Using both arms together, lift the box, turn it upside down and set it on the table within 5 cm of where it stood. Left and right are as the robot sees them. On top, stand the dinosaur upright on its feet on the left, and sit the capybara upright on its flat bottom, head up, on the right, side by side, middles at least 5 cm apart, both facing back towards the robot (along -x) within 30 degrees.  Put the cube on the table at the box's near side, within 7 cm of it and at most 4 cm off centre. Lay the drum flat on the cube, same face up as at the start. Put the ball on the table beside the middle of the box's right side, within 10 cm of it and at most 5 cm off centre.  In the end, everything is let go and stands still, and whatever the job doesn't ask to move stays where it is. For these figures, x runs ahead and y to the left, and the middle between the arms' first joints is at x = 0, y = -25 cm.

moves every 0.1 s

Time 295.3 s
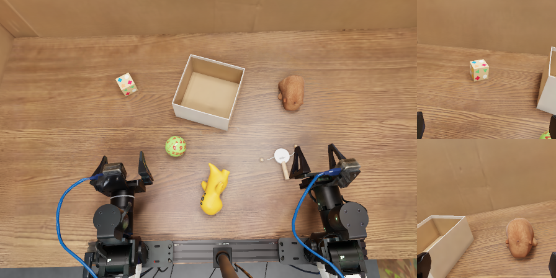C573 R568667294483502599595525516095 L442675291487514598599494514095

R498500502500498499500 L501500503498502499500
R495501504499496498500 L503500505497504499500
R489503510498491495500 L506500512492508498487
R483504514496486492500 L511495518490513497487
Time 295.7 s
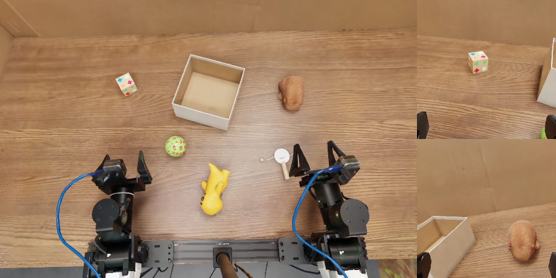C573 R567667297480503598595524519095 L442679293490522597599493512086

R478508518495481489500 L514489525489518496483
R473504519496477488500 L518484529490521496489
R470498520499475488500 L520484532490524495484
R469493521501473488500 L520484534490525495488
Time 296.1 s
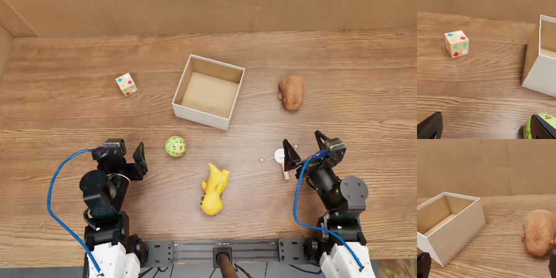C573 R562672303465514593593518532095 L445681300505539592599487500067

R470494523502473488500 L519484536491525495483
R471495525503473489500 L518485536492525495488
R472496527505473489494 L517488537492525495484
R473498528505473489494 L515488538493525495489
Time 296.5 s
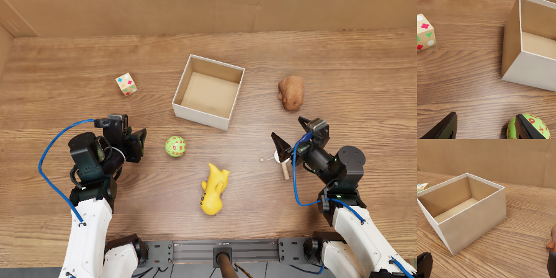C573 R554676312445523580583513554092 L449682311528554580596476483045

R474498529507473490500 L514488540494525494483
R475500530508472491500 L513489540495525494488
R474505530508472492500 L513491541495525493483
R474506530508472492500 L513492542496525493488
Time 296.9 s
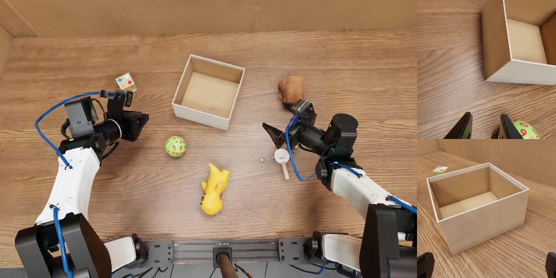C573 R546682324427530562566507575089 L453685323551564558586461467020

R481500520509479495500 L510490531501518495494
R480499520510479495500 L511492530502518495490
R476504523509477496500 L513494530498519493490
R479502520509481497500 L511495530501516494500
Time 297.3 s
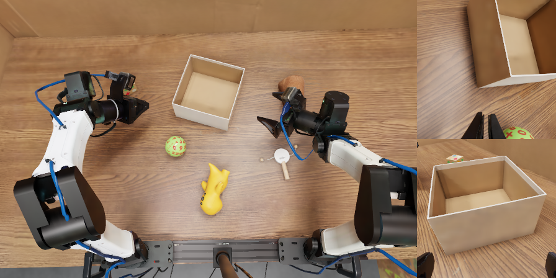C573 R541686332418533548551503586089 L454686332563565543577452459006

R479503519510481497500 L514499531501518494494
R479503518508481497500 L516498529499518493494
R481502518509483498500 L514498531502517493500
R485499512509486499500 L514501526503515494500
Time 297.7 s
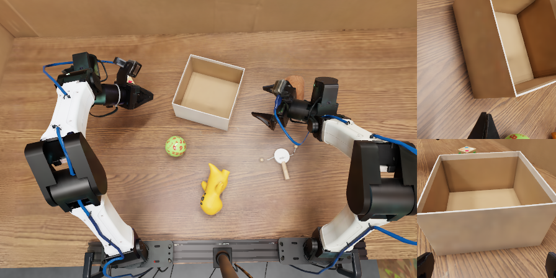C573 R537690337414535536538500592089 L457688339572564528568443454000

R488496507508489500500 L513499522503513494500
R489495507507491501500 L513498522503512494500
R490495506506493501500 L512499519503510494500
R490496504504493501500 L510500517504509495500
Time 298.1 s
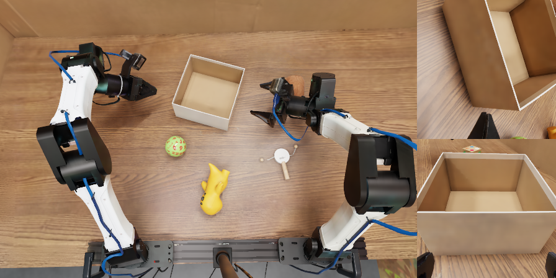C573 R536690339412535533533496594089 L459690344577562518561439450000

R491496503503494501500 L509498513504507495500
R492495503503495502500 L509498512504506495500
R493495502503496502500 L510499512503506495500
R493495502503496502500 L510501512502506495500
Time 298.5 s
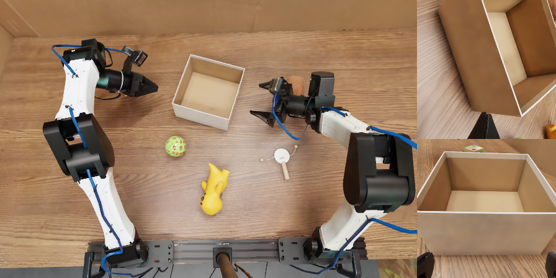C573 R535691339412535532532495595089 L460690346578561515558437449000

R493495502503496502500 L510502512502506495500
R494496502502497502500 L509501510503505496500
R497497501 L508499508504504496500
R499498501 L507498505504503497500
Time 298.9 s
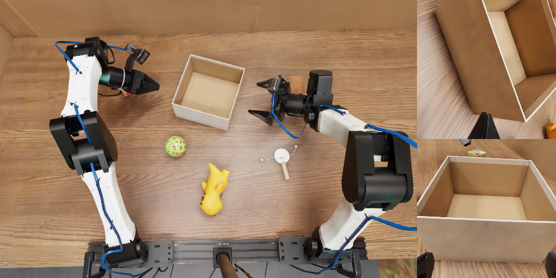C573 R534690340410533530529494595089 L461691348579560511556435448000

L507498505504503497500
L507499504503502497500
L507499505503502497500
L506500503502502497500
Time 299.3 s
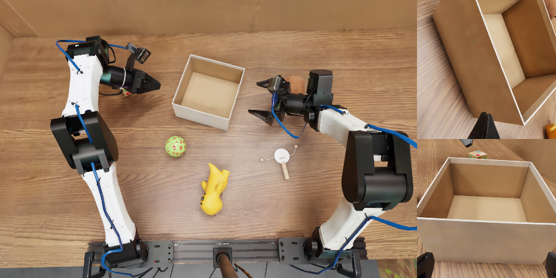C573 R534689340410532529529494596089 L462690349580558511554436445000

L503500503502501498500
hold
hold
hold
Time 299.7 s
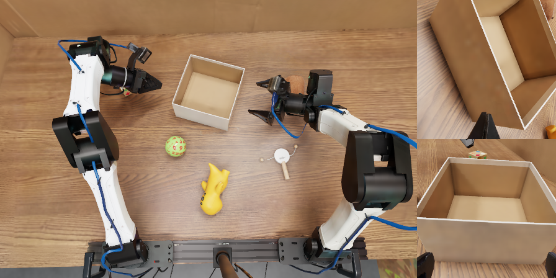C573 R534689340410532529529494596089 L463690349581557511553436444000

hold
hold
R498505501 L502504502
R496510502 L504509504
R492523503 L510521509
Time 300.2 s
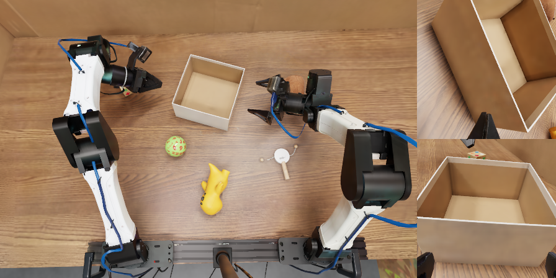C573 R533690341410531530528491595089 L463691351581557513553438442000

R489534503497501500500 L516533512497499499500
R491531501495501500500 L515531507494499499500
R492532500493502500500 L515531504492498499500
R493529501495503499500 L513528506494498499500
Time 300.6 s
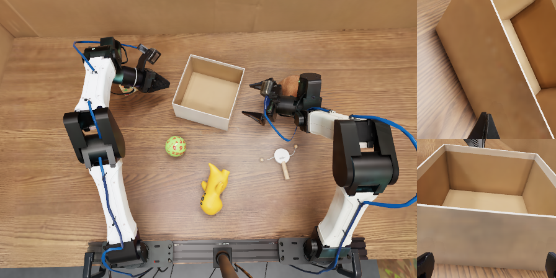C573 R529699343409530529527490596089 L468700355581557513552438441000

R492530501494503499500 L512527507494498499500
R494526500494503499500 L510524503493498499500
R495521501495503499500 L510519504495498499500
R495516502496503499500 L509511505498498500500
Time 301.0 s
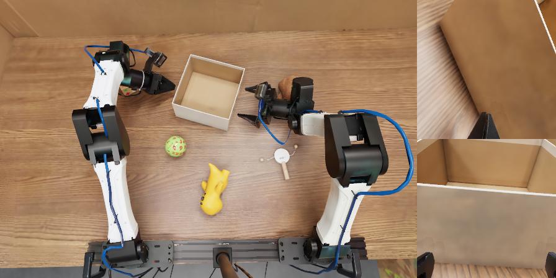C573 R527705343409530528527492596089 L471707357582557511552436443000

R495514502496503499500 L509509504498498500500
R495512502496503499500 L509511500496498500500
R497509503497503499500 L507512497494498500500
R496506503497503499500 L507512494493498499500
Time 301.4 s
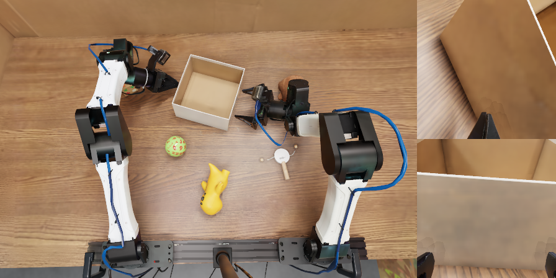C573 R525708343409530528528493596089 L473707360582556513552438441000

R495504504498503498500 L508512493494498500500
R494504504498502498500 L509511492494498500500
R495504504498502499500 L509507491494499500500
R497504504498503499500 L507501493495499500500
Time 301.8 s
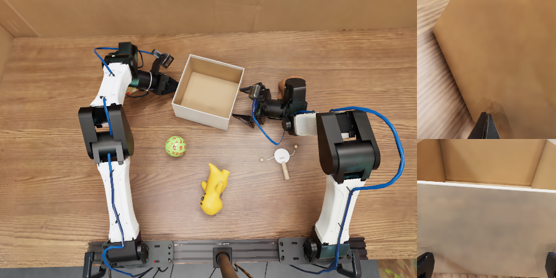C573 R523708344409530528527493596089 L476710358582556512552436443000

R499505502497503499500 L504499495497498500500
R499505501497503499500 L502499496497498500500
R499505501497502498500 L501496496497498500500
R500505501498502498500 L501493497
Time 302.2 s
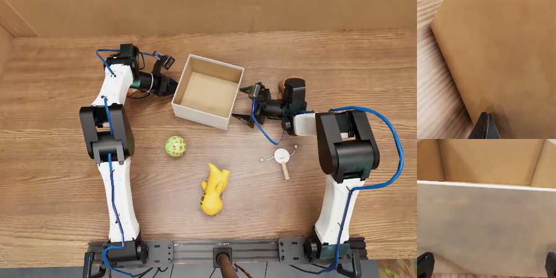C573 R523708344409530529528494596089 L476712358582556511552436444000

R500504501498502498500 L501493497
R500504501 L501493497
R500503501 L501492497
R499503500 L501491498
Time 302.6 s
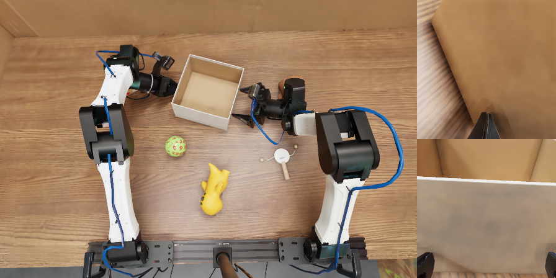C573 R523709344410532529529495596089 L476712357582557511553435446000

L501492499
L502493500
L502494500
L502495500
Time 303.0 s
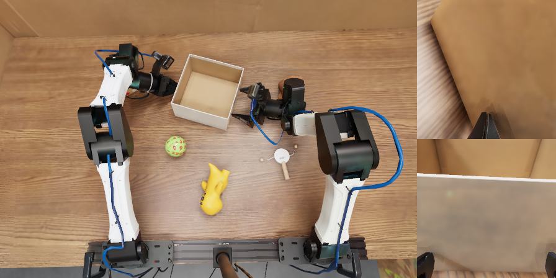C573 R523709345410532530530495595089 L476711357581557512554435446000

L502496500
L502497500
L502497501
L502497501
L502497501
L502497501
L502498501
L502498501
L502498501
L502498501
L502498501
L502498501
L502498501
R497498499501499501500 L508497497499502498500
R493495498502497501500 L514496494498503497500
R491487498503497504500 L517488494499504495500
R490478498505496507500 L519481493499505494500
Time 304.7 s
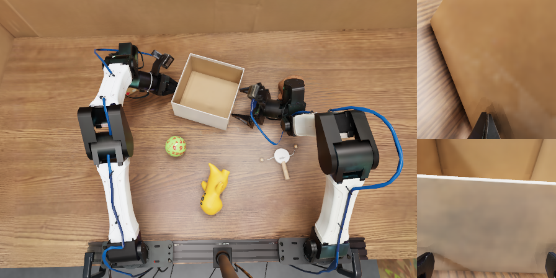C573 R522708345410531530530493595089 L476709357581557512554435446000

R490469498503496510500 L519472493500505493500
R491463498500495512500 L520466493501505492500
R492459497495495513500 L521464492500505491500
R493455496492496514500 L522463491500505490500
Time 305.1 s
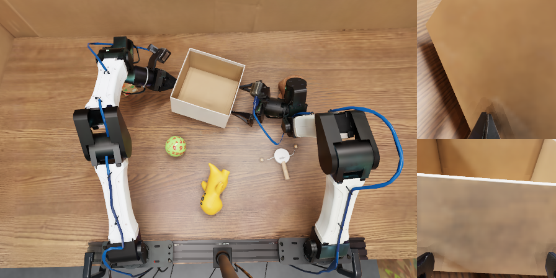C573 R522703345407523529529498596089 L475701357583555512552434446000

R493451495489496514500 L522464490500505489500
R493446495487495515500 L522466489500505489500
R493441497486496515500 L522467489500505489500
R493439497485496515500 L522468488500505489500
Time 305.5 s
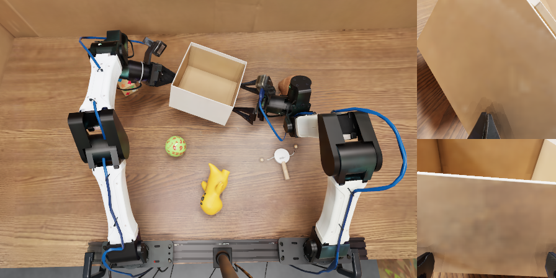C573 R521697344404515525527514595089 L475691356586550512548431445000

R494441498483497515500 L523469488499505489500
R494445499480498514500 L523469488499505489500
R494452499477498513500 L524470490501504489500
R493456499476498512500 L524469491502504489500
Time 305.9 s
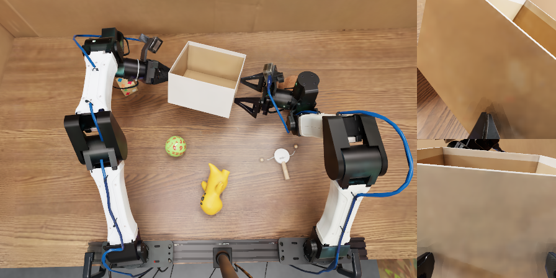C573 R522684344403505522523539589089 L475683354589544513543429445000

R492459500476498512500 L523469490501504489500
R492460501476498511500 L522474490499504489500
R492461503476499510500 L521479491499504489500
R493461506477500510500 L521479492500504490500
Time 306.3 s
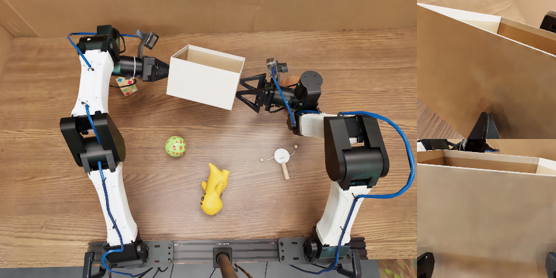C573 R522681343402502521517562577089 L475677354591539514540427445000

R493460508479501510500 L521478493501503490500
R492461510480501510500 L520478494501503491500
R492463511480501509500 L519481494500503492500
R492465512479502509500 L518485494498502492500
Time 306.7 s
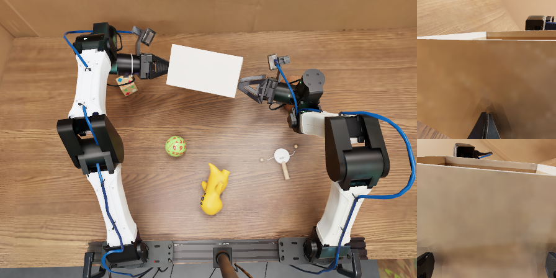C573 R522677344402498521510583555089 L475672354593534516537427443000

R492468513480504509500 L518487495498502493500
R492468515480505509500 L517488495497502494500
R491468517481507508500 L516490495497502495500
R491469517481508508500 L515490497498501495500
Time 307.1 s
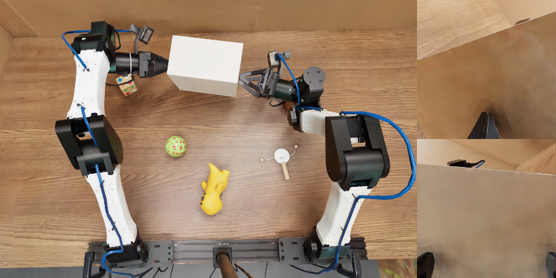C573 R522675347403498525506595531089 L475671355593532518537427443000

R489471516481508507500 L515490498498501496500
R488473514481507507500 L514489497497500497500
R486473512482507506500 L513491498497500498500
R484473510483506505500 L513493498497500499500
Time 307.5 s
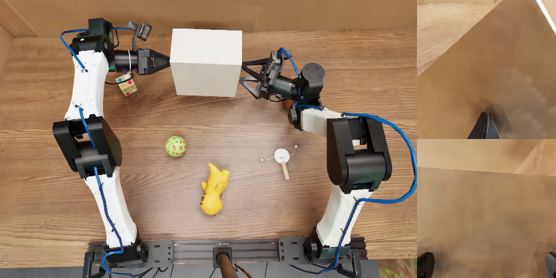C573 R523676352407502537503600501089 L475668356593531521537427443000

R482472508485505504500 L513497498497500500500
R480469505487503504500 L512502499496500501500
R479468502488502503500 L512506499495500502500
R478466500488501503500 L512509500496499504500
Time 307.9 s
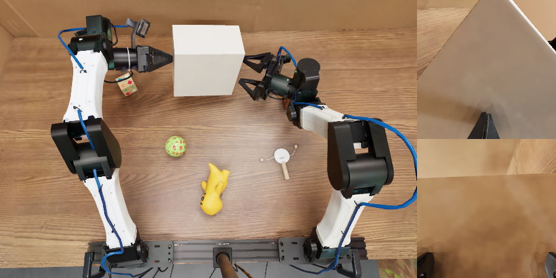C573 R523679355412511546500597476089 L475666357593531522538426444000

R478465498489500502500 L511512501496499505500
R478463498490499502500 L512514500495498506500
R479463497491498501500 L512517500495498507500
R479462497492497501500 L512521499494498507500
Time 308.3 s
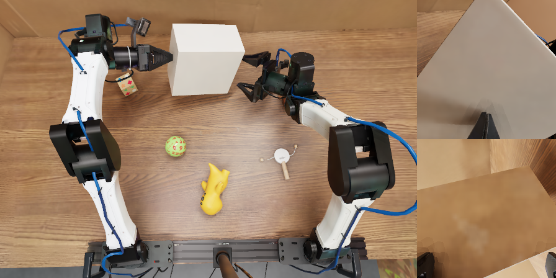C573 R522683357417528549497584446089 L475666358591533525542427445000

R479461496492496501500 L512524499494498508500
R479460495493496501500 L511527499494498508500
R478459495493495501500 L509530499494497509500
R478460495493495502500 L508532498494497509500
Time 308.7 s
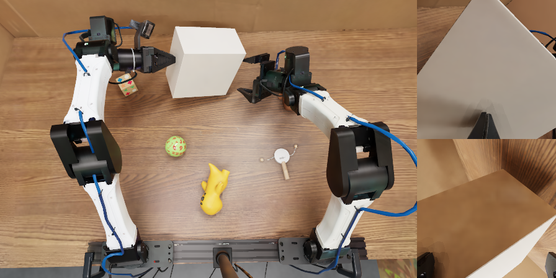C573 R523687356423545545496567426089 L476669358589537526545428447000

R478461495494494503500 L508533497494496509500
R477467494493493503500 L508534497494496509500
R477475492490493503500 L508536495493496509500
R476482492489493503500 L508537495493497508500
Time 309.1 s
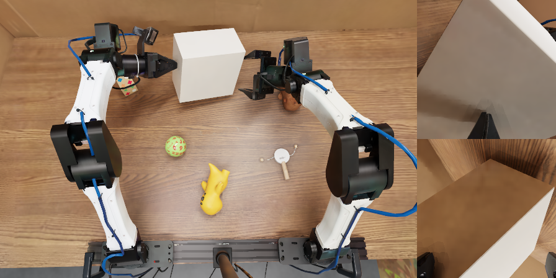C573 R524685355427555540495554416089 L476674357587541528550429450000

R475493491487492503500 L508538494494497508500
R476501489485492503500 L508537493495497508500
R476505488485493503500 L508537490495497507500
R478510487484493502500 L508540489494497508500
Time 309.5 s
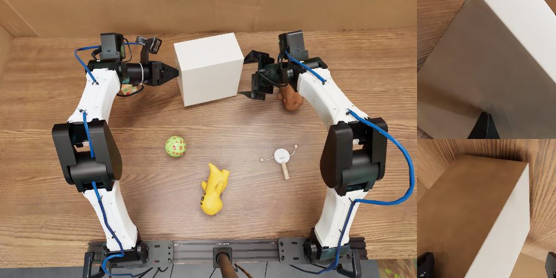C573 R524689353431567528494533406089 L477683355584546530555431453000

R480516487484494502500 L508544488492497507500
R480519487484494502500 L507547488492497507500
R481519486485493502500 L507546487492496507500
R482521486486493502500 L507548486491496508500
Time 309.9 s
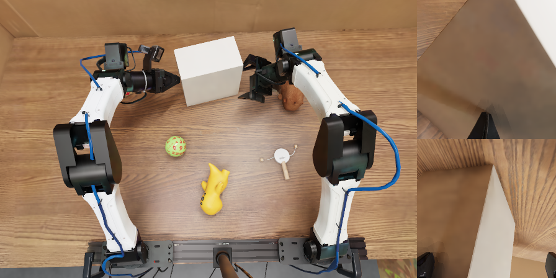C573 R524695352434574516495517402089 L477689353582547532557432454000

R481517488490493503500 L506546487490496508500
R482514489492493504500 L506545488490496508500
R482511490494493504500 L505542490491496507500
R482509490495492504500 L505541490491496507500
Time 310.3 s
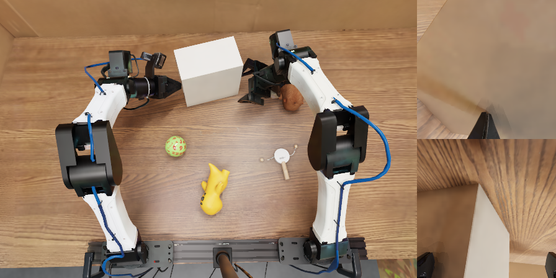C573 R524700351437577510495508400089 L477694351580550533560432458000

R482509490495492504500 L505539490491497507500
R483509491496492504500 L503537490491496507500
R484508492498492504500 L502536491492496507500
R485508492498492504500 L501536491492495507500
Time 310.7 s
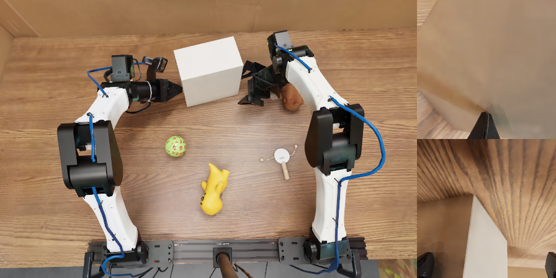C573 R524702350438578507496505400089 L478697350579551533561432460000

R486507493498492504500 L500535492492495507500
R486505493499492505500 L500531493492496507500
R485503494499493505500 L500528494493496506500
R485501494499494506500 L500526495494497506500
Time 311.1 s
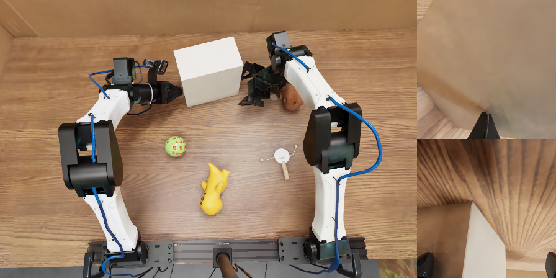C573 R525704350439579505498504400089 L478700349578553534562431463000

R485501494499494506500 L500526495494497506500
R485501493499494506500 L500526495495497506500
R485500494500494506500 L500526495495497506500
R485500494499494506500 L500526495494498506500
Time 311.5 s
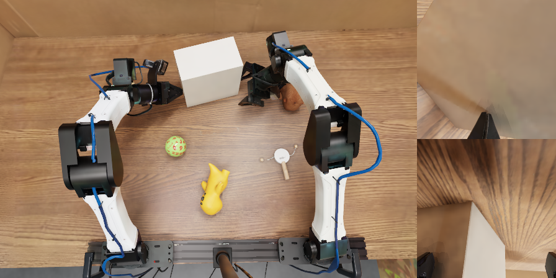C573 R525704350439579505498504400089 L478700349578553534563431463000

R485500493499494506500 L500525495494498506500
R485500494499495506500 L500525496494498506500
R485500493499495506500 L500525496495498506500
R485500493499495506500 L500524496495498506500
R488500494499496505500 L499521497495498505500
R491500494499497504500 L499518498496498505500
R497499497499498502500 L496512499498498504500
R502497499499500500500 L493506501499498502500
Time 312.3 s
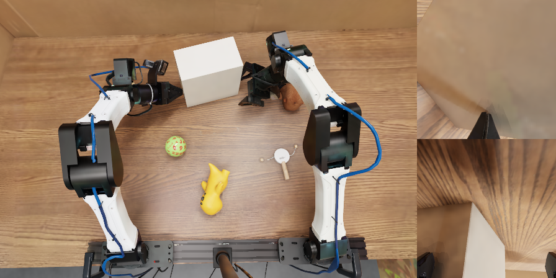C573 R525704350439579504499504400089 L478700349578553534563431463000

R506489502 L485500501
R510481503 L476495502500498502500
R513471508 L466489505502498501500
R516464513505499502500 L457484508505497501500
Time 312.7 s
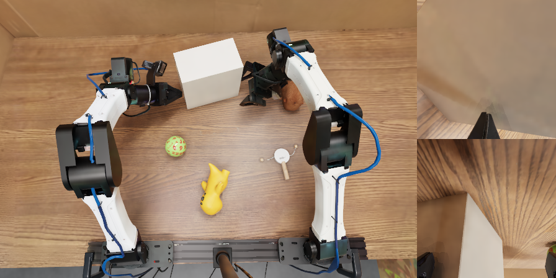C573 R525699348440580500501500400089 L477697346581551529558427465000

R519464518510497502500 L457489509504494498500
R522469520513495502500 L463495509502493495500
R525477521516492502500 L475503507498492490514
R527483522519489502500 L482509507495490486507
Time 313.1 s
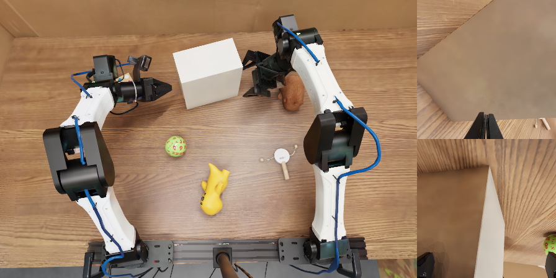C573 R527690352438579504509512401089 L470690349585539535551424461006

R527487522521487502500 L486517502489488482516
R526488521522486502500 L487525496481488480511
R525489521523485502500 L486526495476488478532
R524489523525484502500 L485526497474489478525
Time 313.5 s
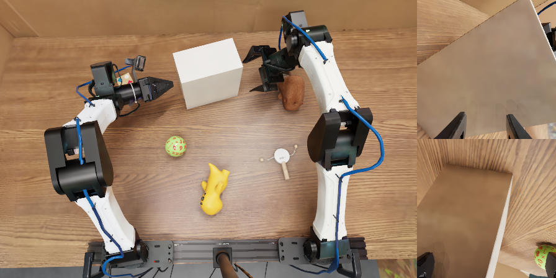C573 R530688355436576508522528406089 L471688350589523538538417460032

R524490522525484503494 L487531497470490477537
R523490521525484503494 L488536498467490476526
R522490520525484503489 L491542499463490476527
R521490520525484503492 L494544501459491476516
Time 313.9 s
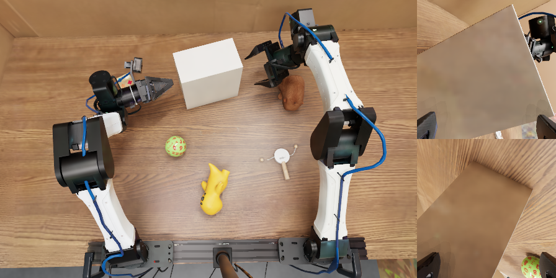C573 R532687359432572512536548420079 L472685349592505538521410461076

R520490519525484503486 L494542504460491479510
R519491519526484503490 L494538507464490483500
R518491518526484503486 L493534508471490488500
R517491517526484503490 L491530509479490492500
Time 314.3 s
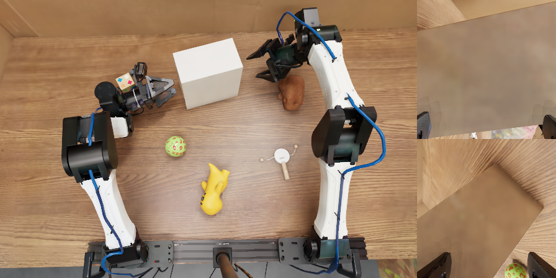C573 R534687363427567514547564440062 L474689347593500536507402483085

R516492516526484503485 L488529510484489495500
R515492516526484503490 L487529510488489497500
R514493515526484503486 L487528510490489498500
R514493514526484504490 L487528510491489498500
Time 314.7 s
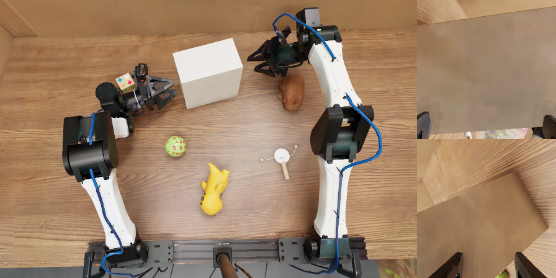C573 R533687366422561514554578468040 L474691347593500536504401490085

R513495512526484504486 L488525509492489498500
R513495511526485504490 L490516509494490499500
R512496509526485504486 L491506509498492500500
R512496509526486504491 L492500508501494500500
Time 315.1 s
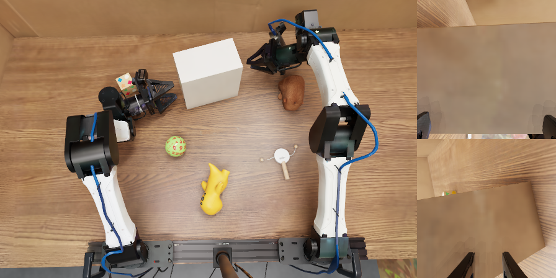C573 R532689367418556512555583492024 L473696348591502541503400497085

R512498508524487504488 L495499505501497500500
R512499507522488504492 L498500502
R513501507520489503493
R513500506520490503500
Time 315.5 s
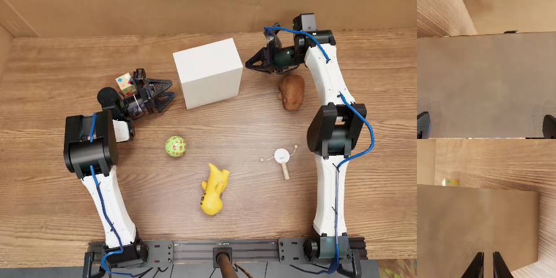C573 R530691367414551509552584516010 L472696349590501544503400497085

R513499506519492503500
R513499505518492504500
R513503502514493504493
R512507501513493503493
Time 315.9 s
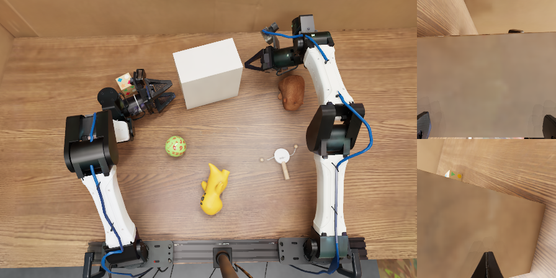C573 R529692368412547508546581537000 L472696349590502544503400497085

R512509500512494503500
R512508500511494503500
R513506501509496503500
R513505501509496503500
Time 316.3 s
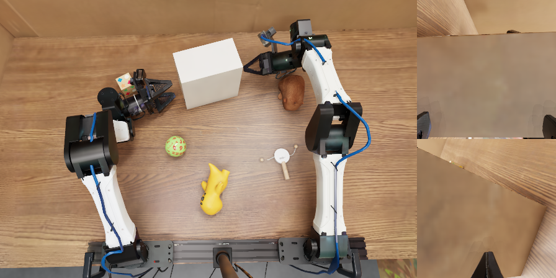C573 R528695367411545505542577548000 L472696349590502544503400498085

R513504501509496503500 L500498501
R513503502507498503500 L500498501
R514503503506499503500 L500498501
R514501503505500502500
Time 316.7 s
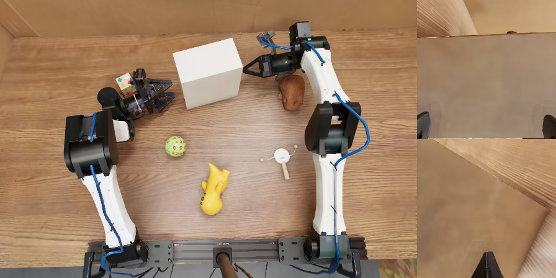C573 R528696366410544504539575554000 L472696349590501544503400497085

R515501503504500502500
R515501504502501502500
R515500504502502502500
R515498506502502502500
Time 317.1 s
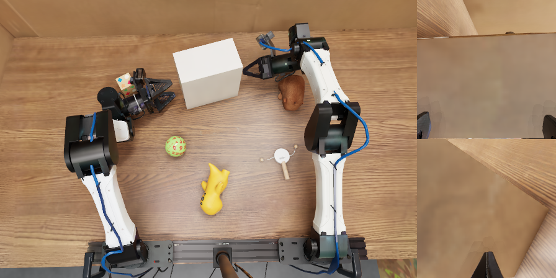C573 R528697366410544503538574556000 L472696349590501544503400497085

R515497505501503502500
R513496504501502502500
R511497504
R506498502
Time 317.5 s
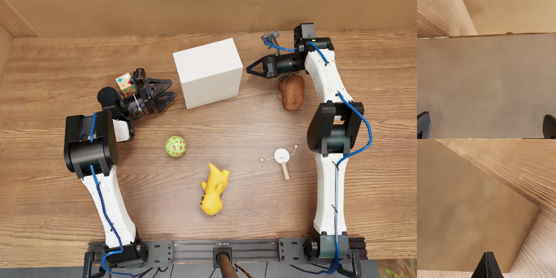C573 R531696367409542505537574556000 L472696349590501544503400497085

R500498501
R498499500
R498499500
hold
hold
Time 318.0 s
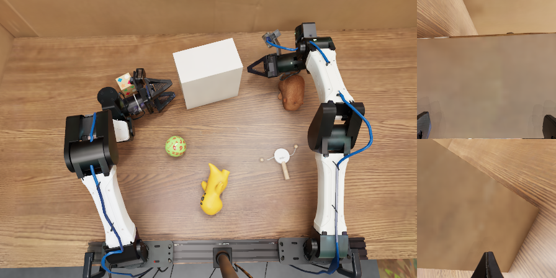C573 R531696367409542506537574557000 L472696349590501544503400497085

hold
hold
hold
hold
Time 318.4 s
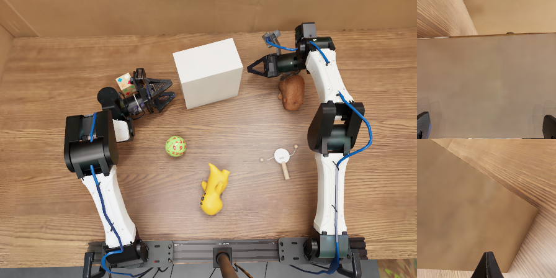C573 R531696367409542506537574557000 L472696349590501544503400497085

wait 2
R496500498500500498500 L503500499
R492500496 L506500499499499500500
R488501493499500496500 L511500499
R484497490498500496500 L512500499
R483487492500500495500 L514500499
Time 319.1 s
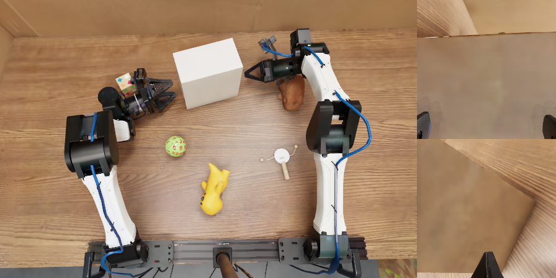C573 R529702365410543504538575554000 L473696349590501543503400497085

R486478494502500496500 L514500498
R489476496503501497500 L513500499
R491478497503501497500 L512500500
R490482495501501497500 L512500500
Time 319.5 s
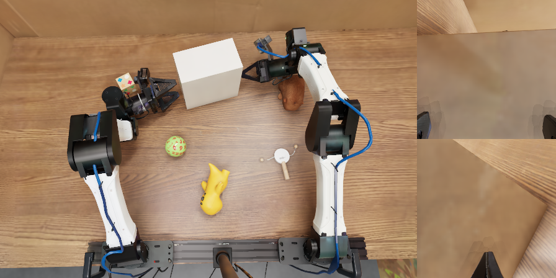C573 R526701365410544504539574555000 L476696350590501543503400497085

R491483496501501497500 L510500500
R491483496501501497500 L509500500
R493481497502501498500 L508500500
R494480497502501498500 L507500500
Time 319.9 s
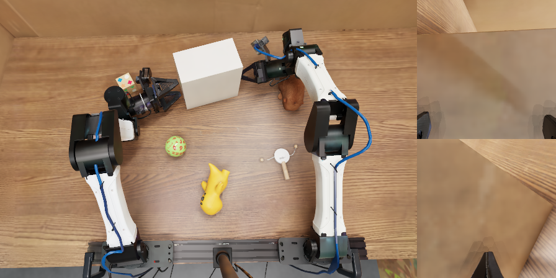C573 R525701364410544504539574554000 L477696350590502543503400497085

R495480497502501498500 L507500499
R496481498503500498500 L506500499
R496481498503500498500 L506500499
R496481498503500498500 L505500499
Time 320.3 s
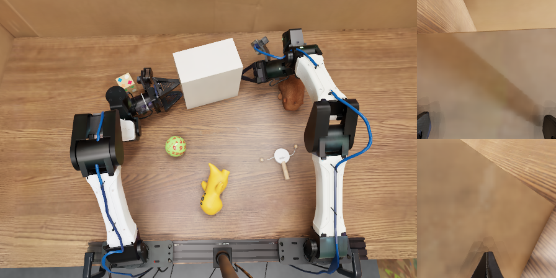C573 R524701364410544504539574554000 L478697350590502544503400498085

R496481498503500498500 L503499499
R497482498503500498500 L502498499
R498487499 L502497499
R499495499 L501496499
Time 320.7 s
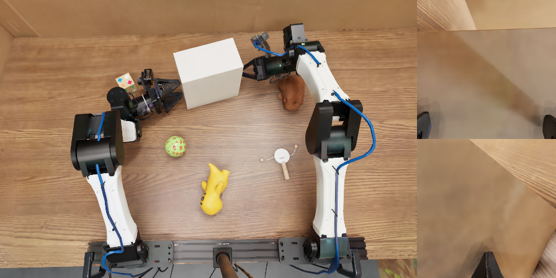C573 R524696364411546505540571557000 L478697350589502545503400499085

R499502498 L501496499
R499504498 L501496499
R499503499 L501496500
L501496500
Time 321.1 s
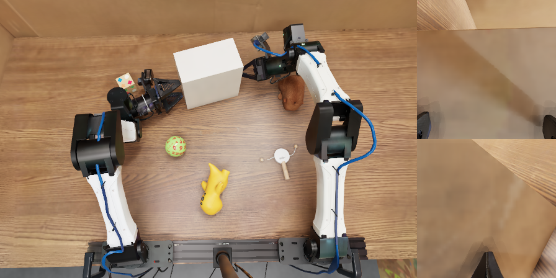C573 R524696364412546505541572556000 L478697350589502545503400499085

L501496500
L501496500
L501497500
hold
hold
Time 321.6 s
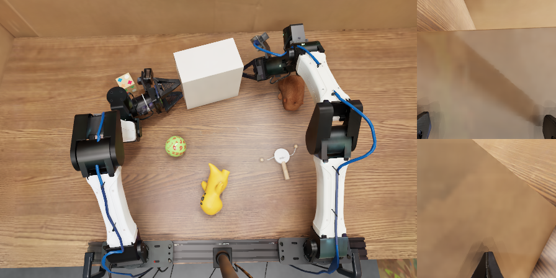C573 R524696364412546505541572556000 L478696350589502545503400498085

hold
R497501499 L502500501
R495501499 L504500501
R495501498 L504500501
R496501498 L504500501
R496500497 L504500501
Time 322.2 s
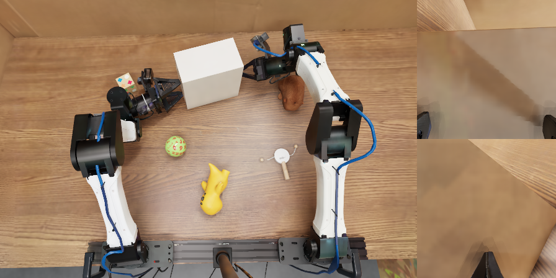C573 R524696364412546506541572556000 L478696350589502545503400498085

R496499497 L504500501
R496500497 L504500501
R496499497 L504500501
R496499497 L504500501
R496500497 L503500501
R496499497 L503500500
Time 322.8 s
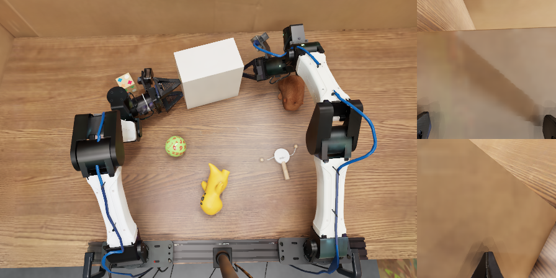C573 R524696364412547506542571556000 L478696350589502545503400498085

R496499498 L503500500
R496499498 L503500500
R489498494499498502500 L507500499500502499500
R483497490498496503500 L511500497500503498500
R479488487498495506500 L514492497501504498500
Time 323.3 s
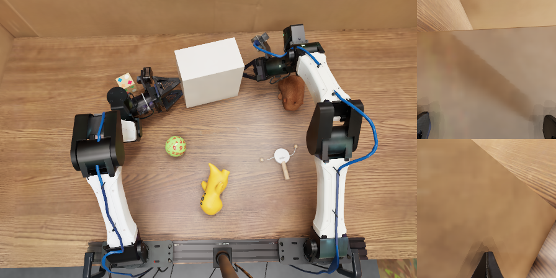C573 R524696364412547507542571556000 L478695351588501547503400497086

R475478485499494508500 L516486495500506499500
R474468483500494511500 L517479495498506499500
R473460483501494513500 L517468495498506499500
R474455482501493515500 L517461495497506499500
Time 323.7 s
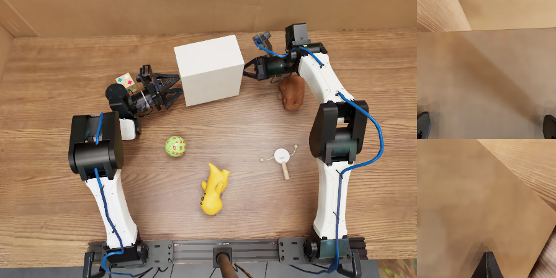C573 R524692363412546509543571556000 L478691352588502547502400502086

R475455480500492516500 L517461493494506498500
R476459479499492517500 L517465492491506497500
R476462478499492516500 L518469491488506496500
R477464477498492515500 L518471490485506495500
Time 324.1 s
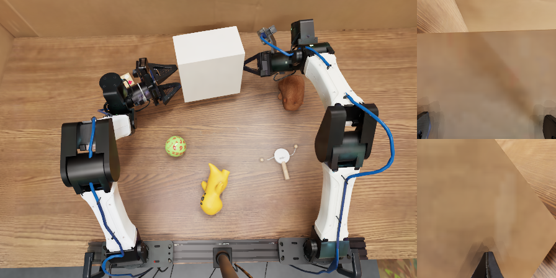C573 R524683362409539512538573557000 L478682353587506550499401514086

R478464477499491515500 L518471490484506495500
R479465477500491514500 L519472490483506494500
R479466477500491514500 L519473491483507494500
R480469477500492512500 L519475492482507494500
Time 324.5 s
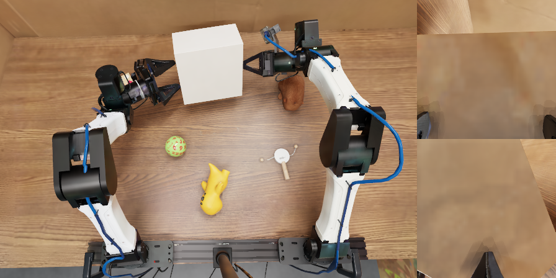C573 R524678360407534512534574557000 L477679351585514550493408538086

R480471478500492511500 L520475492482507495500
R480474478500492510500 L520477491483507495500
R481477479500492510500 L521478491484508496500
R481482479500492508500 L521482491484508496500
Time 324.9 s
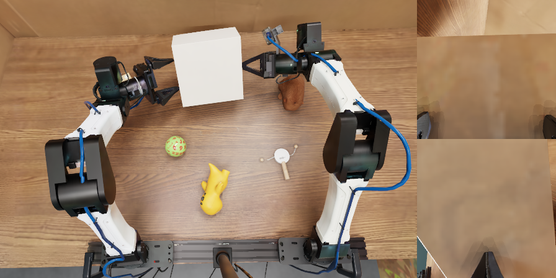C573 R524675357406531513532575557000 L477678351584525549490420558086

R481486479500493507500 L522484490485508496500
R482487482501493506500 L523483491492509496500
R481486484501492506500 L523480492499510495500
R481485487501492506500 L523478493504510494500
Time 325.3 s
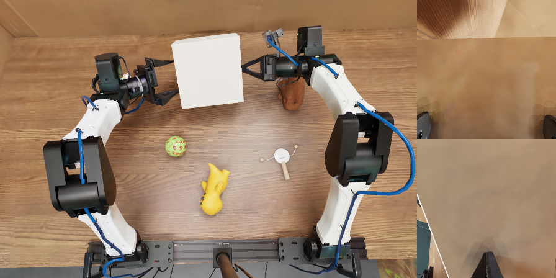C573 R524675355406530513532576556000 L477679350582534546488431571086

R481486488501492506500 L523477492504511493500
R481487488501492506500 L523478491504511493500
R481488488501492506500 L523478490503512493500
R481488488501492505500 L523478490503512493500
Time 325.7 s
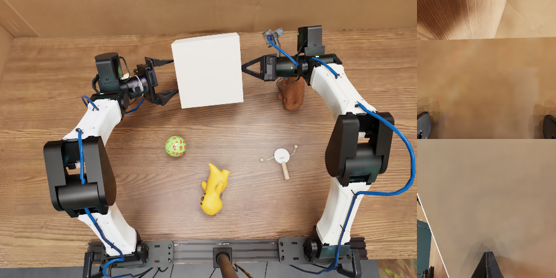C573 R524675355405530513532576557000 L477679350582534547489430571086

R482488488501492505500 L523477490504512493500
R482488488501492505500 L523477490504512493500
R481487489502493505500 L523477490504512493500
R481487490503493506500 L523477490504512493500
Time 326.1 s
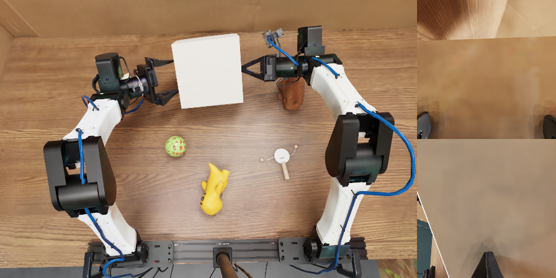C573 R524675355405530512532577556000 L477680350581535547489431571086

R481488490502493505500 L523477490504512493500
R482488488501492505500 L523477490504512492500
R481487488501492505500 L523477490504512492500
R481487489502492505500 L523477490504512492500
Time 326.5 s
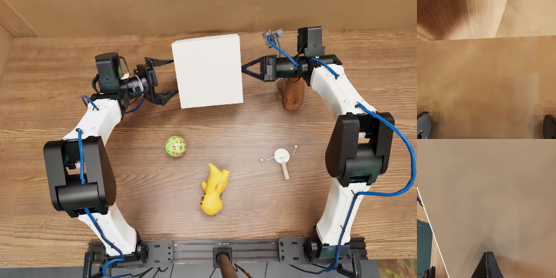C573 R524675354405530513531577556000 L477680350581535547489430571086

R481487490502492505500 L523477490504512492500
R482487490502492505500 L523477489503512492500
R481490488503493504500 L524481487496512493500
R481493486503493504500 L525484485489512493500
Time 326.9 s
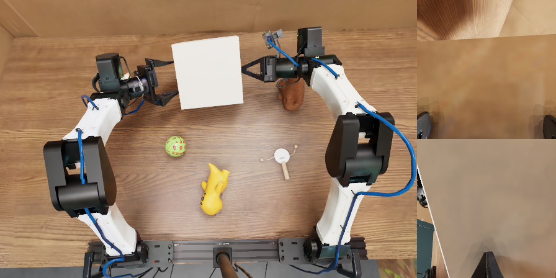C573 R524676354405530512531577555000 L477680349581538545488436576086

R480497485503494503500 L525487486486511493500
R480499484503494502500 L525491487486511494500
R480504484502495501500 L525497489485510494500
R479508485502496501500 L525503491484510494500
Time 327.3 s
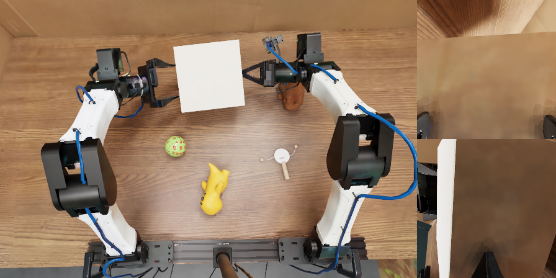C573 R525679353406531515534575557000 L477680345580548536489453588086

R479511484500496500500 L524511494483509494500
R478512483499495500500 L523517494482508494500
R477512483499496501500 L522521495482507494500
R477512484500496501500 L521524495482506494500
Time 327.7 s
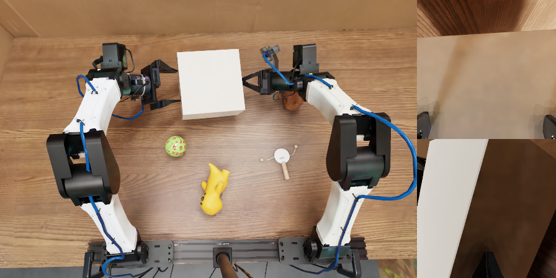C573 R525689351409537519541574553000 L478685343579557524490472596086

R478515483497497500500 L521528496482506494500
R479515483497497500500 L520530497482506494500
R479514484498498500500 L518530498485506493500
R479512485498498501500 L518528498488505492500
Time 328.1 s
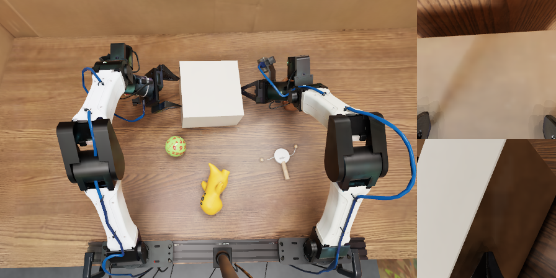C573 R525699349413544523549573547000 L477694343577563513492489599086

R479505486498496502500 L518521498491505491500
R481503487497496502500 L518517498492505490500
R482506487497497501500 L518515498493505489500
R483509486497497501500 L518516497493505489500
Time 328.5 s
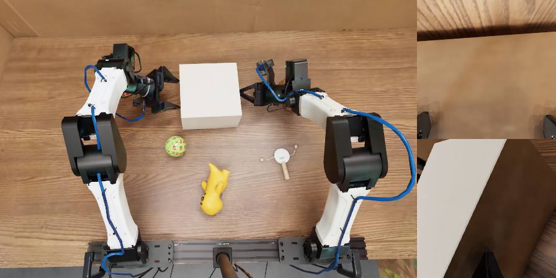C573 R524700348414545525552572546000 L476698344575565510493493600086

R484511487497497501500 L518516496493504488500
R486512487496498501500 L518514496493504488500
R488514488495499500500 L518513496494504487500
R490515488495500499500 L517513496494505487500
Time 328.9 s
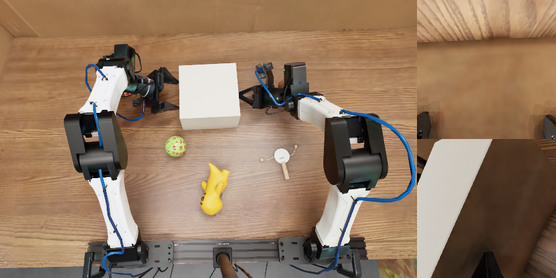C573 R524702347415546527553572544000 L476700344575565507494495600086

R490515489495500499500 L516515496495505488500
R490512491496499500500 L516515496495504488500
R489508492497498500500 L515514495495503489500
R489506493497497501500 L515514494495503489500
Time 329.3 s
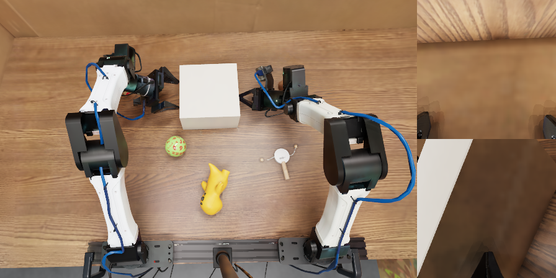C573 R524704346417548528555572541000 L476700344576564506496495600086

R489506493498497501500 L515514494495503490500
R489506493498497501500 L515514494495503490500
R489506493498496501500 L515514494495503490500
R489506493498496501500 L515514494495503490500
R489506493498496501500 L515514494495503490500
R491505494498497500500 L512512495495502491500
R493504496498498500500 L509510496496502493500
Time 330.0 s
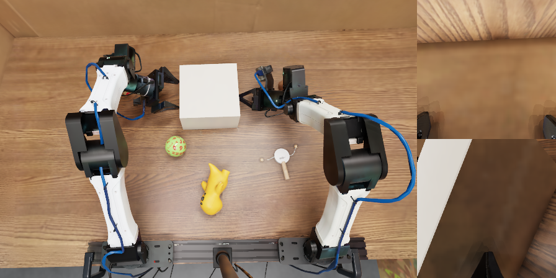C573 R524704346417548528555573541000 L476700344576564506496495600086

R499503499499500500500 L502507498498501496500
R505502502500501499500 L494503500499499500500
R514498503 L484498500
R523494504500502499500 L473493500500499501500
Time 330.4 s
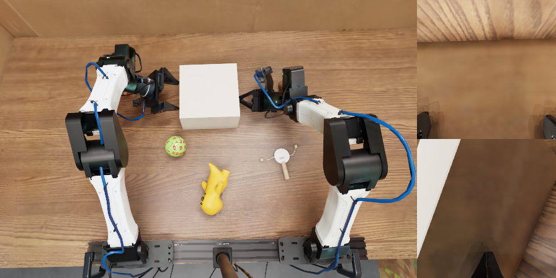C573 R524705345417549526556573539000 L476700344576565505496497600086

R534484506503502499500 L463487503503500502500
R542475509507502499500 L455486504505501502500
R547473509512506497500 L453492505507503507500
R544475506515508494500 L457501505509506511500
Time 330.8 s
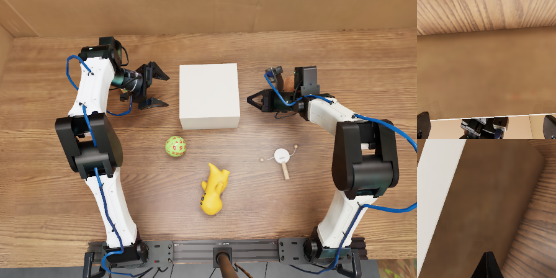C573 R532700342418550527557573539000 L467692343573568505500493600086

R539483498515512490500 L464512504510508515500
R538493496515516487500 L467517502510509518500
R541501496513520485514 L467517501509510520500
R545505496511523484508 L466513501510510522500
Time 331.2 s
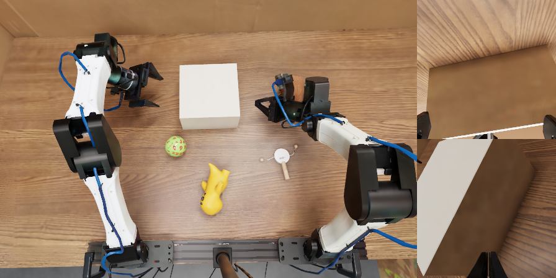C573 R538696337425550543566560545007 L461695343561579505513485598086

R547507497511525484516 L466508503512511522500
R549507499511526484510 L467503503512511523500
R550509500511527484524 L469502501511512523500
R550510500511527485518 L469505499510512523500
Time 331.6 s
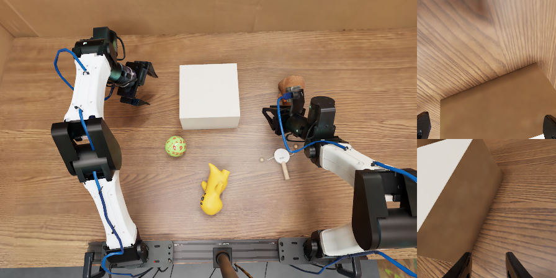C573 R545696332439551561579546541029 L455695345545589510527476593086

R551511501510527485527 L468508499509512523500
R552512501510527485519 L467508498508511523500
R551511504511527485526 L467507499508511524500
R550512504511527484518 L467505499507511524500
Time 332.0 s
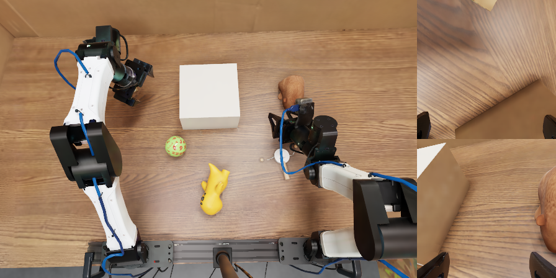C573 R556698330461545580591529528068 L449695347524595518546473585086

R548513506510527484523 L467505499507512524495
R546519505508527485516 L467505499507512525495
R543523505506527485514 L467505499507512525500
R540523505505526485507 L467505499506511525500
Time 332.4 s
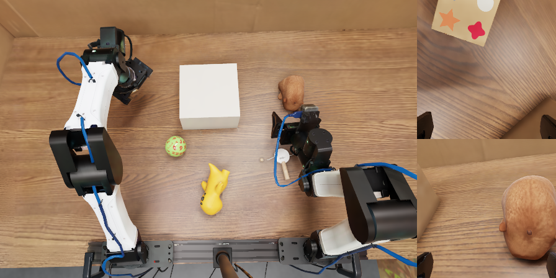C573 R562698331481534592598516514092 L443695350505596528562475574082

R536519505503522487500 L468504499506511525500
R533516504501519489500 L469505498504510524500
R529512503500515492500 L473505495501507519500
R524510503499512494500 L474505495501507518500
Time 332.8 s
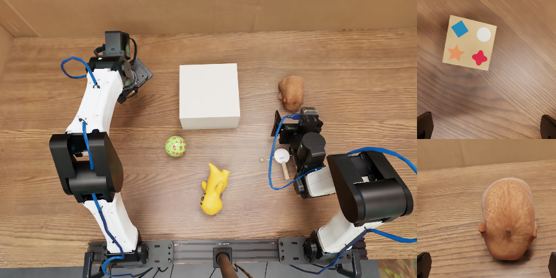C573 R566700332494531595600509503094 L439695351489593536574484565082

R521510502498509495500 L474505497503507519500
R519509502498508496500 L476505497502507517500
R518509502498507496500 L478505495502507518500
R516507502499506497500 L478506496503507519500
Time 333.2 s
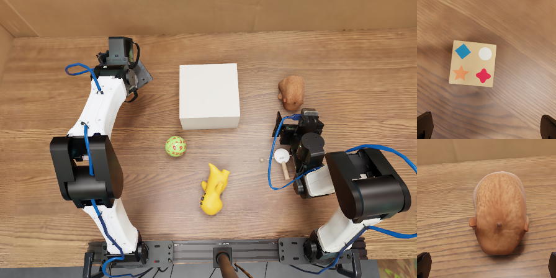C573 R568702331498533594600506500094 L436695353479587545581491557082

R511502503500505498500 L479507494501506517500
R508500503500503499500 L480507493499504514500
R505498503 L481506493498502510500
R502498503 L483505494497500507500
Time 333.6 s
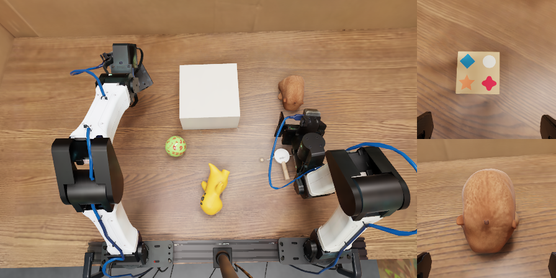C573 R571703331502533594600504496094 L434695353472583548585499552082

R500498503 L485504494497499505500
R499498503 L486504495498499503500
R499499502 L486504495498499503500
L487504495498498502500
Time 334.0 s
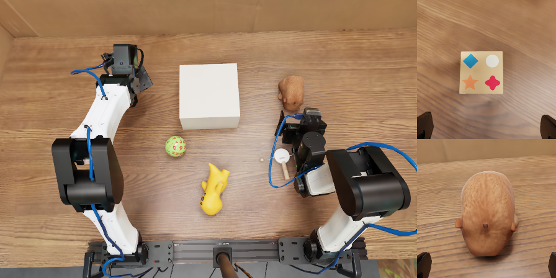C573 R571703332502533594600504496094 L434695353470583548586502551082

L490503497
L492502498
L494502498
L498502499
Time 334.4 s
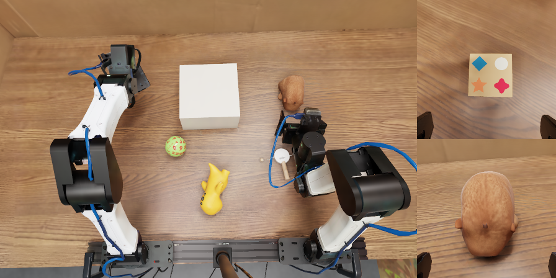C573 R571703332502533594600504496094 L432695352469583547585503552082

L500502499
L500502499
L500502499
L500502499
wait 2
R500501504
R500502509
R500507520499499500500
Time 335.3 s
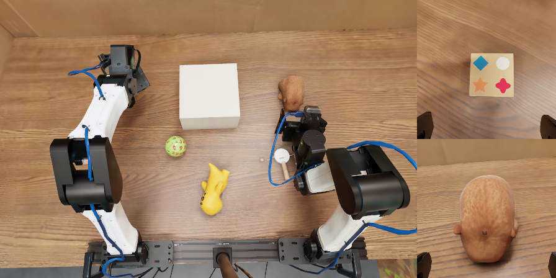C573 R571702334503532595600504496094 L431696352468583547585503552082

R500511526498498501500
R500509519
R499508517
R498509516
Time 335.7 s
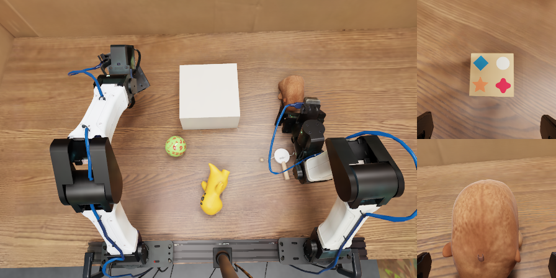C573 R572705342502533594600505496094 L431696352468583547585503553082

R498509517
R498508513
R499507511
R499507509
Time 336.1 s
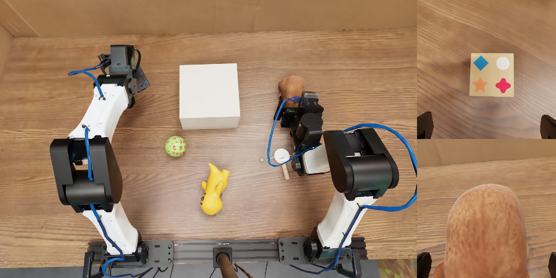C573 R571707347501533594600505497094 L431696352468583547585503553082

R499507508
R499506507
R499506506
R499506505
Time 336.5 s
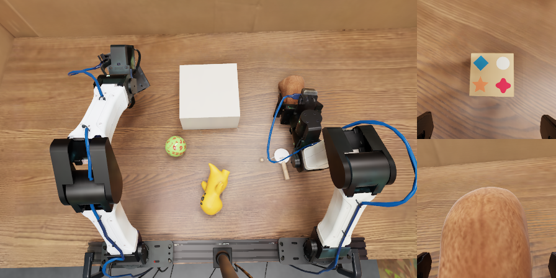C573 R571707349501533594600505497094 L431696352468583547585503553082

R499506505
R499506503499499499494
R499505501499499499494
R499505499498499499488
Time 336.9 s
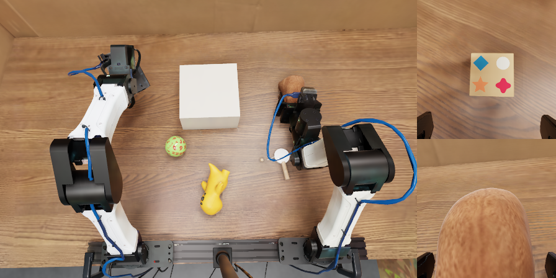C573 R571708351501534594600505497086 L431696352468583547585503553082

R499504499499499500488
R499503499499499500488
R499502500500499500488
R499501500500499500488
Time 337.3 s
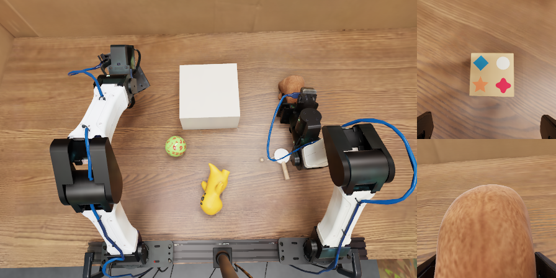C573 R571709351501534594600505497070 L431696352468583547585503553082

R499502500500499500488
R500501500500500500488
R500501500500500500488
R499501499500500500488
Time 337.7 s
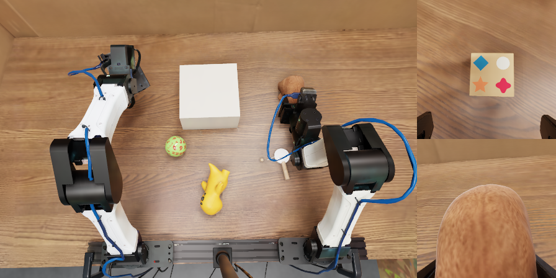C573 R571709351501534594600505498060 L431696352468583547585503553082

R499501500500500500488
R499500499500500500494
R499500499500500500494
R499500499499500500494
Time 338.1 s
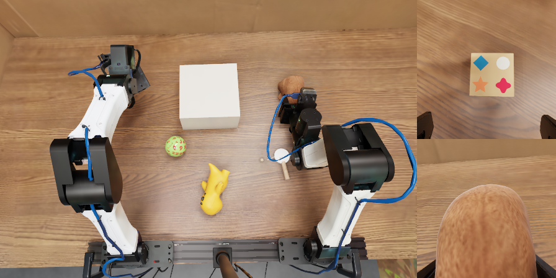C573 R571709351501534594600505498060 L431696352468583547585503553082

R499500499499500500504
R500500500
hold
R500496500
R500492499
R499482497496500500500
R498472494493499499500
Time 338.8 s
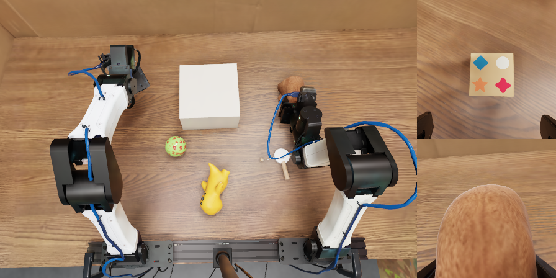C573 R571708350501540591600504497060 L431696352469583547585503552082

R496463488489498499500
R492458485487497499500
R487454481487496499500
R481451480489495500500
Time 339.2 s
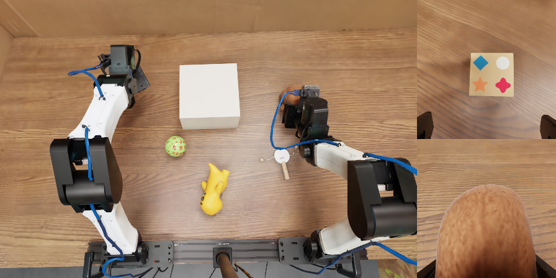C573 R571703339501565576600500499060 L431696352469583547585503552082

R483456491497496501500
R483461490498496501500
R482470480492497500500
R483473481493497501500
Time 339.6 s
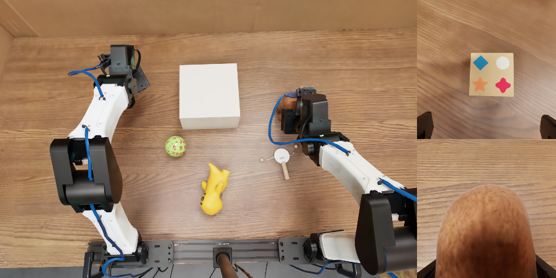C573 R566698330499577564600499504060 L431696352469583547585503552082

R482467485496498501500
R482469480493498501500
R483474481494498501500
R483474481495499501500
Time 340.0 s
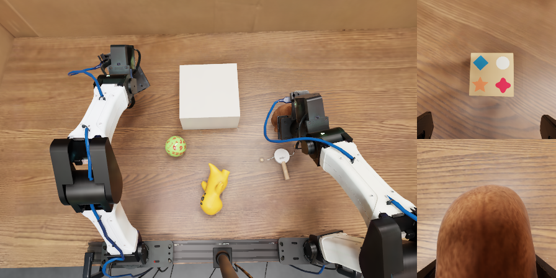C573 R562694320498586551600498508060 L431696352469583547585503552082

R483477476492499501500
R484479479493499501500
R483478480494500501500
R482480475491500500500
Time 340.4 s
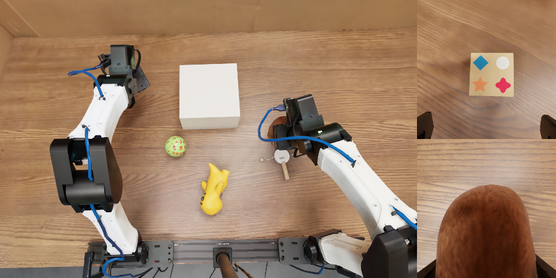C573 R558692309499594534599497511060 L431696352469583547585503552082

R483482477493500501500
R483483478493500501500
R483485473490500501500
R483486477492499501500
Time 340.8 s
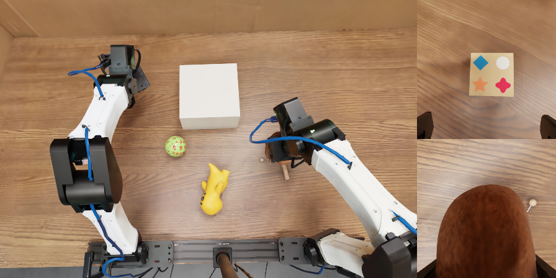C573 R554690298502598518599496514060 L431696352469583547585503552082

R481490477491500501500
R480494472487499501500
R483497477489500501500
R482502476487500501500
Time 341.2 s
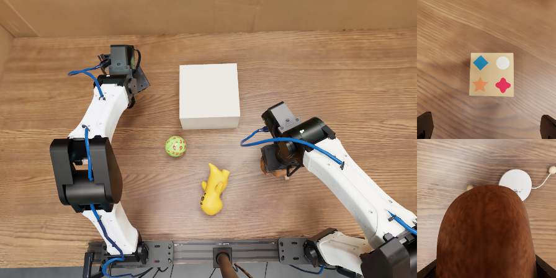C573 R550689288503600503598496517060 L431696352469583547585503552082

R482504472485500500500
R483504478488500501500
R484506481488500501500
R486507483488500500500
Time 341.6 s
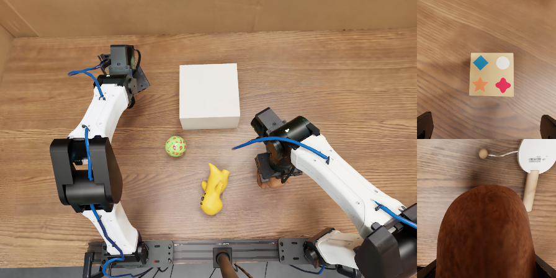C573 R547691280506599487598497519060 L431696352469583547585503552082

R487508482487499500500
R489505488491500501500
R490504491492500501500
R490504493493500501500
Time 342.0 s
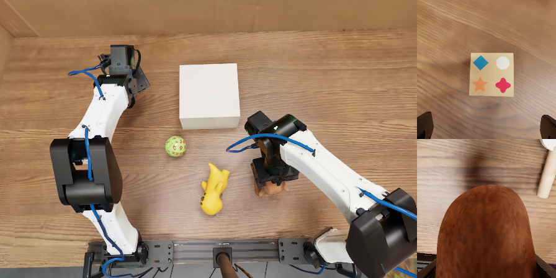C573 R545694276508597475598498520060 L431696352469583547585503552082

R491506493493499500500
R492505493493499500500
R492504494493499500500
R493502496496499501500
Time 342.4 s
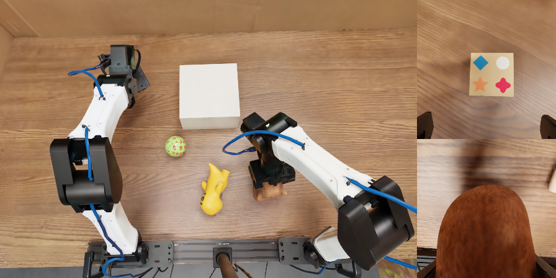C573 R544696273509594467598497521060 L431696352469583547585503552082

R493503496496499501500
R494504496495499501500
R494504497495499500500
R495501498497498501500
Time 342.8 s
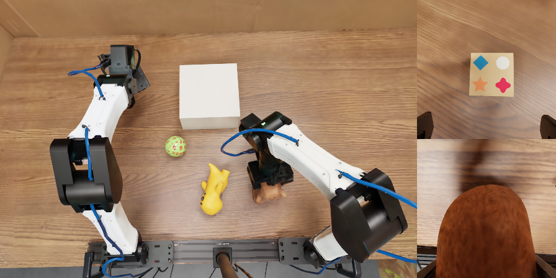C573 R544698272510592463598497520060 L431696352469583547585503552082

R495499499
R495498500
R495498500
R495498500
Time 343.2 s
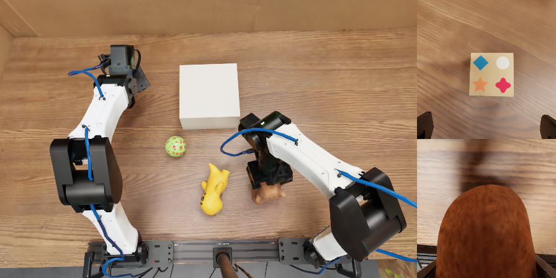C573 R543698273510592463598498521060 L431696352469583547585503552082

R496499499
R498499499
hold
hold
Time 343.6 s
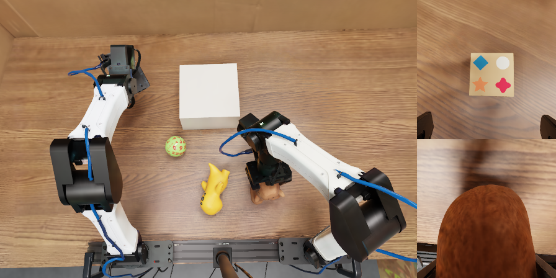C573 R543697272509592463597499522060 L431696352469583547585503552082

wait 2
R501503500
R501506499
R502509498499500499500
R502510497
R503512496
R504513495
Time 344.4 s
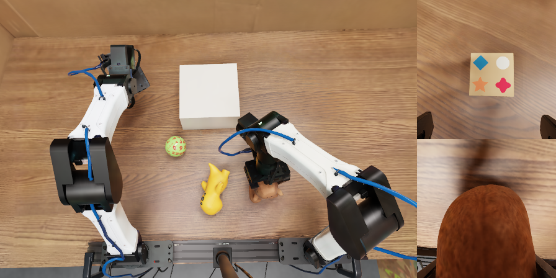C573 R542699273509593463597500522060 L431696352469583547585503552082

R505514494
R506514493497500498500
R506515493498500498500
R506515493
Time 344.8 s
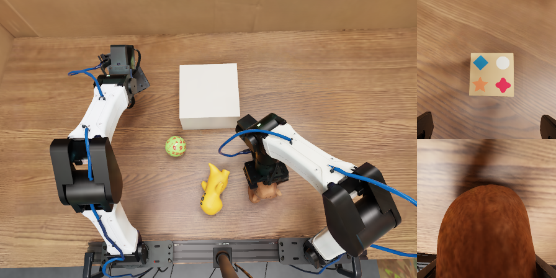C573 R542702273509593463597500523060 L431696352469583547585503552082

R506511493498501498500
R506508493497500498500
R505507494498500498500
R505507494
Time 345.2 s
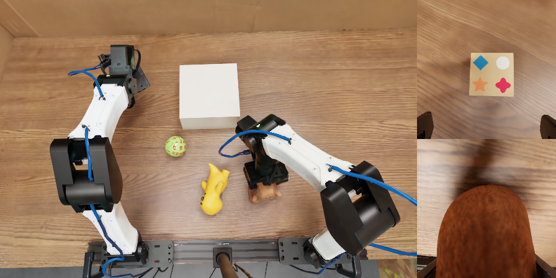C573 R542703273509592463597500523060 L431696352469583547585503552082

R505506494
R505506494
R505505494
R504504496
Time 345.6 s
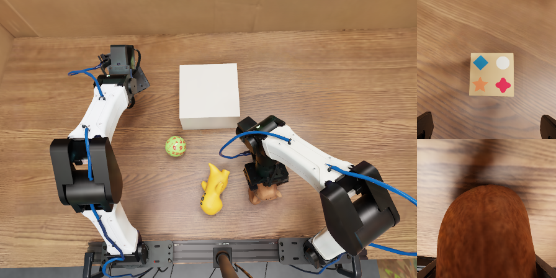C573 R542704273509592463597500523060 L431696352469583547585503552082

R500500500500500500500
R500500500
R500499500
R500498500
R500497500
R500496501
R500495501
R500495501
R499495502
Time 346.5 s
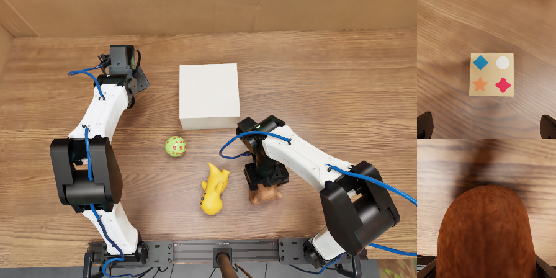C573 R542704272509592462597499523060 L431696352469583547585503552082

R499495503
R499495503
R498496504
R498496504
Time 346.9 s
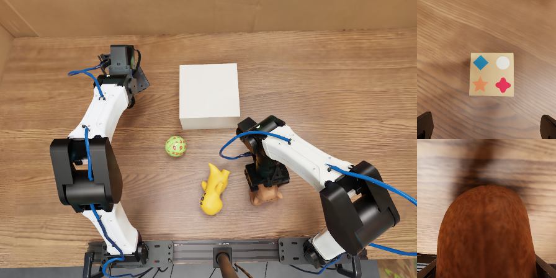C573 R543703272510592461597499523060 L431696352469583547585503552082

R498496505
R498497504
R498498503
R499499502
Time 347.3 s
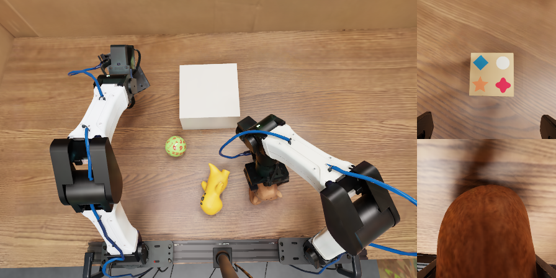C573 R542703272510592462597499523060 L431696352469583547585503552082

R499499502
R500499501501500500535
R500499501500500500535
R500499500500500500519
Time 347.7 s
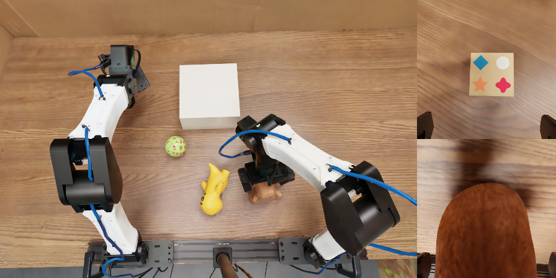C573 R542703273509592462597500523094 L431696352469583547585503552082

hold
hold
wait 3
R500494500
R500489500501500501500
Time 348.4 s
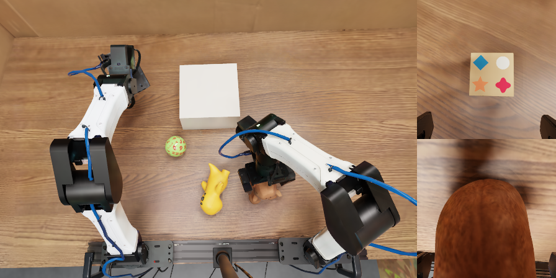C573 R543702272510592461597499523094 L431696352469583547585503552082

R500475497506498502500
R501464493510497504500
R501458490515495506500
R501460488518495507500
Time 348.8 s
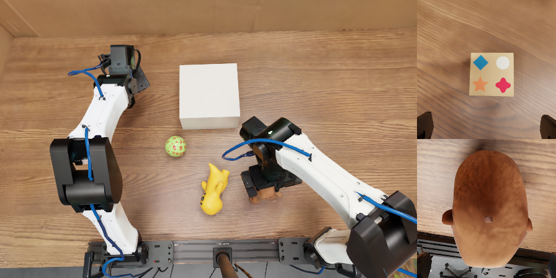C573 R542689269505596472596503527094 L431696352469583547585503552082

R502472490520495506500
R504483492520495505500
R506498496519496503500
R506506501519496503500
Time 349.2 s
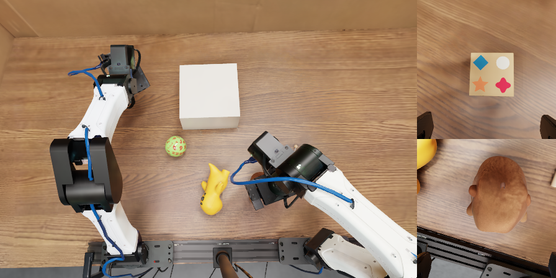C573 R541681268494600496593507535094 L431696352469583547585503552082

R507514504519497502500
R507519505519497502500
R507521504516498500500
R508520503512499499500
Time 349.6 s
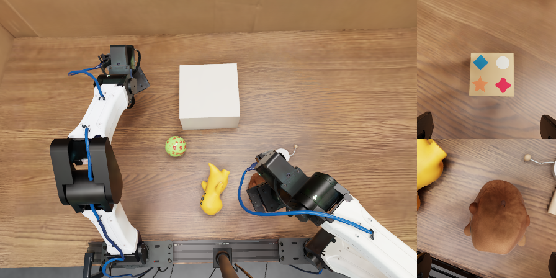C573 R541685269486598517591506541094 L431696352469583547585503552082

R507518504508500498500
R507517504507500498500
R506515502505499498500
R505515501505499498500
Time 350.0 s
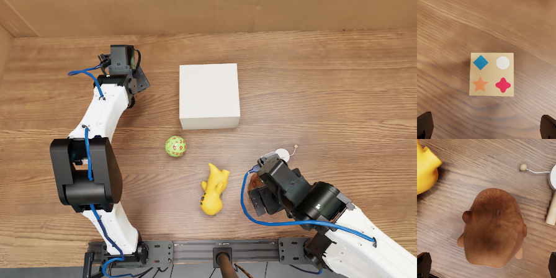C573 R542688271484595525591504542094 L431696352469583547585503552082

R504515502505499498500
R504514501504499497500
R505512500502499497500
R505510500501500497500
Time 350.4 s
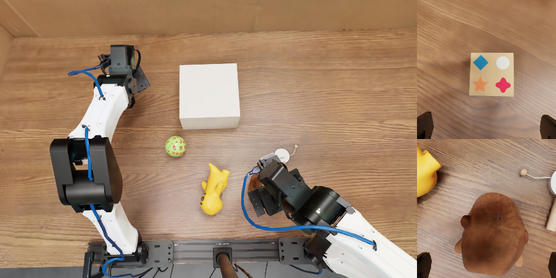C573 R542689271483594528590503543094 L431696352469583547585503552082

R505509499501500497500
R505509500500500497500
R504509500500500497500
R503507500
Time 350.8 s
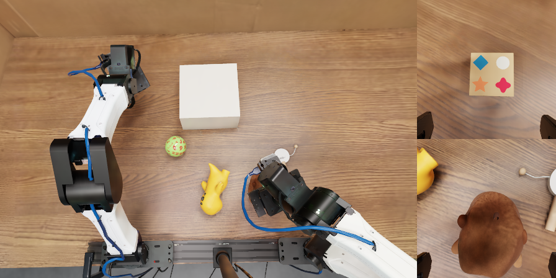C573 R542690271484594529590502543094 L431696352469583547585503552082

R502505500
R501503500
R501502499
hold
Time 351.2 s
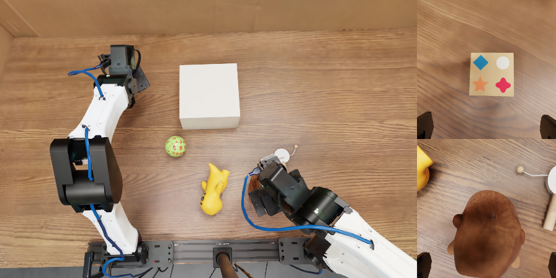C573 R543691271485595529590501543094 L431696352469583547585503552082

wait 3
R498504502
R497508504
R497514505500500500500
R498516505
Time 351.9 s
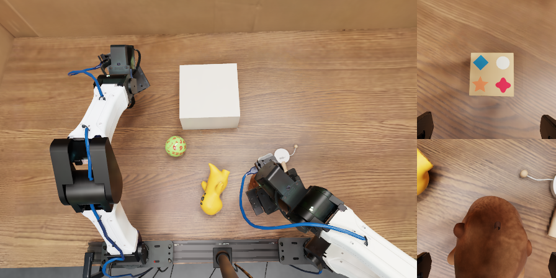C573 R541694272484594530590501544094 L431696352469583547585503552081

R499516505500500500500
R500512504
R501509503
R501508504
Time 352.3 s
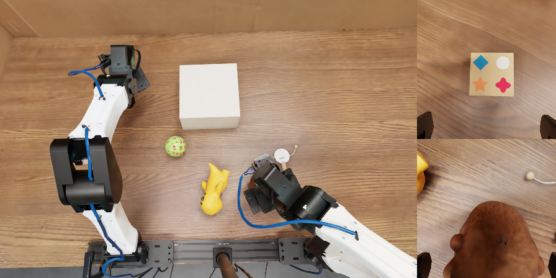C573 R540698273484594530589501545094 L431696352469583547585503552081

R501508504
R501509504
R501507503
R502506503
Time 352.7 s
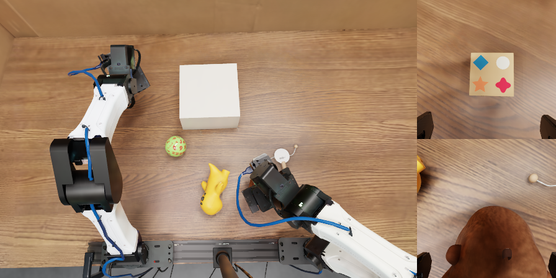C573 R540701274484594530589501545094 L431696352469583547585503552081

R502505503
R502504502499501501494
R502502501499501501494
R502501501499501501488
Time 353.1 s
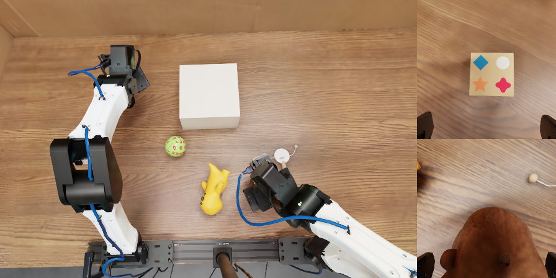C573 R540702275484594530589500545087 L431696352469583547585503552081

R501500501499501501488
R501500501499501501488
R500500500499501501488
R499500500499500501488
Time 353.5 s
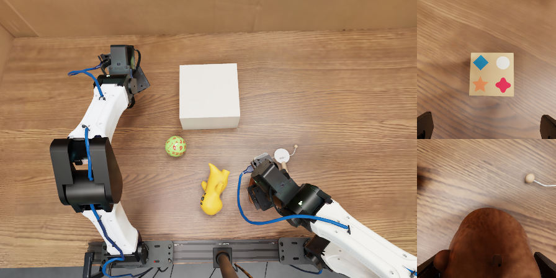C573 R541702275485594530590500544068 L431696352469583547585503552081

R499500500500500501488
R499500500500500500488
R499500500500500500488
R500500500500500500488
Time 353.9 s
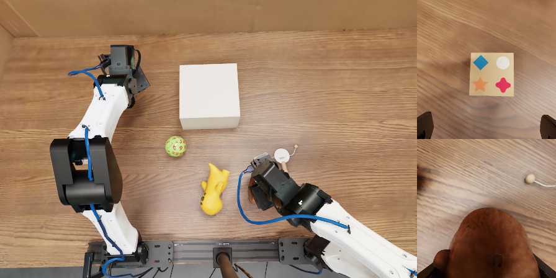C573 R540702275484594530590501544058 L431696352469583547585503552081

R500500500500500500488
R500500499500500500494
R500500500500500500494
R500500500500500500494
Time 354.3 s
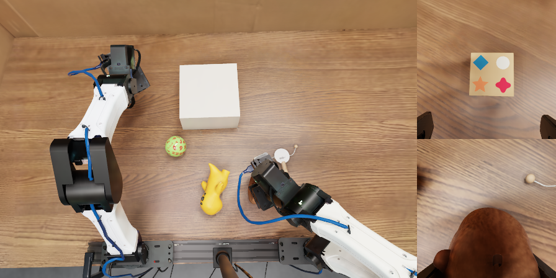C573 R540702275484594530590501544058 L431696352469583547585503552081

R500500500500500500504
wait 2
R500496500
R499492500
R498478504
R494463510501501501500
R486447525503502503500
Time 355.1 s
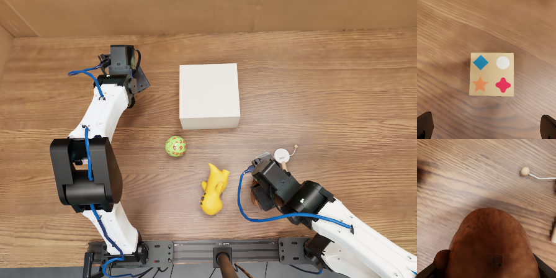C573 R541697275487595527590500544058 L431696352469583547585503552081

R481439536504502503500
R479441544503502502500
R478445548503502502500
R477449552503502502500
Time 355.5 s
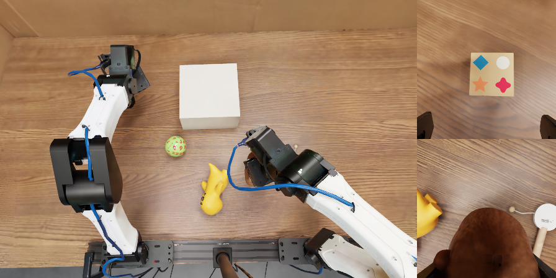C573 R535680288488595528592500540058 L431696352469583547585503552081

R477451552503501502500
R477456552502501502500
R478460550502500502500
R480468547
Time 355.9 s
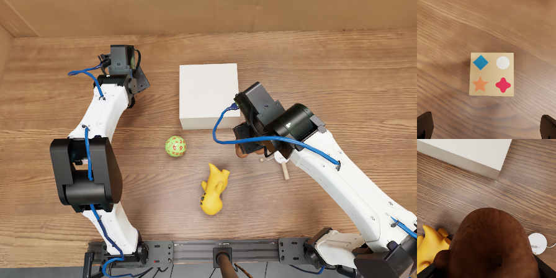C573 R528668305489595529593500538058 L431696352469583547585503552081

R482473543502500502500
R487480531
R487485532502501501500
R486486536
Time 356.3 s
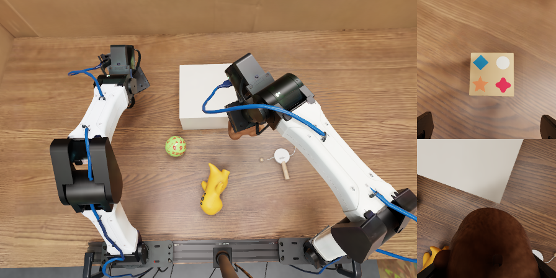C573 R523663316488595529593500537058 L431696352469583547585503552081

R487488536
R488496536501501501500
R488499536
R486501538501501501500
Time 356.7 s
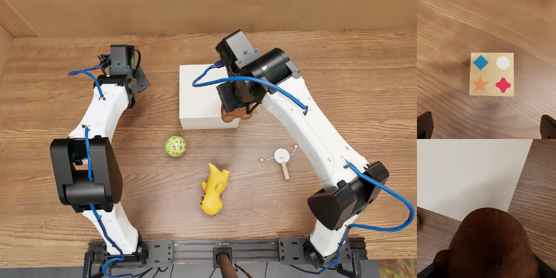C573 R519663326489595529593500536058 L431696352469583547585503552081

R491501526
R493503521500501501500
R494502518
R494503519
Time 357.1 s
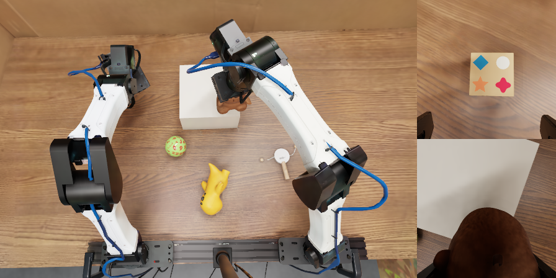C573 R516666334489595528594501535058 L431696352469583547585503552081

R495505516500501501500
R496504513
R497501512
R498499509
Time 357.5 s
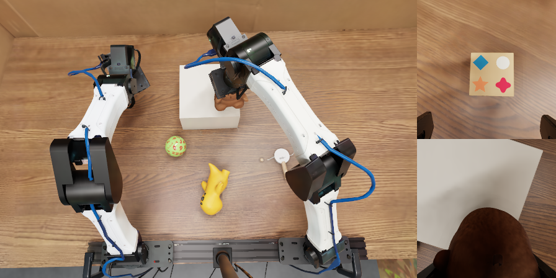C573 R515669338489596527594501534058 L431696352469583547585503552081

R498499509
R498501508500501500500
R498503508
R499504508
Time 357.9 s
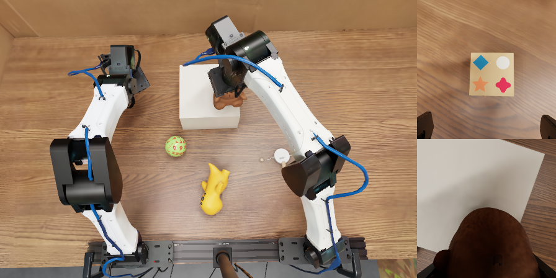C573 R514670339490596526594501534058 L431696352469583547585503552081

R500501507
R500497506
R500496506
R500496505
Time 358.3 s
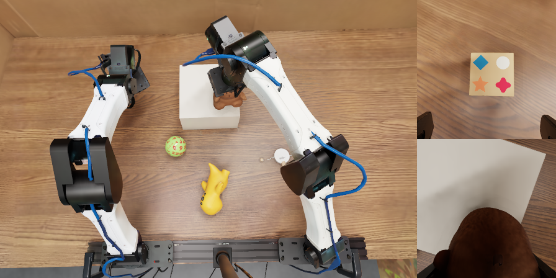C573 R514671340490596526594501534058 L431696352469583547585503552081

R500497504
R500497504
R500497504
R501498503
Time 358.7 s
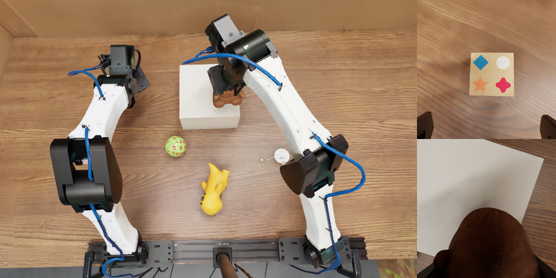C573 R514670341489596528594501533058 L431696352469583547585503552081

hold
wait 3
R500503499
R500506499501500499500
R501509499
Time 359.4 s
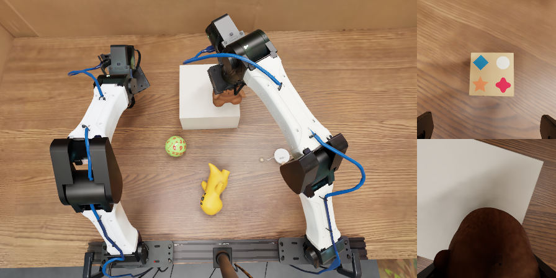C573 R513672341489596528594501533058 L431696352469583547585503552081

R502509496
R502503496
R502499496
R502497496
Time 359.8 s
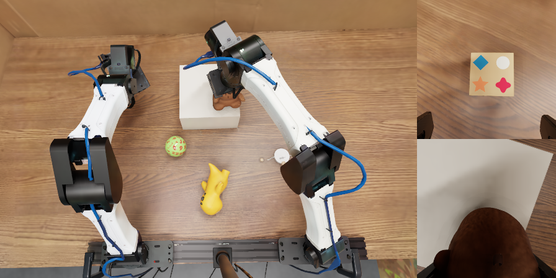C573 R513677341490596526594501533058 L431696352469583547585503552081

R502498496
R502500496
R500500500500500500500
hold
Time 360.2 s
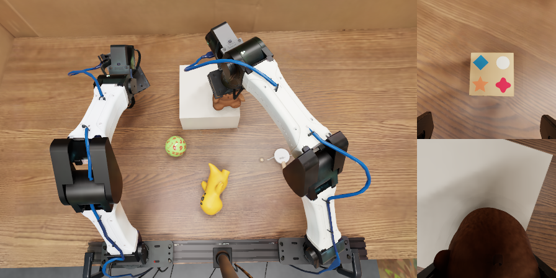C573 R513677341489596527594501533058 L431696352469583547585503552081

hold
hold
hold
R500501500501500500537 L499504503
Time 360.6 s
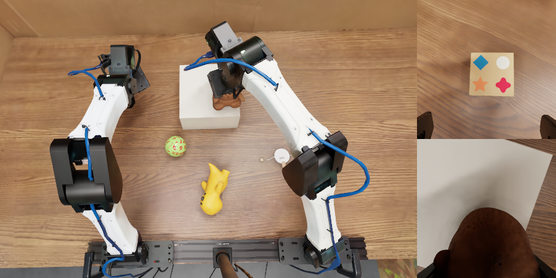C573 R513676341490596527594501533058 L431696352469583547585503552081

R500500500501500500537 L498507506
R500501500500500500519 L495517513
R501501498 L492524520
R501495497501500500500 L489527524501501500500
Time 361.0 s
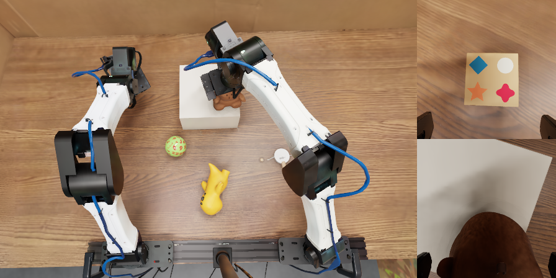C573 R513676342489595528594501533094 L430702354468584545585503553081

R502490495502500501500 L489525526
R504476491504500502500 L491518524502503500500
R505459487508500503500 L493513521502503500500
R504453489510500504500 L496505516503503500500
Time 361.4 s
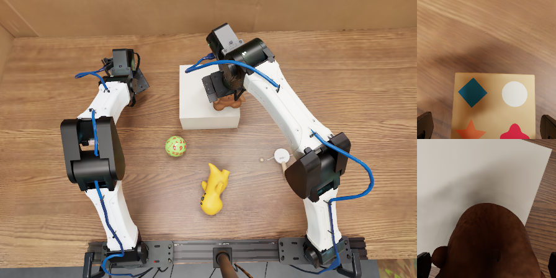C573 R514674340489595528594501533094 L427712359469584544584503554081

R511450485511500504500 L498500514503503501500
R518456480509500503500 L499497512502502501500
R518467481507500502500 L499497511502502501500
R523477481506500501500 L499497510502502500495
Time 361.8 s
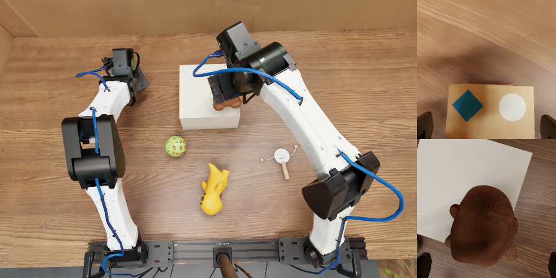C573 R518664334485593535594503533094 L427713360469584545585503553080

R531487478505500501500 L499497508502502500495
R537493475503500500500 L499496508502502501492
R538495475503499500500 L499496508502502501492
R535498475503498501500 L499496508502502501492
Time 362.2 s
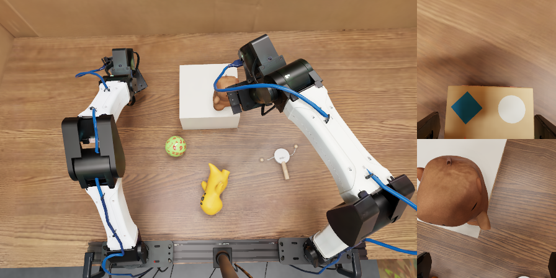C573 R530665328487592537595501531094 L426712361469583546585503553070

R535503475502498501500 L499497506501502500492
R525502480502497501500 L500498504501501500492
R522502481502497501500 L500499502500501500492
R520502482502497501500 L501500501500500500492
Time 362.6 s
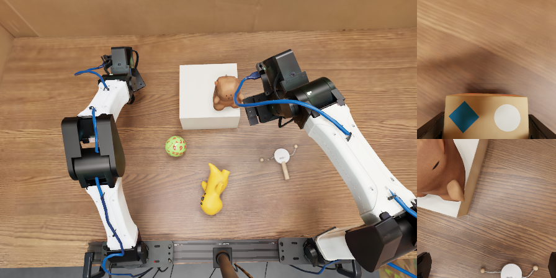C573 R540668322487592537595501531094 L426712362469583547585503552058

R521503481502497501500 L501500501500500500492
R518501484502497501500 L501500500500500500492
R514500486502497501500 L501500500500500500492
R511499489502498502500 L501500500500500500492
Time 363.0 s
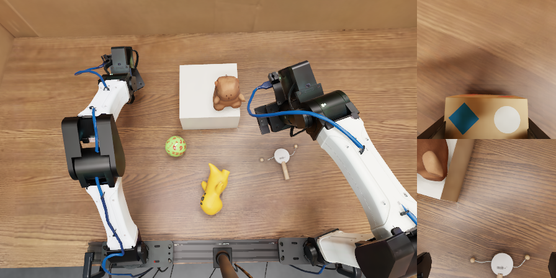C573 R546670317488592537595500531094 L426712362469583547585503552050

R508499491502498502500 L501500500500500500492
R506498491502498502500 L501500500500500500495
R505498492502497501500 L501500500500500500495
R506497492502498501500 L500500499500500500506
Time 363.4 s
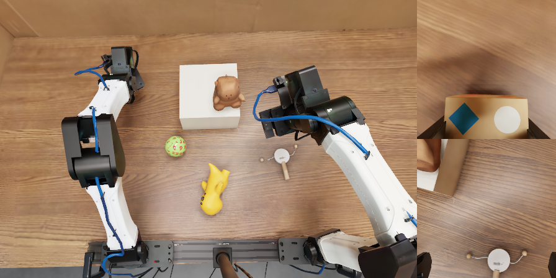C573 R549671316487592536595501531094 L426712362469583547585503552049

R506497493503498501500
R505497493503498502500
R503496494502498502500
R500495495
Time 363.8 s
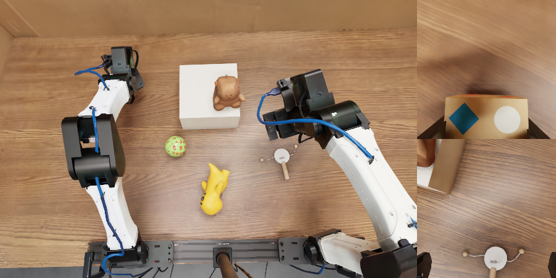C573 R551672315487592537595501532094 L426712362469583547585503552049

R499495496
R499495496
R499495496
R499495496
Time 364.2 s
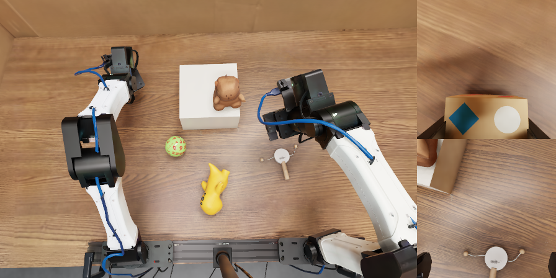C573 R551672314486592537595501532094 L426712362469583547585503552049

R499496497
R500498498
hold
hold
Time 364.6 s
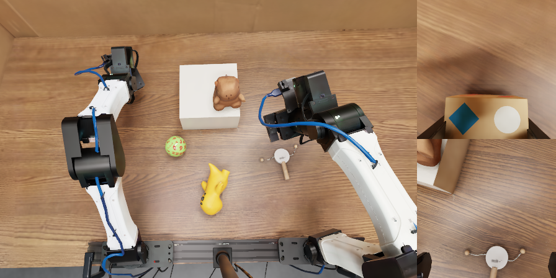C573 R551671314485591538594502533094 L426712362469583547585502552049

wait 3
L501496499
L501492499
L505478495500502500500
L509465490500504500500
L519450481501506500500
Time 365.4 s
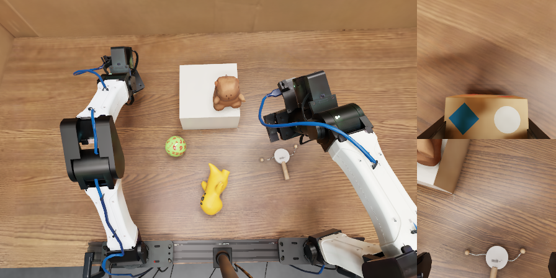C573 R551671314485591538594502533094 L427710359470585544586504551049

L528436477504508500500
L540432471505510500500
L546436467505510499500
L542451467504509499500
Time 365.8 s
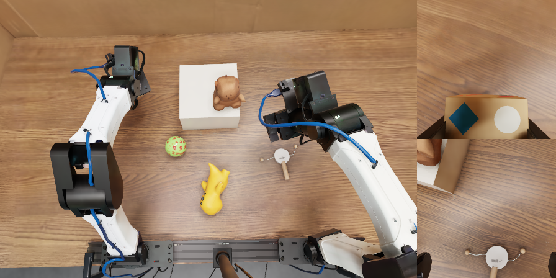C573 R551671314485591538594502533094 L438693349475584548591503542049

L536463470503506499500
L531470472502505499500
L522477479
L522476479503502499500
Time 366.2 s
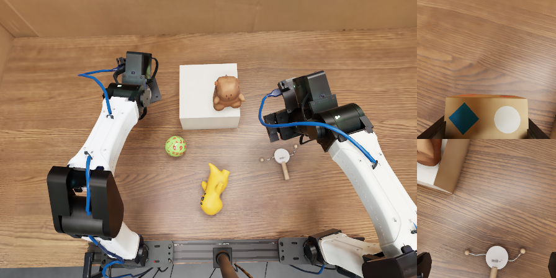C573 R551671314485591538594502533094 L448686341479584550594503535049

L524475476503501499500
L529473470502502500500
L521475479503501500500
L520477479504500500500
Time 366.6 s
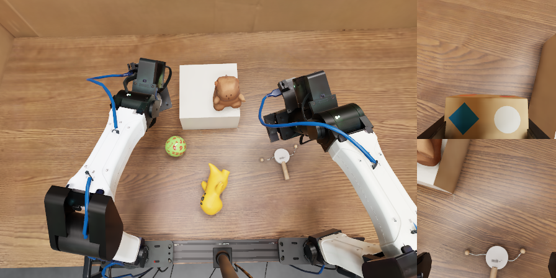C573 R551671314485591538594502533094 L457681334483584551596501529049

L520481475503500501500
L527482469502501501500
L520482477503500500500
L519485478504499500500
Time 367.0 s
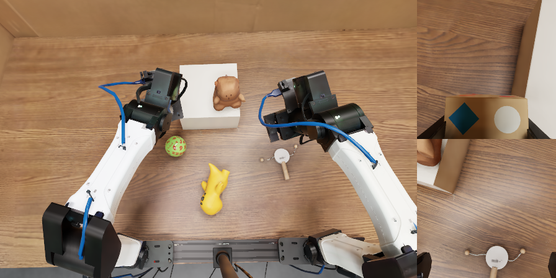C573 R551671314485591538594502533094 L466678326486584552597501525049

L520489475503499500500
L527492470502501500500
L519490478
L518494480503499500500
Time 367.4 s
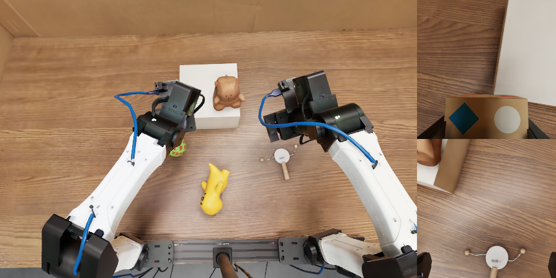C573 R551671314485591538594502533094 L476678318489585552598501520049

L520500479503499501500
L527505475503501501500
L519501483504500500500
L517503488505499500500
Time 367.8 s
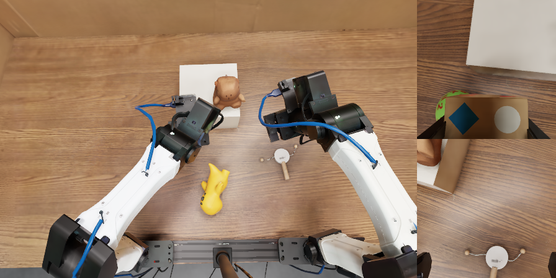C573 R551671314485591538594502533094 L485683311491585552599502515049

L519508491505499500500
L525515488504501500500
L516512491
L512522495501499502500
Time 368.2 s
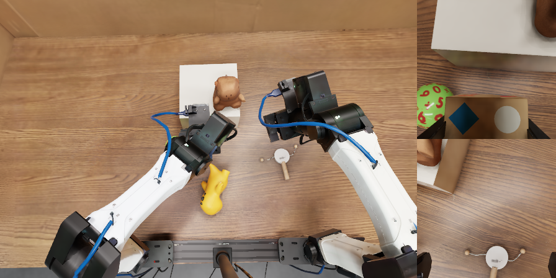C573 R551671314485591538594502533094 L493686308495583555599499510049

L512529499501499503500
L516538498501501503500
L510529496500500504500
L505526498500500504500
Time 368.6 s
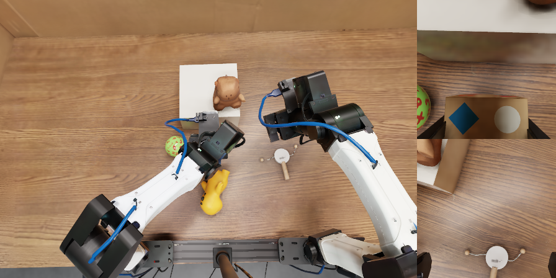C573 R551671314485591538594502533094 L498697308496584555600500507049

L504523503502500502500
L504525504502500503500
L501525500500500504500
L501517500500500504500
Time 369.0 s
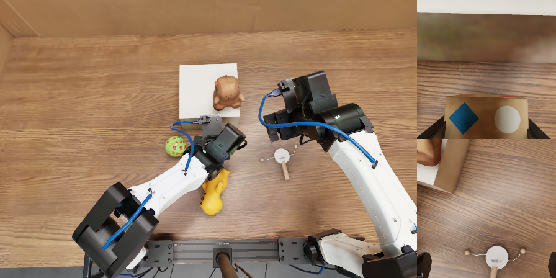C573 R551671314485591538594502533094 L500705309496583555600500507049

L500512501501500504500
L500511501501500503500
L499511501501501503500
L497512500501501504500
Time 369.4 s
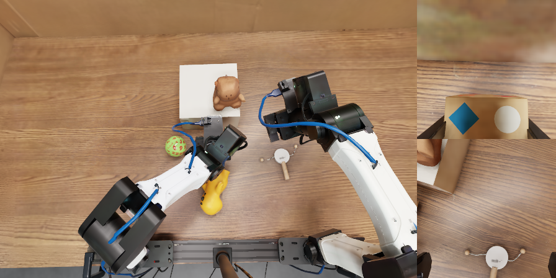C573 R551671314485591538594502533094 L501708310497583556600499506049

L497511500501501504500
L497509499500500504500
L497508499500500504500
L497508500501500503500
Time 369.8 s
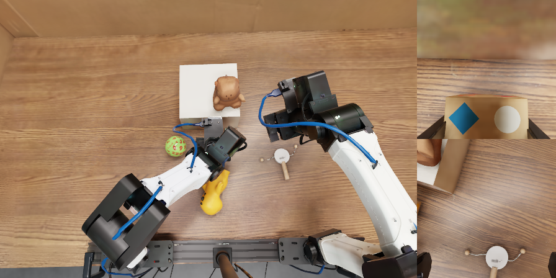C573 R551671314485591538594502533094 L501710310497583556600500506049

L498506500
L497505499500500503500
L497503499500500503500
L497502500501500503500
L497502500501500503500
L497503500500499503500
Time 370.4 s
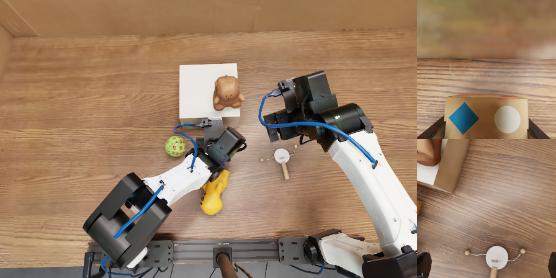C573 R551671314485591538594502533094 L501711310497583556600500505049

L498502500500499503500
hold
hold
hold
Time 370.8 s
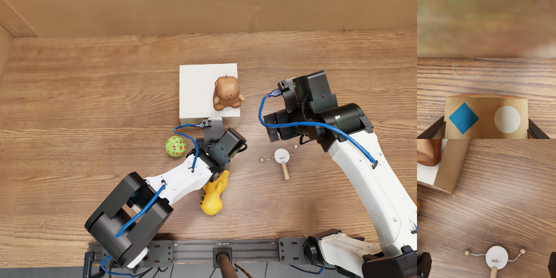C573 R551671314485591538594502533094 L500711310495582556600502506049

hold
hold
L501500501500500500525
L501500500501500500525
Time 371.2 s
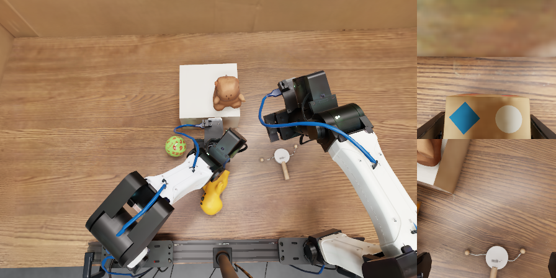C573 R551671314485591538594502533094 L500712310494583556600504506060

L502498501501500499514
L502497501
L502493497
L502488494
L502476486
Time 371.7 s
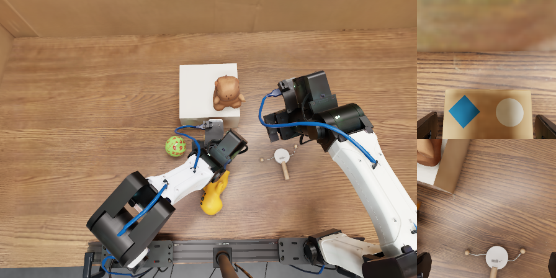C573 R551671314485591538594502533094 L500712307492584554600506505073

L503462481502499497500
L505462487504499495500
L503460489505498494500
L498461486503498496500
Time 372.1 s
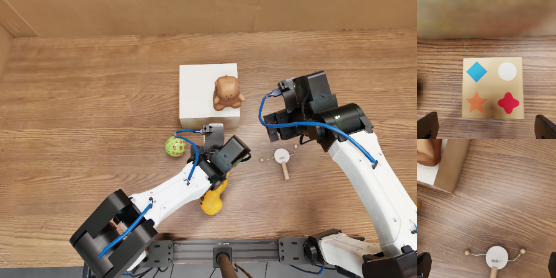C573 R551671314485591538594502533094 L499704301492584553600507504073

L498458485503499496500
R495502499 L495455487505499494500
R490503498500499500500 L489455488505499494500
R487504497500498500500 L484456486504499495500
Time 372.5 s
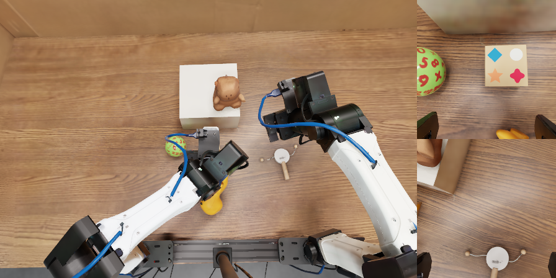C573 R550671314485591538594502534094 L495692295493584554600506504073

R476506495500496500500 L479460486503499495500
R468509493500495500500 L476463488502499495500
R464511491500494500500 L473464488502500496500
R475510493499497499500 L481475492501500496500
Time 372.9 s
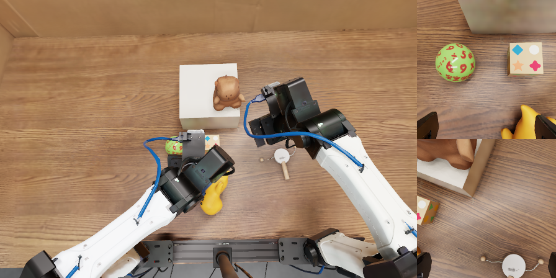C573 R541672312481590539592503540094 L488682290493583555600505505073

R474513493499497499500 L482476492501501496507
R468515494499496499500 L478476490500502497507
R460519491498495498500 L473470488500502497500
R470518493497497498500 L482473492502502496500
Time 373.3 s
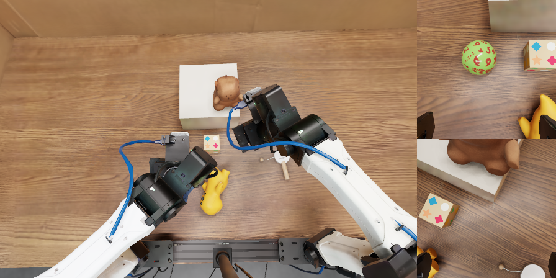C573 R529674309477589538588503547094 L478675286492583555600505507080

R470519493498497498500 L483474492502503496506
R467518493499496498500 L479475489500503497506
R460521490499494497500 L474471486501503497500
R470519492498496497500 L483474491502503496500
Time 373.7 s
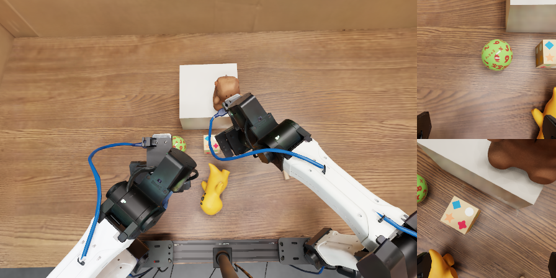C573 R518678307474589537585503553094 L470667282492583555600505507085

R470518493499497498500 L483475489502503496500
R466516494500496498500 L479476487500503497500
R459518491500495498500 L475472484501503497500
R468515494500496498500 L484476489502504497500
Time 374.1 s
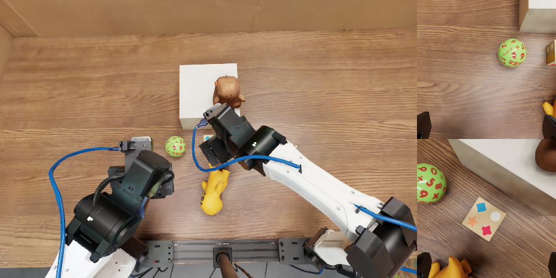C573 R508684303473590534581503558094 L461660278492583555600504509085

R466511497502496500500 L487479488502505497506
R462508499503495501500 L485480486501505498506
R455512496503494500500 L481478484501504498500
R464510497502495499500 L488480489502505498500
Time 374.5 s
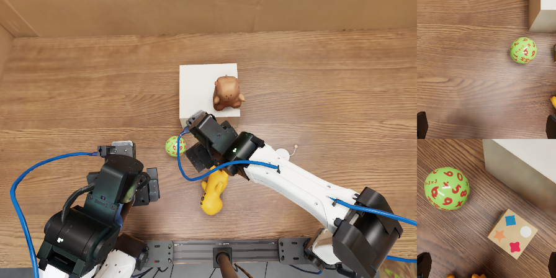C573 R499687302470589534578503563094 L455655274491583555599504510090

R467510499502496500500 L495485492502505498500
R470508502503496501500 L499490493501506498500
R469509502503495500500 L498493493501504498500
R473510500502495499500 L499492494502504497500
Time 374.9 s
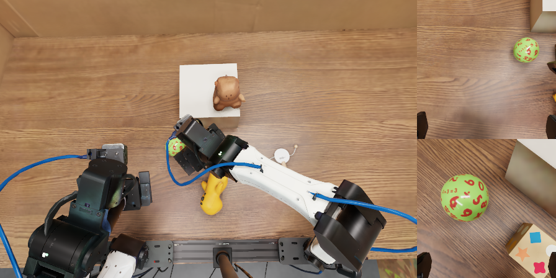C573 R491691301468589533575503566094 L452652272492583556600504508090

R476508501502496500500 L500492495502504497500
R480505501502497500500 L501493495502504497500
R482504501502496500500 L503494496502503497500
R482504501502496500500 L504495497502503498500
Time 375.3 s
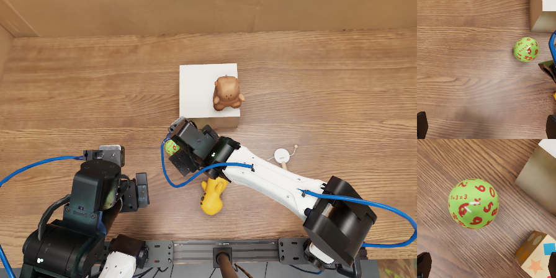C573 R487694300466588532573503568094 L451651271493583556600504508090

R482505501502496499500 L503495497502503498500
R482506501502496499500 L503495497502502498500
R481506501502495500500 L503495497502502498500
R484504501502496500500 L503496498501502498500
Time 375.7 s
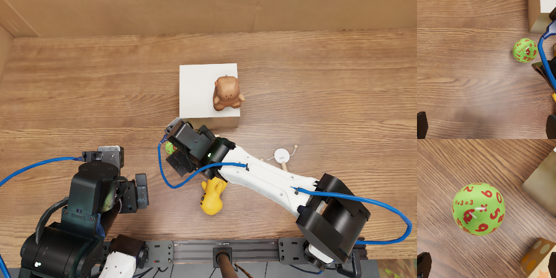C573 R484696301466588532572502570094 L451650271494582557600503507090

R486503501502496499500 L502498499
R487501500501497500500
R487501500501497500500
R488501500
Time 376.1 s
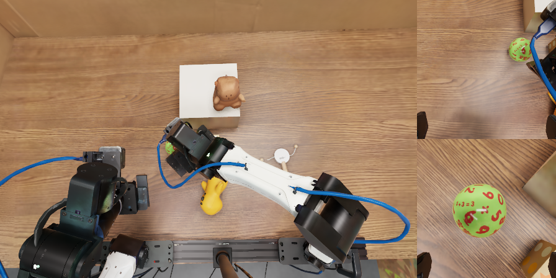C573 R484696301465588532571502571094 L452650271496582557600502505090

R488501500
R492501499
R495500500
R498500501
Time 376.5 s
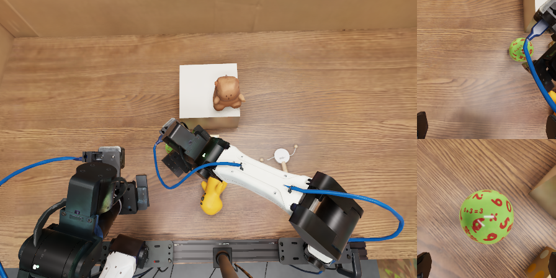C573 R481696301465588532569502572094 L452650271496582557600502505090

R499500501
hold
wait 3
R498504502
R496508503
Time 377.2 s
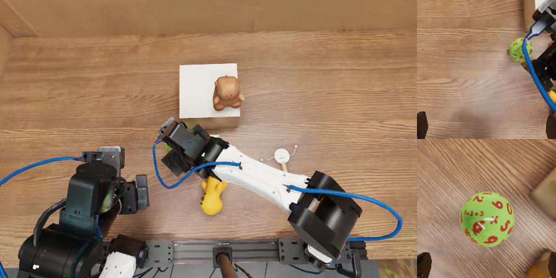C573 R481696301465588532569502572094 L452650271496582557600502505090

R492518507
R490524509
R493519507
R495518506
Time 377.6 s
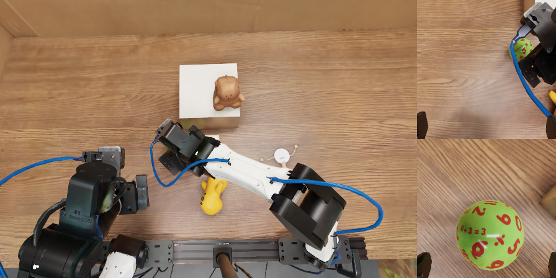C573 R477704303465588532569501572094 L452650271496582557600502505090

R494513508
R494514509
R497514507
R499512506
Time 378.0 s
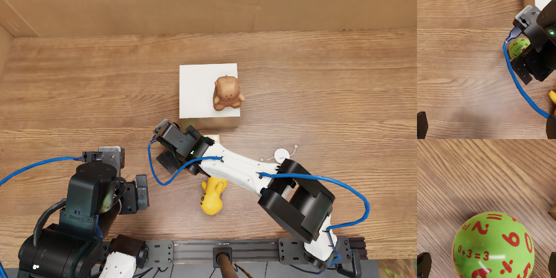C573 R475708305465588532569501573094 L452650271496582557600502505090

R499509506
R499508506
R500508507
R501507506
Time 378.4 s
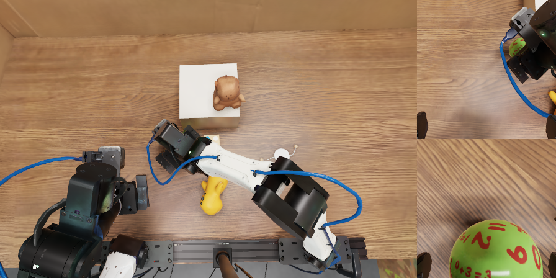C573 R473711306464588532569501573094 L452650271496582557600502505090

R501506506
R502505506
R502504505500501500495
R503503504500501500495
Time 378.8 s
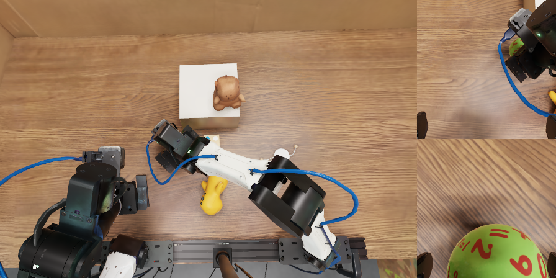C573 R472712306464588532568501573091 L452650271496582557600502505090

R504502504500501500494
R504502504500501499494
R505502504500502499494
R505502504500502499494
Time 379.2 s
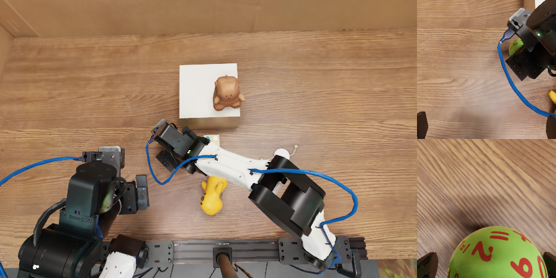C573 R472712306464588532568501573082 L452650271496582557600502505090

R505502503500501499494
R504502502500501499494
R503502501500501499494
R503502501499501499494
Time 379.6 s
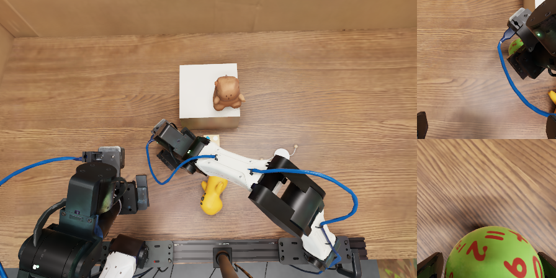C573 R472712307464588532568501573073 L452650271496582557600502505090

R503502501499501499494
R502501501499501500494
R500500501500500500494
R500499500500500500494
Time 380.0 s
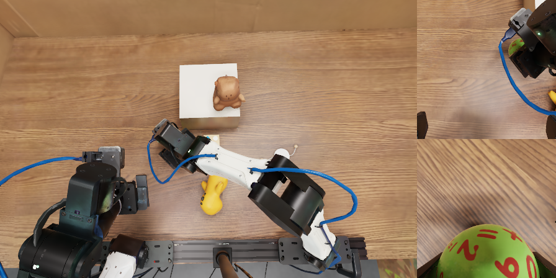C573 R473713307465588532569501572065 L452650271496582557600502505090

R499499500500500500494
R499499500500500501494
R499499500500500501494
R499499499500500500494
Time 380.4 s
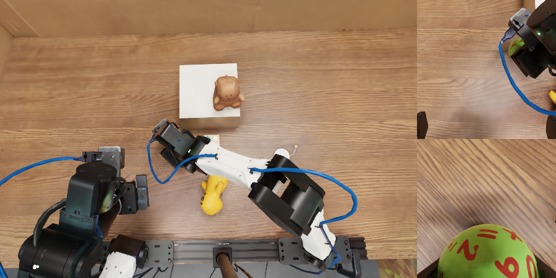C573 R473713307465588532569501572057 L452650271496582557600502505090

R499499499500500500494
R499499500500500500494
R499499500500500500495
R499499500500500501495
R499500499500500500507
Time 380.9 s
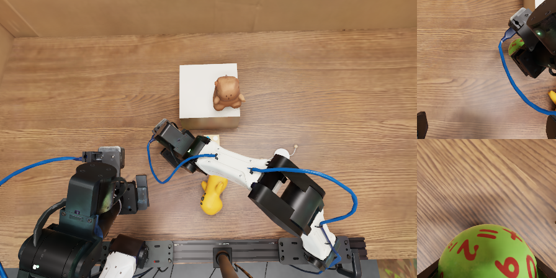C573 R473712307465588532569501572057 L452650271496582557600502505090

hold
hold
hold
R501496500
R501492500
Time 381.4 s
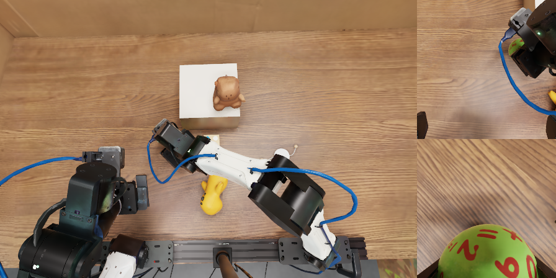C573 R473712307466588532569501572057 L452650271496582557600502505090

R507479498
R512467497
R526453496
R536443498502500504500
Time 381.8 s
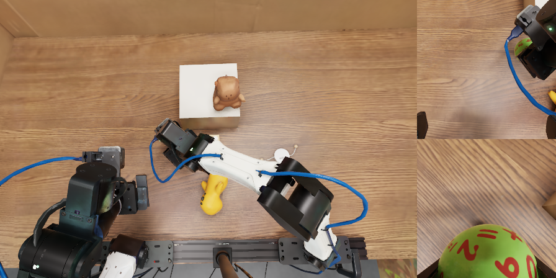C573 R478706306468590531570500572057 L452650271496582557600502505090

R544449500501499504500
R544462499501498503500
R542475496499496501500
R530486492498496500500
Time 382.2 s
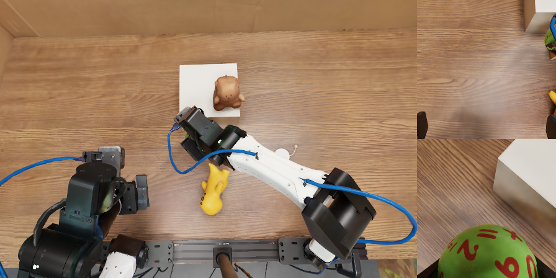C573 R492694308468589533572500570057 L452650271496582557600502505090

R529485494499495501500
R533484495499496501500
R541481496499496501500
R529483496500496502500
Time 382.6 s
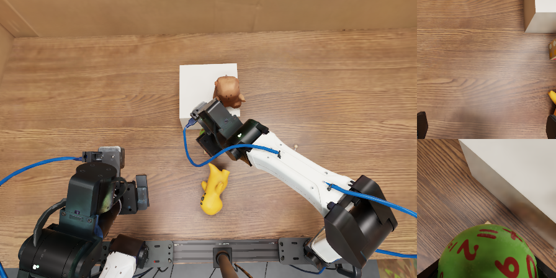C573 R503689310469589533572500569057 L452650271496582557600502505090

R528485496500495502500
R533488496499495501500
R541487497499496501500
R529487497500496502500
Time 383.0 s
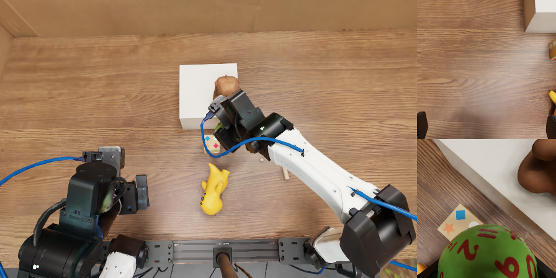C573 R514685312469589533573500568057 L452650271496582557600502505090

R527489497500495502500
R530493499500494502500
R538493502500495502500
R527493499500495502500
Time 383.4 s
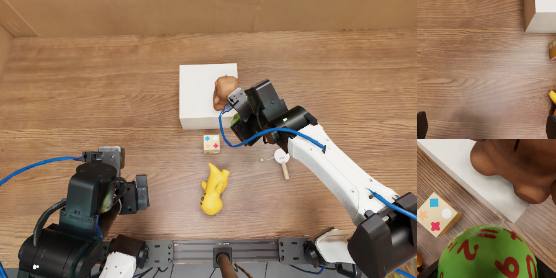C573 R526683316469589533574500568057 L452650271496582557600502505090

R523497502500494502500
R524501507500494502500
R529502513500494502500
R526508520500494502500
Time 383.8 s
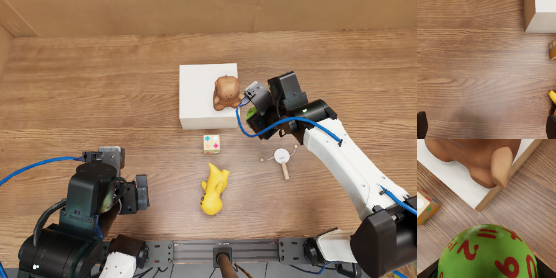C573 R536683321469589533573500568057 L452650271496582557600502505090

R518513525500493502500
R514514529500493502500
R506507520501494503500
R501508522503494503500
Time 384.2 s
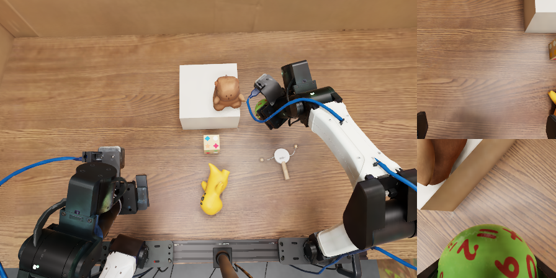C573 R542689329470590531572501569057 L452650271496582557600502505090

R499511527503495504500
R501518533502496504500
R501514521501496503500
R497516520501496503500
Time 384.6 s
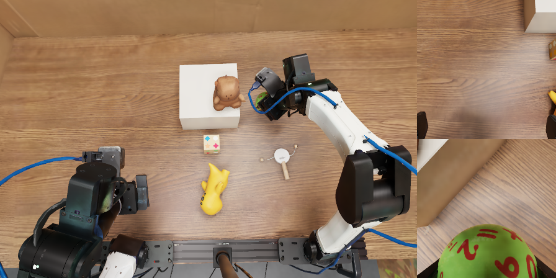C573 R544696338469590531572501570057 L452650271496582557600502505090

R493517524502496503500
R493522528502496504500
R496519517500497503500
R496516512500497503500
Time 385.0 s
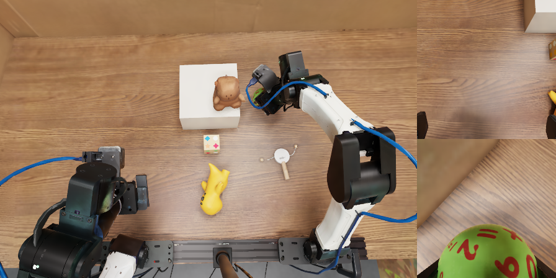C573 R543704346468590531571501570057 L452650271496582557600502505090

R495512511502497503500
R494512511502497504500
R495513507501497503500
R496511506501497503500
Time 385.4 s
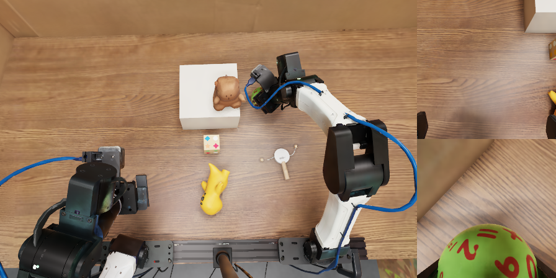C573 R543709349468589532571500571057 L452650271495582557600502505090

R496507505501497503500
R496506504501497503500
R496506503501497503500
R496507502501497503500
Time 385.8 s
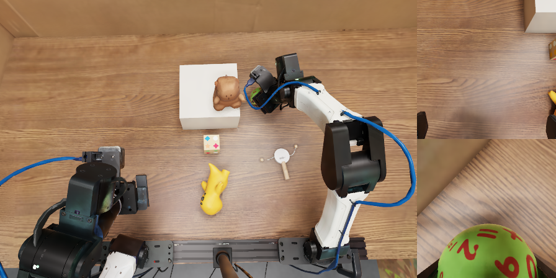C573 R543711350467589532571500571057 L452650271495582557600502505090

R496505500500497503500
R496504499500498503500
R496504499500498503500
R497503499500498503500
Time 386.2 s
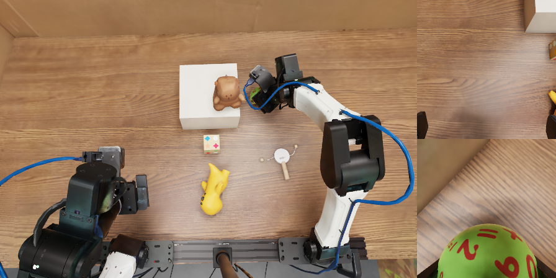C573 R543712351467588533570500571057 L452650271495582557600502505090

R497504497499498503500
R497503497499498503500
R497503497499498503500
R497503497499498503500
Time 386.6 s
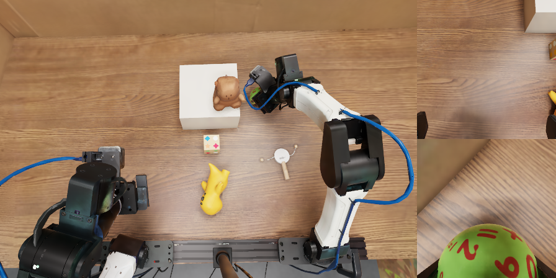C573 R542712351466588533570500571057 L452650271495582557600502505090

R497503497500498502500
R497503497
R498503496
R499504495
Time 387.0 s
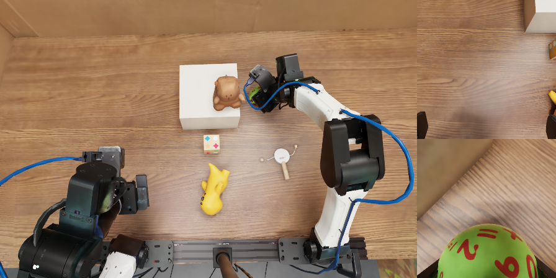C573 R542712351464587533569501572057 L452650271495582557600502505090

R500504495
R500503496
R500502497
R500502497
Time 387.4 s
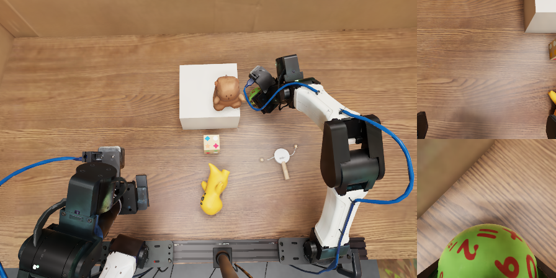C573 R542713351464587533569501572057 L452650271495582557600502505090

R501502498
R501501498
R501501498
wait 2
R500501500499500500535 L506505499500501499500
R499501501499500500535 L511509499500503499500
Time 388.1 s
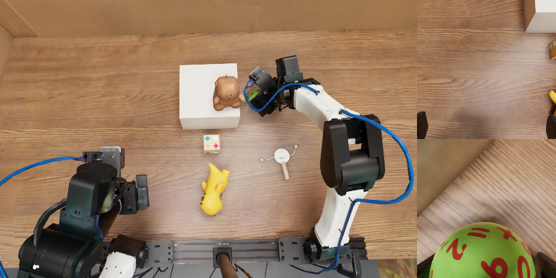C573 R542713350464588532569502572073 L452650271495582557600502505090

R499499503500500500518 L522519497499505498500
R499498505 L529528496498507498500
R499498505 L527529495497505498500
R500495504 L526529495498503498500
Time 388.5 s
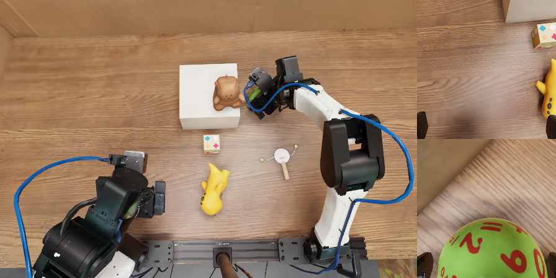C573 R542714349464588531569503572091 L461656270503583556600501494090

R502491503 L528530495498503497500
R503488502 L530533494498504497500
R501487504 L521526495498502498500
R505477502504500501500 L521527494497502499500
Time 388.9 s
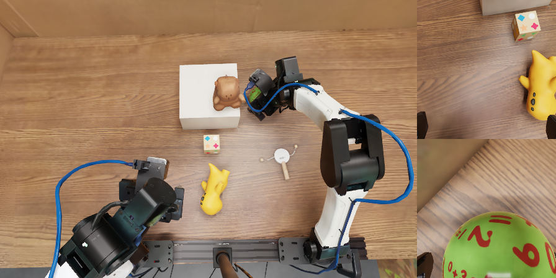C573 R542714348465589529569504572091 L472664269511583554599497485090

R508468499504500501500 L526529494498503500500
R511459497504500501500 L531534492497505500500
R508457502507500501500 L521529493497503501500
R507456501507501501500 L520528492498502501500
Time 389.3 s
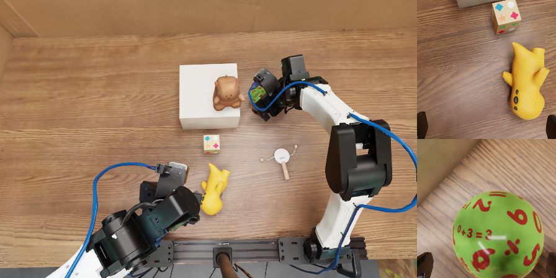C573 R545709345466590527570505572091 L481672267515584552598495479090

R509459494505503501500 L524530491499504500500
R512459489503505500500 L528535489498506500500
R510463494504505500500 L517529490498504502500
R510467488502508499500 L516530489498504502500
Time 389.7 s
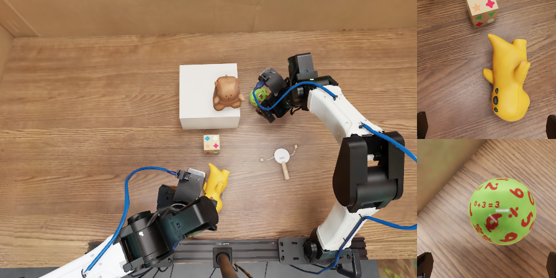C573 R548702340467590527571505570091 L491679265520584550596494472090

R513473478500512497500 L520533489499505501500
R515475473498514496500 L521536488499506501500
R514476472499516496495 L513532489499505503500
R514479470499516496495 L506527491500504503500
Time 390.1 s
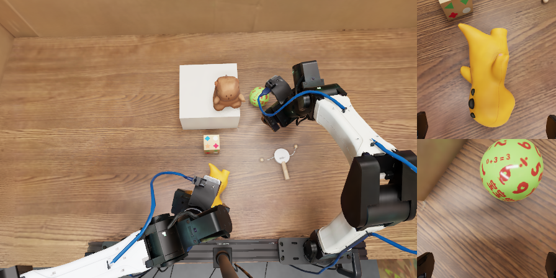C573 R552698329473593524579507561088 L498688263523584548594493466090

R514483465498517495494 L504521493500503502500
R510485476500513496494 L501517494
R508486476501513496494 L498514495
R509488472500513496494 L497510496
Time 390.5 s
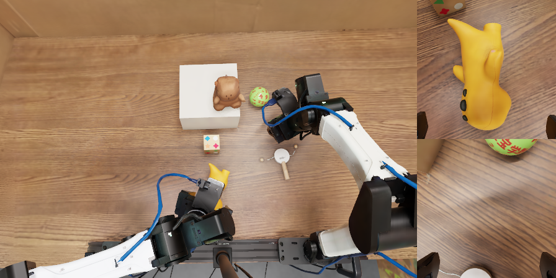C573 R555697320478595522585508552080 L500691262524585548593494464090

R509489464498514495494 L497509496
R507488476501511496494 L497509496
R508490476501512496494 L497509496
R510493471499514496494 L497507498
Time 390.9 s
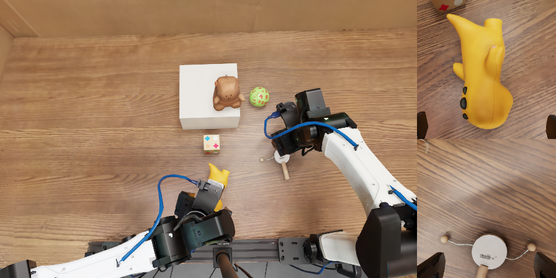C573 R558697306484597518591507541070 L499692262523585548593495464090

R510493467499514495494 L498503499
R507492477501512496494
R506493483501512496494
R507496485500512496494
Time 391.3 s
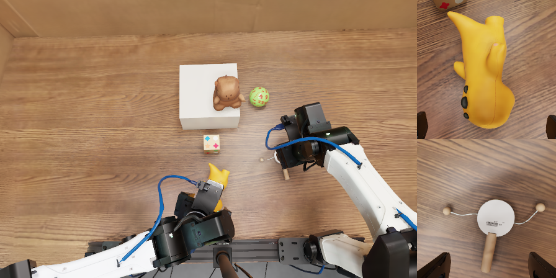C573 R560698296489598514595506530062 L499693261523585548593495464090

R506497486500511496494
R506496489501510496494
R505495492502508497494
R504494494503507497494
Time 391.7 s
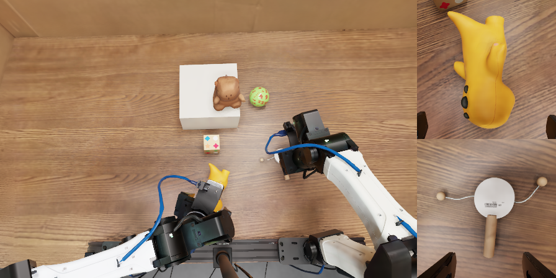C573 R561699291492599511597505523054 L499693261523585548593495464090

R503493497503505497494
R503494498503505497494
R503496498503506497494
R504497496502507497494
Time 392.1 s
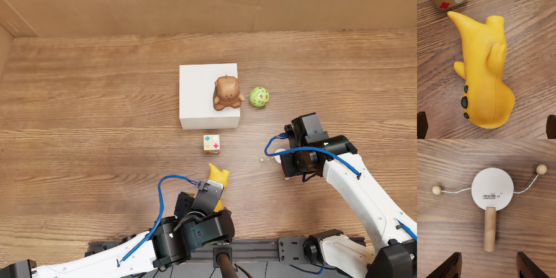C573 R561700288495599510598504518044 L499693261523585548593495464090

R503496497502506497494
R503494501503504498494
R502493503504503498500
R502493503504502498500
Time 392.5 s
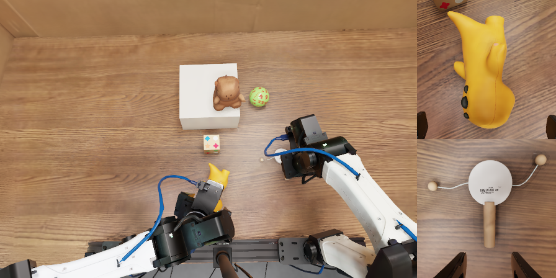C573 R562700287496600508599503515037 L499693261523585548593495464090

R502493503504502498500
R502493503504501498500
R501494503504501499500
R501496502
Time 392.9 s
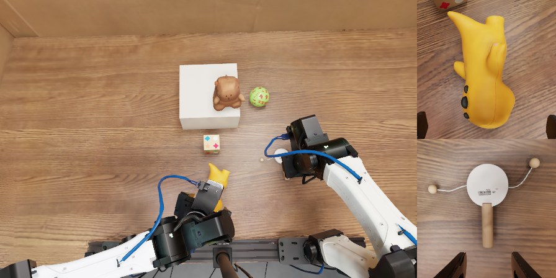C573 R562699288497599511599502513037 L499693261523585548593495464090

R500498501
hold
hold
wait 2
L501505500501500499500
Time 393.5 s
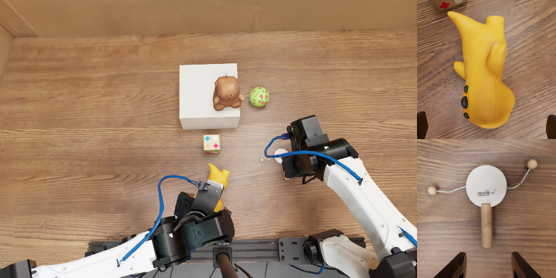C573 R562698288497599512599501513037 L499693261523585548593495464090

L502510501
L504520502
L504526503501500499500
L501523502
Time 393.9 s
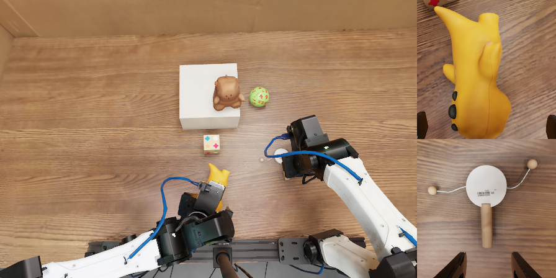C573 R562698288497599512599501513037 L501699262526583549593492464090

L499523502
L502520503
L500521503
L498518503
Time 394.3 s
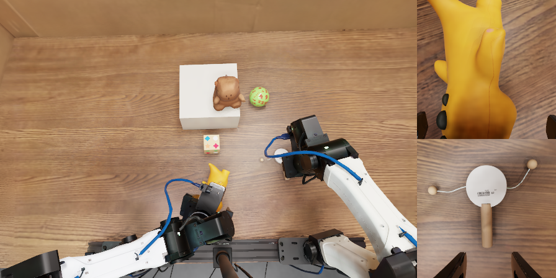C573 R562698288497599512599501513037 L502705262526583549593492464090

L499515503
L500513502
L499512503
L499511503
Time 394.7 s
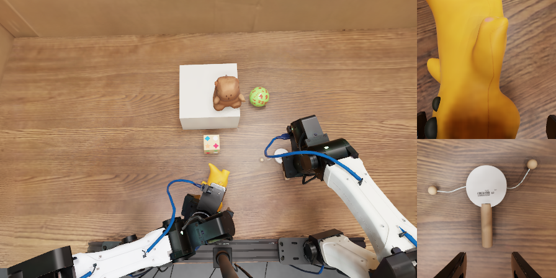C573 R562698288497599512599501513037 L502708262526583549593492464090

L499510503
L498509503
L498508503
L498506503500501502494
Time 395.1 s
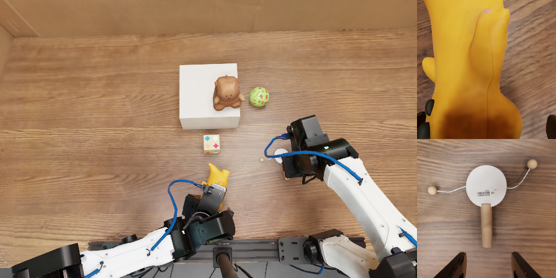C573 R562698288497599512599501513037 L503710262526583549593492464089

L498505503500501502494
L498504502500501502488
L499504502500500502488
L499503502500500502488
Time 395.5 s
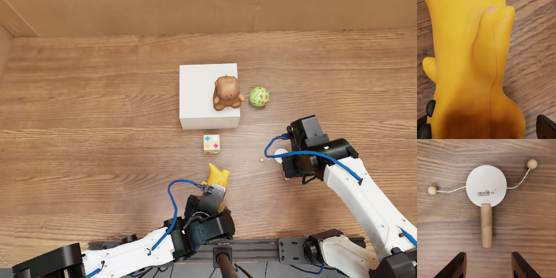C573 R562698288497599512599501513037 L502711262526583549593493464074

L499503502500500502488
L500501502500500501488
L500500502500501500488
L500500502500500500488
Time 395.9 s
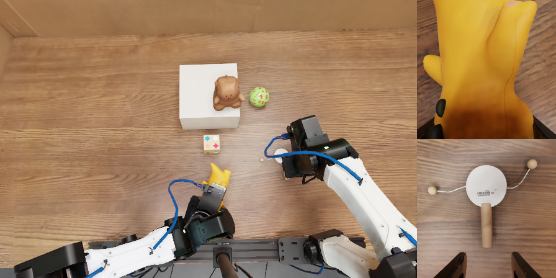C573 R562698288497599512599501513037 L502711263525584549593494464058

L501500501500500500488
L500500500500500500488
L500500500500500500488
L500500500500500500494
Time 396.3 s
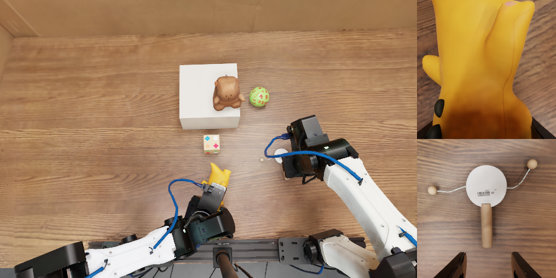C573 R562698288497599512599501513037 L502712263525584549593493463056

L500500500500500500494
L500499500500500500494
L500500500500500500504
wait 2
L500496500
L500492500
L498482501498503503500
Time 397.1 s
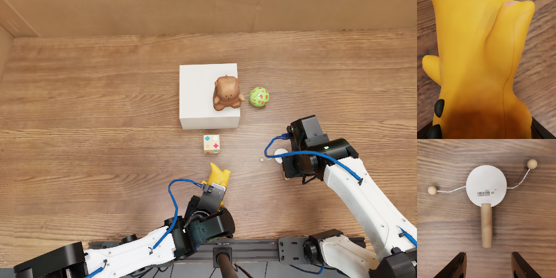C573 R562698288497599512599501513037 L501711263523585548593495463056

L498472503496504505500
L498464506494508507500
L501457509493511507500
L496457513492514508500
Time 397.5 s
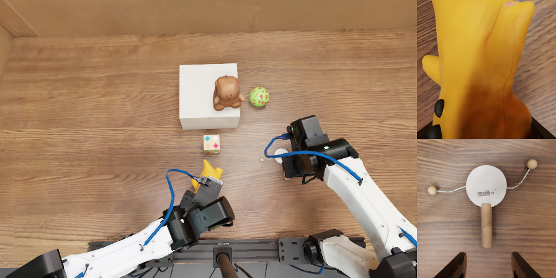C573 R562698288497599512599501513037 L495705264511591540592506461056

L490461515491517509500
L484466516491518510500
L482469516491519510500
L490478512493516507500
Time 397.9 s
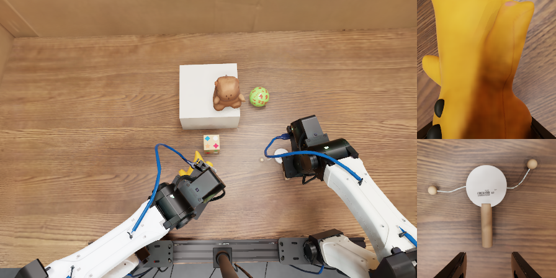C573 R562698288497599512599501513037 L485694269499596527584515449056

L488482514493516507500
L481482515492516509500
L484483515494513507500
L482484517494514508500
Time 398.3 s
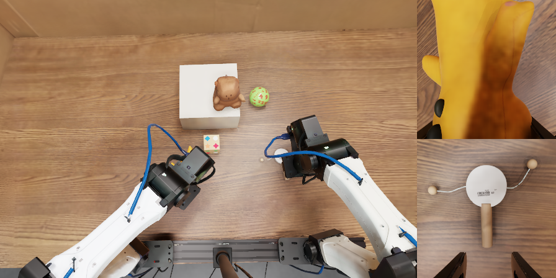C573 R562698288497599512599501513037 L477690273491598519577519439056

L477484519492515509500
L483487517494512507500
L482487518495513507500
L477486519494513509500
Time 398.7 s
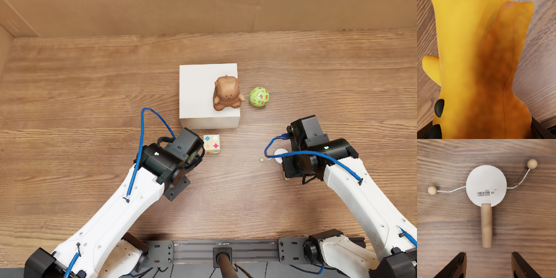C573 R562698288497599512599501513037 L469687277482598509568519429056

L470485523493513511500
L469486526494514512500
L468486526493514512500
L467486526493514513500
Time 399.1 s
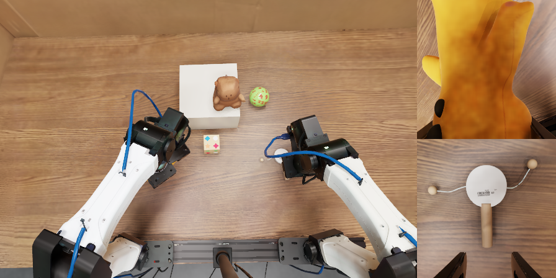C573 R562698288497599512599501513037 L458685284471596501559518421056

L466487527493514514500
L465488527492514514500
L463489528491515515500
L461490529491515516500
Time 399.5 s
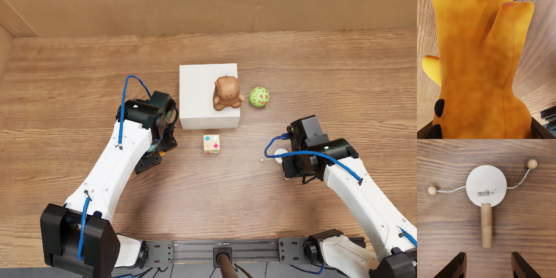C573 R562698288497599512599501513037 L448683290460591495549517414056

L471491523493513513500
L471492523492513514500
L469493524491513514500
L473494522493510513500
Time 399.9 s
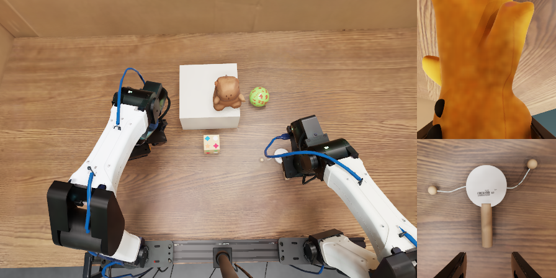C573 R562698288497599512599501513037 L437683298446584491535512407056

L475496520492511513500
L479497520493511513500
L479498519493510513500
L484497515496507510500
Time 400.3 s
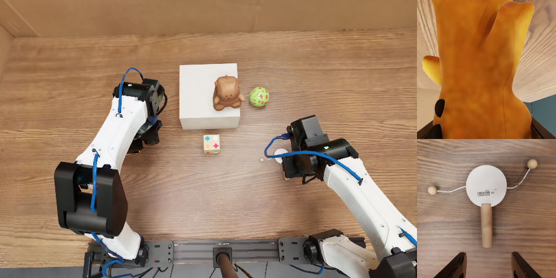C573 R562698288497599512599501513037 L431685301436576488525505403056

L487497515497507509500
L489498515497507508500
L490500514497507508500
L491500513497506508500
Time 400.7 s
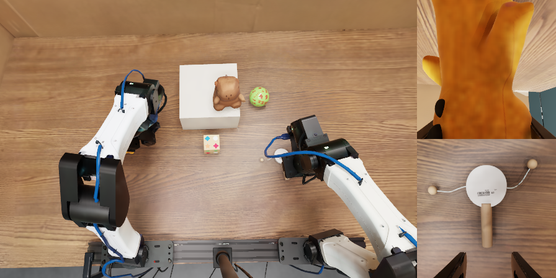C573 R562698288497599512599501513037 L428686304431571488519502402056

L492498512498505508500
L493500511497505508500
L493500511497505508500
L494500511499505507500
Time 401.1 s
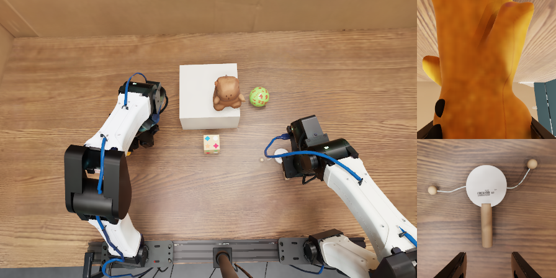C573 R562698288497599512599501513037 L427688304427567487515497401056

L496498510500504505500
L498496508501503504500
L499496506501502503500
L499497505
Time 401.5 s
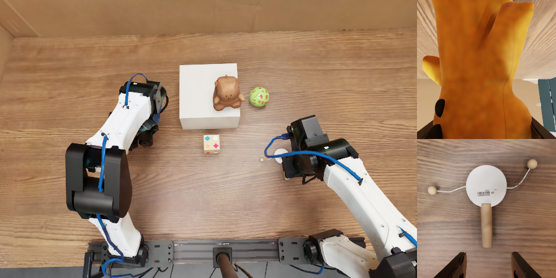C573 R562698288497599512599501513037 L426688306424564488513497401056

L500497505
L500497505
L500498505
L500498504
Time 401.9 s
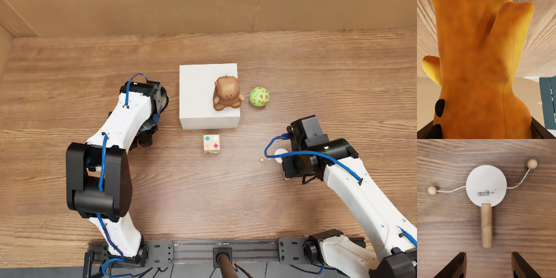C573 R562698288497599512599501513037 L425688306423563489512497401056

L500498503
L501499503
L501499502
hold
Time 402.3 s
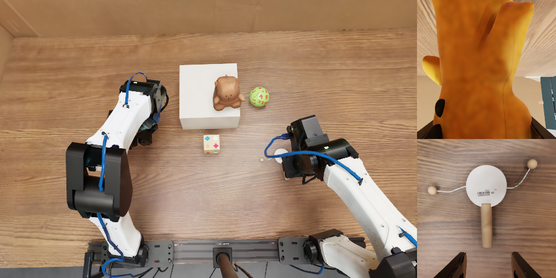C573 R562698288497599512599501513037 L425687307423563490512498401056

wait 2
L500503500
L500506500499500500500
L500509499
L499510498
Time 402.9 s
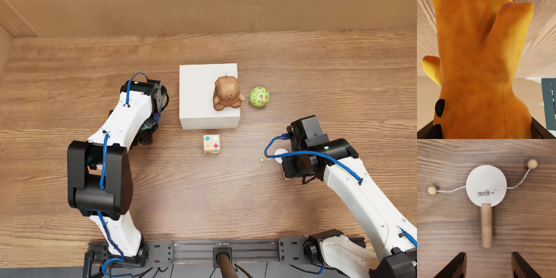C573 R562698288497599512599501513037 L425689308423563490512499401056

L499510497
L499511495
L499511493496500500500
L499513492496500500500
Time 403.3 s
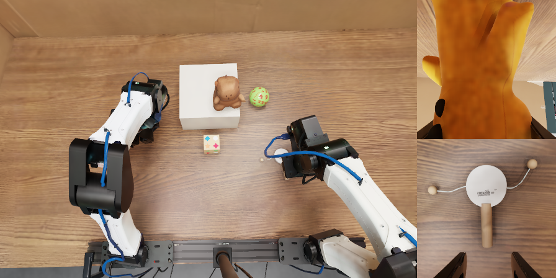C573 R562698288497599512599501513037 L426690309423564491512501401056

L499514491496500500500
L499514491496500500500
L499513490495500500500
L499510491496500500500
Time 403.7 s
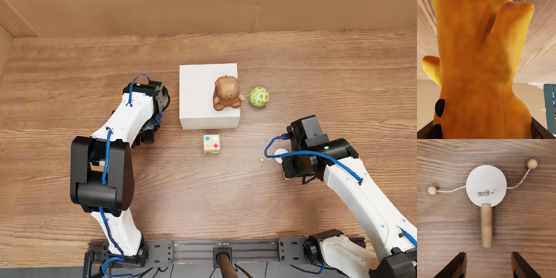C573 R562698288497599512599501513037 L426693309423564491512501401056

L499508490496500500500
L499507490496500500500
L499507490496500500500
L499507490496500500500
L499507490496500500500
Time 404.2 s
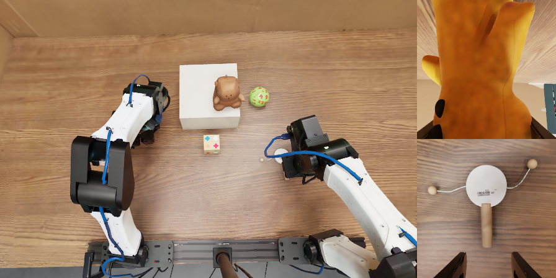C573 R562698288497599512599501513037 L425693309423563492512501401056

L500500500500500500500
L500500500
hold
hold
L501500500500500500536
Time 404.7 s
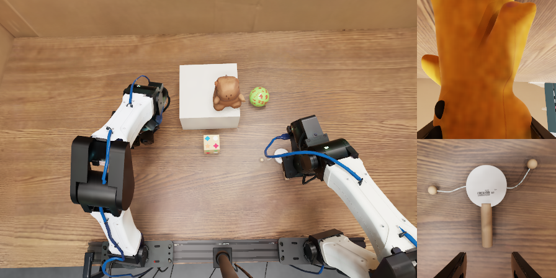C573 R562698288497599512599501513037 L425693309422563492512501401064

L501500500500500500536
L501500500500500500520
hold
hold
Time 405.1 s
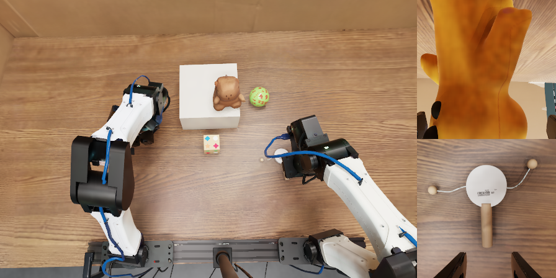C573 R562698288497599512599501513037 L425693309422563492512501401091

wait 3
L502497500500499499500
L505493500501499498500
L507485502503497493500
L509478504507495489500
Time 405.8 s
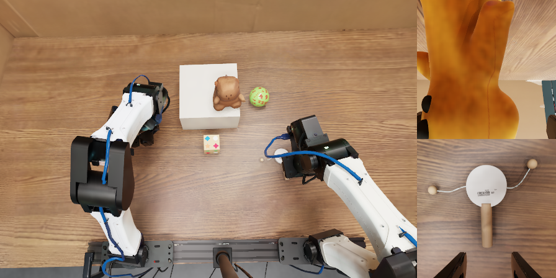C573 R562698288497599512599501513037 L426692308424564489512498401091

L508472504511493484500
L505468502514492480500
L501467501515490477500
L500471500514490475500
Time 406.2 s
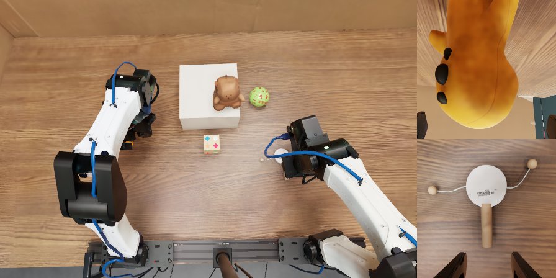C573 R562698288497599512599501513037 L426684309436577490522506403091

L502478499513492475500
L504483499512493474500
L504484501513493474500
L504485504514493474500
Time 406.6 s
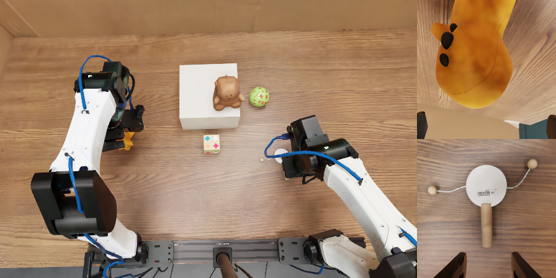C573 R562698288497599512599501513037 L424682307454588490534507406091

L505486504515493475500
L506486505516493475500
L507487506516493475500
L508488505516493474500
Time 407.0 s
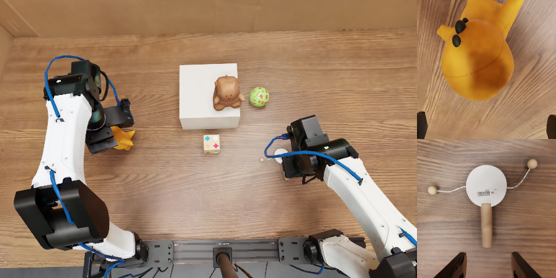C573 R562698288497599512599501513037 L422681306478597496548507412091

L509491506516493474500
L510493505516494474500
L512497504515494474500
L514499503514495475500
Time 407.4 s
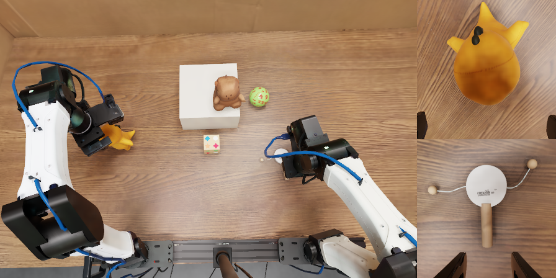C573 R562698288497599512599501513037 L421683306500600507559506419091

L514497503511497481500
L514496504511498483500
L513496505511498485500
L511496504511497485500
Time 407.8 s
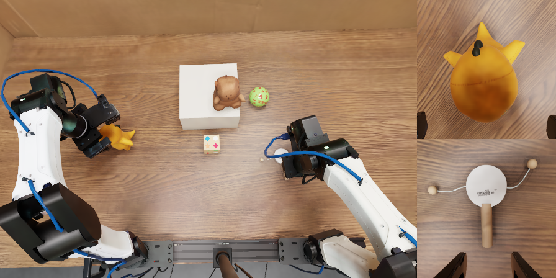C573 R562698288497599512599501513037 L422686307515598513564501423091

L510495503510498487500
L510493504510498489500
L509492504508500492500
L508490503507500495500
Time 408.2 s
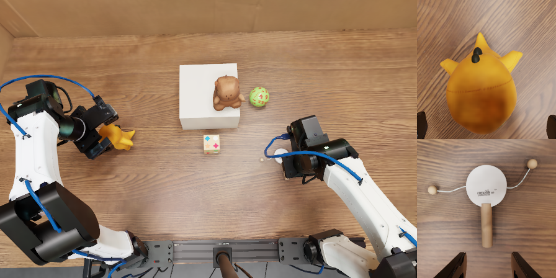C573 R562698288497599512599501513037 L423687307522596517566498425091

L507489503506501496500
L505490502506501497500
L505490502506501497500
L504490501506501498500
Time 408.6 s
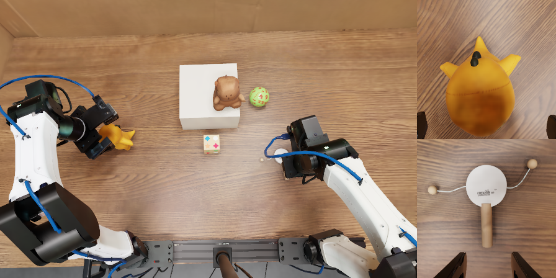C573 R562698288497599512599501513037 L424687307524595518566498425091

L504491502505501498500
L503494501503501499500
L501497501
hold
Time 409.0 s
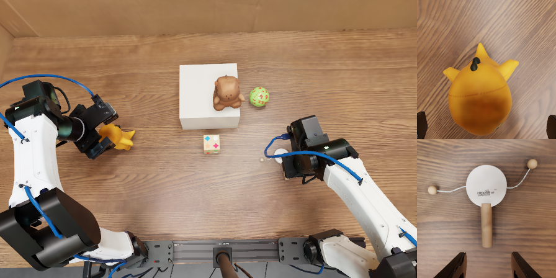C573 R562698288497599512599501513037 L425684308525594522565500424091

hold
hold
L500503502499501500500
L500506503498502500500
L502513506497504500500
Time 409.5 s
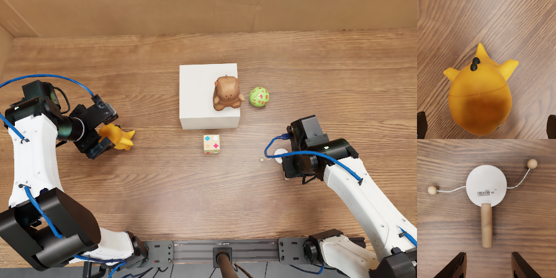C573 R562698288497599512599501513037 L425684308526594522565500424091

L503517508496504500500
L502521508495504500500
L503517507496504500500
L503515507497503500500
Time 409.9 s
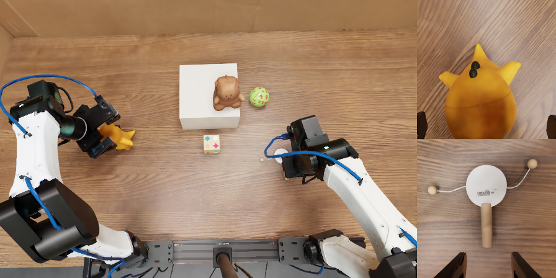C573 R562698288497599512599501513037 L425688309527594520563498423091

L503514506498503501500
L504516505497502501500
L505518503496502500500
L505519501495502500500
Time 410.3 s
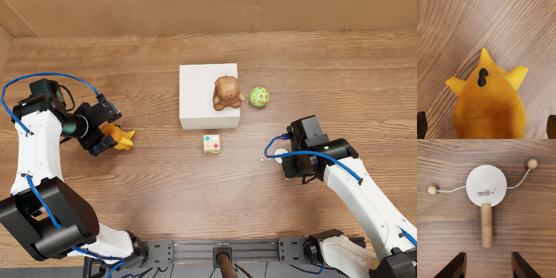C573 R562698288497599512599501513037 L425689311526594522562501422091

L505520499494501499500
L505519499495501500500
L504517499495501500494
L504515498495501500494
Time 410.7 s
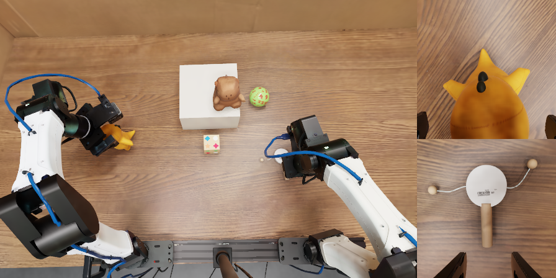C573 R562698288497599512599501513037 L426691311526594521562500421088

L504514498495501500488
L504513498495501500488
L504513498495501500488
L502511498496500500488
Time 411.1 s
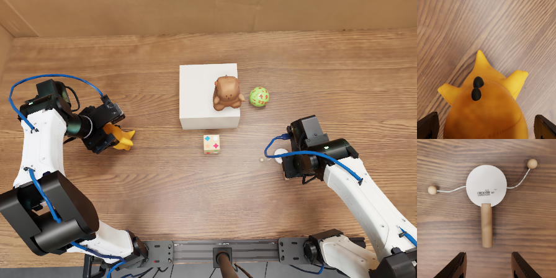C573 R562698288497599512599501513037 L427693311527594518561498421070

L500507498497500500488
L499503499498499500488
L499501500499499500488
L500500500499499500488
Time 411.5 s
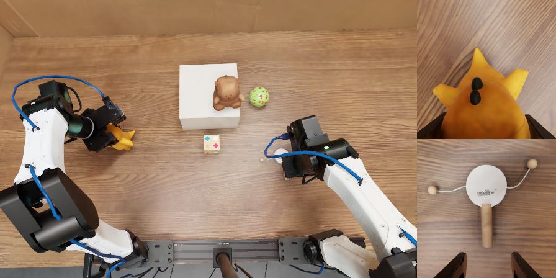C573 R562698288497599512599501513037 L427694311527595517561497421054

L500500500500500500488
L500499501500500500488
L499499501500500500488
L500499501500500500494
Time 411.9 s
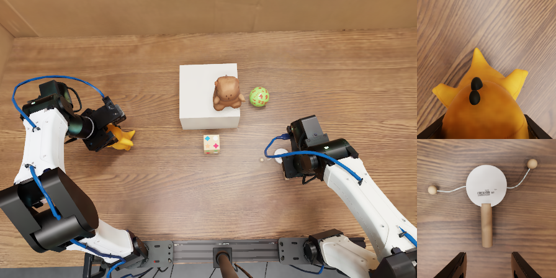C573 R562698288497599512599501513037 L427694311527595517561497421051

L499499501500500500494
L499499501500500500494
L499499502500500500504
L499499502
L499499502
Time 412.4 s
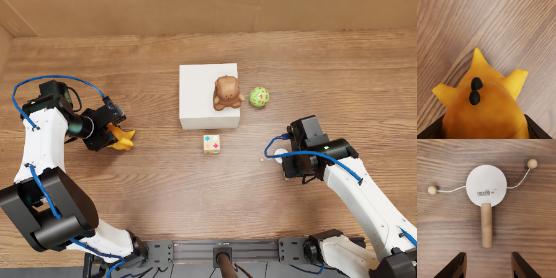C573 R562698288497599512599501513037 L427694311527595516561496421051

hold
hold
L500495501
L500491501
L504477504502496501500
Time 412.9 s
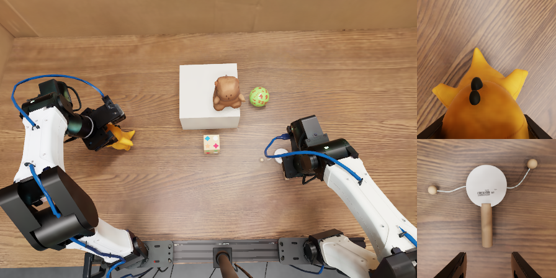C573 R562698288497599512599501513037 L427694311527595516561495421051

L508463506502493501500
L519449512503488502500
L527437517505484503500
L537433520506480503500
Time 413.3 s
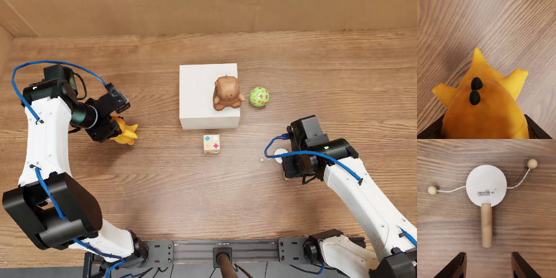C573 R562698288497599512599501513037 L434682314525596515568494427051

L541433521507478502500
L544440520506477501500
L546445519504476501500
L542454516503477501500
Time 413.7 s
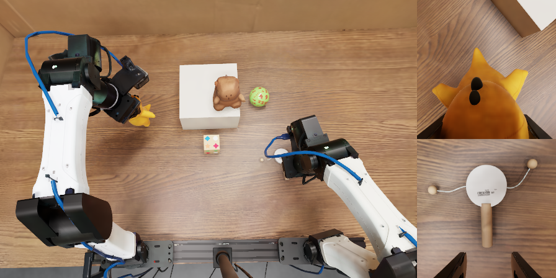C573 R562698288497599512599501513037 L450664322519595523579499438051

L536464516503478501500
L525480512501481500500
L525488512499482500500
L528489513500483501500
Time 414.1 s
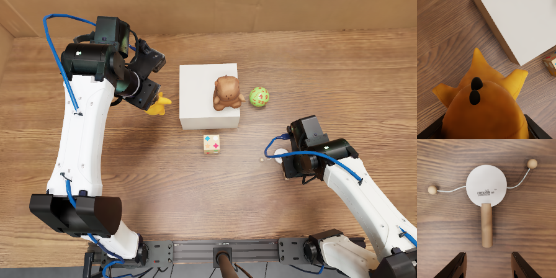C573 R562698288497599512599501513037 L462658326515595526587499451051

L528489513501485501500
L529494511501484501500
L529499512501483501500
L529502513501483501500
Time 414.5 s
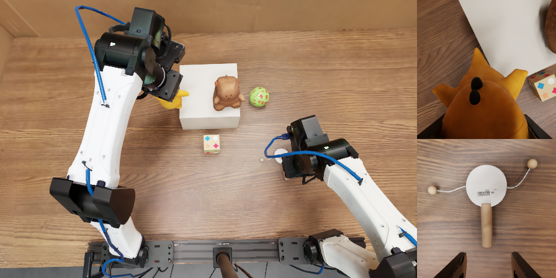C573 R562698288497599512599501513037 L474658330512596526592499462051

L519501510501486500500
L513502509502487500500
L510501508503488500500
L512501508504490500500
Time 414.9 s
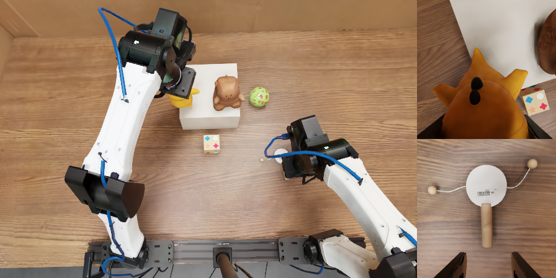C573 R562698288497599512599501513037 L479661332509596526596499471051

L511501507503492501500
L508501506502492501500
L505501506502493501500
L503498505503495500500
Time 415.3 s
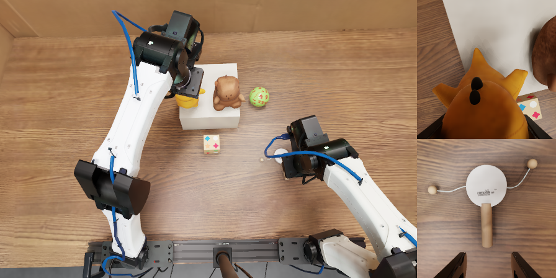C573 R562698288497599512599501513037 L484664333507596526597499477051

L503496505503495500500
L504497505503496500500
L505499505503496500500
L504499505503496500500
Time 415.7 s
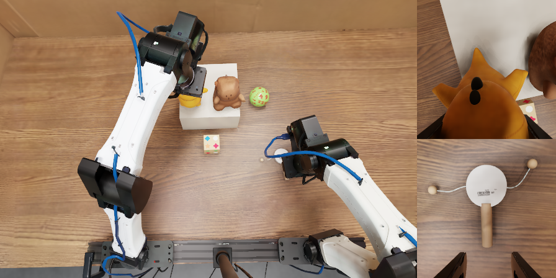C573 R562698288497599512599501513037 L486665334506596527598499481051

L501497504503497501500
L499497502502498501500
L498497502502498501500
L498496502
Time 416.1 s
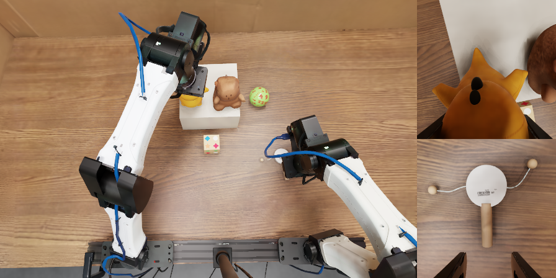C573 R562698288497599512599501513037 L486665334506596527598499482051

L498496502
L499496502
L499496501
L500496501
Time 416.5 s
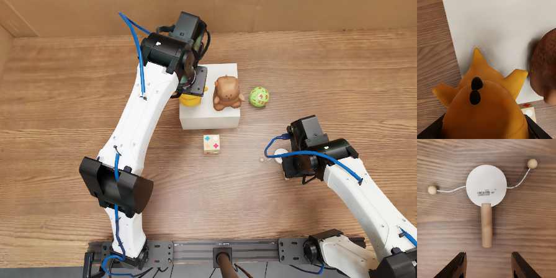C573 R562698288497599512599501513037 L486665335505596528599500483051

L500496500
L500497500
L500497500
L500497500
L500497499
L500497499
L500497499
L500497499
L500497499
L500497500
L500497499
L500497500
L500498499
L500498499
L500498499
hold
L500498499
L499501499500500499500
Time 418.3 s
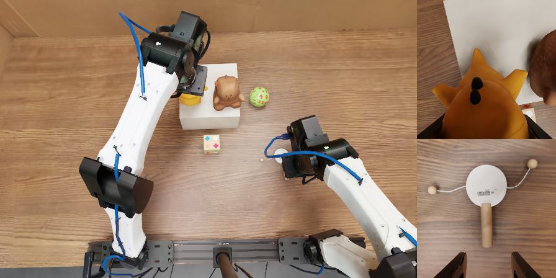C573 R562698288497599512599501513037 L486665335505596529599500483051

L498504499500500498500
L498508499499500497500
L497512497497500498500
L497516497496500499500
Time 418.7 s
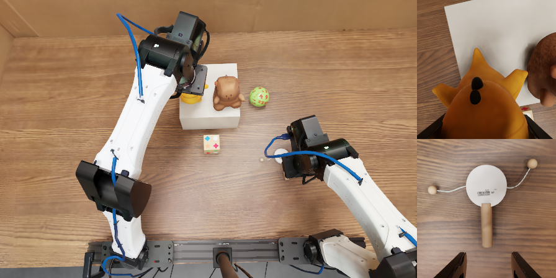C573 R562698288497599512599501513037 L486664335506595531599499483051

L498518498496500499500
L497518497496500499500
L497518497496500499500
L497517497497500499500
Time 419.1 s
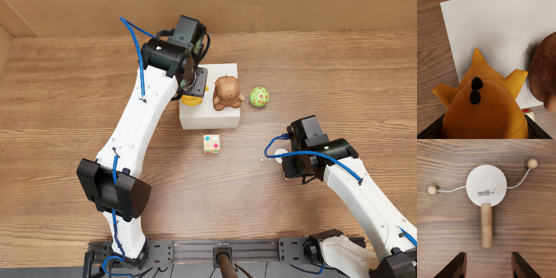C573 R562698288497599512599501513037 L486667335506595531599499483051

L497517497497500499500
L497515496497500499500
L496512496496500499500
L496512496496500499500
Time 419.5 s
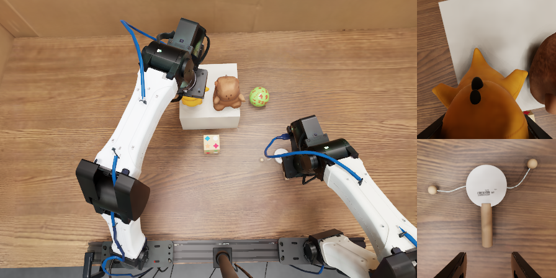C573 R562698288497599512599501513037 L486668335507595532599499483051

L497511497496500499500
L497512497496500499500
L497511497496500499500
L497511497496500500500
L498510497496500500500
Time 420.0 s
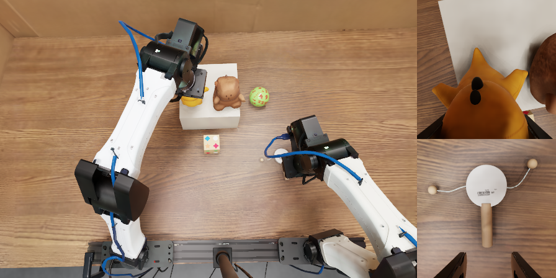C573 R562698288497599512599501513037 L486668335508595531599497484051

L498510497497500501500
L500500500500500500500
hold
hold
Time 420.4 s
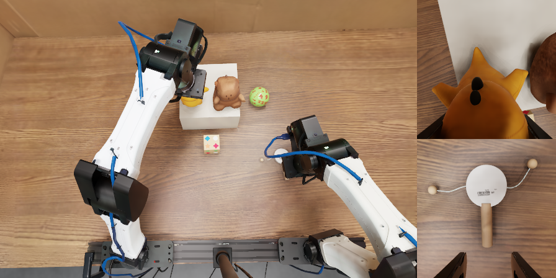C573 R562698288497599512599501513037 L486668335508595531599497484051

hold
R500506501 L500500500500500500539
R499511501 L500500500500500500539
R498525501 L500500501500500500521
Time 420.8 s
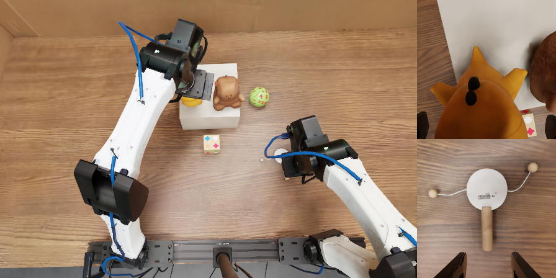C573 R562699289497599513599501513037 L486669335508595531599497484089

R497537500
R498544498496500499500 L499495499
R499543497496500498500 L498490496
R500535497497500498500 L497476490
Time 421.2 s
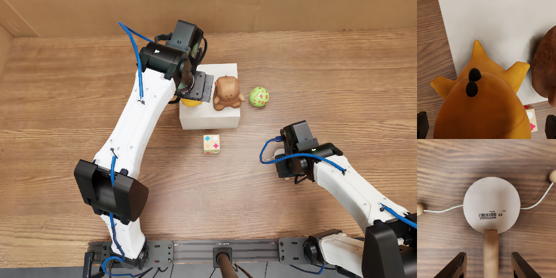C573 R560712290496599514599502514037 L485669333507596527599497484089

R501527496497501498500 L496463486503500499500
R503517496497501499500 L499461493506500498500
R503511497 L496455490509500497500
R503509497 L492455484509499498500
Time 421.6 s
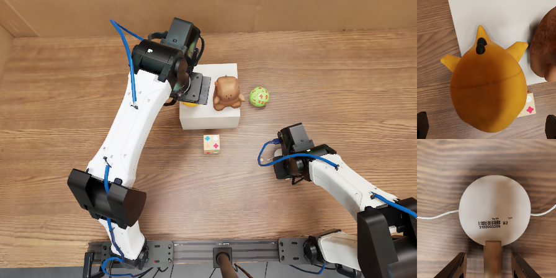C573 R560716290496599513599502514037 L483662328507596526599498484089

R503508498 L491459482508499498500
R503507497499501499495 L485466479508499499500
R503507497499501499495 L478476474507498499500
R503506497499501499493 L475484472505498500500
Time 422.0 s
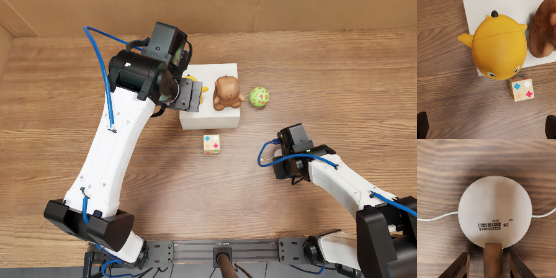C573 R560716290496599513599502514031 L478653319508595532599497485089

R503506497499501499493 L473487473506499500500
R503505498499501499493 L472490474506499501500
R503503498499501499493 L470493472506500501500
R501503498499501499493 L471494471506500501500
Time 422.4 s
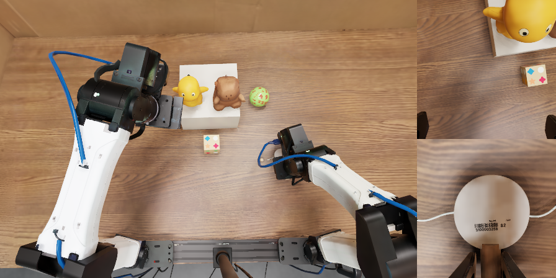C573 R561717290497599513599501514021 L468651309506593535599498488089

R500503498498501500493 L471495471506500501500
R501503497498501500493 L474496472506501500500
R500503497498500500493 L483497482505501500500
R500503497498500500494 L487498485504502500500
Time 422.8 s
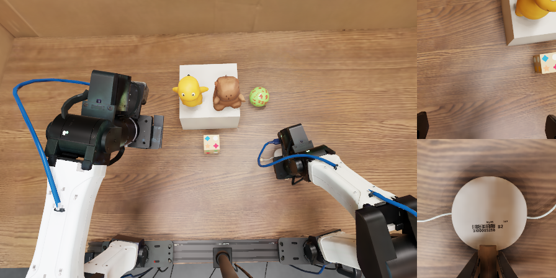C573 R561717290498599513599500514014 L460650300505592539600499490089

R500503497498500500495 L488500487504502501500
R500503497498500500495 L487501487503501501500
R500503497498500500506 L489498489504501500500
R500503497 L491498491504501500500
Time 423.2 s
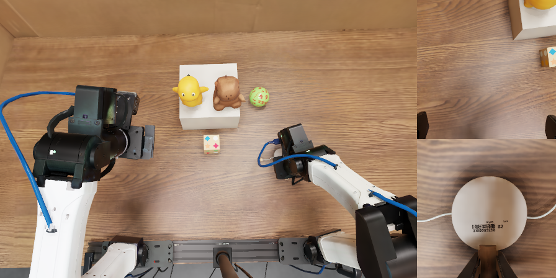C573 R561717290498599513599500514014 L455651294504591541600499491089

R500503497 L493499494503502500500
R500503497 L495499495503502500500
R500503497 L495499496502502500500
R500503497 L495499496
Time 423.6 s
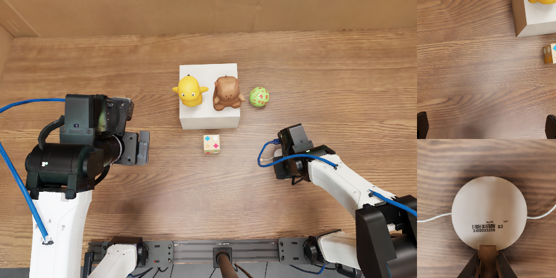C573 R561717290498599513599500514014 L453651292505591542600499491089

R500503497 L495498496503501501500
R500503497 L497499496
R500503497 L499499497
R500503497
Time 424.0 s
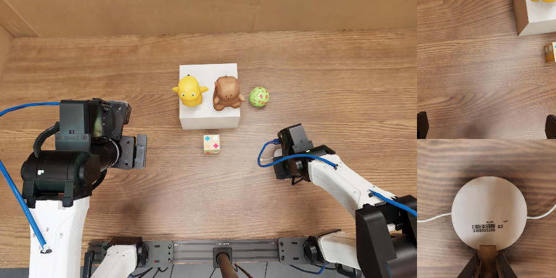C573 R561717290498599513599500514014 L452651290504590544600500491089

R500503497
R500503497 L499499502
R500503497 L499499502
R500503497 L500499502
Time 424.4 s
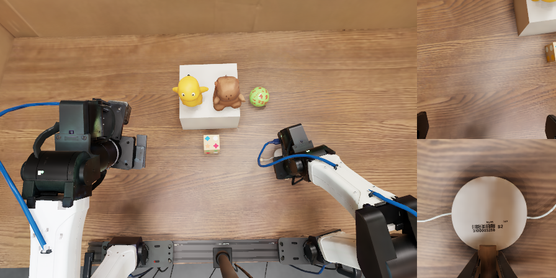C573 R561717290498599513599500514014 L451651291504590544600500490089

R500503497
R500503497
R500503497
R500499497
R499495497
R491484499499501500500
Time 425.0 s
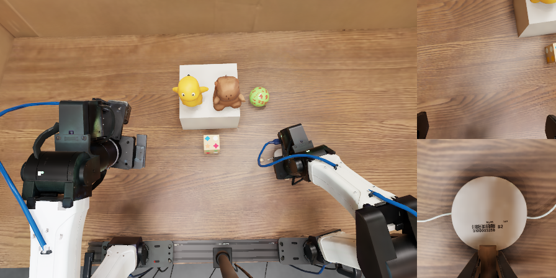C573 R561717289498599511599500514014 L451650291504589544600500490089

R482473501500502501500
R463462510504503501500
R448454520508505502500
R446457522509507503500
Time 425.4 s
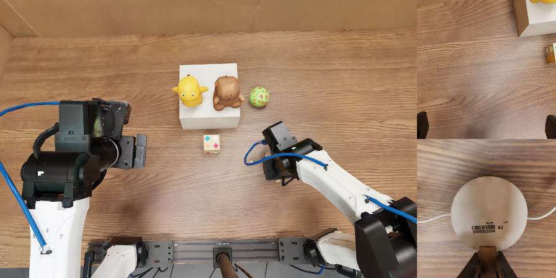C573 R550709288499600508599500515014 L451650291504589544600500490089

R452465519508508502500
R457474514505508501500
R469481511504507501500
R468481512505506501500
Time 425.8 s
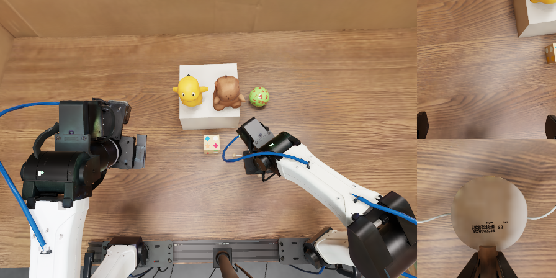C573 R537703290499599510599500510014 L451650291504589544600500490089

R465480512505506500500
R456478513505505501500
R466481512505505501500
R466483513505505501500
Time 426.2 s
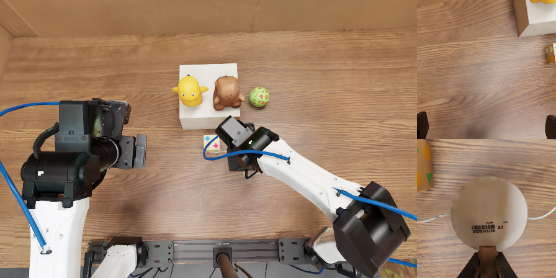C573 R526700292499599511600500507014 L451650291504589544600500490089

R463486513504504501500
R456486514504504501500
R467487511504503501500
R472491512504503501500
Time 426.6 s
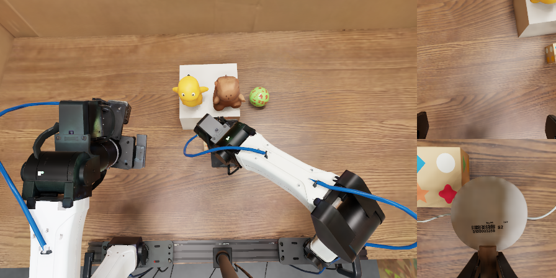C573 R515699294500599512600500505014 L451650291504589544600500490089

R476494513504503501500
R475496514504502501500
R478496512503502501500
R480494511503501501500
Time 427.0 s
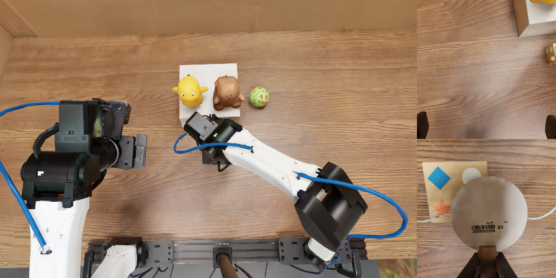C573 R509701296500599512600500502014 L451650291504589544600500490089

R483493509504501501500
R486493508503500501500
R487494509503500501500
R487495510503500501500
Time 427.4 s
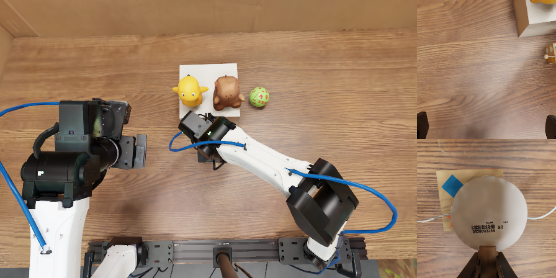C573 R507702297500599512600499502014 L451650291504589544600500490089

R488495509503500500500
R489495508503500501500
R490492507503500501500
R492491506503500501500
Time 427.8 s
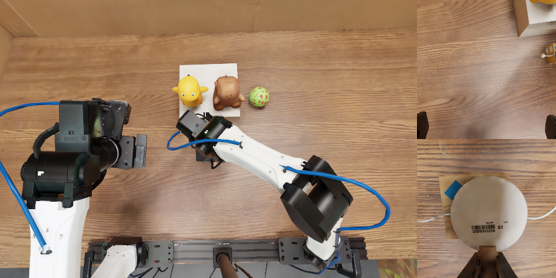C573 R506704298501599511600499501014 L451650291504589544600500490089

R492490506504499501500
R492490506504499501500
R493491505503499501500
R493491505503499501500
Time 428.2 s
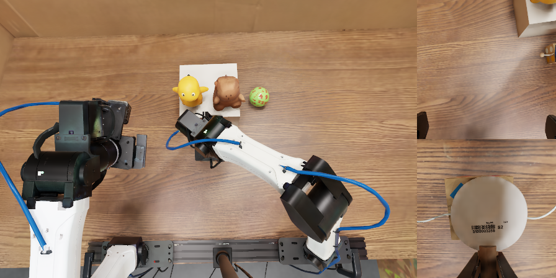C573 R505703299501599512600499501014 L451650291504589544600500490089

R494492505
R497495503
R499498502
hold
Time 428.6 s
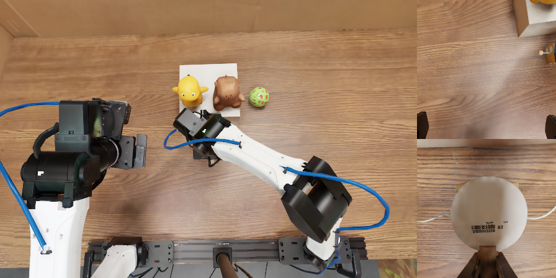C573 R503702300500599514600500502014 L451650291504589544600500490089

hold
R500503499
R500506499
R500508498
R501511498
R502513497
R503514496
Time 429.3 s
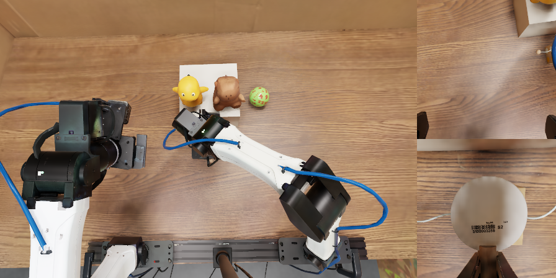C573 R502702301498599516600501502014 L451650291504589544600500490089

R505513495
R506512494498500498500
R506510494
R506510494
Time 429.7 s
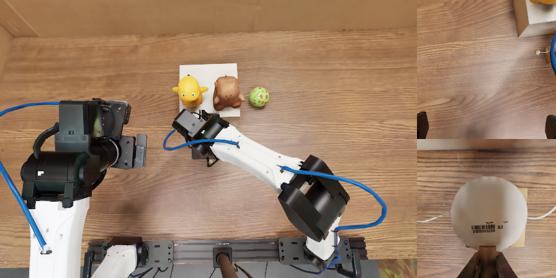C573 R502703300499599515600501502014 L451650291504589545600500490089

R506509495
R506509495
R504506496
R502504498
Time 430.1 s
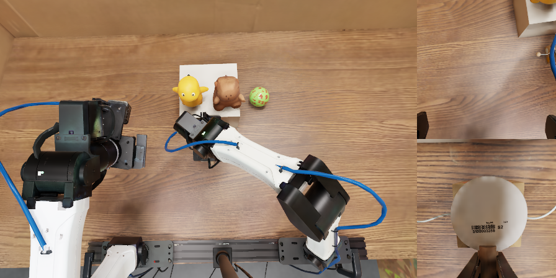C573 R503705299500599514600500502014 L451650291504589545600500490089

R501502499
R501502499
R501502499
hold
R500501500500500499529
R499501501500500499529
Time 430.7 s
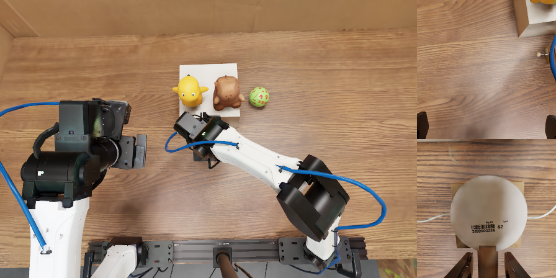C573 R504705299500599514600500502034 L451650291504589545600500490089

R499501501500500500515
R499499502
R499492501
R499486500
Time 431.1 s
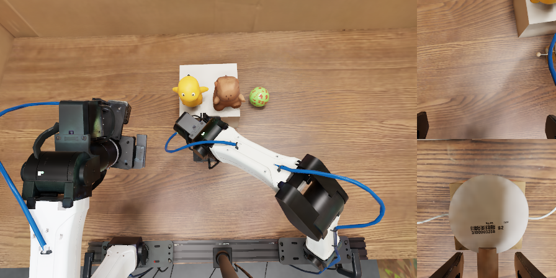C573 R504706299501599514600499502042 L451650291504589545600500490089

R502471498
R503456497
R511443501503500505500
R520434504506500508500
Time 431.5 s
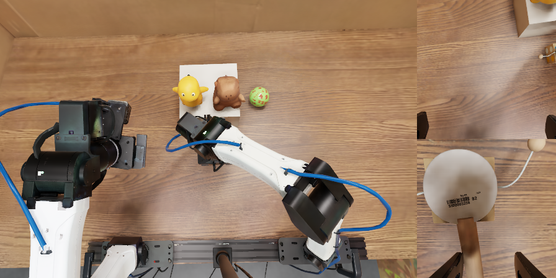C573 R508702295507599509600493502042 L451650291504589545600500490089

R529441506506500508500
R536455506504500506500
R542470501501499503500
R530481499499498502500
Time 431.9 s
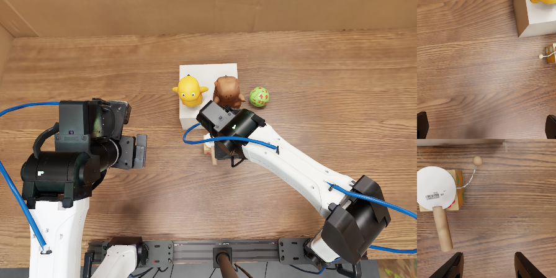C573 R519688297502599514600498500042 L451650291504589545600500490089

R530480498500497503500
R533479497500497504500
R541476496500498504500
R529478498501498504500
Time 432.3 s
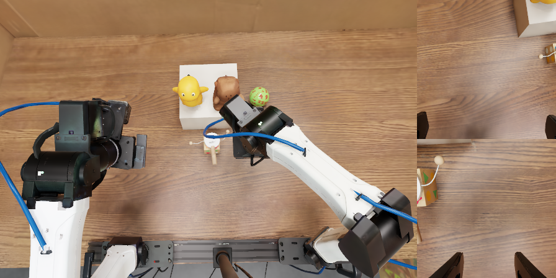C573 R530684297503599513600497500042 L451650291504589545600500490089

R528480497501497504500
R532482496500497503500
R541480495500498503500
R529481496501497504500
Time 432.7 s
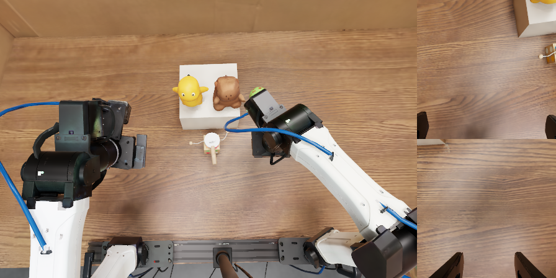C573 R543680297503599513600497499042 L451650291504589545600500490089

R528482495501496504500
R532483494501496503500
R539482493501497503500
R528483495502497503500
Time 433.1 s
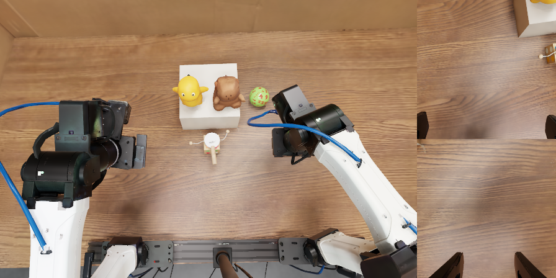C573 R554677296503599513600497499042 L451650291504589545600500490089

R523484495502496503500
R521487494501496503500
R522487494501497503500
R518487494501497503500
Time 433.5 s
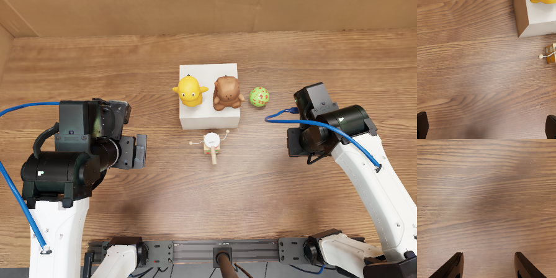C573 R562674295503599513600497500042 L451650291504589545600500490089

R514488495501497504500
R510489496502497504500
R508489496502497504500
R507488495502498503500
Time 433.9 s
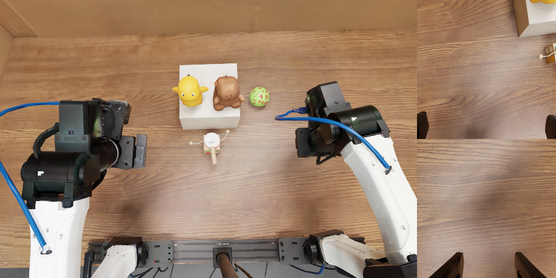C573 R566674295503599513600497501042 L451650291504589545600500490089

R507489495502498503500
R507488497503499503500
R506488497503499504500
R504489497502499504500
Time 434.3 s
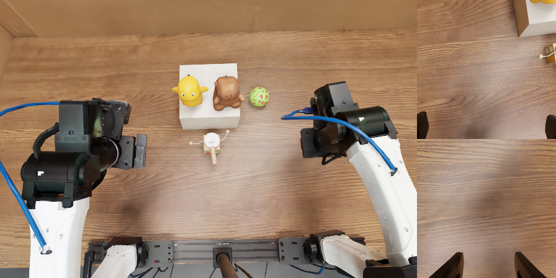C573 R569673295503599512600497501042 L451650291504589545600500490089

R501490497502499504500
R499490498503499503500
R498490498503499503500
R498490498503499503500
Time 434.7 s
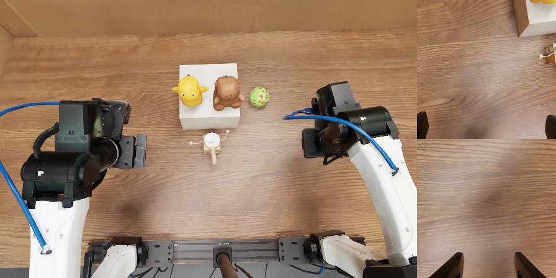C573 R569673294502599512600497501042 L451650291504589545600500490089

R499490497502499503500
R499491499502499503500
R499493501502500502500
R498495503
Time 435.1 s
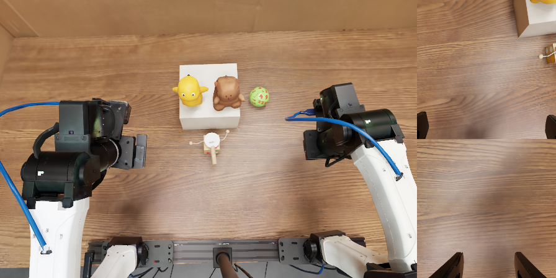C573 R569672293500599513600499502042 L451650291504589545600500490089

R499495503
R499496502
R500498501
hold
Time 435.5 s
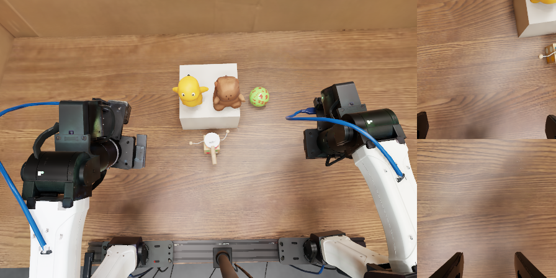C573 R569671294500599514600500502042 L451650291504589545600500490089

hold
hold
hold
hold
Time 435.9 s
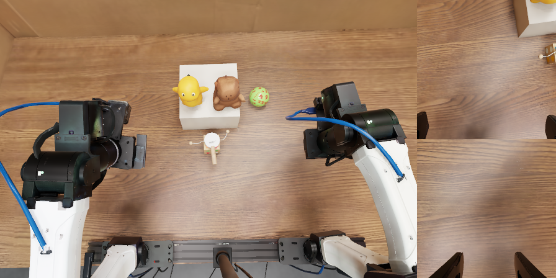C573 R569671294500599514600500502042 L451650291504589545600500490089

hold
hold
hold
hold
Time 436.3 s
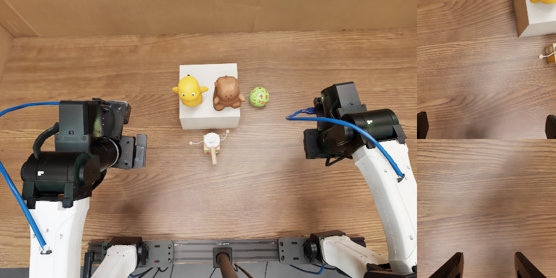C573 R569671294500599514600500502042 L451650291504589545600500490089

hold
hold
hold
hold
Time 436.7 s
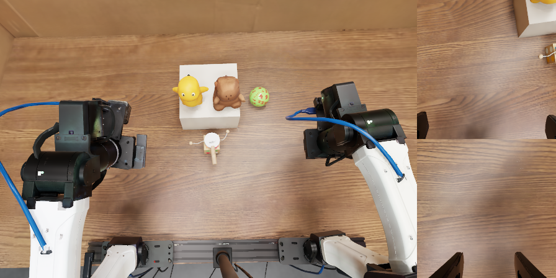C573 R569671294500599514600500502042 L451650291504589545600500490089

done
